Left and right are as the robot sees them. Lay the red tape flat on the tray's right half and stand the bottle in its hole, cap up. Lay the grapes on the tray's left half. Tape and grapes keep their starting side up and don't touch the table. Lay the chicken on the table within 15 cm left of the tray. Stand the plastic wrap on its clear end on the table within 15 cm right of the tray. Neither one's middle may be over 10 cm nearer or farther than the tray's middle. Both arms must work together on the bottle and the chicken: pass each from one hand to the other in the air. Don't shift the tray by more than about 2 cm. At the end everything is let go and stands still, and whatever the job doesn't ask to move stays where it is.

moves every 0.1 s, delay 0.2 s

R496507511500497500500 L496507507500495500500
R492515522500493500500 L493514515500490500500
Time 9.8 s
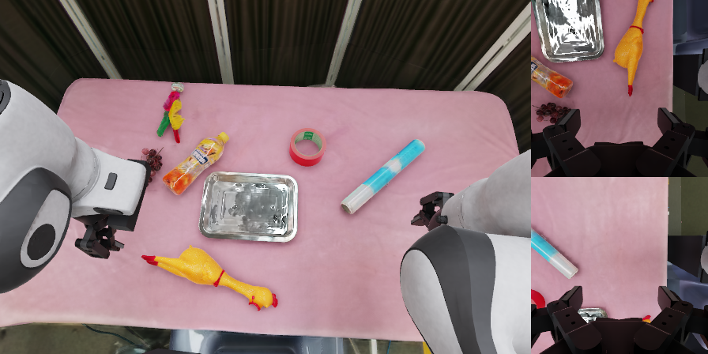C567 R565638274500600500490500401085e552553157 L440638287500600500488500401085e426553170

R488523532499490500460 L489523522499486501500
R485531539498488500460 L486531527498483501500
R484536543496487500460 L484536529497482501500
R489528534496490500472 L488529522496487501500
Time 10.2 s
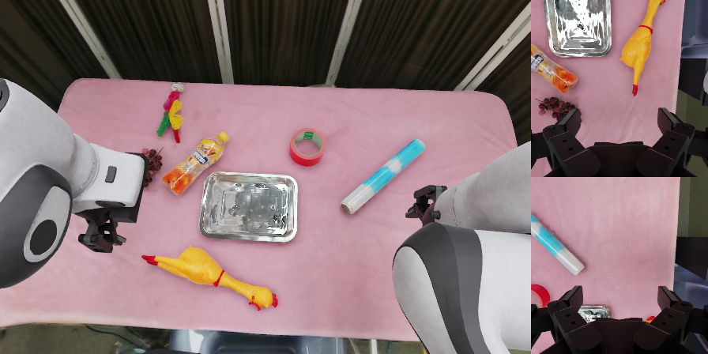C567 R563640279501600504495504400077e553552160 L439640291500600502496502400085e427552173

R489527535496490500487 L488527522496487501500
R489526537497489500500 L489525525497486501500
R486528541497487500500 L487526529498483502500
R488523532497490501500 L490521523498487502500
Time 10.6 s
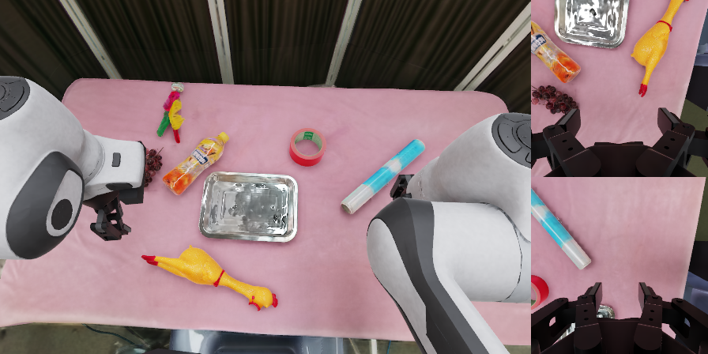C567 R559649290501600503506503400042e555547175 L435649298500600501513501401085e429548184

R488526534497490501500 L489523524497487502500
R487528537497489501500 L489525526497486502500
R485530541498488501500 L487528529497484502500
R487525533498491501500 L489523523497488502500
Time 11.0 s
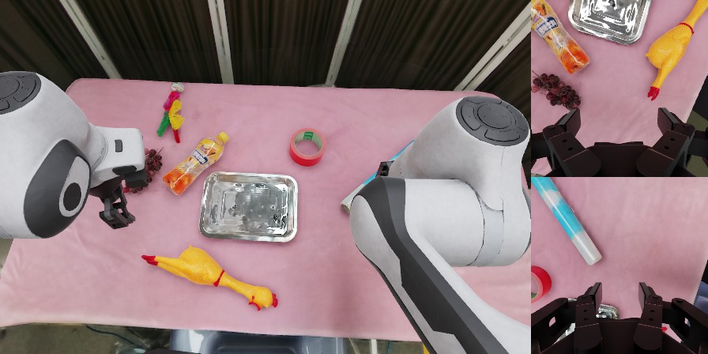C567 R557654298501600502515502401042e555545186 L433654303500600500525500403085e430546192

R486527535497490501500 L489525524497487502500
R486529537497489501500 L488527526498486502500
R484531541498488501500 L486529530498484502500
R487526533498491501500 L489524523498488502500
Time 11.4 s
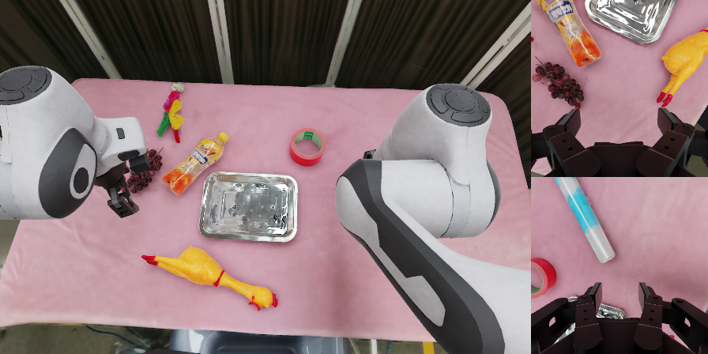C567 R554660306501600502524502403042e555545198 L430660309500600499538499408085e431545203

R486528535498490501500 L488525524497488502500
R486529537498489501500 L487527526498486502500
R484531541498488501500 L486529530498484502500
R487526533498491501500 L488524524498488502500
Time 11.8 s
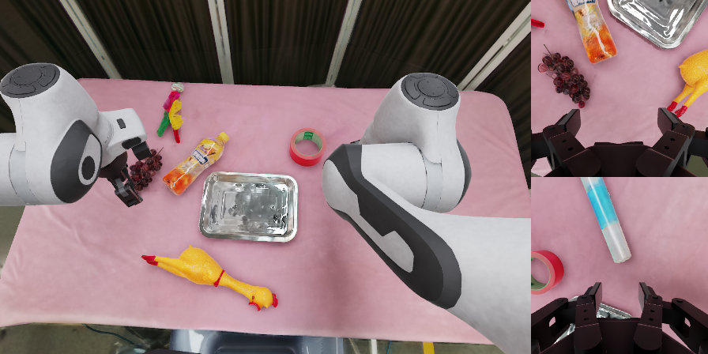C567 R551666316501600502534501406042e554547210 L427666316500600498551499414085e431545213

R487529535498491501500 L487526525497488502500
R486530537498489501500 L487528526498487503500
R485532542499488501500 L485530529498484503500
R488527534499490501500 L487525523498489503500
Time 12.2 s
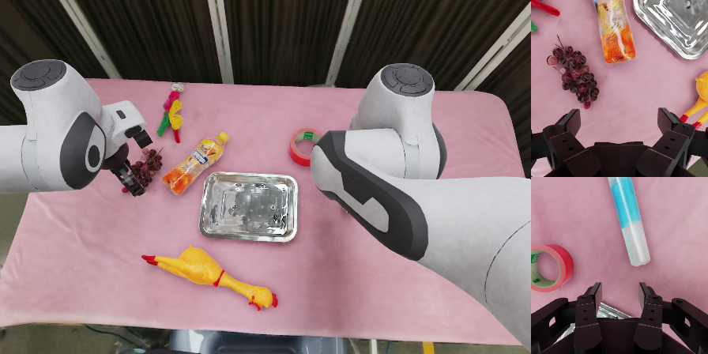C567 R547672324501600501542501409042e553550221 L425672322500600498563498422085e430547223

R487529535499490501500 L486527524498488502500
R486531537498489501500 L485528526498487502500
R486531539499488500500 L483528528498485502500
R488527534499491500500 L485525523498488502500
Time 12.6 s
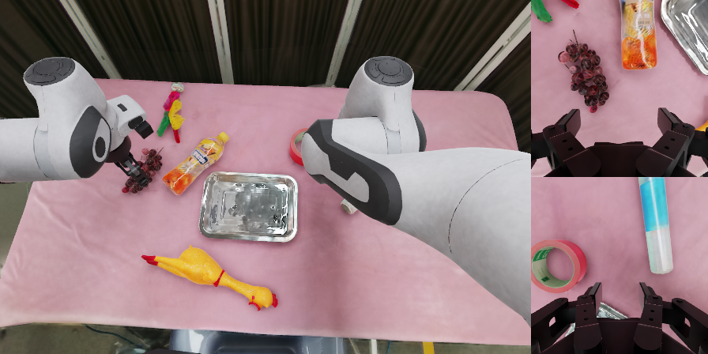C567 R544679334500600501552501415042e552555232 L422678329499600497574498433085e429550233

R489526531499492500500 L487524522498490502500
R491524528499492500500 L489522519499491502500
R493521525499492500500 L490519517499491502500
R494519523499493499500 L490517515499492502500
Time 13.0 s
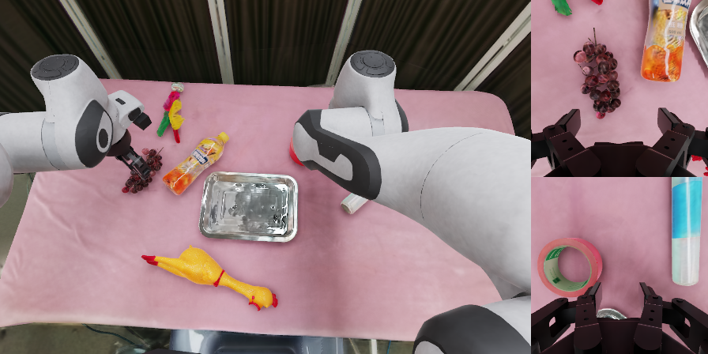C567 R541684342500600501558501418042e552560240 L419683334499600496581498441085e428552240

R495517519499494499500 L491515513499494502500
R496515516499494499500 L492514512499495502500
R497514514499495499500 L493513511499496502500
R497514512498495499500 L493513510499496502500
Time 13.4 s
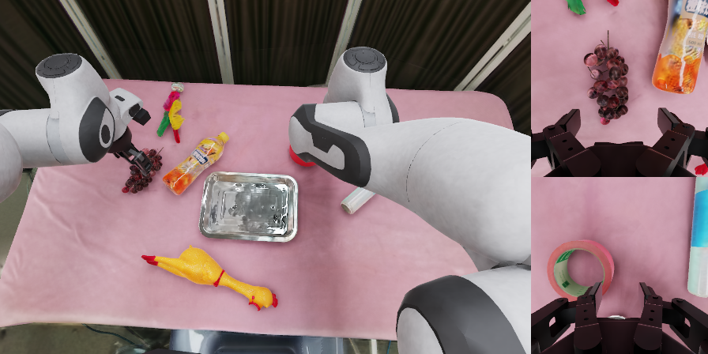C567 R539687348499600501562502422042e551564245 L418687338499600495585498448085e427555245

R498514512498495499500 L493513509499496502500
R498514512498495499500 L494513509499496501500
R499512509498496499500 L495511508499497501500
R499510506498496498500 L496509506
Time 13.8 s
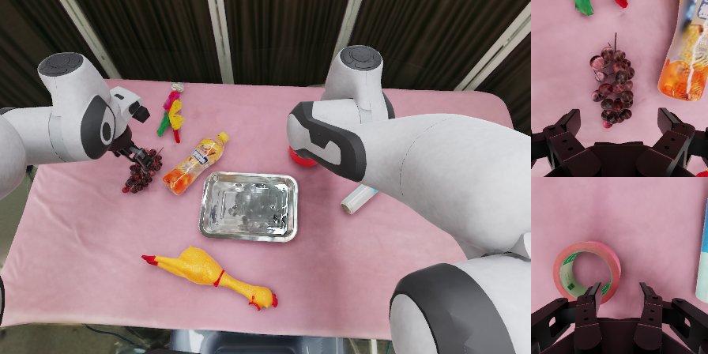C567 R538689350499600502564502423042e551566248 L417688339499600495587498451085e427556247

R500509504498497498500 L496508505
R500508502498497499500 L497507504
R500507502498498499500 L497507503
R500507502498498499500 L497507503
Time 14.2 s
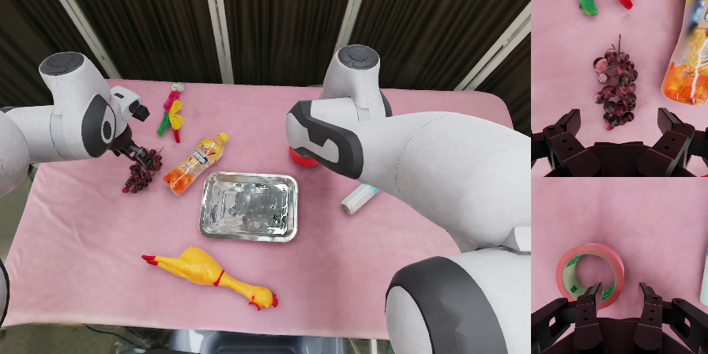C567 R538690351499600502565502424042e551567249 L416689340499600495588498452085e427557248

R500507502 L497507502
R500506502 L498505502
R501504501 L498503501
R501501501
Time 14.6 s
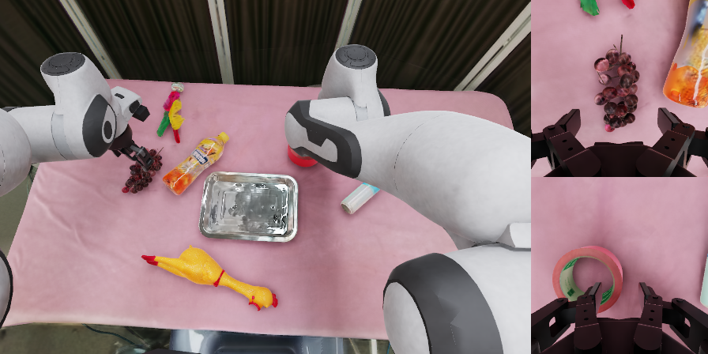C567 R538691352500600500566501425042e551568250 L416690341499600494588498453085e427558249

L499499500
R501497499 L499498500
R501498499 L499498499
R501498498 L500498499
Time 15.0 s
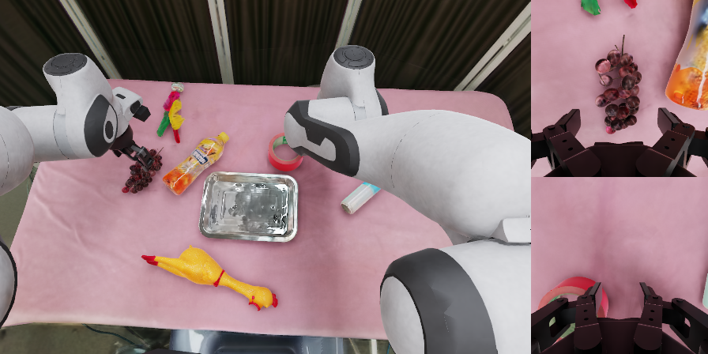C567 R538692352500600500566500425042e551569251 L416691341499600494588498453085e427558250

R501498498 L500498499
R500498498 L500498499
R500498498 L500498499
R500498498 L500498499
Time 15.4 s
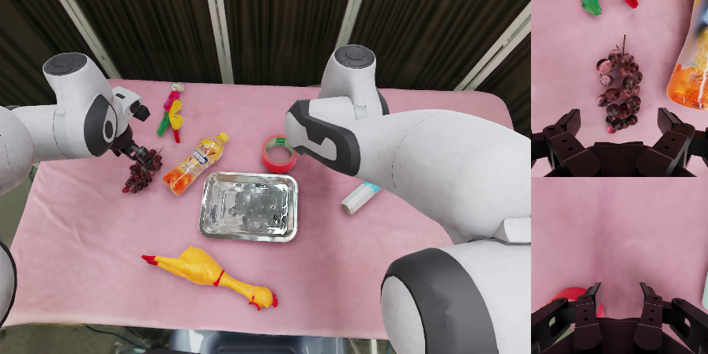C567 R538692352500600500566500425042e551569251 L416691341498600494588499452085e426558250

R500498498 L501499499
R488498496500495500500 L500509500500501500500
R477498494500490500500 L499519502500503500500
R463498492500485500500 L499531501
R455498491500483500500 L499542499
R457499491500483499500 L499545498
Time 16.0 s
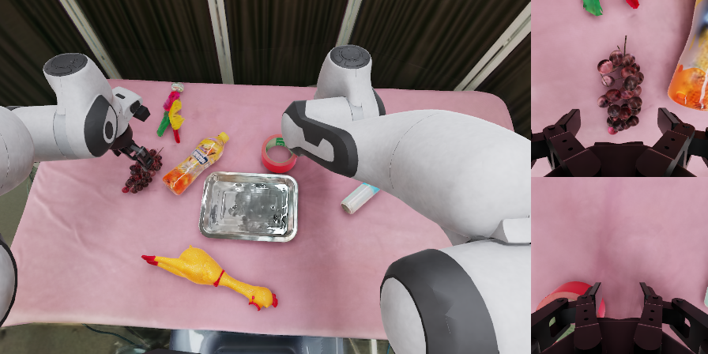C567 R534692352499600500571500429042e550569251 L415692342498600495588499452085e426559251

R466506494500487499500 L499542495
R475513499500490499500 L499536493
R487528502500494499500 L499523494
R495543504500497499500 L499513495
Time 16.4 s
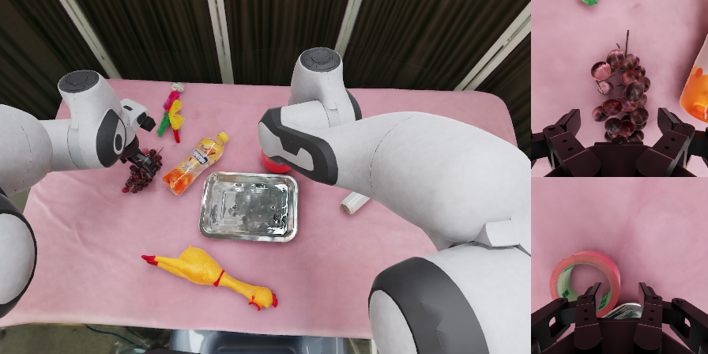C567 R521692350499600500581500442042e548570251 L415703341498600494588499452085e426563257

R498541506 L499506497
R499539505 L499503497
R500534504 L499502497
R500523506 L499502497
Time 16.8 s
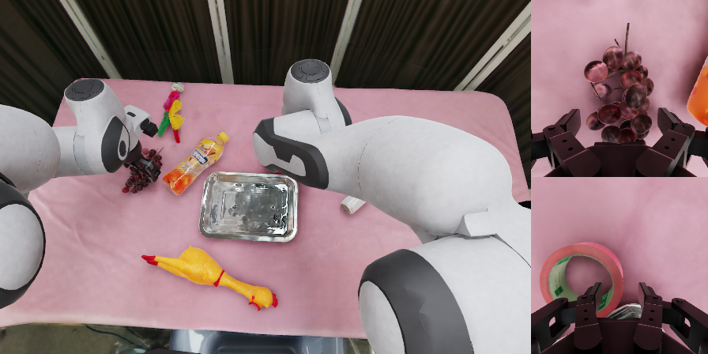C567 R519699348500600498583499445042e546572253 L415707340498600494588499452085e426565259

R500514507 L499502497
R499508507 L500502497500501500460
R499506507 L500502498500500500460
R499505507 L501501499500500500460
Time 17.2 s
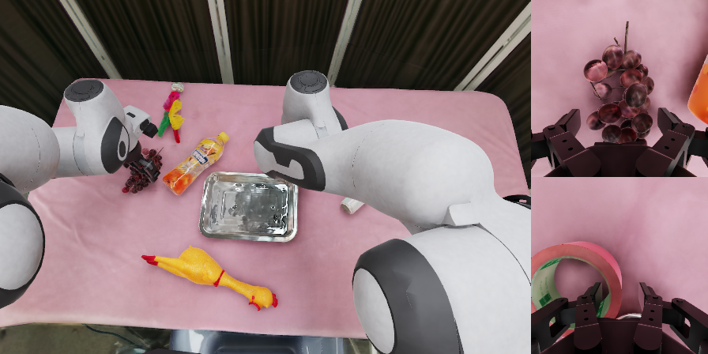C567 R520705347500600498584499445042e546575256 L415707340498600494587499450084e426565259

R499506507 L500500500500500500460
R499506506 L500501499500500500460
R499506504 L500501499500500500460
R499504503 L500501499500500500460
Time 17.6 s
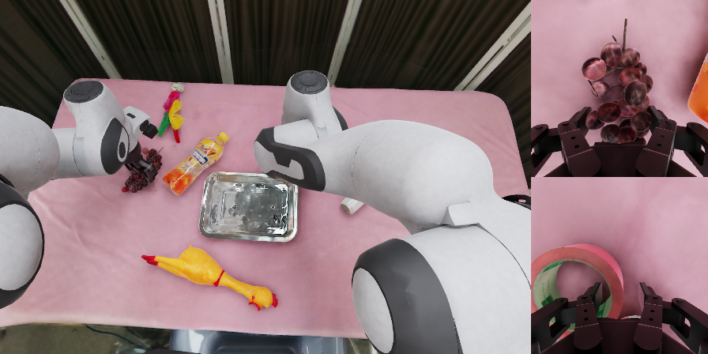C567 R520705348500600499584500445042e546575256 L415707340498600494587499450061e426565259

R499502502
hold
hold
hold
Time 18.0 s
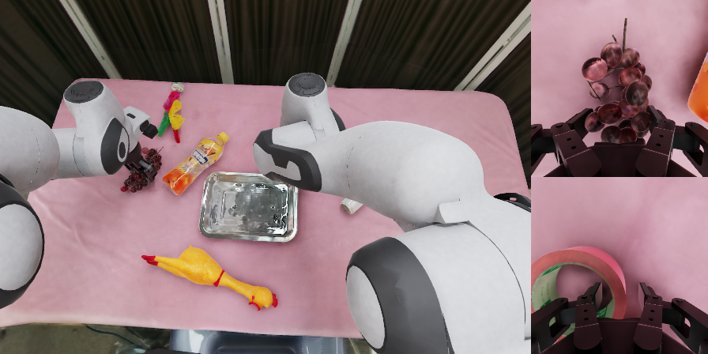C567 R519707349500600500584500445042e545576256 L415707340498600494587499450059e426565259

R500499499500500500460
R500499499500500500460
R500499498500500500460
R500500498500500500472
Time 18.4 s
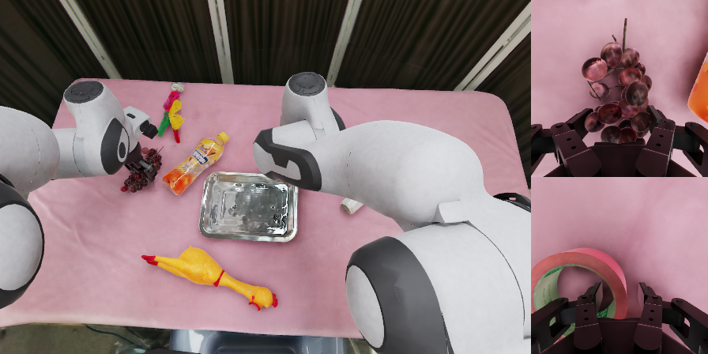C567 R519707350500600500584500445035e545576257 L415707340498600494587499450059e426565259

R500500498500500500486
R500500498500500500486
R500500498500500500486
hold
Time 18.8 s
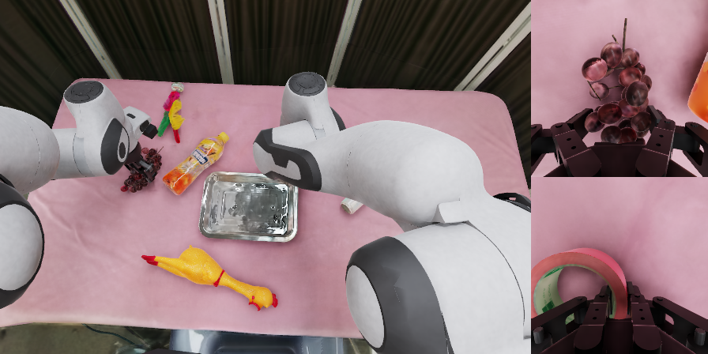C567 R519707350500600500584500445014e545576257 L415707340498600494587499450059e426564258

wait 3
L503491498
L506482497
L507467495500497500490
L509453495500494500490
L510446494499493500490
R500493496 L517441491499488500490
R499486494 L524442488499484499490
R499481492 L529447486499482499490
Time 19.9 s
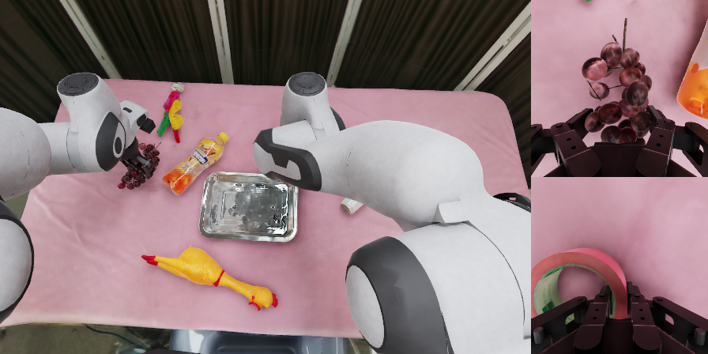C567 R519707350500600500584500445014e545576256 L416699340497600495588500453059e427561254

R499469491500498501490 L538458482499482499490
R499457491500496500490 L545469479499482498490
R500449491500494500490 L550477477498482498490
R502455491499494500490 L541483480498486498490
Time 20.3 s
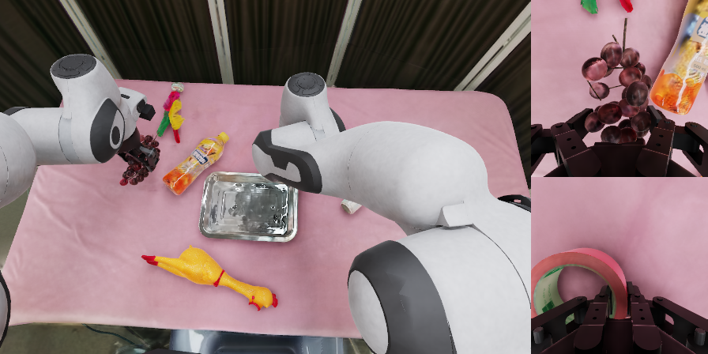C567 R518703348500600501584500446014e545573254 L424686337497600496595501468059e430555245

R501460480499489500490 L528486486498491498490
R501466468498484501490 L516487491499494498490
R500472465498483501490 L508488494499495498490
R499480457498483500490 L506488495499496498490
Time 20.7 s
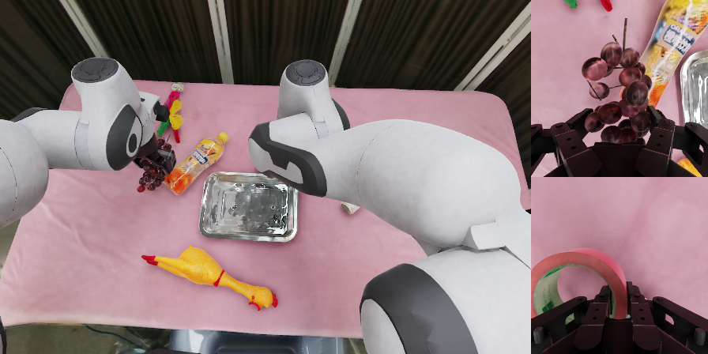C567 R517693345500600502588500452014e546567248 L433685333497600495597501476059e432553241

R498486453499483500490 L506488496499496498490
R498491452500483500490 L506487496499496498490
R499493461500486501490 L506488496499497498490
R501493466500488501490 L505491497
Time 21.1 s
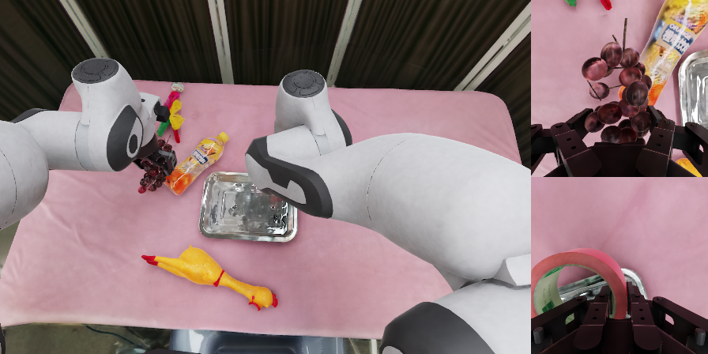C567 R515691334501600500593499464014e547562242 L433684333498600495598501478059e432552240

R502492473501489501490 L504495498
R502491478501490501490 L502500499
R501491481501492501490 L501503500
R501490484501493501490 L499504500
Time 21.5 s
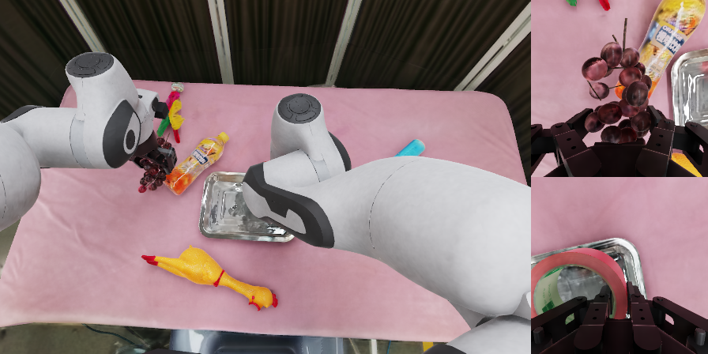C567 R513692323501600499597499475014e547558237 L434681332499600494598499480059e432551238

R502490488501494501490 L499503501
R502490491501494501490 L499502502
R502490492501494501490 L499502503
R502490493501494501490 L499502503
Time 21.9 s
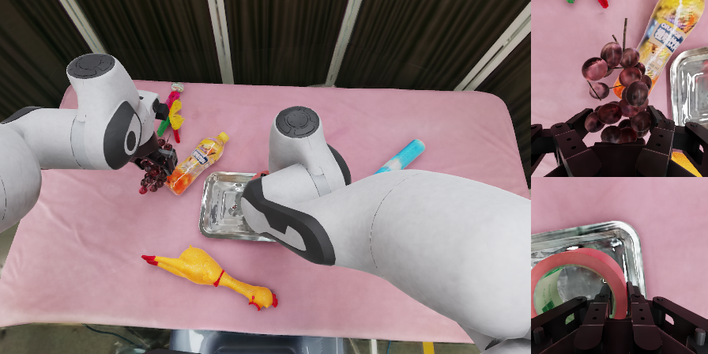C567 R513692317501600499598499480014e547556234 L434681331500600494598499480059e432551238

R502491493501495501490 L499502503
R502490495501496501490 L500502503
R503490498501496501490 L500502503
R503489500501497501490 L500502503
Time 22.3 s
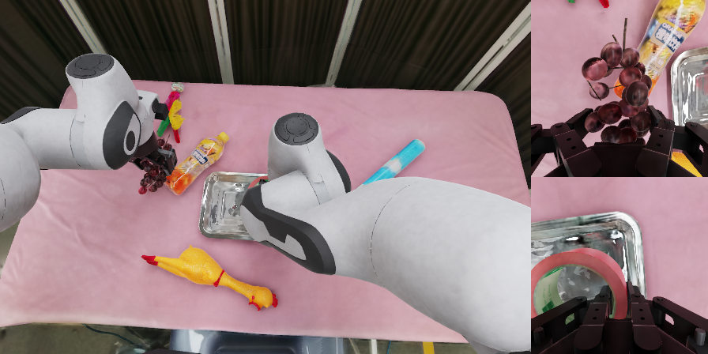C567 R512693315501600499599499483014e547555232 L434681331500600494598499480059e432551238

R503489502501497501490 L500502503
R503490503 L500502503
R503490503 L500501503
R503491502 L500501503
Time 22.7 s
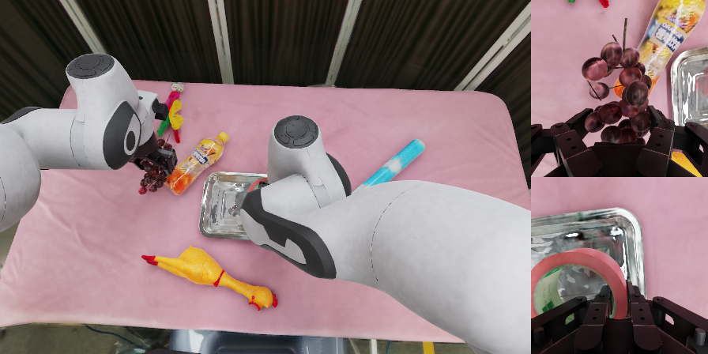C567 R512692314501600499599499484014e547555231 L434681331500600494598499480059e432551238

R502493501 L500500503
R500497499 L500500503
R498499498 L500500502
R498501497
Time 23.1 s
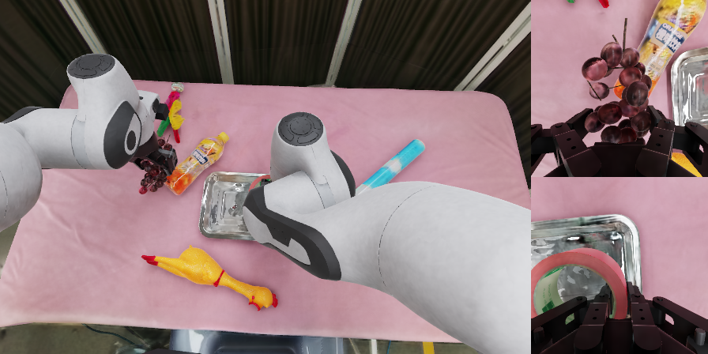C567 R513690315501600501599500486014e547554230 L434682332500600494598499480059e432552238

R498501498
hold
hold
hold
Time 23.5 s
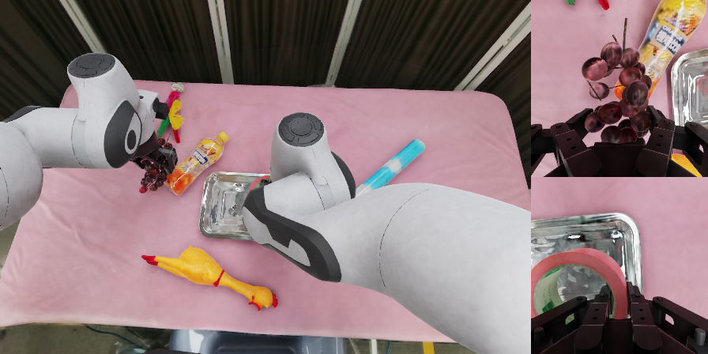C567 R513690315500600501599500486014e547554230 L434682332500600494598499480059e432552238

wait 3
R499506502
R499513502
R498523503501500500490
R498534504
R498540505
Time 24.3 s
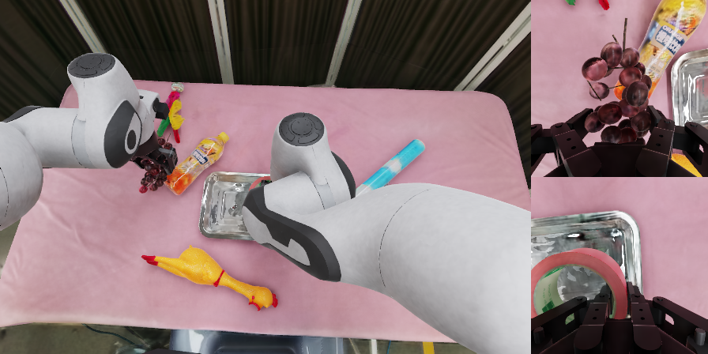C567 R513690314500600500599500486014e547554230 L434682332500600494598499480059e432552238

R498544506502500500490
R499540506
R499535505503500499490
R499525505503501498490
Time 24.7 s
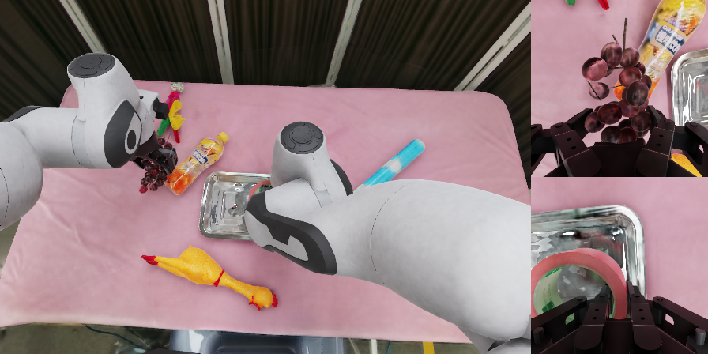C567 R513698314498600499599501486014e547557234 L434682332500600494598499480059e432552238

R498517506503501498490
R498511506503501498490
R498509507503500498490
R498509507503500498525 L511502495500499500490
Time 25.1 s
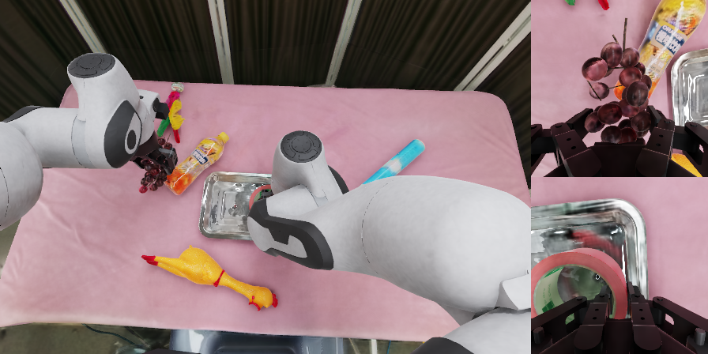C567 R513703313498600499599501486014e547559238 L434682332500600494598499480059e432552238

R499509507503501498525 L523504491500498500490
R498509505502501499525 L536506486500496500490
R498508503501501500516 L545508482500494500490
R499506502500500500505 L547507480500494500490
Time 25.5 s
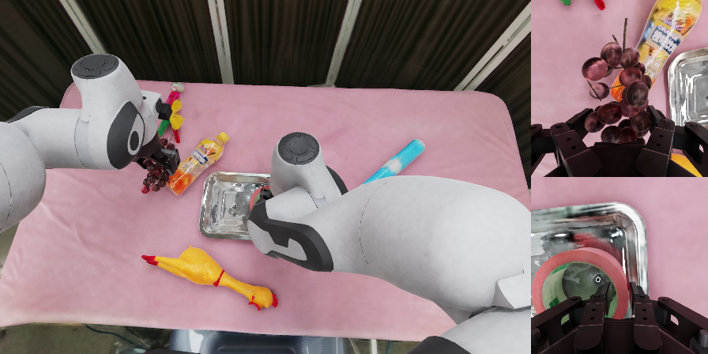C567 R513703314500600502599500486028e546559238 L437682332500600494598499480059e432552238

R500504502 L547506479500494500490
R500504502 L546505479501493500490
R500504501 L543504479501493500490
R500497501 L543504479501493500490
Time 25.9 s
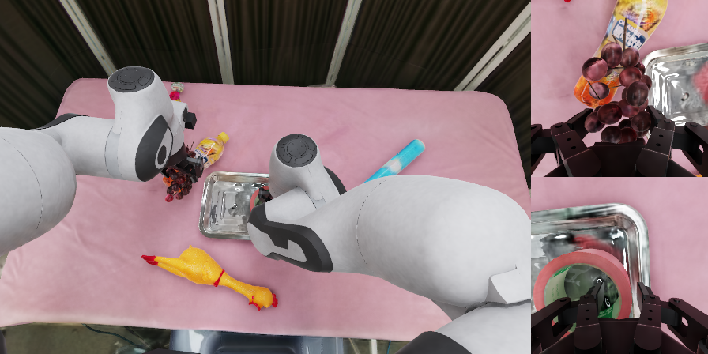C567 R513704315500600502599500486038e546560239 L451685327500600494599499483059e435552238

R500490500 L543504478501493500490
R500484499 L541504479501493500490
R503470500497503501500 L536512481501494500490
R506456499494506503500 L530521484500494500490
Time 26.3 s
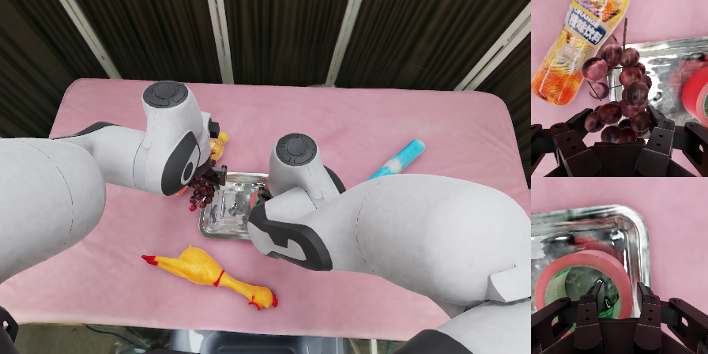C567 R512704316500600503599500486038e546560239 L464688322500600494599499488059e438552238

R507449498492508504500 L523525488500495500490
R518454504492508505538 L514532493500496500490
R529465509491508505538 L508535497499497500490
R536478513490509506538 L503537499499497501490
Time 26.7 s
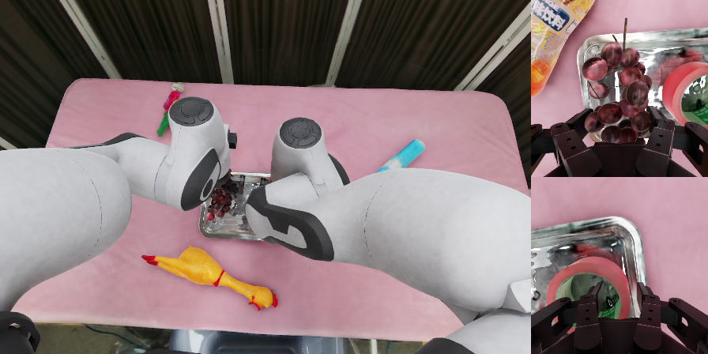C567 R514698318499600499598501479039e547559238 L473692318501600495600499491059e441553239

R529486509492506506526 L502529499499497501490
R527491512492506507514 L501522500
R525495515491507508500 L501515501
R527496518489508508500 L500512501
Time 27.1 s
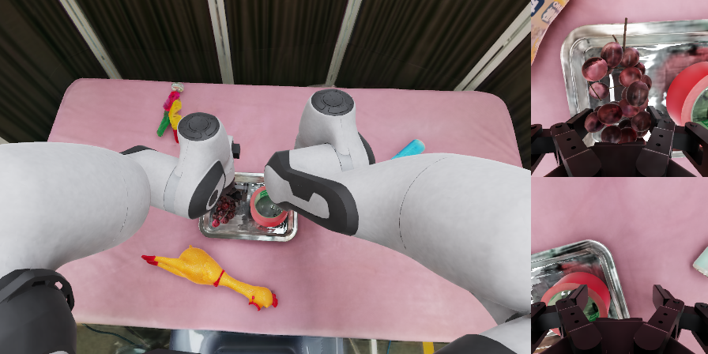C567 R525692324496600493595501470075e551558238 L474702317501600494600498492059e443556245

R520495516491506508500 L500508502
R522494517491507509500 L500505502
R524493517491507509500 L500503502
R528492518491508510500 L500502502
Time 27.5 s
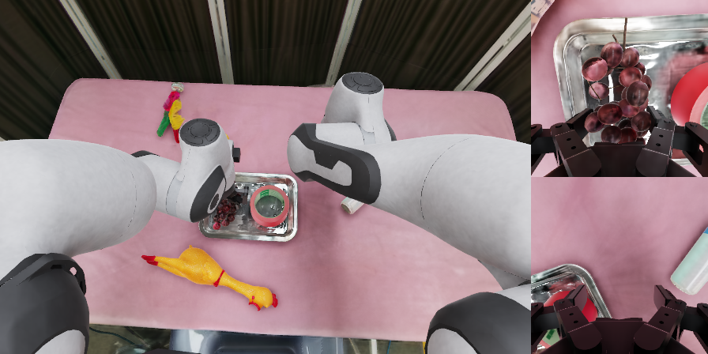C567 R535693329492599486592502461076e555562242 L474705316502600494600498492059e444558248

R520491515493506509500 L500501502
R522491515493507510500 L501501502
R523490514492507510500 L501501502
R527489515491508511500 L501501502
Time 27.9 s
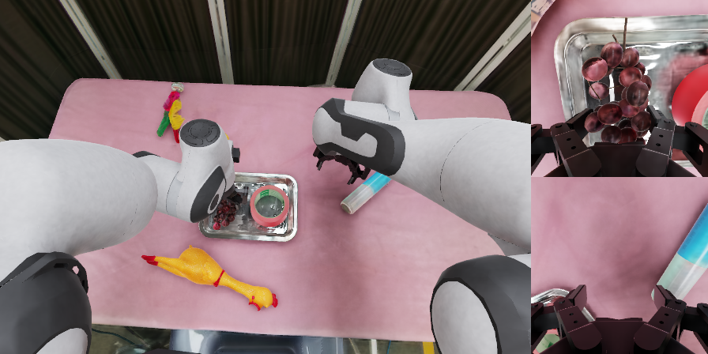C567 R548694335487597479587501451076e561567248 L474706317501600494600498494059e444558248

R520488513493506510500
R523488513493507511500 L498501501
R524488512493507511500 L498501500
R528487512492508512500
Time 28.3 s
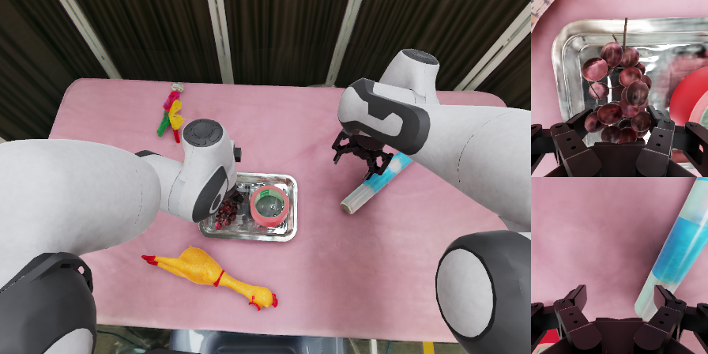C567 R559695338481595473582500443076e565572253 L475706317501600494600499494059e445558248

R520487511494507511500
R522486512495507512500
R524486511494508512500
R526485511494508512500
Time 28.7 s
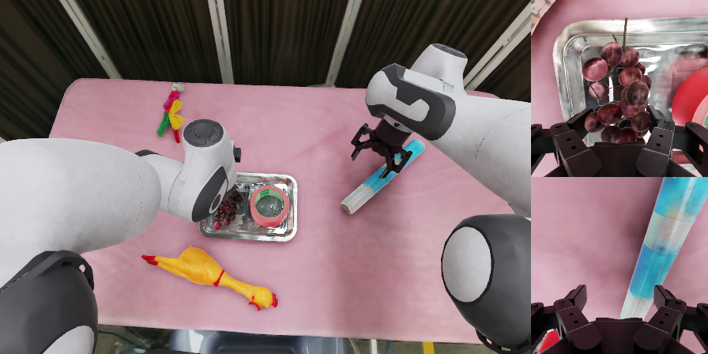C567 R569696340476592469577499436076e570578256 L475706317500600494600499494059e445558248

R521484511495507511500
R518484512496507511500
R512483511497506510500
R508482511498506510500
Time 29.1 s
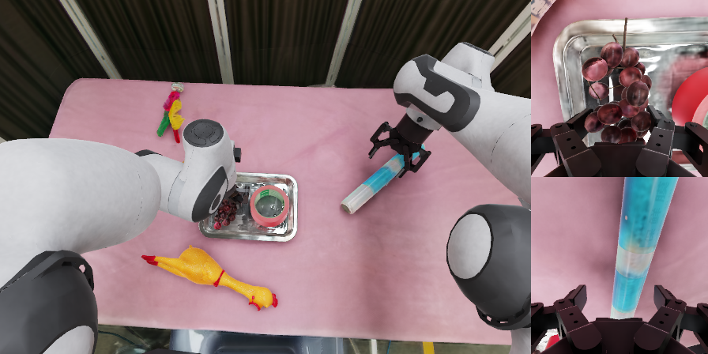C567 R582697341469588464571497430076e576585260 L474706317500600494600499494059e445558248

R505481510498505509500
R502481510498505509500
R500480509499504509500
R498480509500504509500
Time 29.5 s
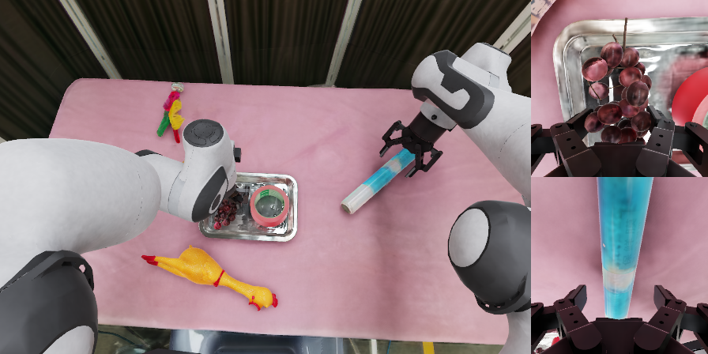C567 R588698342466586463568496427076e580591262 L474706317500600494600499494059e445558248

R497480508500504508500
R497479508500504508500
R497479508500504508500
R495478508500503508500
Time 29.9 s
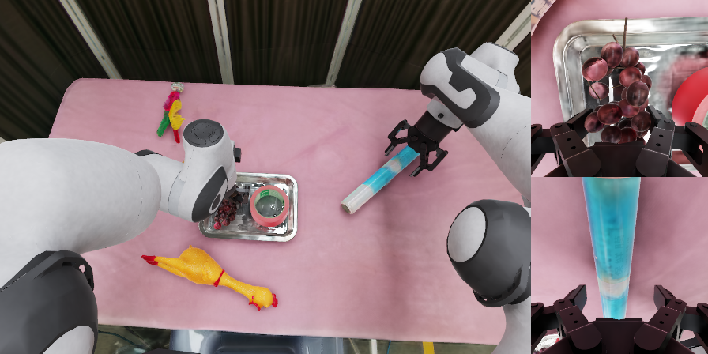C567 R591698343463585462566495425076e582594263 L474706317500600494600499494059e445558248

R493479507501502508500
R490479506501502508500
R489479506502501508500
R488478505502501508500
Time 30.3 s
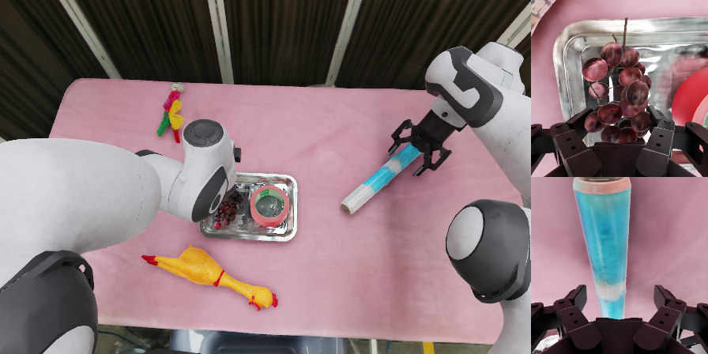C567 R593698343462584462565494424076e583597264 L474706317500600494600499494059e445558248

R488477505502501508500
R491480504502501506500
R495485502502500504500
R497490500501499503500
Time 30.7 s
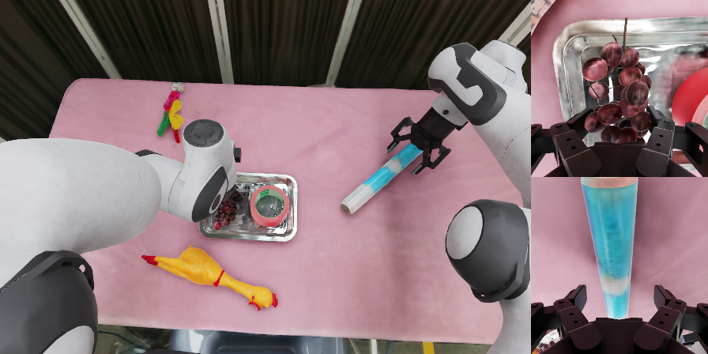C567 R591695345458583463563497423076e583597264 L475706317500600494600499494059e445558248

R497494498
R498497497
R499499498
R499500498
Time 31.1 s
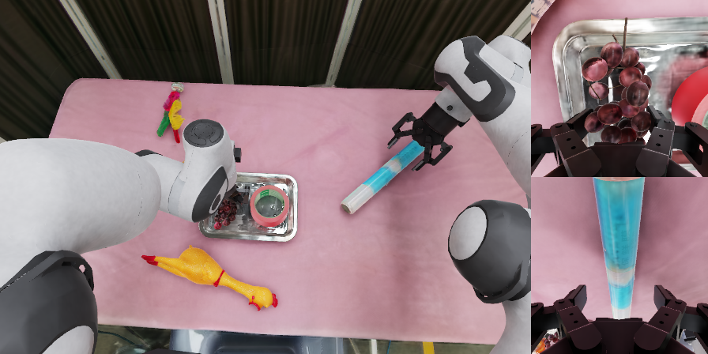C567 R590693345456582463564500423076e583597263 L475706317500600494600499494059e445558248

R499501498
R500501498
R500501498
R500501498
R500500498
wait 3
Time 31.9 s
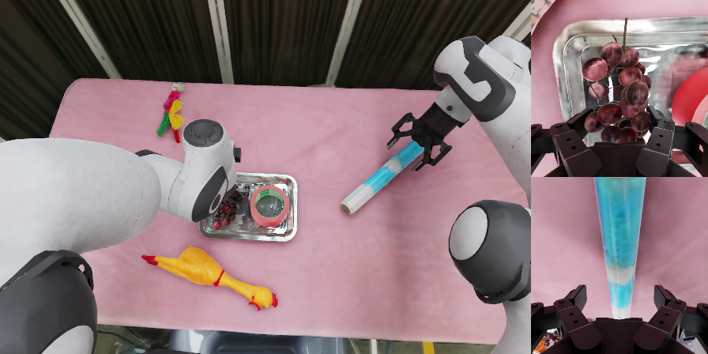C567 R590693345456582463564500423076e583597263 L475706317501600494600499494059e444558248

hold
hold
hold
R501502501
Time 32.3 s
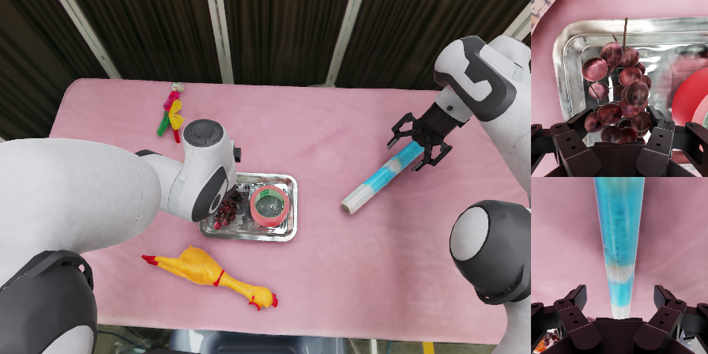C567 R590692345456582463564500423076e583596263 L475706317500600494600499494059e444558248

R497511499 L499499500500500500514
R492520498 L499499500500500500514
R486531492 L499499500500500500514
R480538488 L500499500500500500510
R482531489
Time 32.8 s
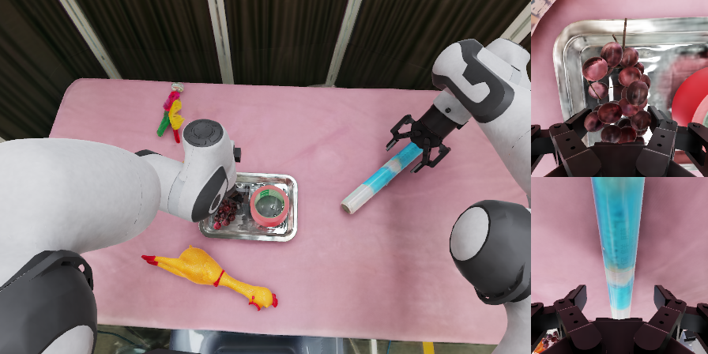C567 R589695344456582463564500423076e583596263 L474706317500600494600499494068e444558248

R484524488
R486517489
R491508493 L500489500
R494502497 L500479501
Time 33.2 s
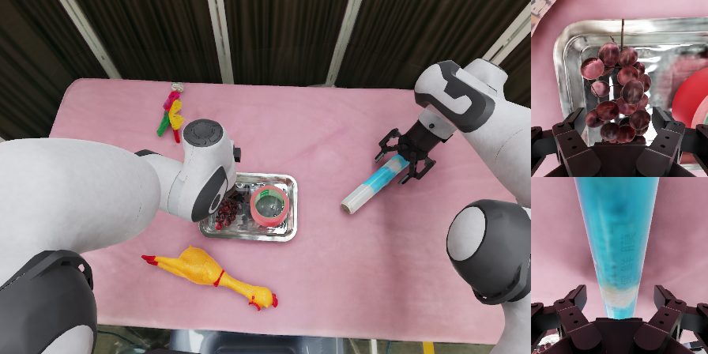C567 R585706340456582462564499423076e582596263 L474706317500600494600499494073e444558248

R496498500 L499465501500504499500
R497497503 L499454500500508499500
R497498503 L499456499499509499500
R497499503 L490462507499515498506
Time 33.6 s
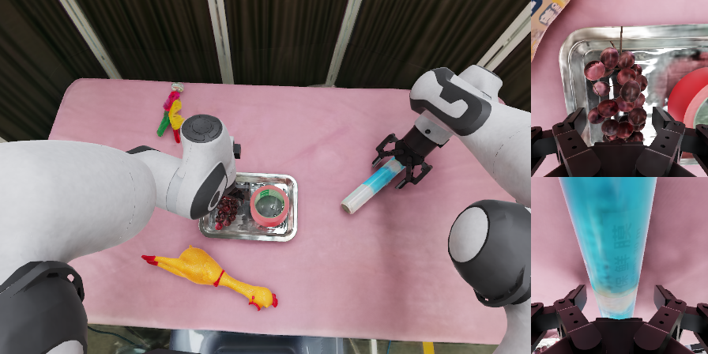C567 R584707338457582462564499424076e582594263 L475701318501600495600499493073e443556245

R497500503 L482470516499520497506
R497501502 L483483515498516497506
R498501501501500500460 L480493522498516496500
R499501501500500500460 L479499527497517496500
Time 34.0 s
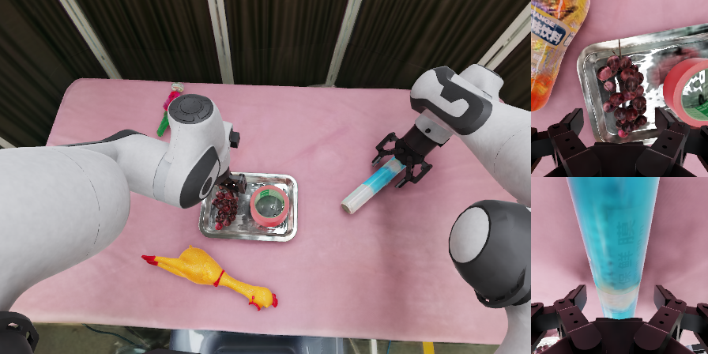C567 R583707339456582463564500423076e582594263 L471689321500600497597499478079e440552238

R500500500500500500460 L481502529497517496500
R501499500500500500460 L479504534497517495500
R501499500500500500460 L479507538497518495500
R501500499500500500460 L481509537497517495500
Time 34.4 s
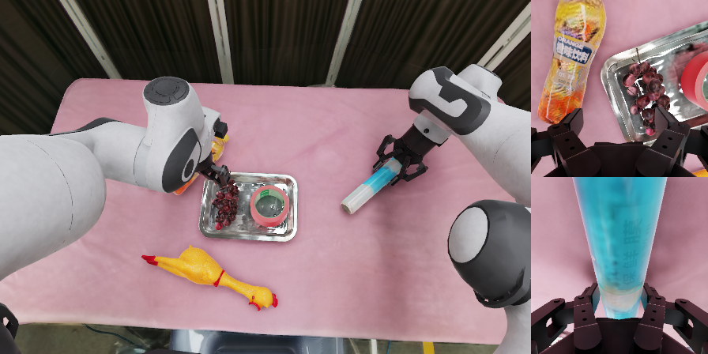C567 R583707339456582463564500423044e581594263 L462686327501600497592498461079e438552239

R501500500500500500460 L480510539496518494500
R501500500500500500460 L479510540496519494500
L481509539496518494500
R499490499 L491509530497512495500
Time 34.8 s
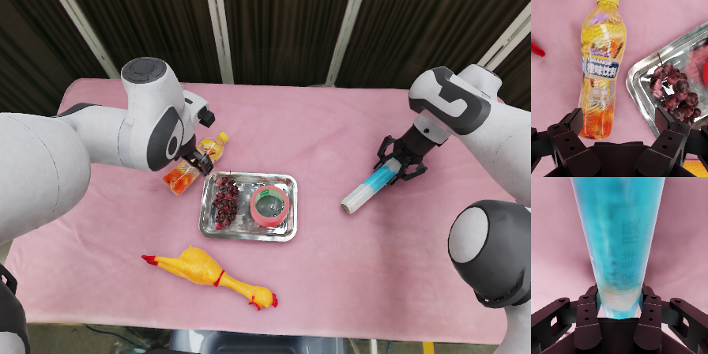C567 R582707339456582463564500423040e581594263 L453685336501600497583497445079e435554244

R496480499 L500510519497506495500
R495467498501502496490 L508510511497503496500
R493456497503503492490 L511509506497502496500
R493452496505506485490 L511508505497501496500
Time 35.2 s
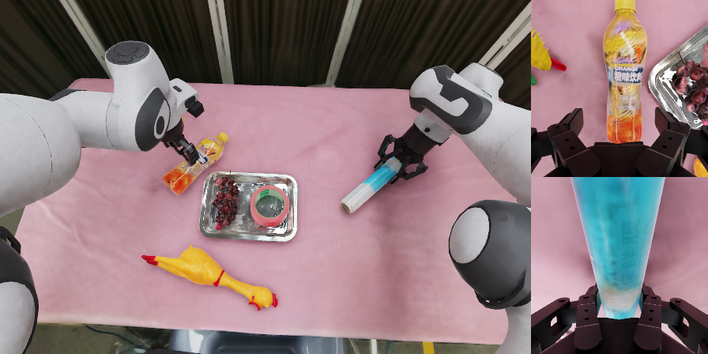C567 R583705339456583464564500423040e581592262 L447686344502600496576496435079e433557249

R494453495506508479490 L511507505497501496500
R493457491507509475490 L510507505498500496500
R493461487507509472490 L507506505
R490466483507509472490 L503504503
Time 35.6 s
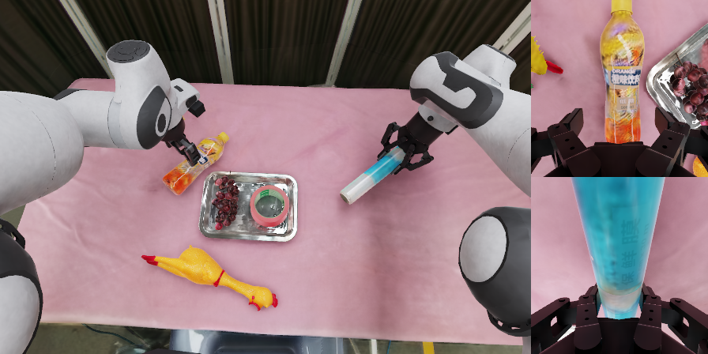C567 R581691341467590474559498419040e575578255 L449687344505600494575493435079e433558250

R487469482507509472490
R484471481507509472490 L498499500
R481473482508510472490 L498497499
R479473483509510472490 L498497498
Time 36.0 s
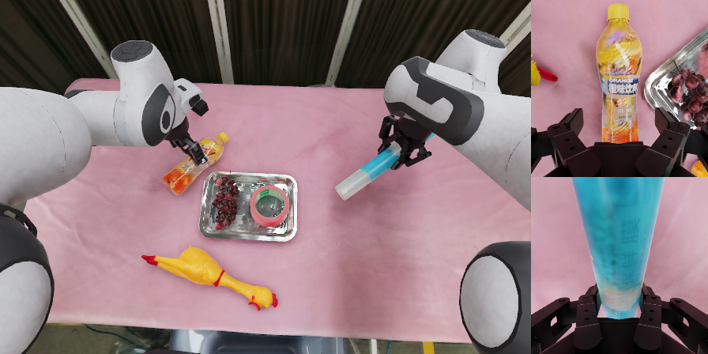C567 R577682339487597482550491414040e566566246 L450688345506600493575491435079e434559252

R479473484509509473490 L499497498
R479473484510509473490 L500497498
R480474485510509473490 L500497498
R480476485511509473490 L500497498
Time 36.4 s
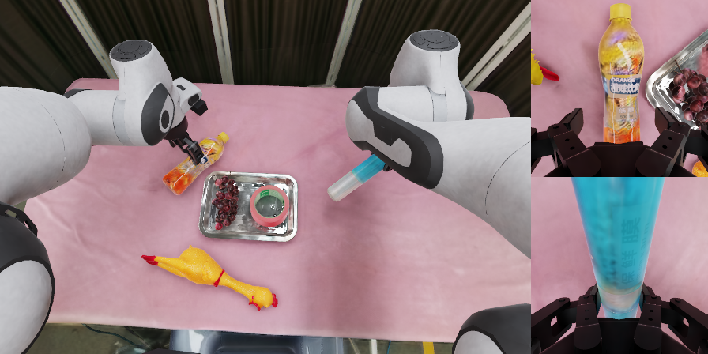C567 R570674335512599489539485409040e557557236 L450688346506600493575491435079e434559252

R479477485511509473490 L500497498
R479479484511509473490 L499497498
R480480483511509473490 L499498498
R480481483511509473490 L499498497
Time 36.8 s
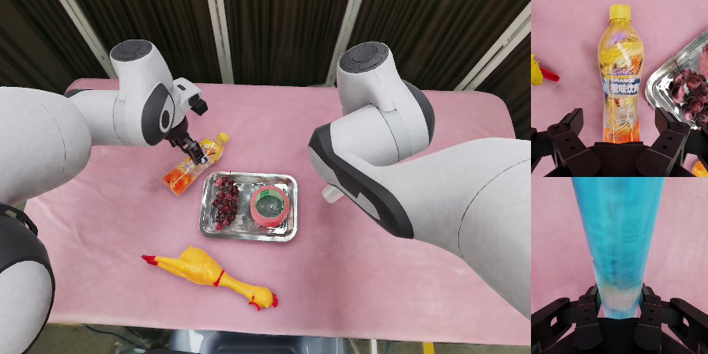C567 R561668329539592497525486404040e551553228 L450688346506600493575491435079e434559252

R480482483511509473490 L500499497
R480484484511508474490 L500500497
R482485487511507476490 L500501497
R485488491510506479490 L500502497
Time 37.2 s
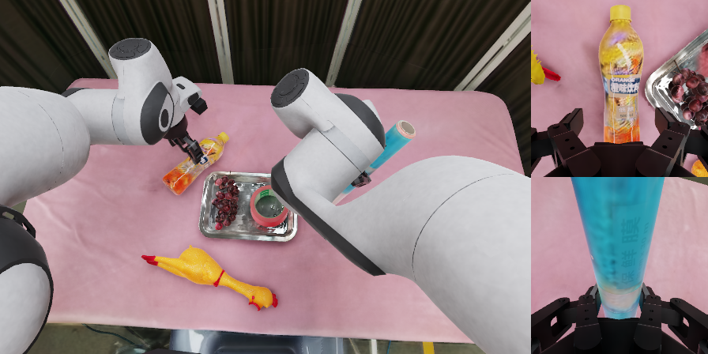C567 R553665322560580498513488401040e546552225 L450687346506600494575491435079e434559252

R492491499508504484490 L500501498
R495493503507503486490
R497495506507503487490
R496496507507503488490
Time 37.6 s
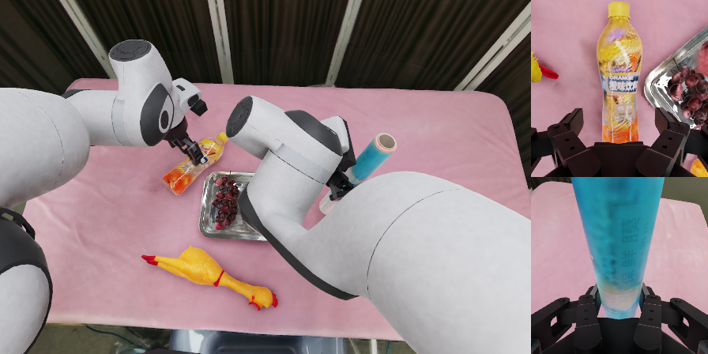C567 R548663316570571499507492401040e543552224 L450688345506600493575491435079e434559251

R493496507506502488490
R492496508506502488490
R491495508506502488490
R491495510507502488490
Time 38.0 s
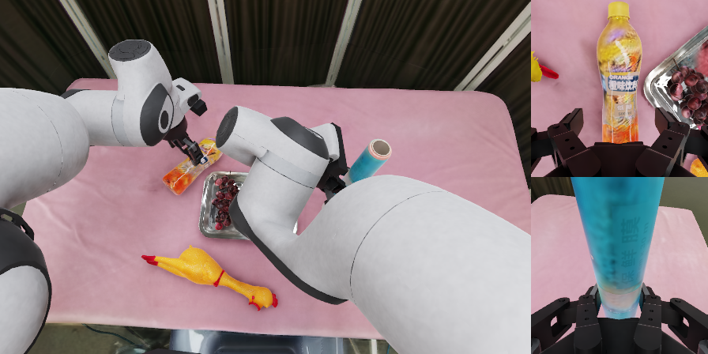C567 R548662314575566498503494400040e541553225 L450687345506600493575491435079e434559251

R492495513506501490490
R494495516505500492490
R496495517505500493490
R498495518505500494490
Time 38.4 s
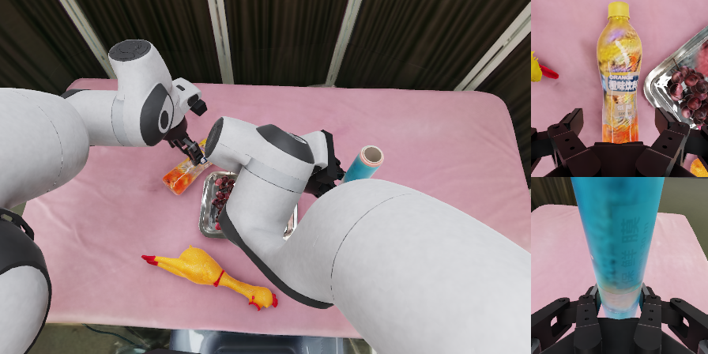C567 R546662311579561498501496400040e540553225 L450687345506600493575491435079e434559251

R498495517505500494490
R497495517504500494490
R496497515503500495490
R496499511502500497490
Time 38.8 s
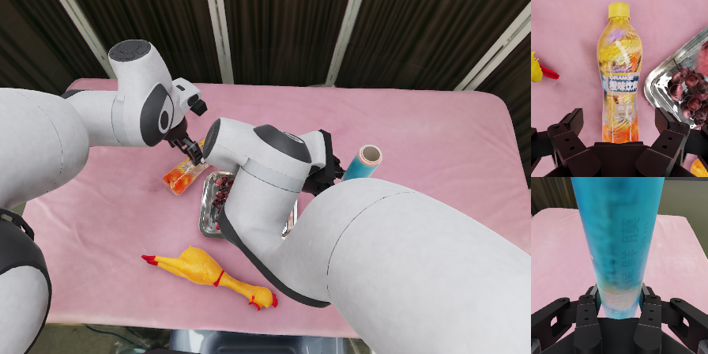C567 R546662313580560499501497400040e539554226 L450687345506600494575491435079e434559251

R497500507
R500499502
R501498499
R502497498
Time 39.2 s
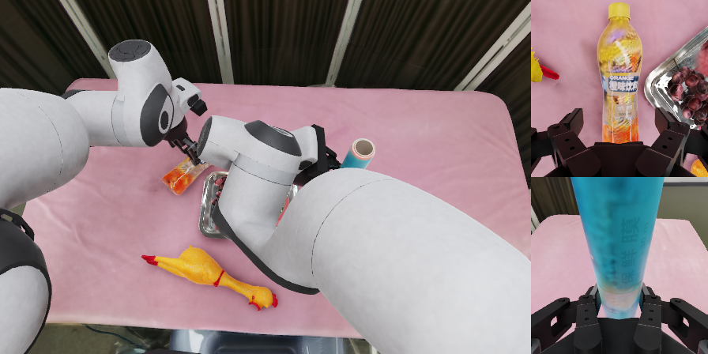C567 R545662316582557500501500400040e537556229 L450687345506600494575491435079e434559251

R502497498
R502497498
R502497498
R502497498
R502497498
R502497498
R501498498
R501499497
R501500497
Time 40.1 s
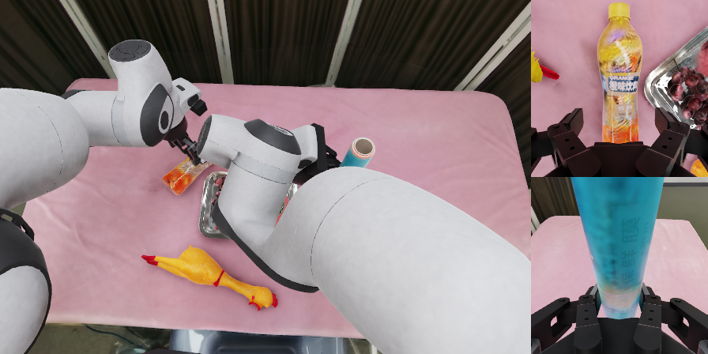C567 R545661317582557500501500400040e537556229 L450687345506600494575491435079e434559251

R501501497
R501502498
R500501499
hold
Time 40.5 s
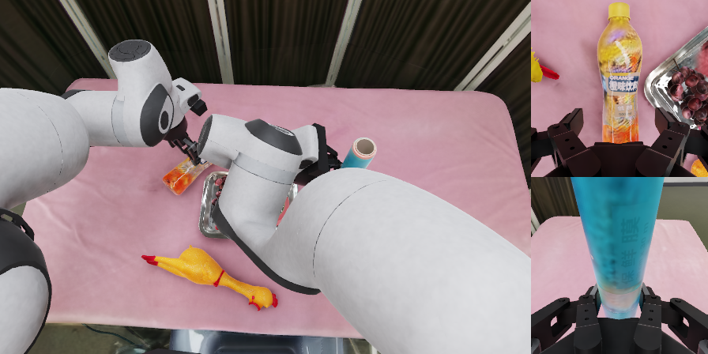C567 R545661316583556500500500400040e537555229 L450687345506600494575491435079e434559251

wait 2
R499507501 L502511502
R500514502 L503521503
R500522502 L504536502
R501529503500500501490 L504548501499501500500
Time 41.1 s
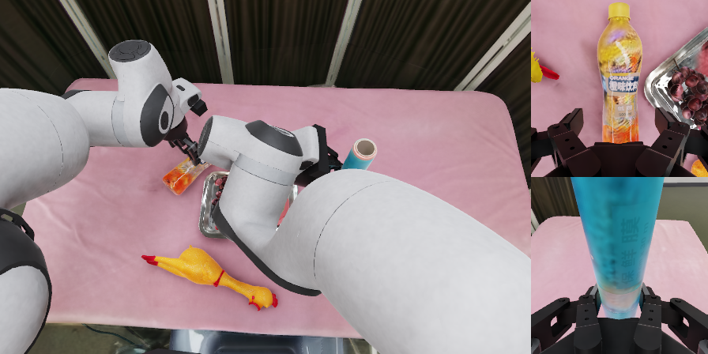C567 R545661316582557500501500400040e538555229 L450688345506600494575491435079e434559252

R501527504 L503543501
R500527505 L502538499
R499527505 L501530498
R499522506 L500518499
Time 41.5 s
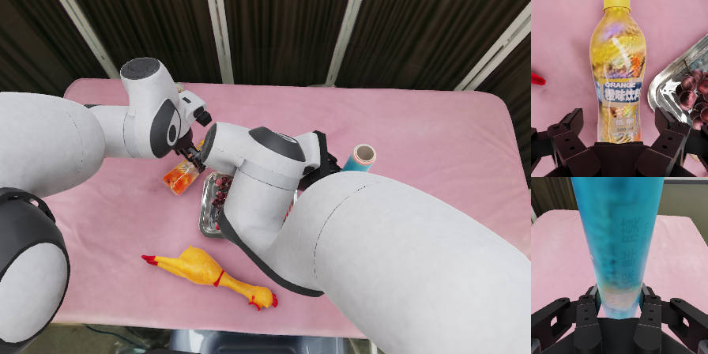C567 R546666315581558501502498400040e538556230 L451699344506600493575491435079e434563256

R499517506 L499510501
R499513506 L499504502
R499510506 L499502502
R499508506 L499501502
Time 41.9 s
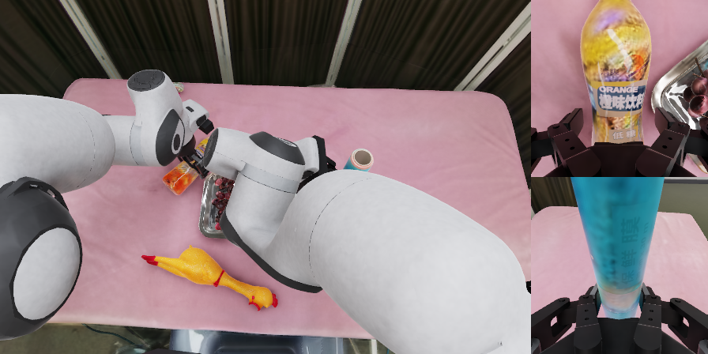C567 R546670314582558501502498400040e537557232 L451704343506600493575491435079e435565259

R499506506 L499502502
R499503506500501500540 L499502502500501501460
R499501505500500500540 L499502502500501501460
R499499503500500500540 L499502502500501501460
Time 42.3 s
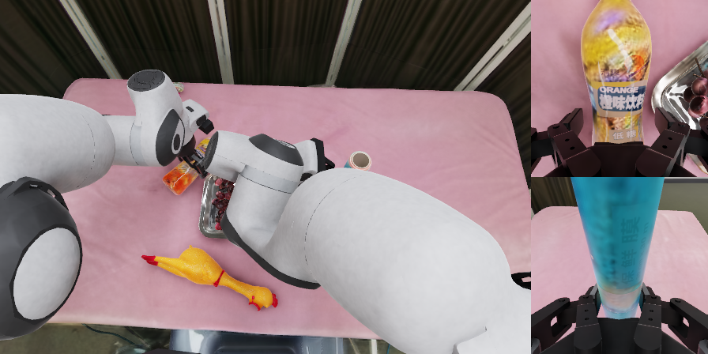C567 R546672315582557501501500400040e536558233 L451704343506600493575491435078e435565259

R500498500500500500539 L499502502500500501460
R500499498499500500527 L499502502500500501460
R500499497499500500516 L498502501500500501460
R500500497 L498502501500500500460
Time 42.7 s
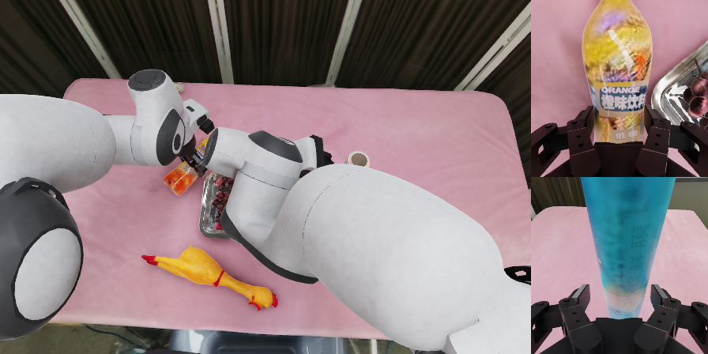C567 R545672317582558501501500400075e536559234 L452704343506600493575491434053e435565259

R500500497 L498502501
R500500497 L498502501
R500500497 L498502501
R500500497 L498502501
R500500497 L498502501
R500500497 L499502501
R500500497 L499502501
R492494497 L497492503
R483488497 L495483506
R470479498500501503500 L494470508501503497490
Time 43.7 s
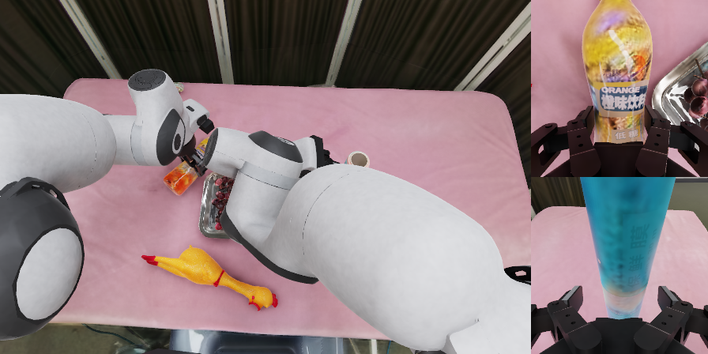C567 R545672316582557501501500400085e536559234 L451704343506600493575491434053e435565260

R459472498501502506500 L494458508502505494490
R455468500502506514500 L498451504504509487490
R456466501503508520500 L503446498505511481490
R461467507503510524500 L509447495507513478490
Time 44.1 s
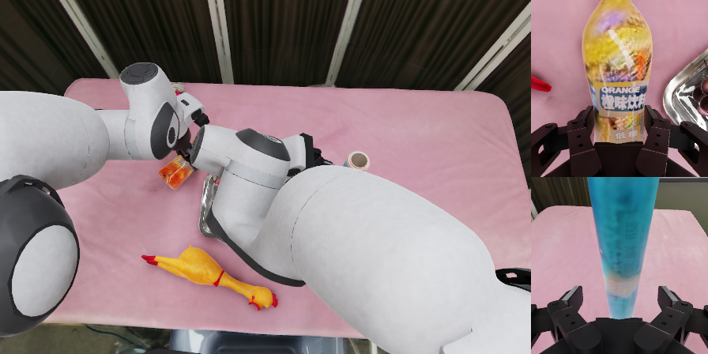C567 R536668316580560500500500400085e535558232 L448700349509600497572491431053e432564259

R466469514504511526500 L512451494507513477490
R468475522504511528500 L519459496507514477490
R469480529504511528500 L525465498507514477490
R469482532505511528500 L530470504508515477490
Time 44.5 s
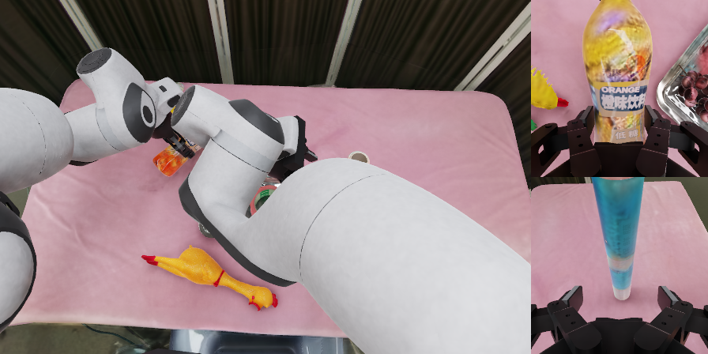C567 R525659318564577494489502401085e537556229 L448690352531595502559483421053e426562255

R467483534505511528500 L533471510508515476490
R466483534505510528500 L535474514508515475490
R465482535505510527500 L536477517508515475490
R465482536505510527500 L537480516508515474490
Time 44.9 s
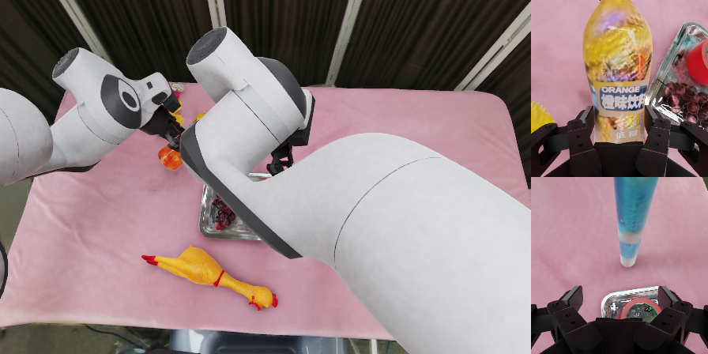C567 R517655326543590492479502402085e539555229 L453685353548588503544480413053e422562255

R464483537504511527500 L538481514508515474490
R464484538504511527500 L539480509509516473490
R464485540504511527500 L540479505509516473490
R464486541504510527500 L541477500509515473490
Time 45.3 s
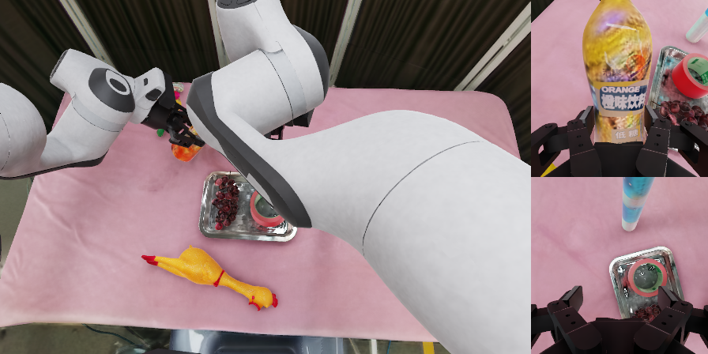C567 R508650334517598493468499405085e541555231 L461683357566575501526479406053e417567260

R465486540504510526500 L540476497509515474490
R474489532504507519500 L533477497507511480490
R476489529504507517500 L530477495506509481490
R477489526503506516500 L529477494505509482490
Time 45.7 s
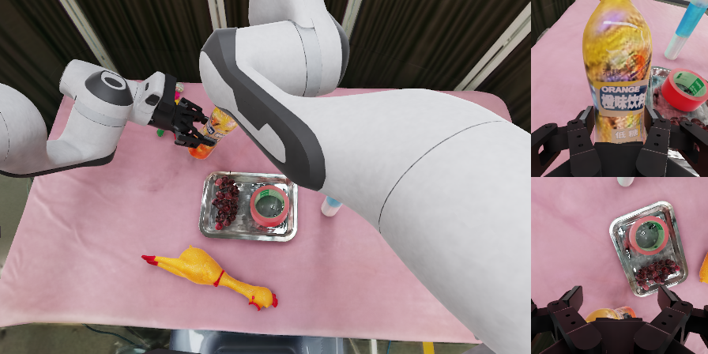C567 R499645344489599497459492409085e543557234 L470682357582558495505484401053e411574265

R477489525503506516500 L528476493505509483490
R481490524503505514500 L525477494504507485490
R487492520503504510500 L524477495504507485490
R491494515502502507500 L522476495504506486490
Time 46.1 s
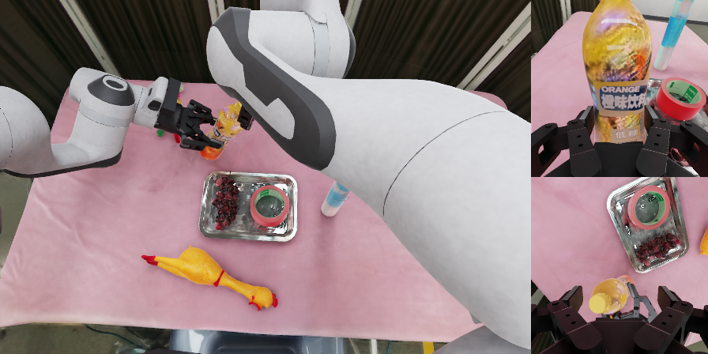C567 R494644348477597499455489411085e544558236 L474682356587549491496488401053e409577267

R493495512502501505500 L521476495504506486490
R494496510502501504500 L520476495503505487490
R494496510502501504500 L520477495503505487490
R495496510502501504500 L520477495503505488490
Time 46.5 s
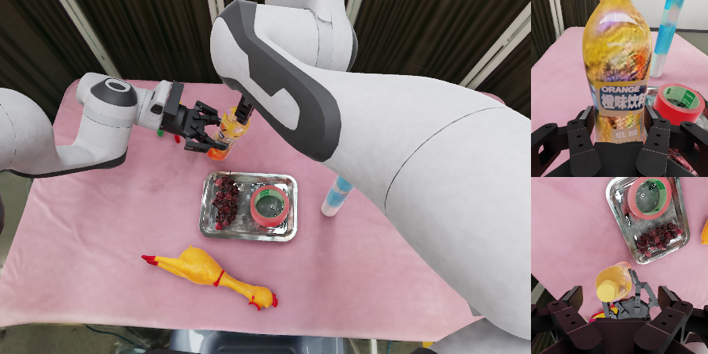C567 R492643350473596500454488412085e544559237 L478681354590542488490492401053e407580269

R496497509501501503500 L518477495502505489490
R498498506 L515477497502503491490
R499499504 L513477498501502492490
L511477498501502493490
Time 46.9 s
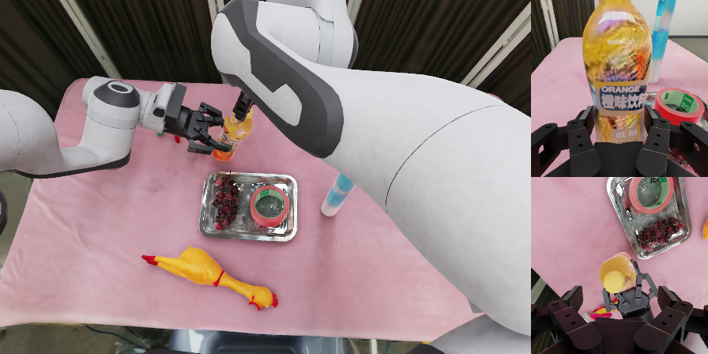C567 R491642352471596502454488412085e544559237 L480681353592536485486495401053e406583270

L510477498500502494490
L510477498500501494490
L508481498500501496490
L505487498
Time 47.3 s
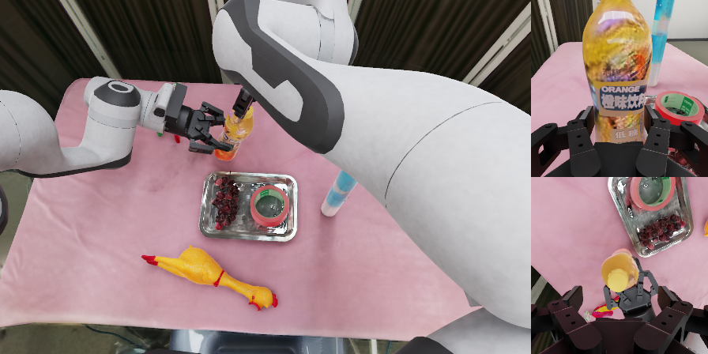C567 R491642353470595502454487412085e544560238 L482679353593534484485496401053e405583271

L502493497
L500497497
L499499497
L499499497
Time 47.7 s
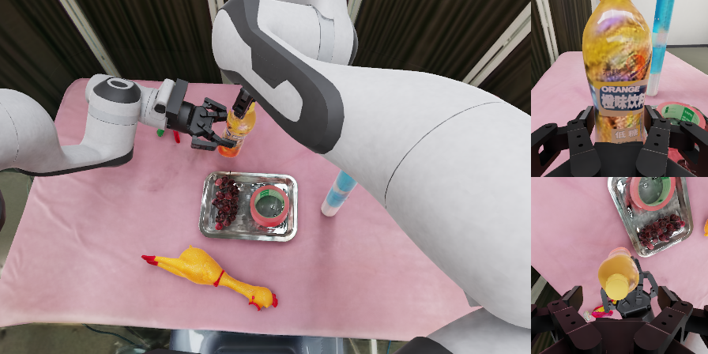C567 R491642353470595502454487412085e544560238 L484675353594530484484497401053e405583270

L499499497
L499500497
L499501497
L499502496
L499502497
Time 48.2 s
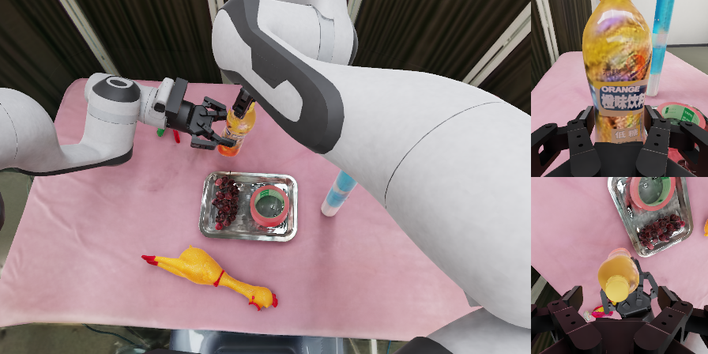C567 R491642353470595502454487412085e544560238 L484675353594530484484497401053e405583270

L499502498
hold
hold
hold
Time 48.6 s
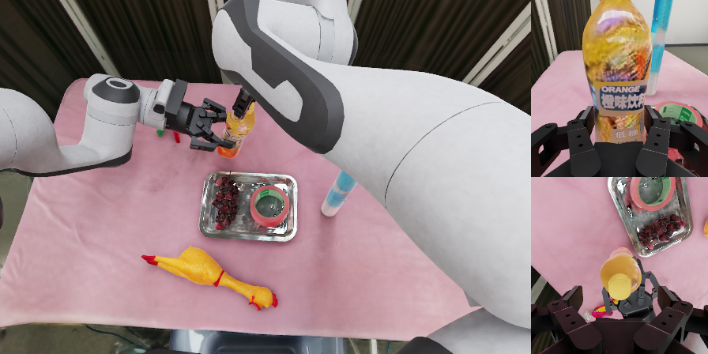C567 R491642353470595502454487412085e544560238 L483675352594531483484497401053e406582270

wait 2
R498507500
R495514501
R491525502499500501500
R488533504
R488532506
R488531506
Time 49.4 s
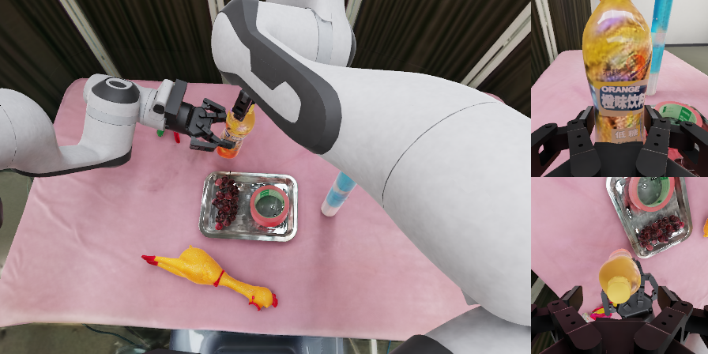C567 R490644352470595501454486412085e544560239 L483675352594531483484497401053e406582270

R489526505
R490521504
R491518503
R492514503
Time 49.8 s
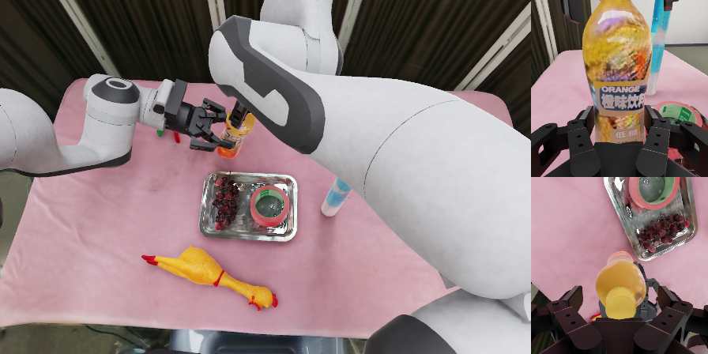C567 R488652353470595500454485412085e543563242 L483675352594531483484497401053e406582270

R493513502
R494513502
R494514501
R494515500
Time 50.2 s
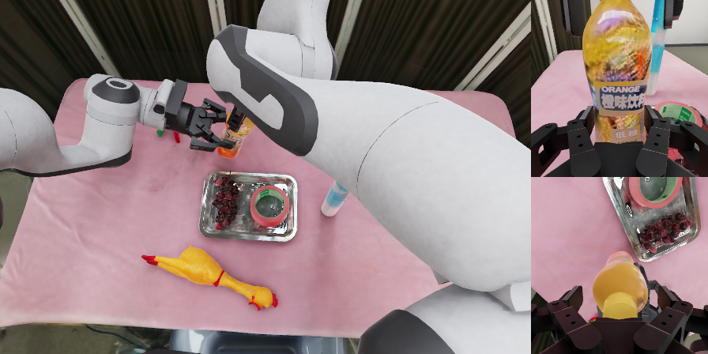C567 R487655353470595500454485412085e542563243 L483675352594531483484497401053e406582270

R494512501
R494510502
R495507503
R495506503
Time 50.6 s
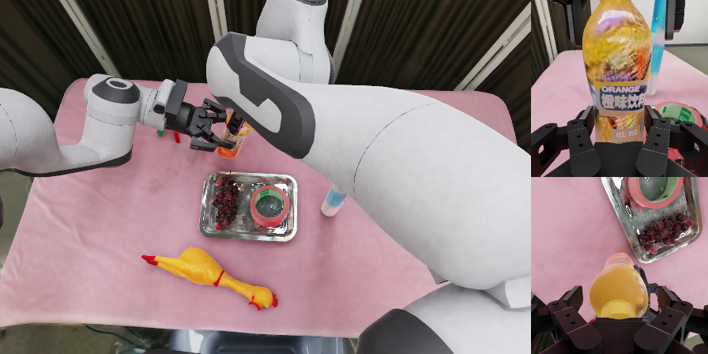C567 R487658352470595500454485413085e542564243 L483675352594531483484497401053e406582270

R495505503
R495505503
R496505502
R497504501
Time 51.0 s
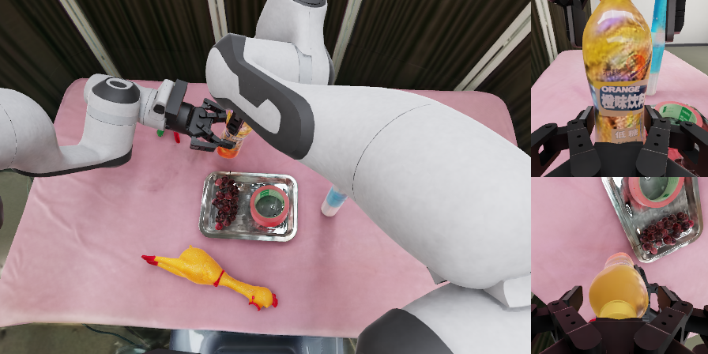C567 R486658352469595501454486412085e542564243 L483675352594531483484497401053e406582270

R499503501500500500460
R499502500500500500460
R500501500500500500460 L502498500
R500501500500500500460 L502498500
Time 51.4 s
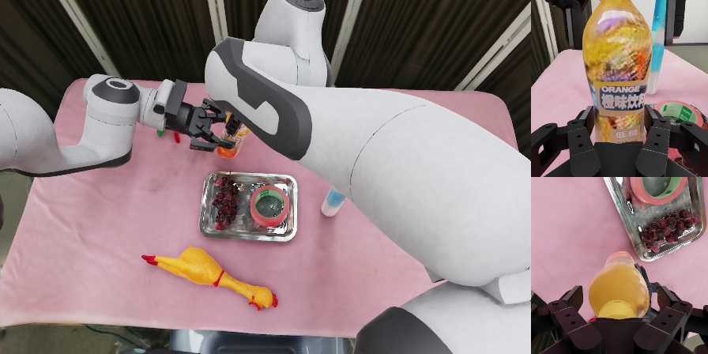C567 R486659353469595501454486412070e542564244 L483676353594531484484497401053e406582270

R499501499499500500460 L502498500
R499501499499500500460 L502498500
R499501499499500500460 L502498500
L502498500
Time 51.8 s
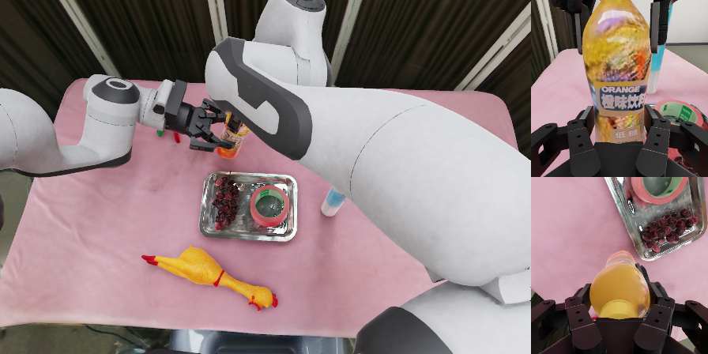C567 R486659353469595502454486412061e542564244 L483676353593532484484496401053e406582270

L502498500
L502498500
L502498500
L502498500
L502498500
L502498500
L502498500
L502498500
L502498500
L502498500
R499501499 L502498500
R499501499 L502498500
R499502498 L502498500
R499502498 L501498500
R499502498 L501498499
R498502498 L501498499
R498502498 L501498499
R498502498 L501498499
R498502498 L501498499
R498502498
R498502498
R498502498
R498502498 L500499499500500499532
R498502498 L500499499500500499532
R498503498 L500499499500500499532
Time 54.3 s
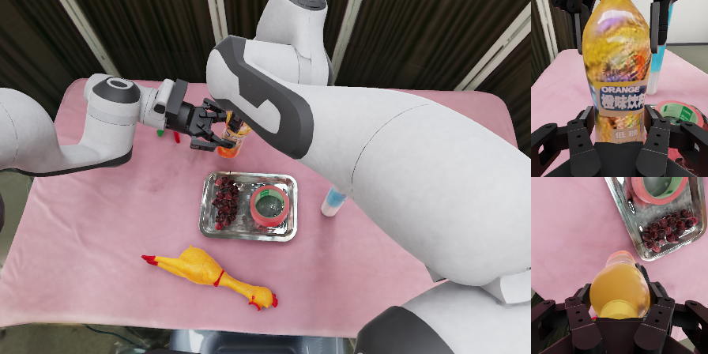C567 R486659353469595502454486412061e542564244 L483675353593532484484496401053e406582270

R498502499 L498502500500500500525
R501498501 L489512502500498503513
R503493503 L484516502499497503500
R504491504 L485516501499497503500
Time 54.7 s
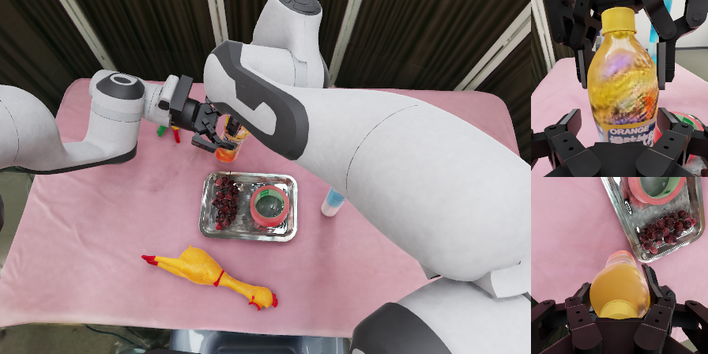C567 R485661352469595500455485412061e542565244 L487671352594528482481498402084e406582270

R504492503 L490512500500498503500
R504493502 L497508499
R504495500 L503505498
R503496499 L504503498
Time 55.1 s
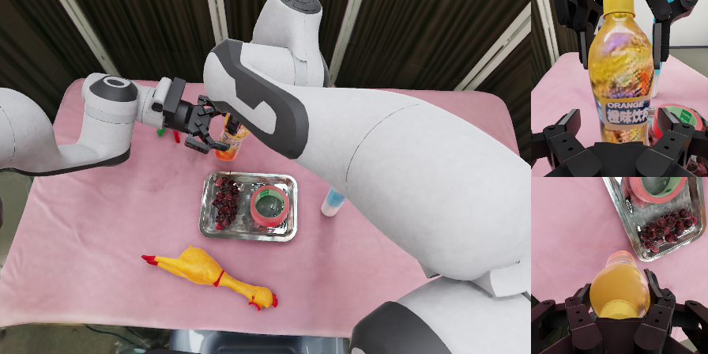C567 R485660353469595500455485412061e542565245 L482674353594530484484496401085e405582270

R501498498 L504502498
R501500497 L503501499
R500501497 L493497501
R500502497 L482494503
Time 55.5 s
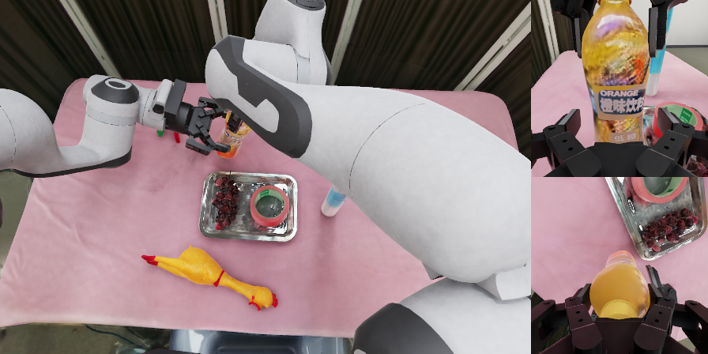C567 R486659353469595501454486412061e542564244 L483675353594531484485496401085e405582269

R505499487500500497490 L468490505
R510496478500500495490 L455485507
R512494475500500494490 L454483505
R517490467500500491490 L463475506
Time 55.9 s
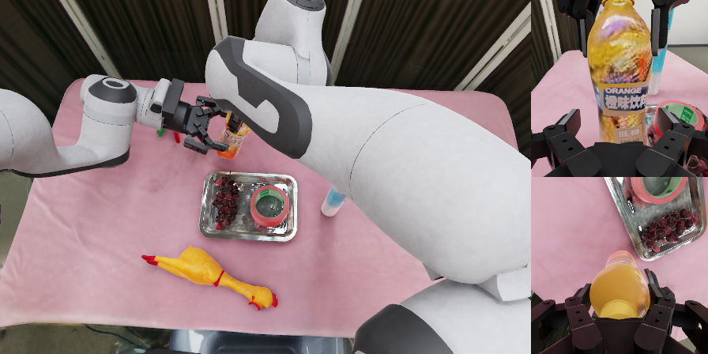C567 R486659352469595501454486412061e542564243 L480675354594531486486497401085e405582269

R521488461501499488490 L475468508499503501500
R525487456501499486490 L485462509499503501500
R527487452501499485490 L492470506498504502500
R528486451501499485490 L494480502498503502500
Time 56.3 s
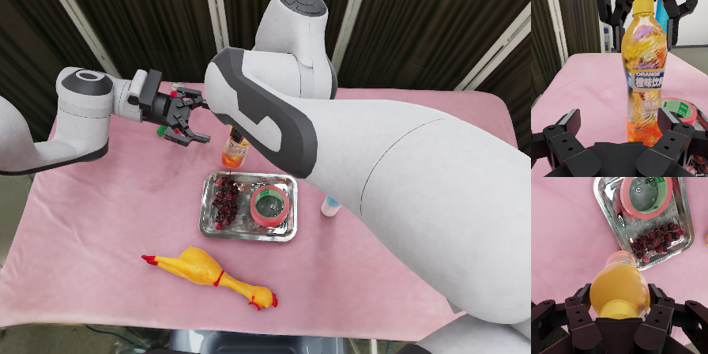C567 R490656343475597500453488413061e543558235 L470668358595529487487499401085e402581267

R528487452501499485490 L496489498497503502500
R528489453501499485490 L496495496497503502500
R527492457501499486490 L497496495497503502500
R524495463502499487490 L496497495497503502500
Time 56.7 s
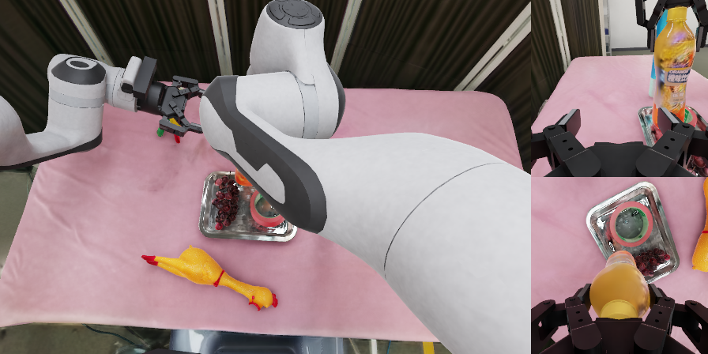C567 R496652329487599499452493413061e545552224 L470664360595530487487499401085e402580267

R521497469502499489490 L496496497498503502500
R516498479502499491490 L497497499
R512504487502499493490 L497498500
R509508494502499495490
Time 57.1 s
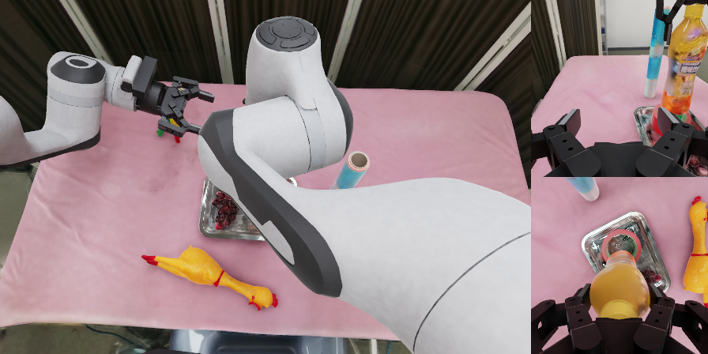C567 R501651318495600499452496413061e546549215 L469663358594530484484497401085e402580267

R507511498502499495490
R506512501502499496490
R505511503503499496490
R504511504503499497490
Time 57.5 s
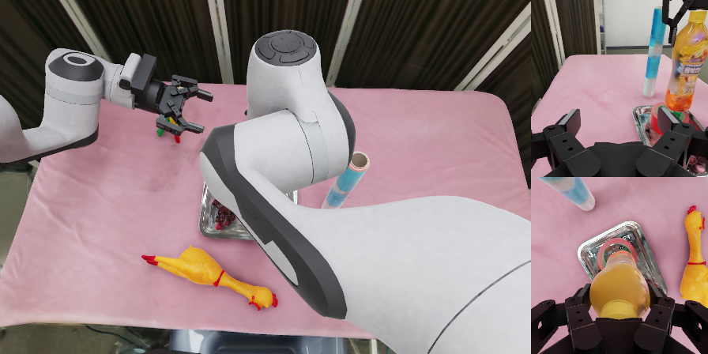C567 R502653315497600497451496413061e547548213 L469663359594531483484497401085e403580267

R503511505503499497490
R503510506503499497490
R502508506503499497490
R502505507503499497490
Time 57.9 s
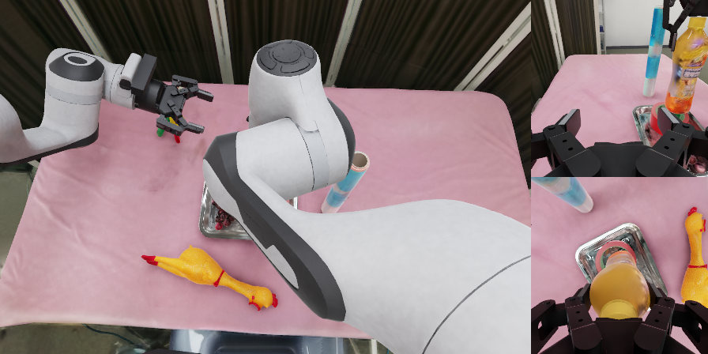C567 R503656314497600497451496413061e547548213 L469663359594531483484497401085e403580267

R501504508503499497490
R501503508503499497490
R501503508503498497490
R500503507502499497490
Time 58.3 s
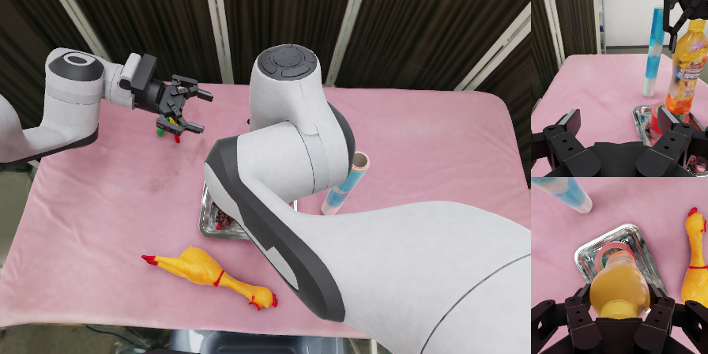C567 R503656314498600498451497413061e547548213 L469663359594531483484497401085e403580267

R499504505
R499504504
R499503503
R500502503
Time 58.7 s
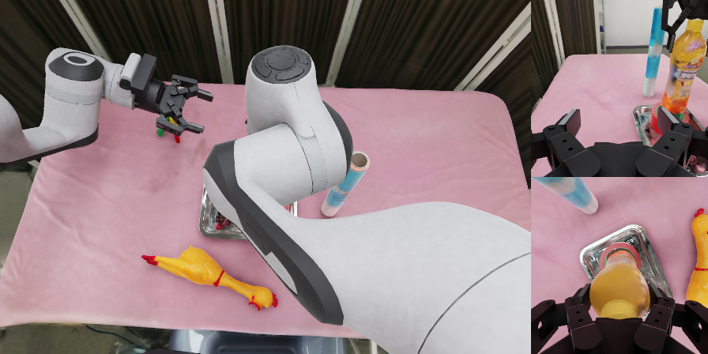C567 R504657315500600500452500412061e546548213 L469663359594531483484497401085e403580267

R500500503
R499498503
R499497502
R499498502
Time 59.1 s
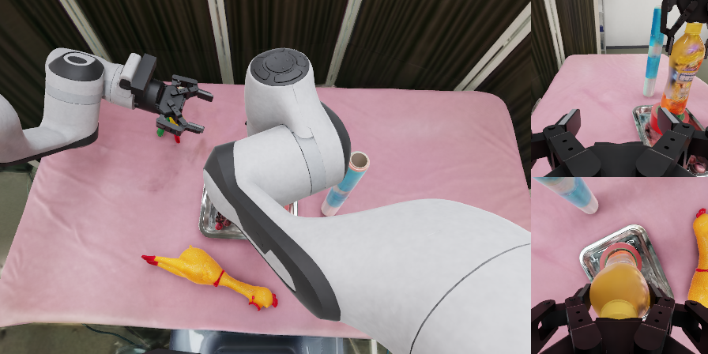C567 R504658316500600500452500412061e546548214 L469663359594531483484497401085e403580267

hold
hold
hold
hold
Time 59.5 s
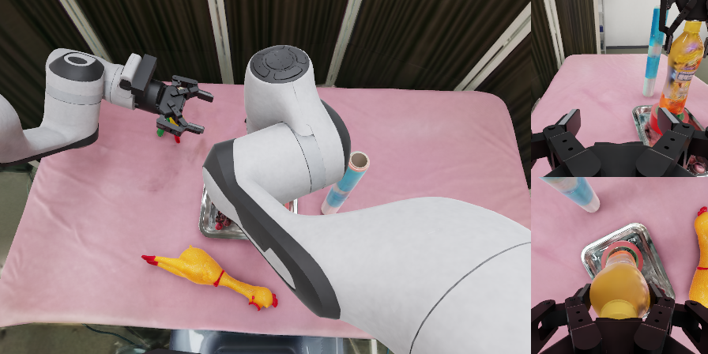C567 R503657316500600500452500412061e546548214 L469663358594531483483496401085e403580267

hold
hold
R500499498
hold
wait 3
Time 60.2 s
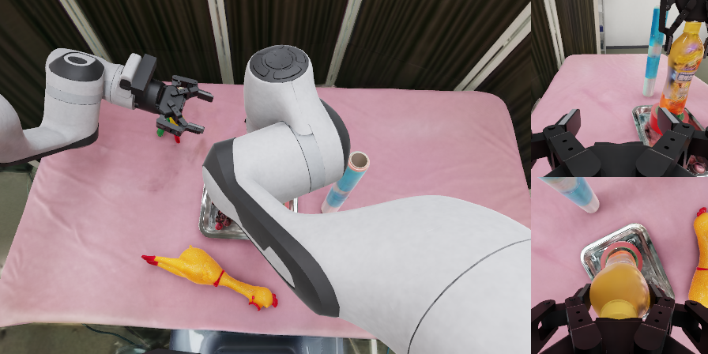C567 R503657316500600500452500412061e546548215 L469663358594531483483497401085e403580267

R500501500
R500503500
R499507500
R499510500
R499513501
R498514501502500500490
R498516502
R498518502
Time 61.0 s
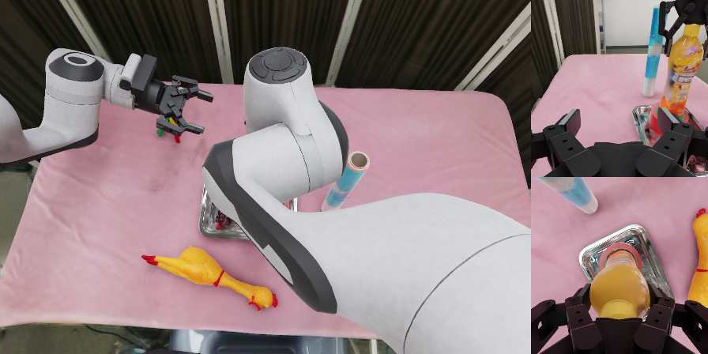C567 R503659316501600498452499412061e546549216 L469663358594531483483497401085e403580267

R499520500
R500520499
R500518499
R500513499
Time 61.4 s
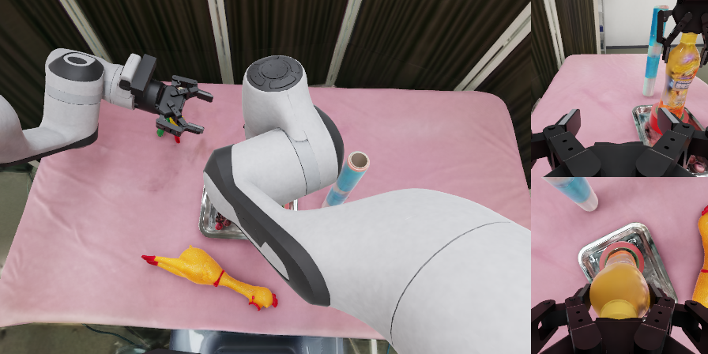C567 R503663317501600499452500412061e545549218 L469663358594531483483497401085e403580267

R500511499
R500511499
R500512499
R500513499
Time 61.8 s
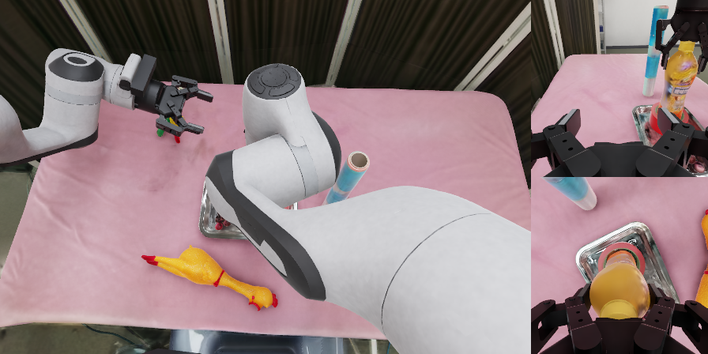C567 R503667317501600499452500412061e545550220 L469663358594531483483497401085e403580267

R500511499
R500508499
R500506499
R500504499
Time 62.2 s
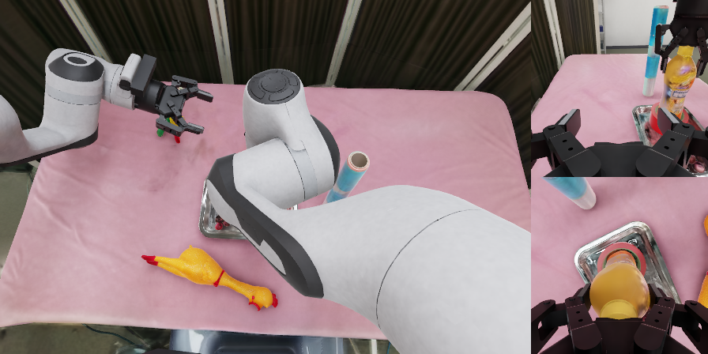C567 R503669316501600499452500412061e544550220 L469663358594531483483497401085e403580267

R500503498
R501502498
R501500498
R501498499
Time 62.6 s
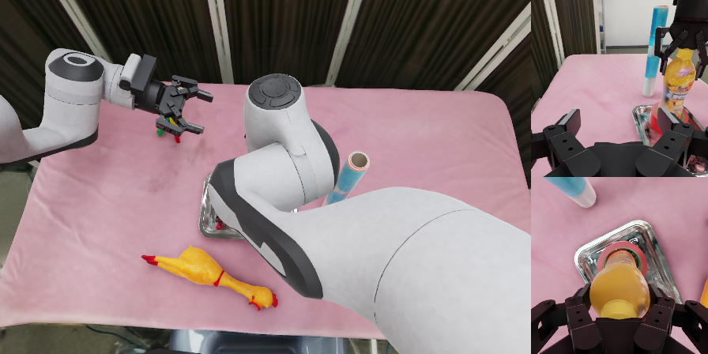C567 R503670316501600500452501412061e544551221 L469663358594531483483497401085e403580267

R501497499
R501497499
R501497499
R501497499
R501497499
R501497499
R501498499
R501499499
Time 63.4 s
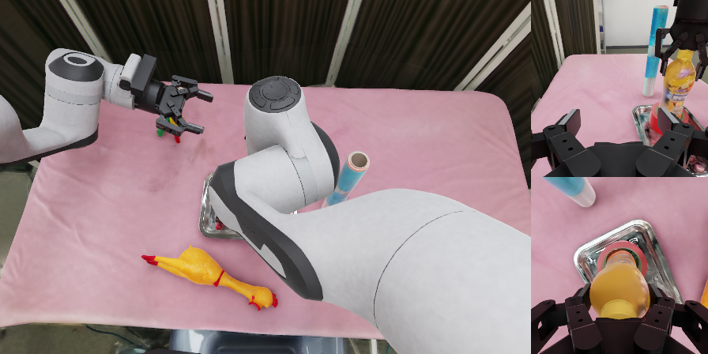C567 R503670316501600501452501412061e544550221 L469663358594531483483497401085e403580267

R501500498
R501500498
hold
hold
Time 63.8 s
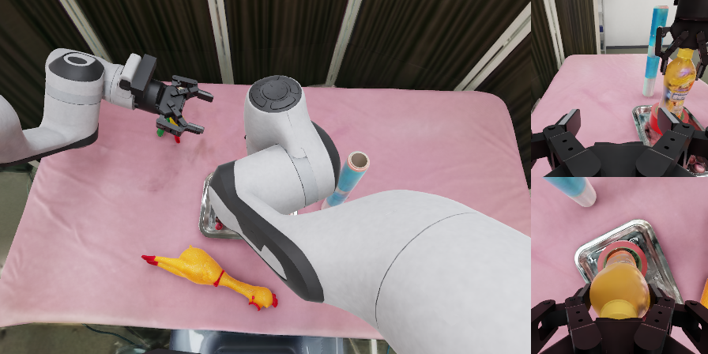C567 R503670316500600501452501412061e544550220 L469663358594531483483497401085e403580267

hold
hold
R501500500499500500524
R501500500499500500524
R501500500499500500524
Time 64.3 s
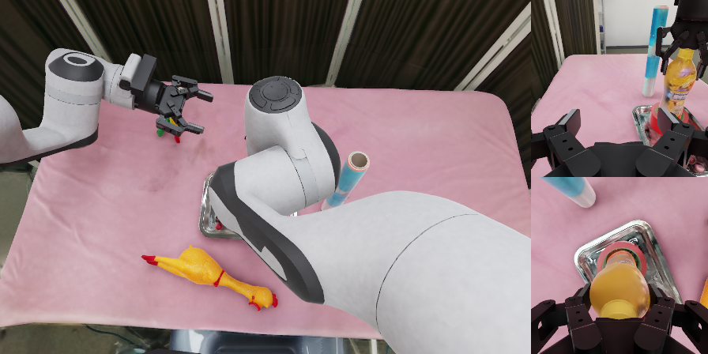C567 R503670316501600501452501412061e544550220 L469663358594531483483497401085e403580267

R500500500500500500519
R499500500500500500508
hold
hold
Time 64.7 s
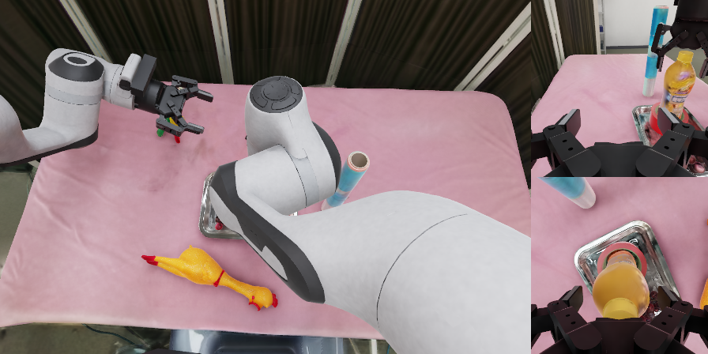C567 R503670316501600501452501412085e545550220 L469663358594531483483497401085e403580267

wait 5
R500490501
R500480501
R500465501
R499452501
R498439497499499503475
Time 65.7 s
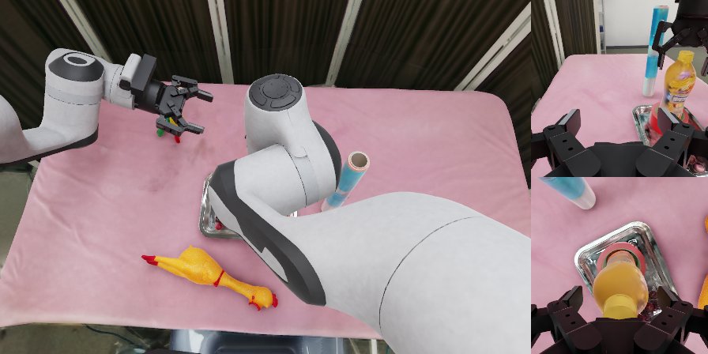C567 R503667316501600501452501412085e545549217 L469663358594531483484497401085e403580267

R497430493499498506475
R494450479498497508475
R491473466498496509489
R490496455498496508500
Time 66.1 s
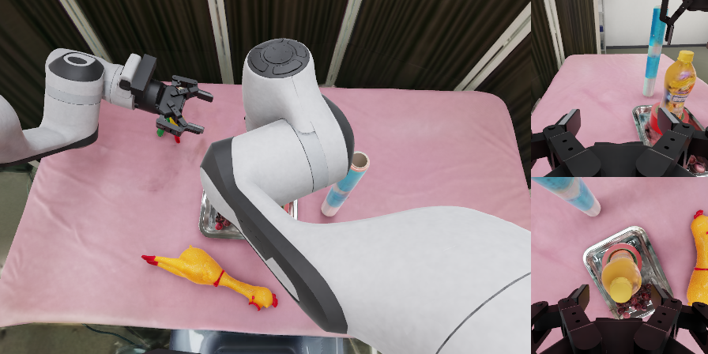C567 R504648314500600501451501413060e547547209 L469663358594531483484497401085e403580267

R492507462498496507500
R491515460498496507500
R489518461499497508500
R487520458499497508500
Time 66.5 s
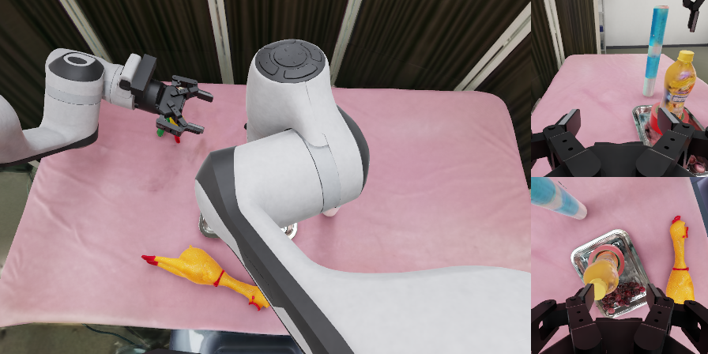C567 R503646305497600499453497412059e549545201 L469663358594531483484497401085e403580267

R489516466500497507500
R487519468501497508500
R486524470501497509500
R484530468501496509500
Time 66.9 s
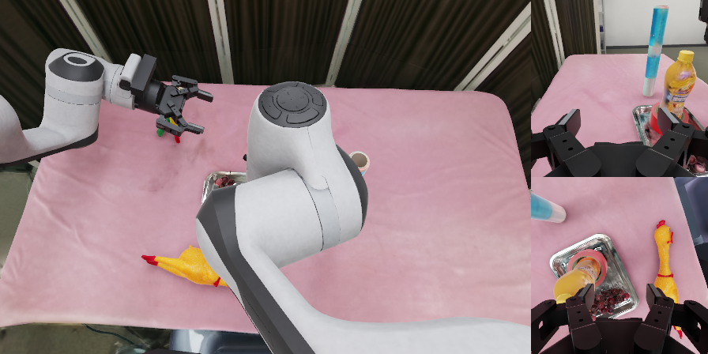C567 R501652293494600496454494411059e551545195 L469663358594531483484497401085e403580267

R487524474501497507500
R486527476500497507500
R484529478500497508500
R482534477500497509500
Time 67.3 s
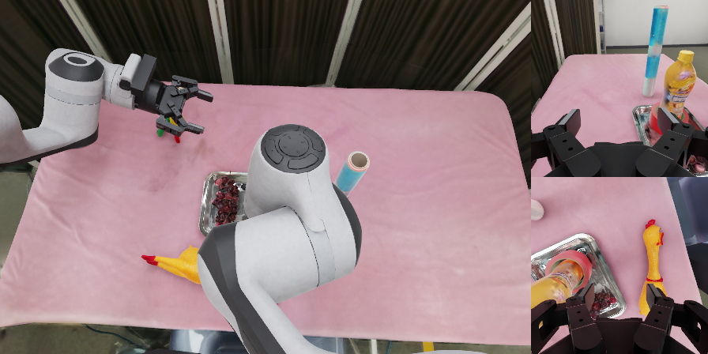C567 R498660286490599496456492411059e551545192 L469663358594531483484497401085e403580267

R485529483501497507500
R485533482500497507500
R483536483500497507500
R481540482499497507500
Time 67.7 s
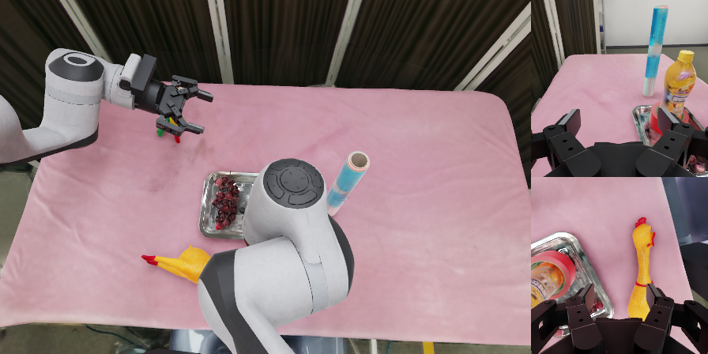C567 R495669278486599495458490410059e551545192 L469663358594531483484497401085e403580267

R483536486499498506500
R484534488499498505500
R485530492500498505500
R486528493500498505500
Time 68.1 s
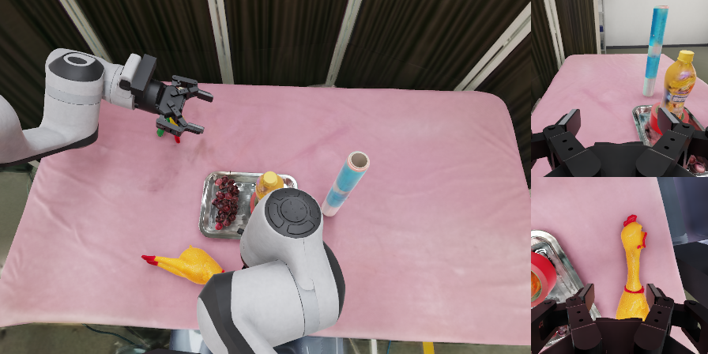C567 R492677273482598494459487409059e550545194 L469663358594531483484497401085e403580267

R488525494500499504500
R490523495500499504500
R490520497500499504500
R491518498500499503500
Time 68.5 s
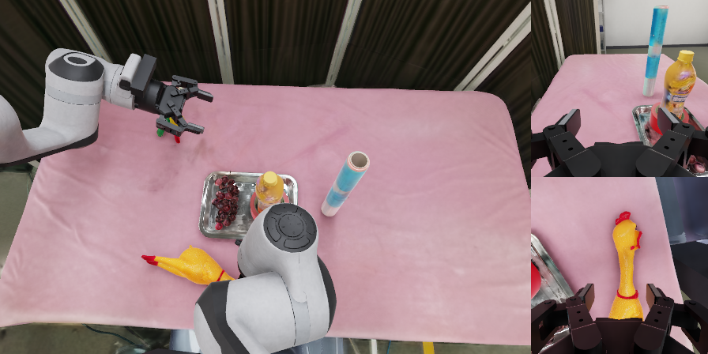C567 R490683269480598494460486409059e548545198 L469663358594531483484497401085e403580267

R492517499500499503500
R492516499
R492517499501499503500
R493515499
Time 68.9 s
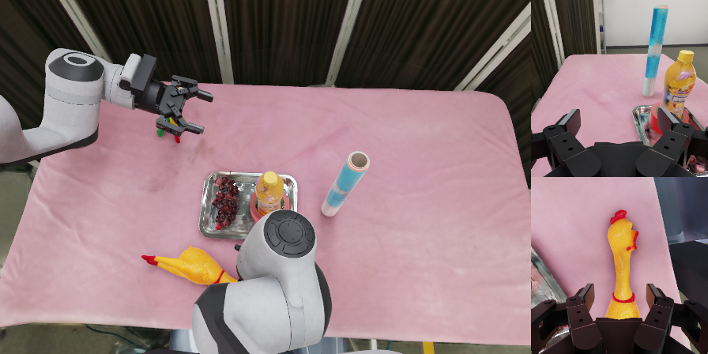C567 R489685268478597493461485409059e546546200 L469663358594531483484497401085e403580267

R494513500
R495511502
R495509503
R495509503
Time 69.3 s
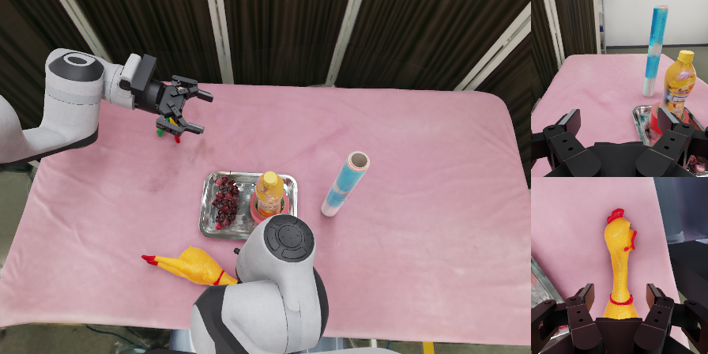C567 R488687267478597493461484409059e545546201 L469663358594531483484497401085e403580267

R496508502
R497506502
R498503502
R498500503
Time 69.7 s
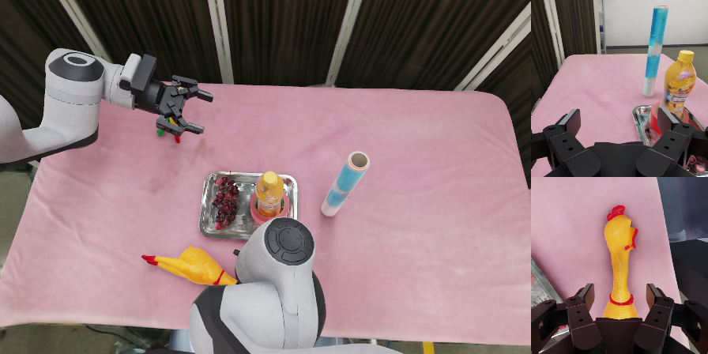C567 R487689267476597494462485409059e544546203 L469663358594531483484497401085e403580267

R498498504
R498497503
R498498502
hold
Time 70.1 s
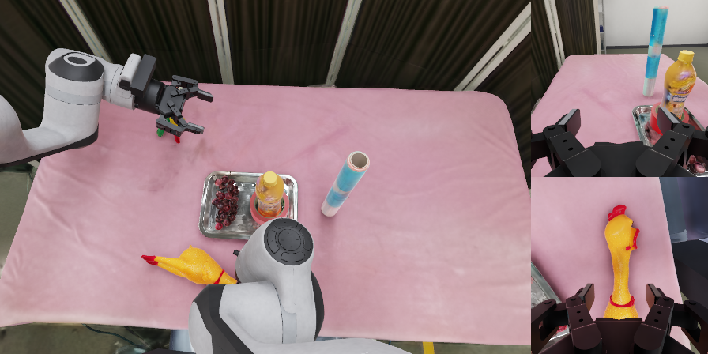C567 R487690268476597494462485409059e544546204 L469663358594531483484497401085e403580267

hold
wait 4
R498507499 L497500492500502503500
R495515499 L493500485501505507500
R491526500 L487500472502510513500
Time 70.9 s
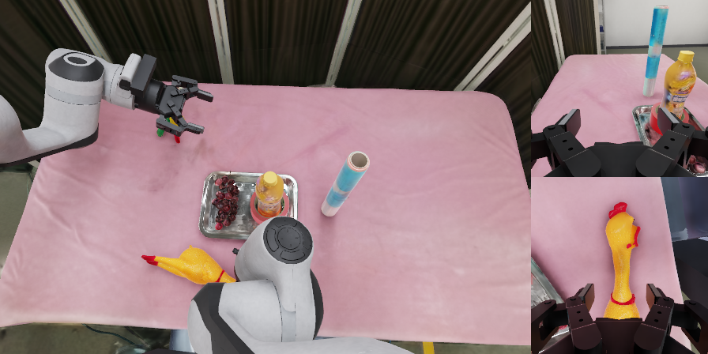C567 R487690268476597494462485409059e543547205 L469663358594531483484497401085e403580267

R488536502 L481500460503515519500
R488542502 L476499452504518523500
R488544501 L473497448503519525500
R491538500 L472497446503520525500
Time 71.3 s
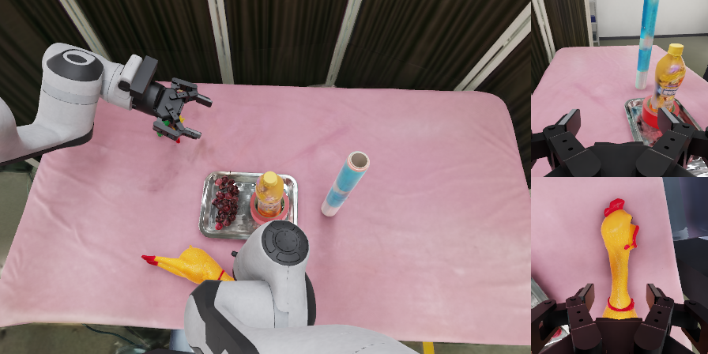C567 R485697267475597493462483409059e539549211 L466663352588542477476497403085e405575263

R493530499 L473498446503520525500
R495517501 L473499447503520525500
R497506503 L473500448503520525500
R497500504 L473499448503520525500
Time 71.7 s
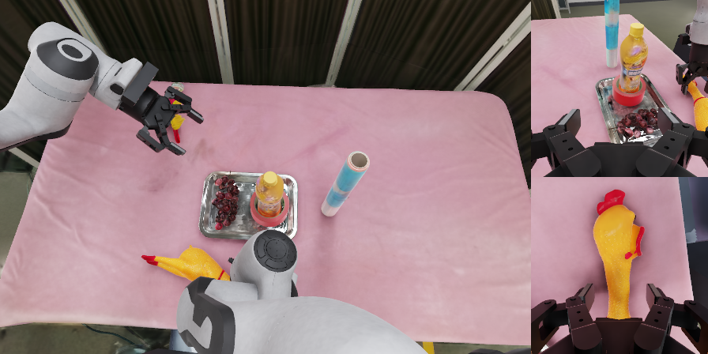C567 R483707265476597492462483409059e533553220 L460662340574558466463494407085e410567257

R498498504 L472498448503520525500
R498498504 L471497449503520525500
R498498503 L470496449503520525500
R499498503501499500460 L469495451504519525500
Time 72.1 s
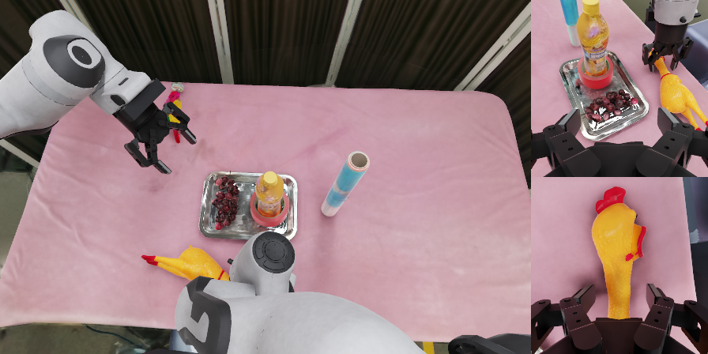C567 R483708265476597492462483409059e531554222 L455662327553573458449488415085e417559249

R500499502501499500460 L469494452504519525500
R501500502500499500460 L468494453505519525500
R501500499500499500460 L468494454505519525500
R500501496499499500470 L475495468505515519500
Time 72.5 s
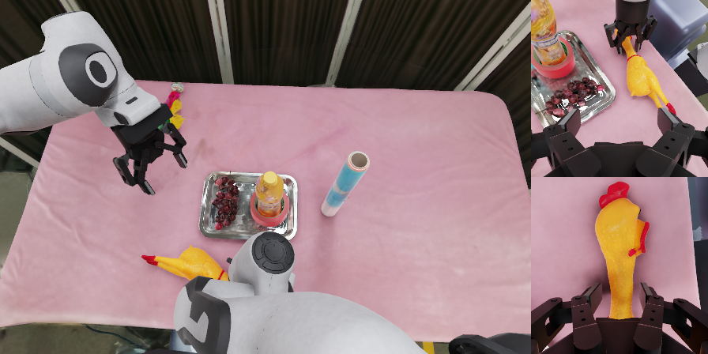C567 R483708267476597494462485409030e532554222 L448662312526584452438476425085e425552237

R500501496499500500478 L482495481504510513500
R497492496499500499478 L486496493503506508500
R494483496499500499478 L487498500502505505500
R492468496497502500490 L488499503502504504500
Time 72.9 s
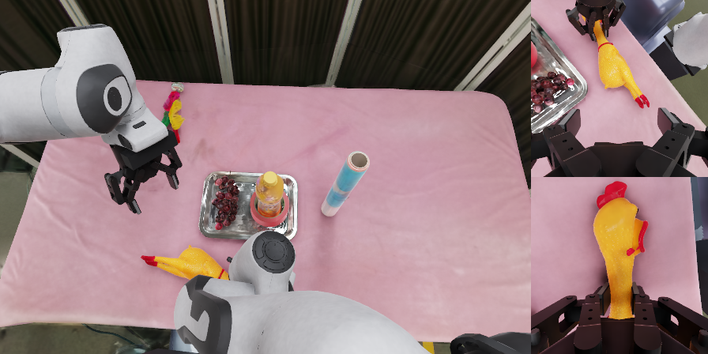C567 R482708267476597494463485409022e532554222 L444661304511587452435470431085e431548229

R490453496496505501490 L489499504501504504500
R491446498496506502490 L492498503501503503500
R486443500495510503479 L495498502
R480445500493513504479 L498497502
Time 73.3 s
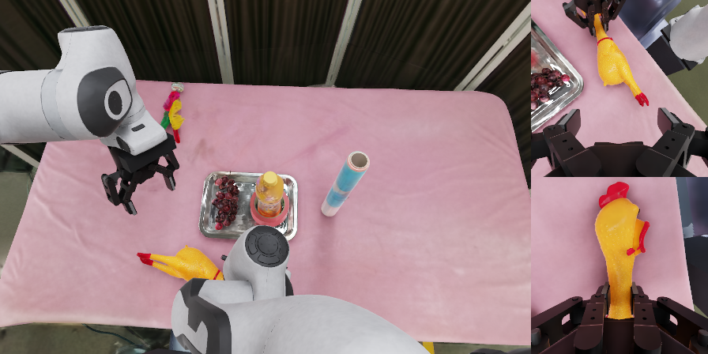C567 R479703266476596490462481410021e534552219 L442661303507588453434469432085e431548228

R478451500493514504479 L500497502
R471460506492515504490 L501497502
R467468511491515503490 L501497501
R464474514491515504490 L500498501
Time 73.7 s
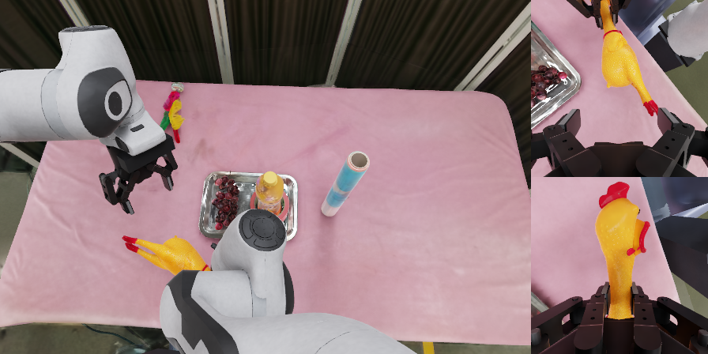C567 R473690266470594486453473416021e538549211 L441661304505588454433469433085e431548228

R472481512493512503490
R477486516493510502490
R482491518493510502490
R485492521493509502490
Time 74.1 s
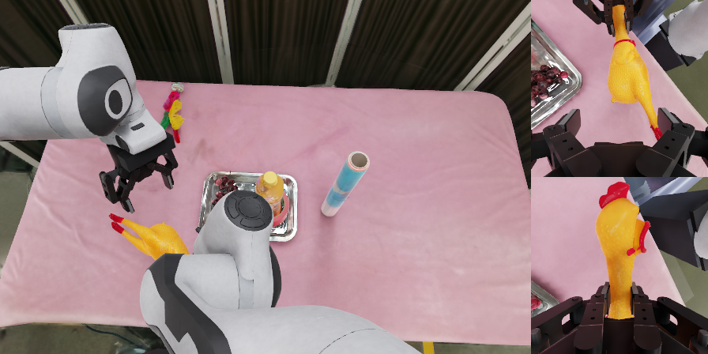C567 R463683270464592484444465425021e538549211 L441661304505589454433469433085e431548228

R487492521494509502490
R489493519495508502490
R491493516495507502490
R492492513496506501490
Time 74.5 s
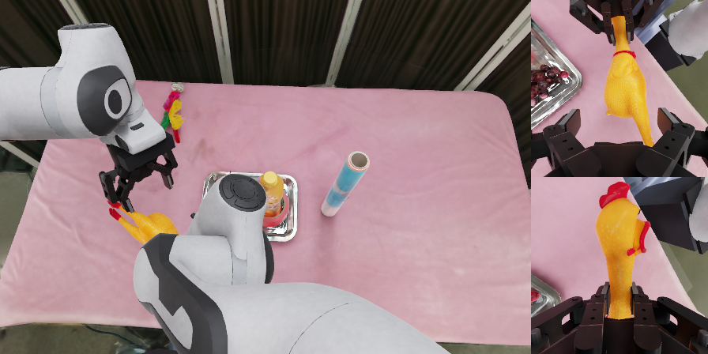C567 R459682275462591482440461430021e537550215 L441661304505589454433469433085e431548228

R493492512496506501490
R493491511496506501490
R493491511496506501490
R495492510497505501490
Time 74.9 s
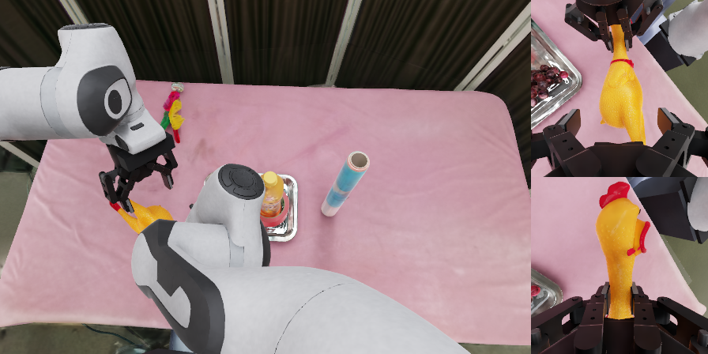C567 R457681277460590481439458433021e536551217 L441661304505589454433469433085e431548228

R497493508497504501490
R498494506498503501490
R499495504498503501490
R499494504498503500490
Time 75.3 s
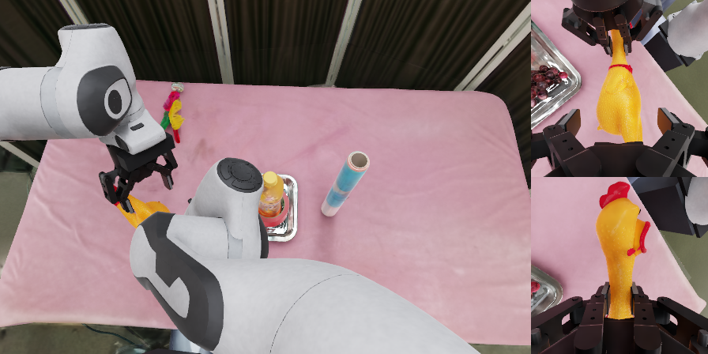C567 R456680279459589480438457434021e536551218 L441660304505588454433469433085e431548228

R499494504498503500490
R499494503
R499496502
R500498500
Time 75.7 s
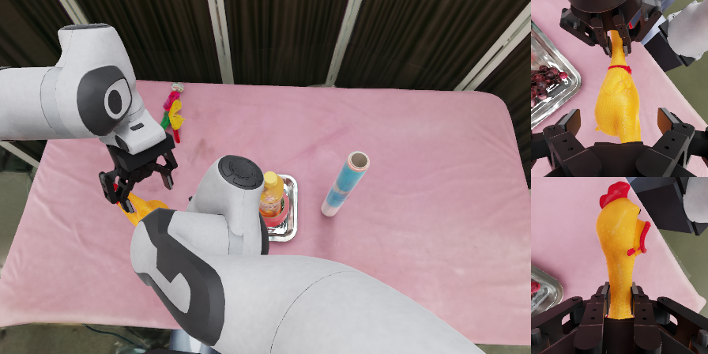C567 R456680280459589480437456436021e536551218 L441660304505588454433469433085e431548228

hold
R500500498
R500500498
hold
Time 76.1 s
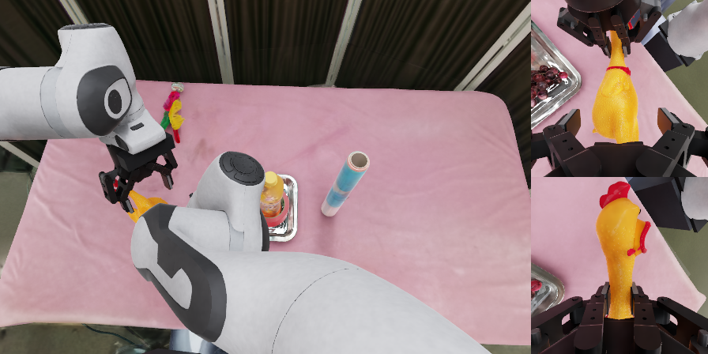C567 R456679280458589479436455437021e536551218 L441660304505588454433469433085e431548228

hold
hold
hold
hold
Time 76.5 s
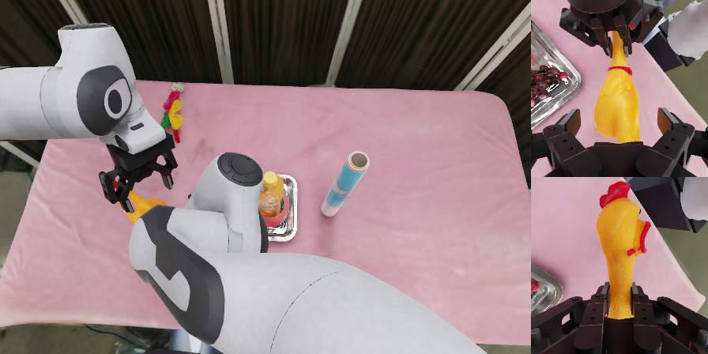C567 R456679280459589479436455437021e536551218 L441660304505588454433469433085e431548228

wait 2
L501504501496500502500
L502508503491500504500
L504516502491500504500
L507524503492500503500
L508531499494500501500
L506534494496500501500
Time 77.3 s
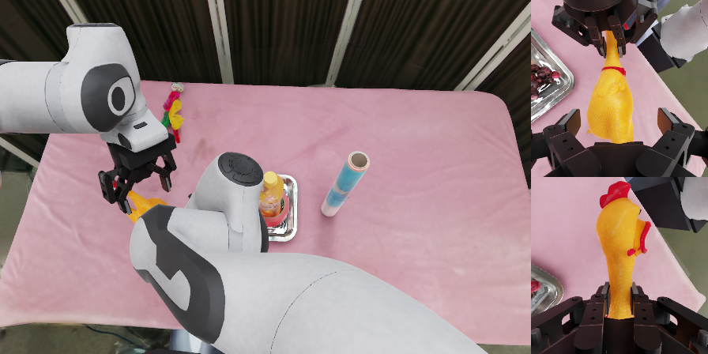C567 R456679280459589479436455437021e536551218 L440661303502586449434463435085e430549230

L505533492
L504531490
L503529489
L503525489
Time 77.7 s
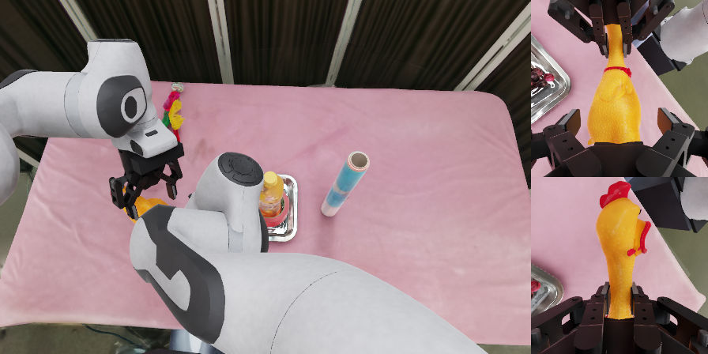C567 R456679280459589479436455437021e536551218 L442668301501583444434459437085e428551236

L502522491
L502519492
L502517493
L502516493
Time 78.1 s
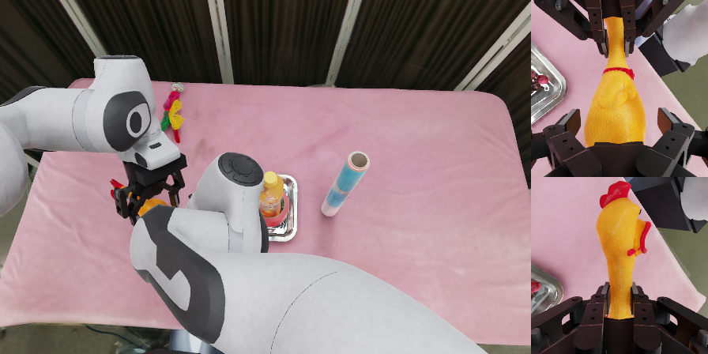C567 R456679280459589479436455437021e536551218 L442674298501583444434459437085e428551237

L502515493
L501515493
L501513494
L501511496
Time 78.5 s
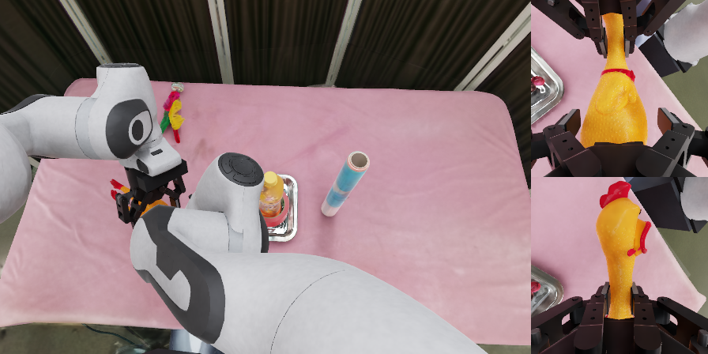C567 R456679280459589479436455437021e536551218 L442676296501583444434458437085e428551237

L501509498
L501507499
L501507499
L501506499
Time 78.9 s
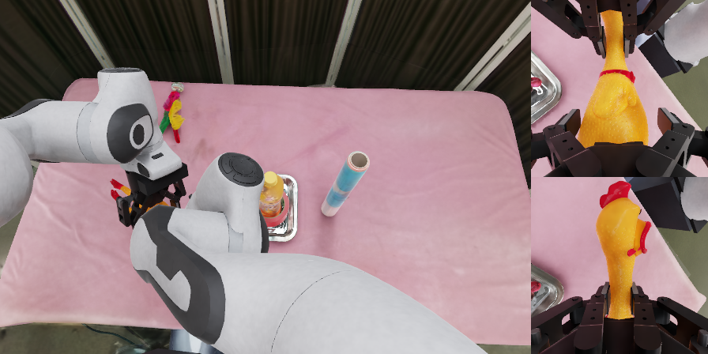C567 R456679280459589479436456437021e536551218 L442677295501583444434458437085e428551237

L500504498501500500460
L500501499500500500460
L499500500500500500460
L499499500500500500460
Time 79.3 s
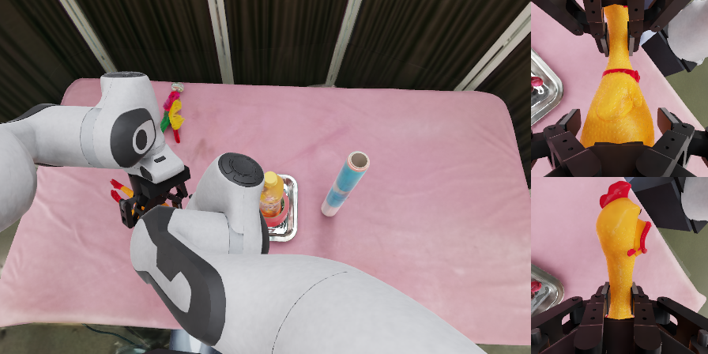C567 R456679280459589480436456437021e536551218 L442679295501584445434459436069e428551237

R499499502 L498498500500500500460
R499499502 L499498500500500500460
R499499502 L499498500500500500460
R500499502 L499498500
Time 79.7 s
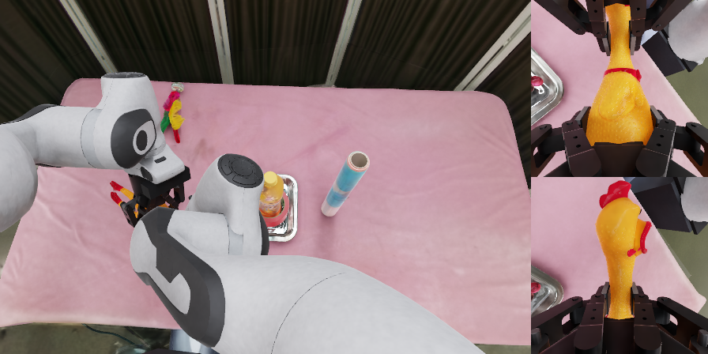C567 R456679279459589479436456437021e536551218 L442679295501584445435459436060e428551237

L499498500
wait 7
R500501500500500500539
R500501500500500500539
R500501500500500500539
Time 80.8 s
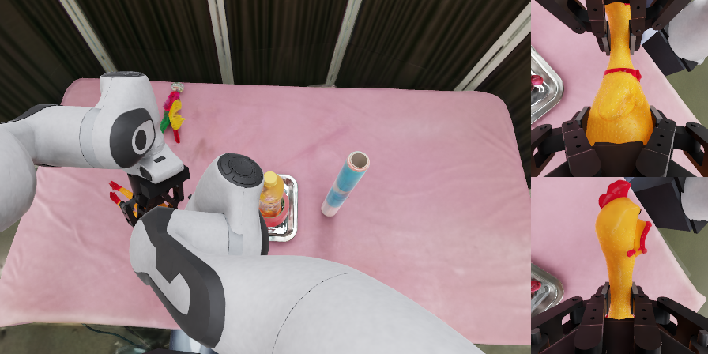C567 R456679280459589480436456437021e536551218 L442679295501584446435459436060e428551236

R500501500500500500530
R499501499500500500518
R498501498500500500507
R498501498
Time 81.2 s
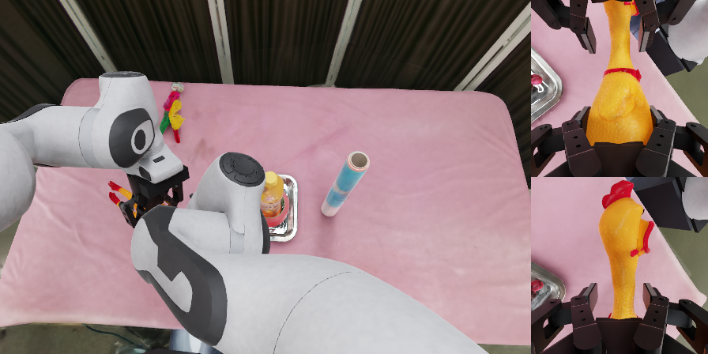C567 R456679280459589480436456437059e536551218 L442679295501584445435459436060e428551236

R498501498
R498501498
R498501498
R498501498
R499501498
hold
R504492501
R508483504
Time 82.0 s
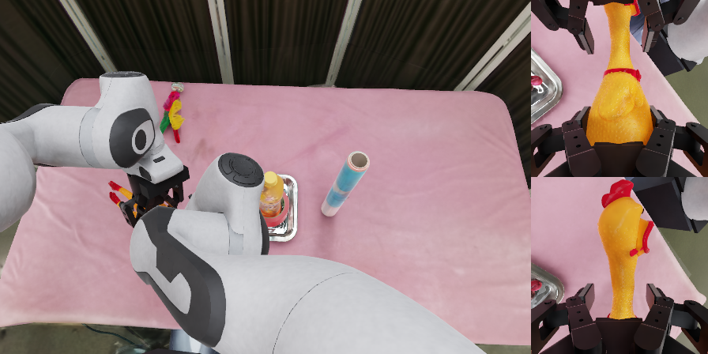C567 R456679280459589480436456437059e536551217 L442679295501584445435459436060e428551236

R515470507 L500501504501503498490
R521459509 L499502508502506497490
R523457508 L499503510502507497490
R524452506 L498504516504510496490
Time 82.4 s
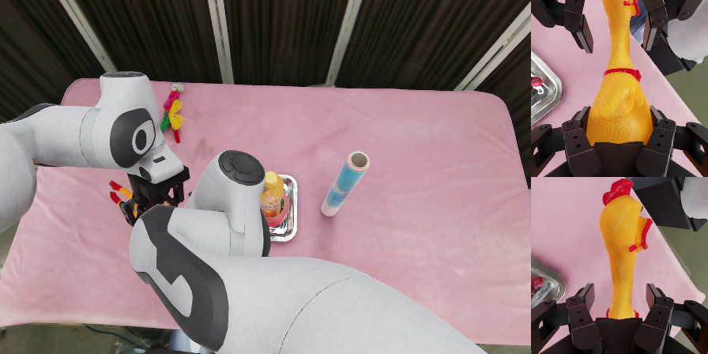C567 R457674281458589481436457437059e538550215 L442679295501584445432460438060e428551236

R523451504 L498506521505512495490
R522450503 L498508525506513494490
R517462501 L499508521504510495490
R512475501 L499511525505512494490
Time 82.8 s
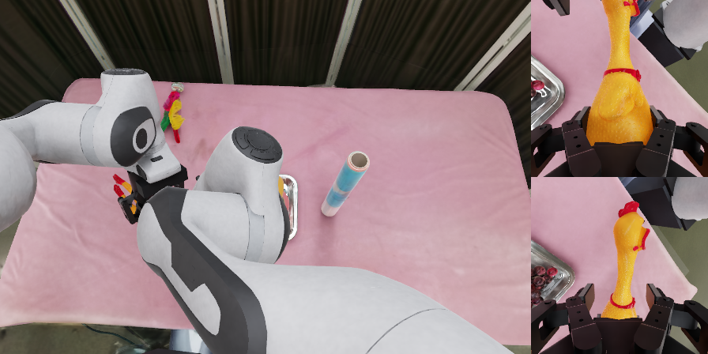C567 R462663284458589481436456437059e543547209 L441678297499585448425464444060e428551236

R509488500 L499513530506516492490
R507497499 L499516535507519491490
R507499499 L499517538507521490490
R506499499 L500519539506521489490
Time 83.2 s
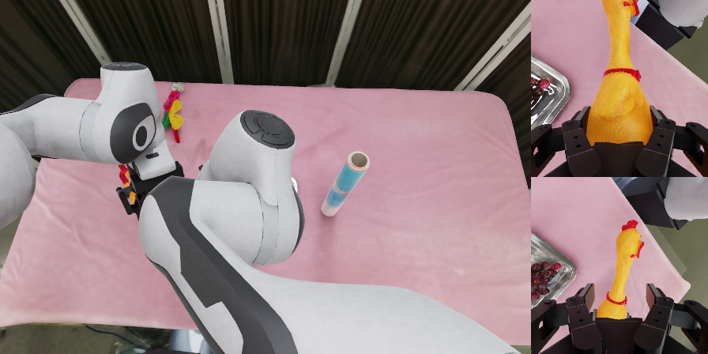C567 R464655284457589482436456437059e546546204 L440678303496589454414473456060e428551237

R505499500 L500519540506521489490
R503498501 L500520540506521489490
R501498502 L499520540507521489490
R500498501 L499521538507521488490
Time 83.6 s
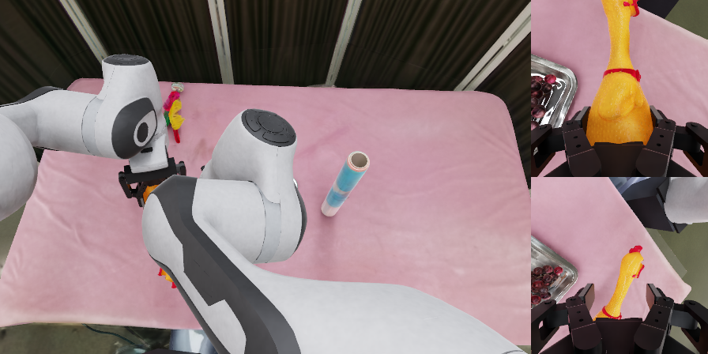C567 R466656283459589480436456437059e546546204 L439680311494591460405482473060e427552239

R499498501 L498522536507521488490
L498530534505517490490
L498537532504513492490
L500534525503508494490
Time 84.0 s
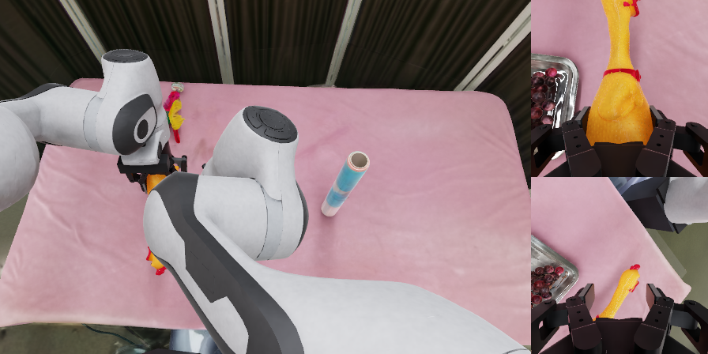C567 R466655284459589480436456437059e546546204 L439683320495595468400494498060e425554244

L501537520501504495490
L501537515501501496490
L500536513501499497490
L499534512
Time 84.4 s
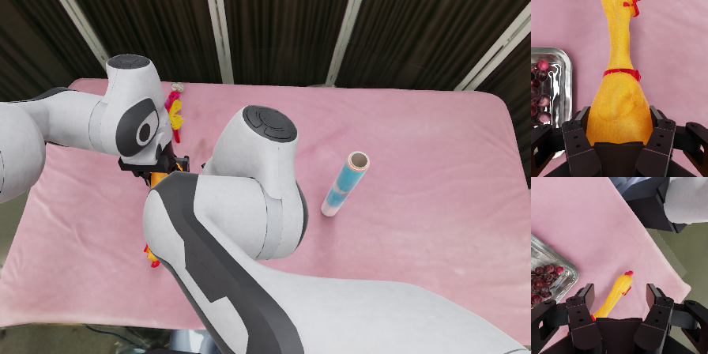C567 R466655284459589480436456437059e546546204 L439690324496595470400497505060e422558249

L499530512
L499526512
L500523511
L501522510
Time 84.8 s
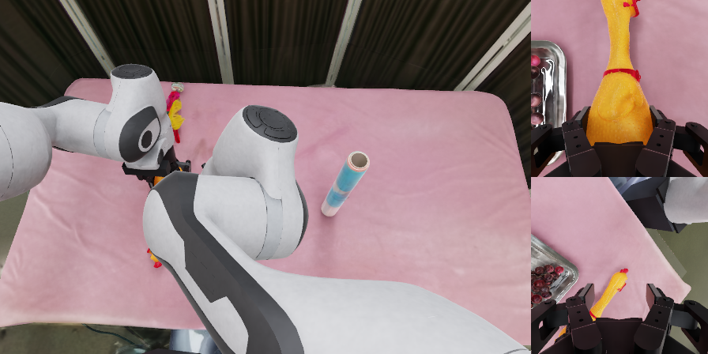C567 R466655284459589480436456437059e546546204 L439696324497595470400499506060e421560252

L501522508
L501523508
L501522507
L501520507
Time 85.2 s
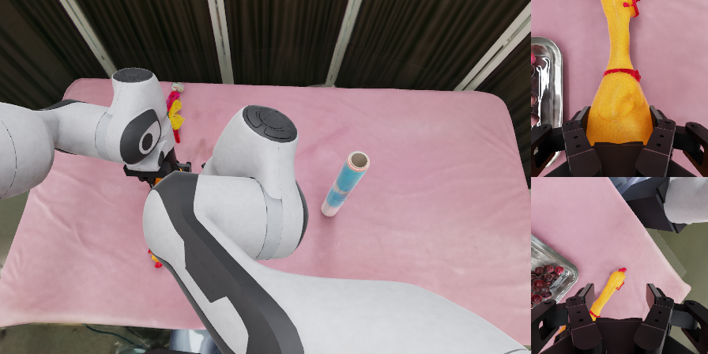C567 R466655284459589480436456437059e546546204 L438699324497595470400499506060e420561254

L501517507
L501515508
L501514508
L502513507
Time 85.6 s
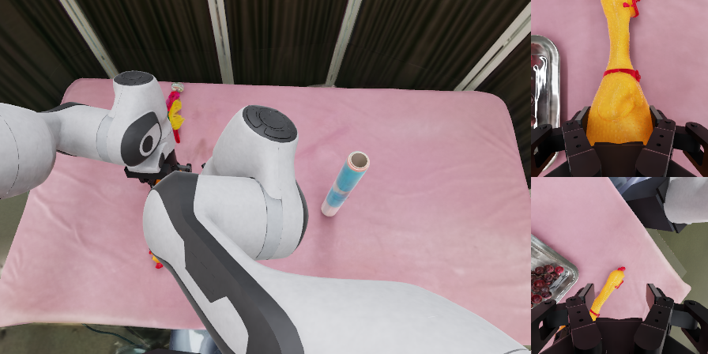C567 R466655284459589480436456437059e546546204 L438700324498595470400499506060e419562255

L502510505
L501505504
L500501503
L500498502
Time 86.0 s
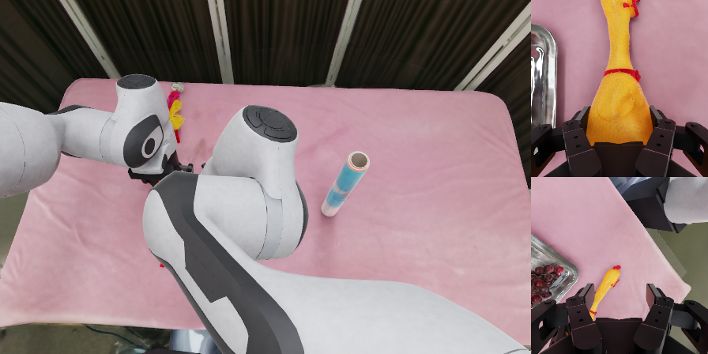C567 R466655284459589480436456437059e546546204 L439704326498596471400499504060e419564257

L500497501
L500497499
L500498498
L499498497
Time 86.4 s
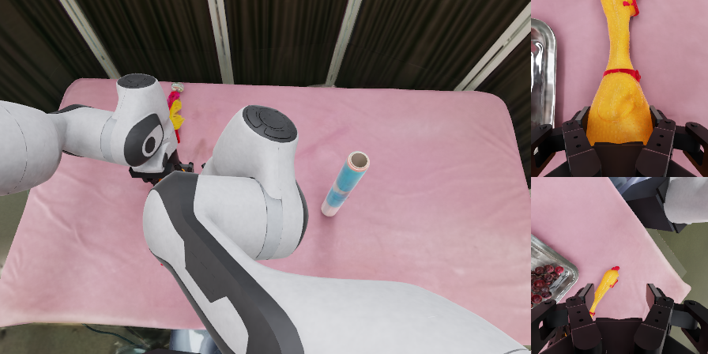C567 R466655284459589480436456437059e546546204 L439704327499596471400500504060e419565258

L499498497
L499498497
L499498497
L499498497
L499498497499501500525
L499498497499501500525
L499498497499501500525
L499498497499501500519
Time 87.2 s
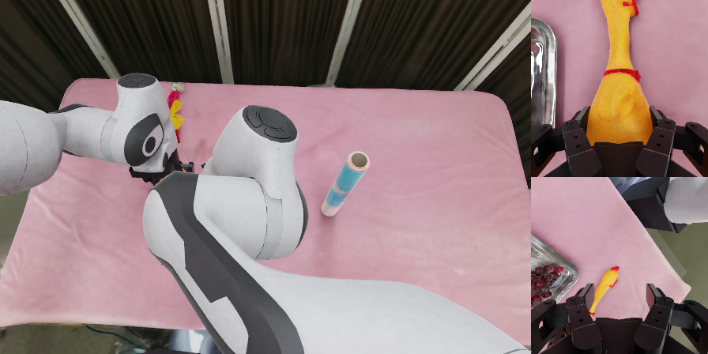C567 R466655284459589480436456437059e546546204 L439704327499596471400500504063e419565258

L499498498500501500507
L500498498
L500498499
L500498498
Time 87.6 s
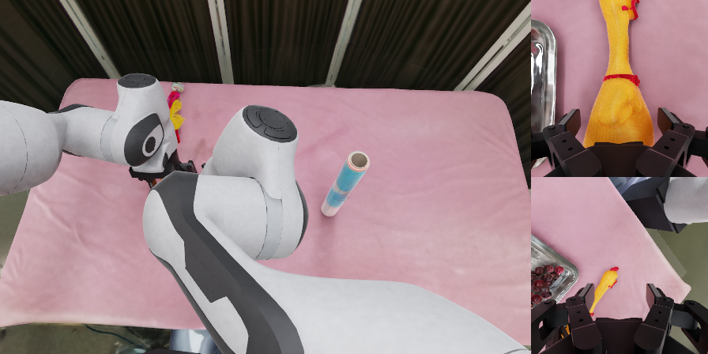C567 R466655284459589480436456437059e546546204 L439704327498596471400500504085e419565258

L500499498
hold
hold
hold
L500493503
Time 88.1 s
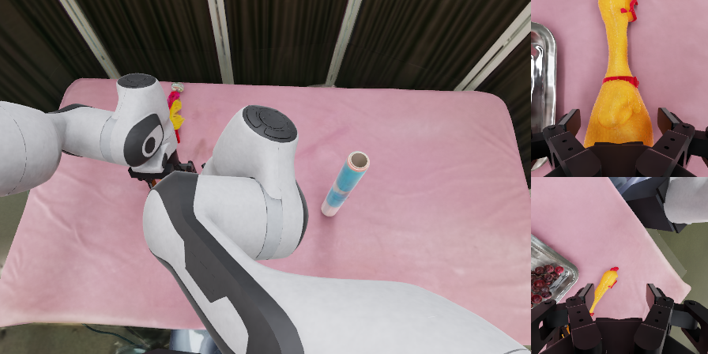C567 R466655284459589480436456437059e546546204 L439703326498596471400499505085e419564257

L500486506
L500475509
L501465512
L502454516
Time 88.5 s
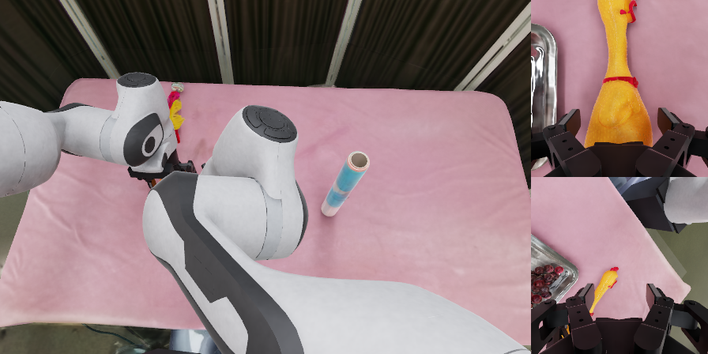C567 R466655284459589480436456437059e546546204 L439702326497596471400499505085e419563256

L504447518499498498500
L510442513499497497500
L516441507499497496500
L515459503499497495500
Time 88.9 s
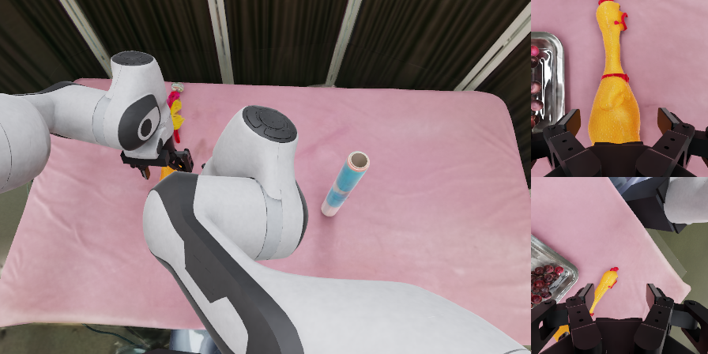C567 R466655284459589480436456437059e546546204 L438689330494596472400496507085e422560252

L512477501499498495500
L508493501499498495500
L506502501499497495500
L506504501498497495500
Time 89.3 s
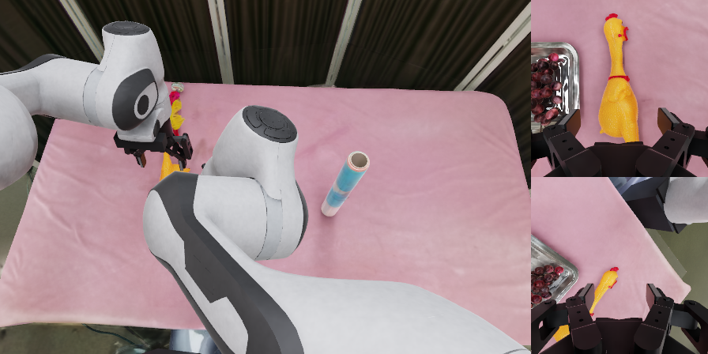C567 R466655284459589480436456437059e546546204 L440676331493596472400495507085e424556246

L507504502498497495500
L506504502499498495500
L504504503499499497500
L503503504
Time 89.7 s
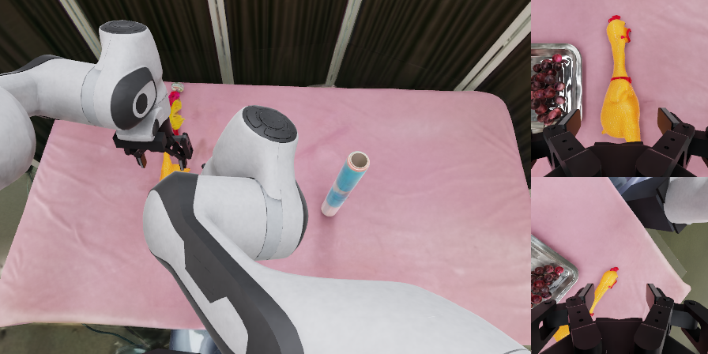C567 R466655284459589480436456437059e546546204 L441676330496596471400497505085e424555246

L502502504
L503501505
L502499504
L502499503
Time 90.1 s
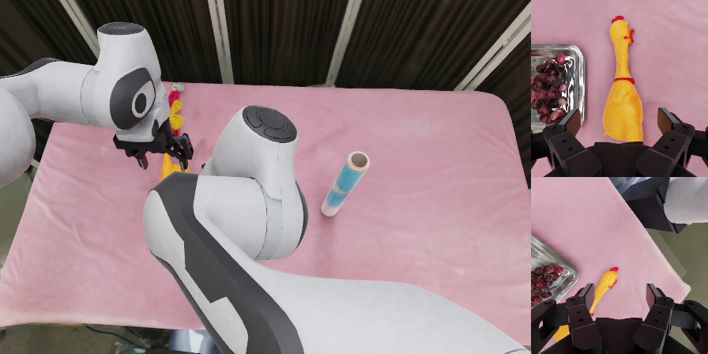C567 R466655284459589480436456437059e546546204 L441677330498595470400499504085e424556246

L501499501
hold
hold
hold
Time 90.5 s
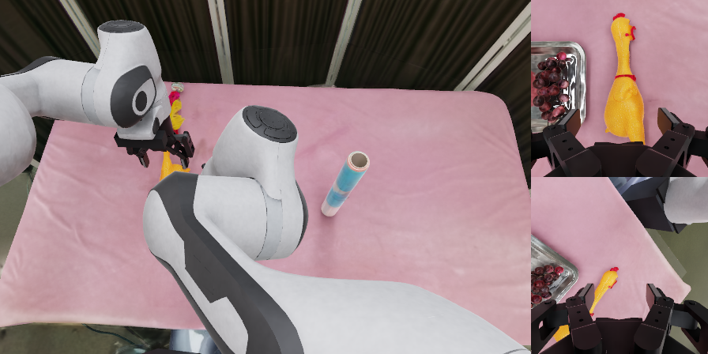C567 R466655284459589480436456437059e546546204 L442677331498596471400500504085e424556247

hold
hold
hold
hold
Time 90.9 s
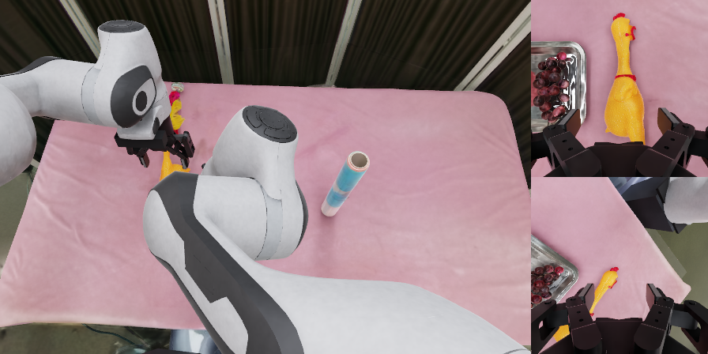C567 R466655284459589480436456437059e546546204 L442677331498596471400500504085e424556247

hold
hold
hold
hold
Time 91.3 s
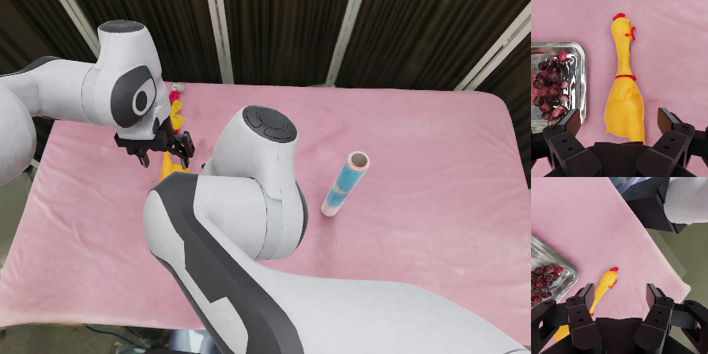C567 R466655284459589480436456437059e546546204 L442677331498596471400500504085e424556247

hold
hold
hold
hold
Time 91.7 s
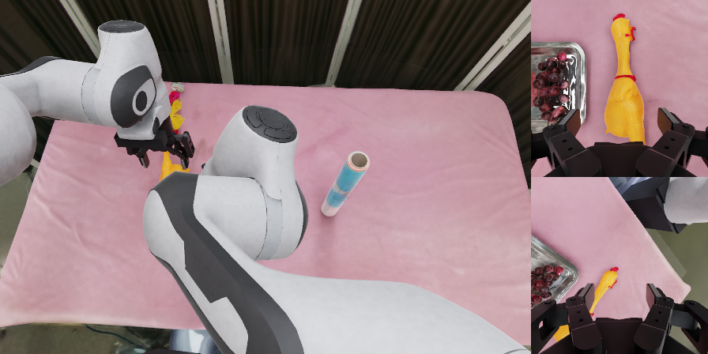C567 R466655284459589480436456437059e546546204 L442677331498596471400500504085e424556247

done
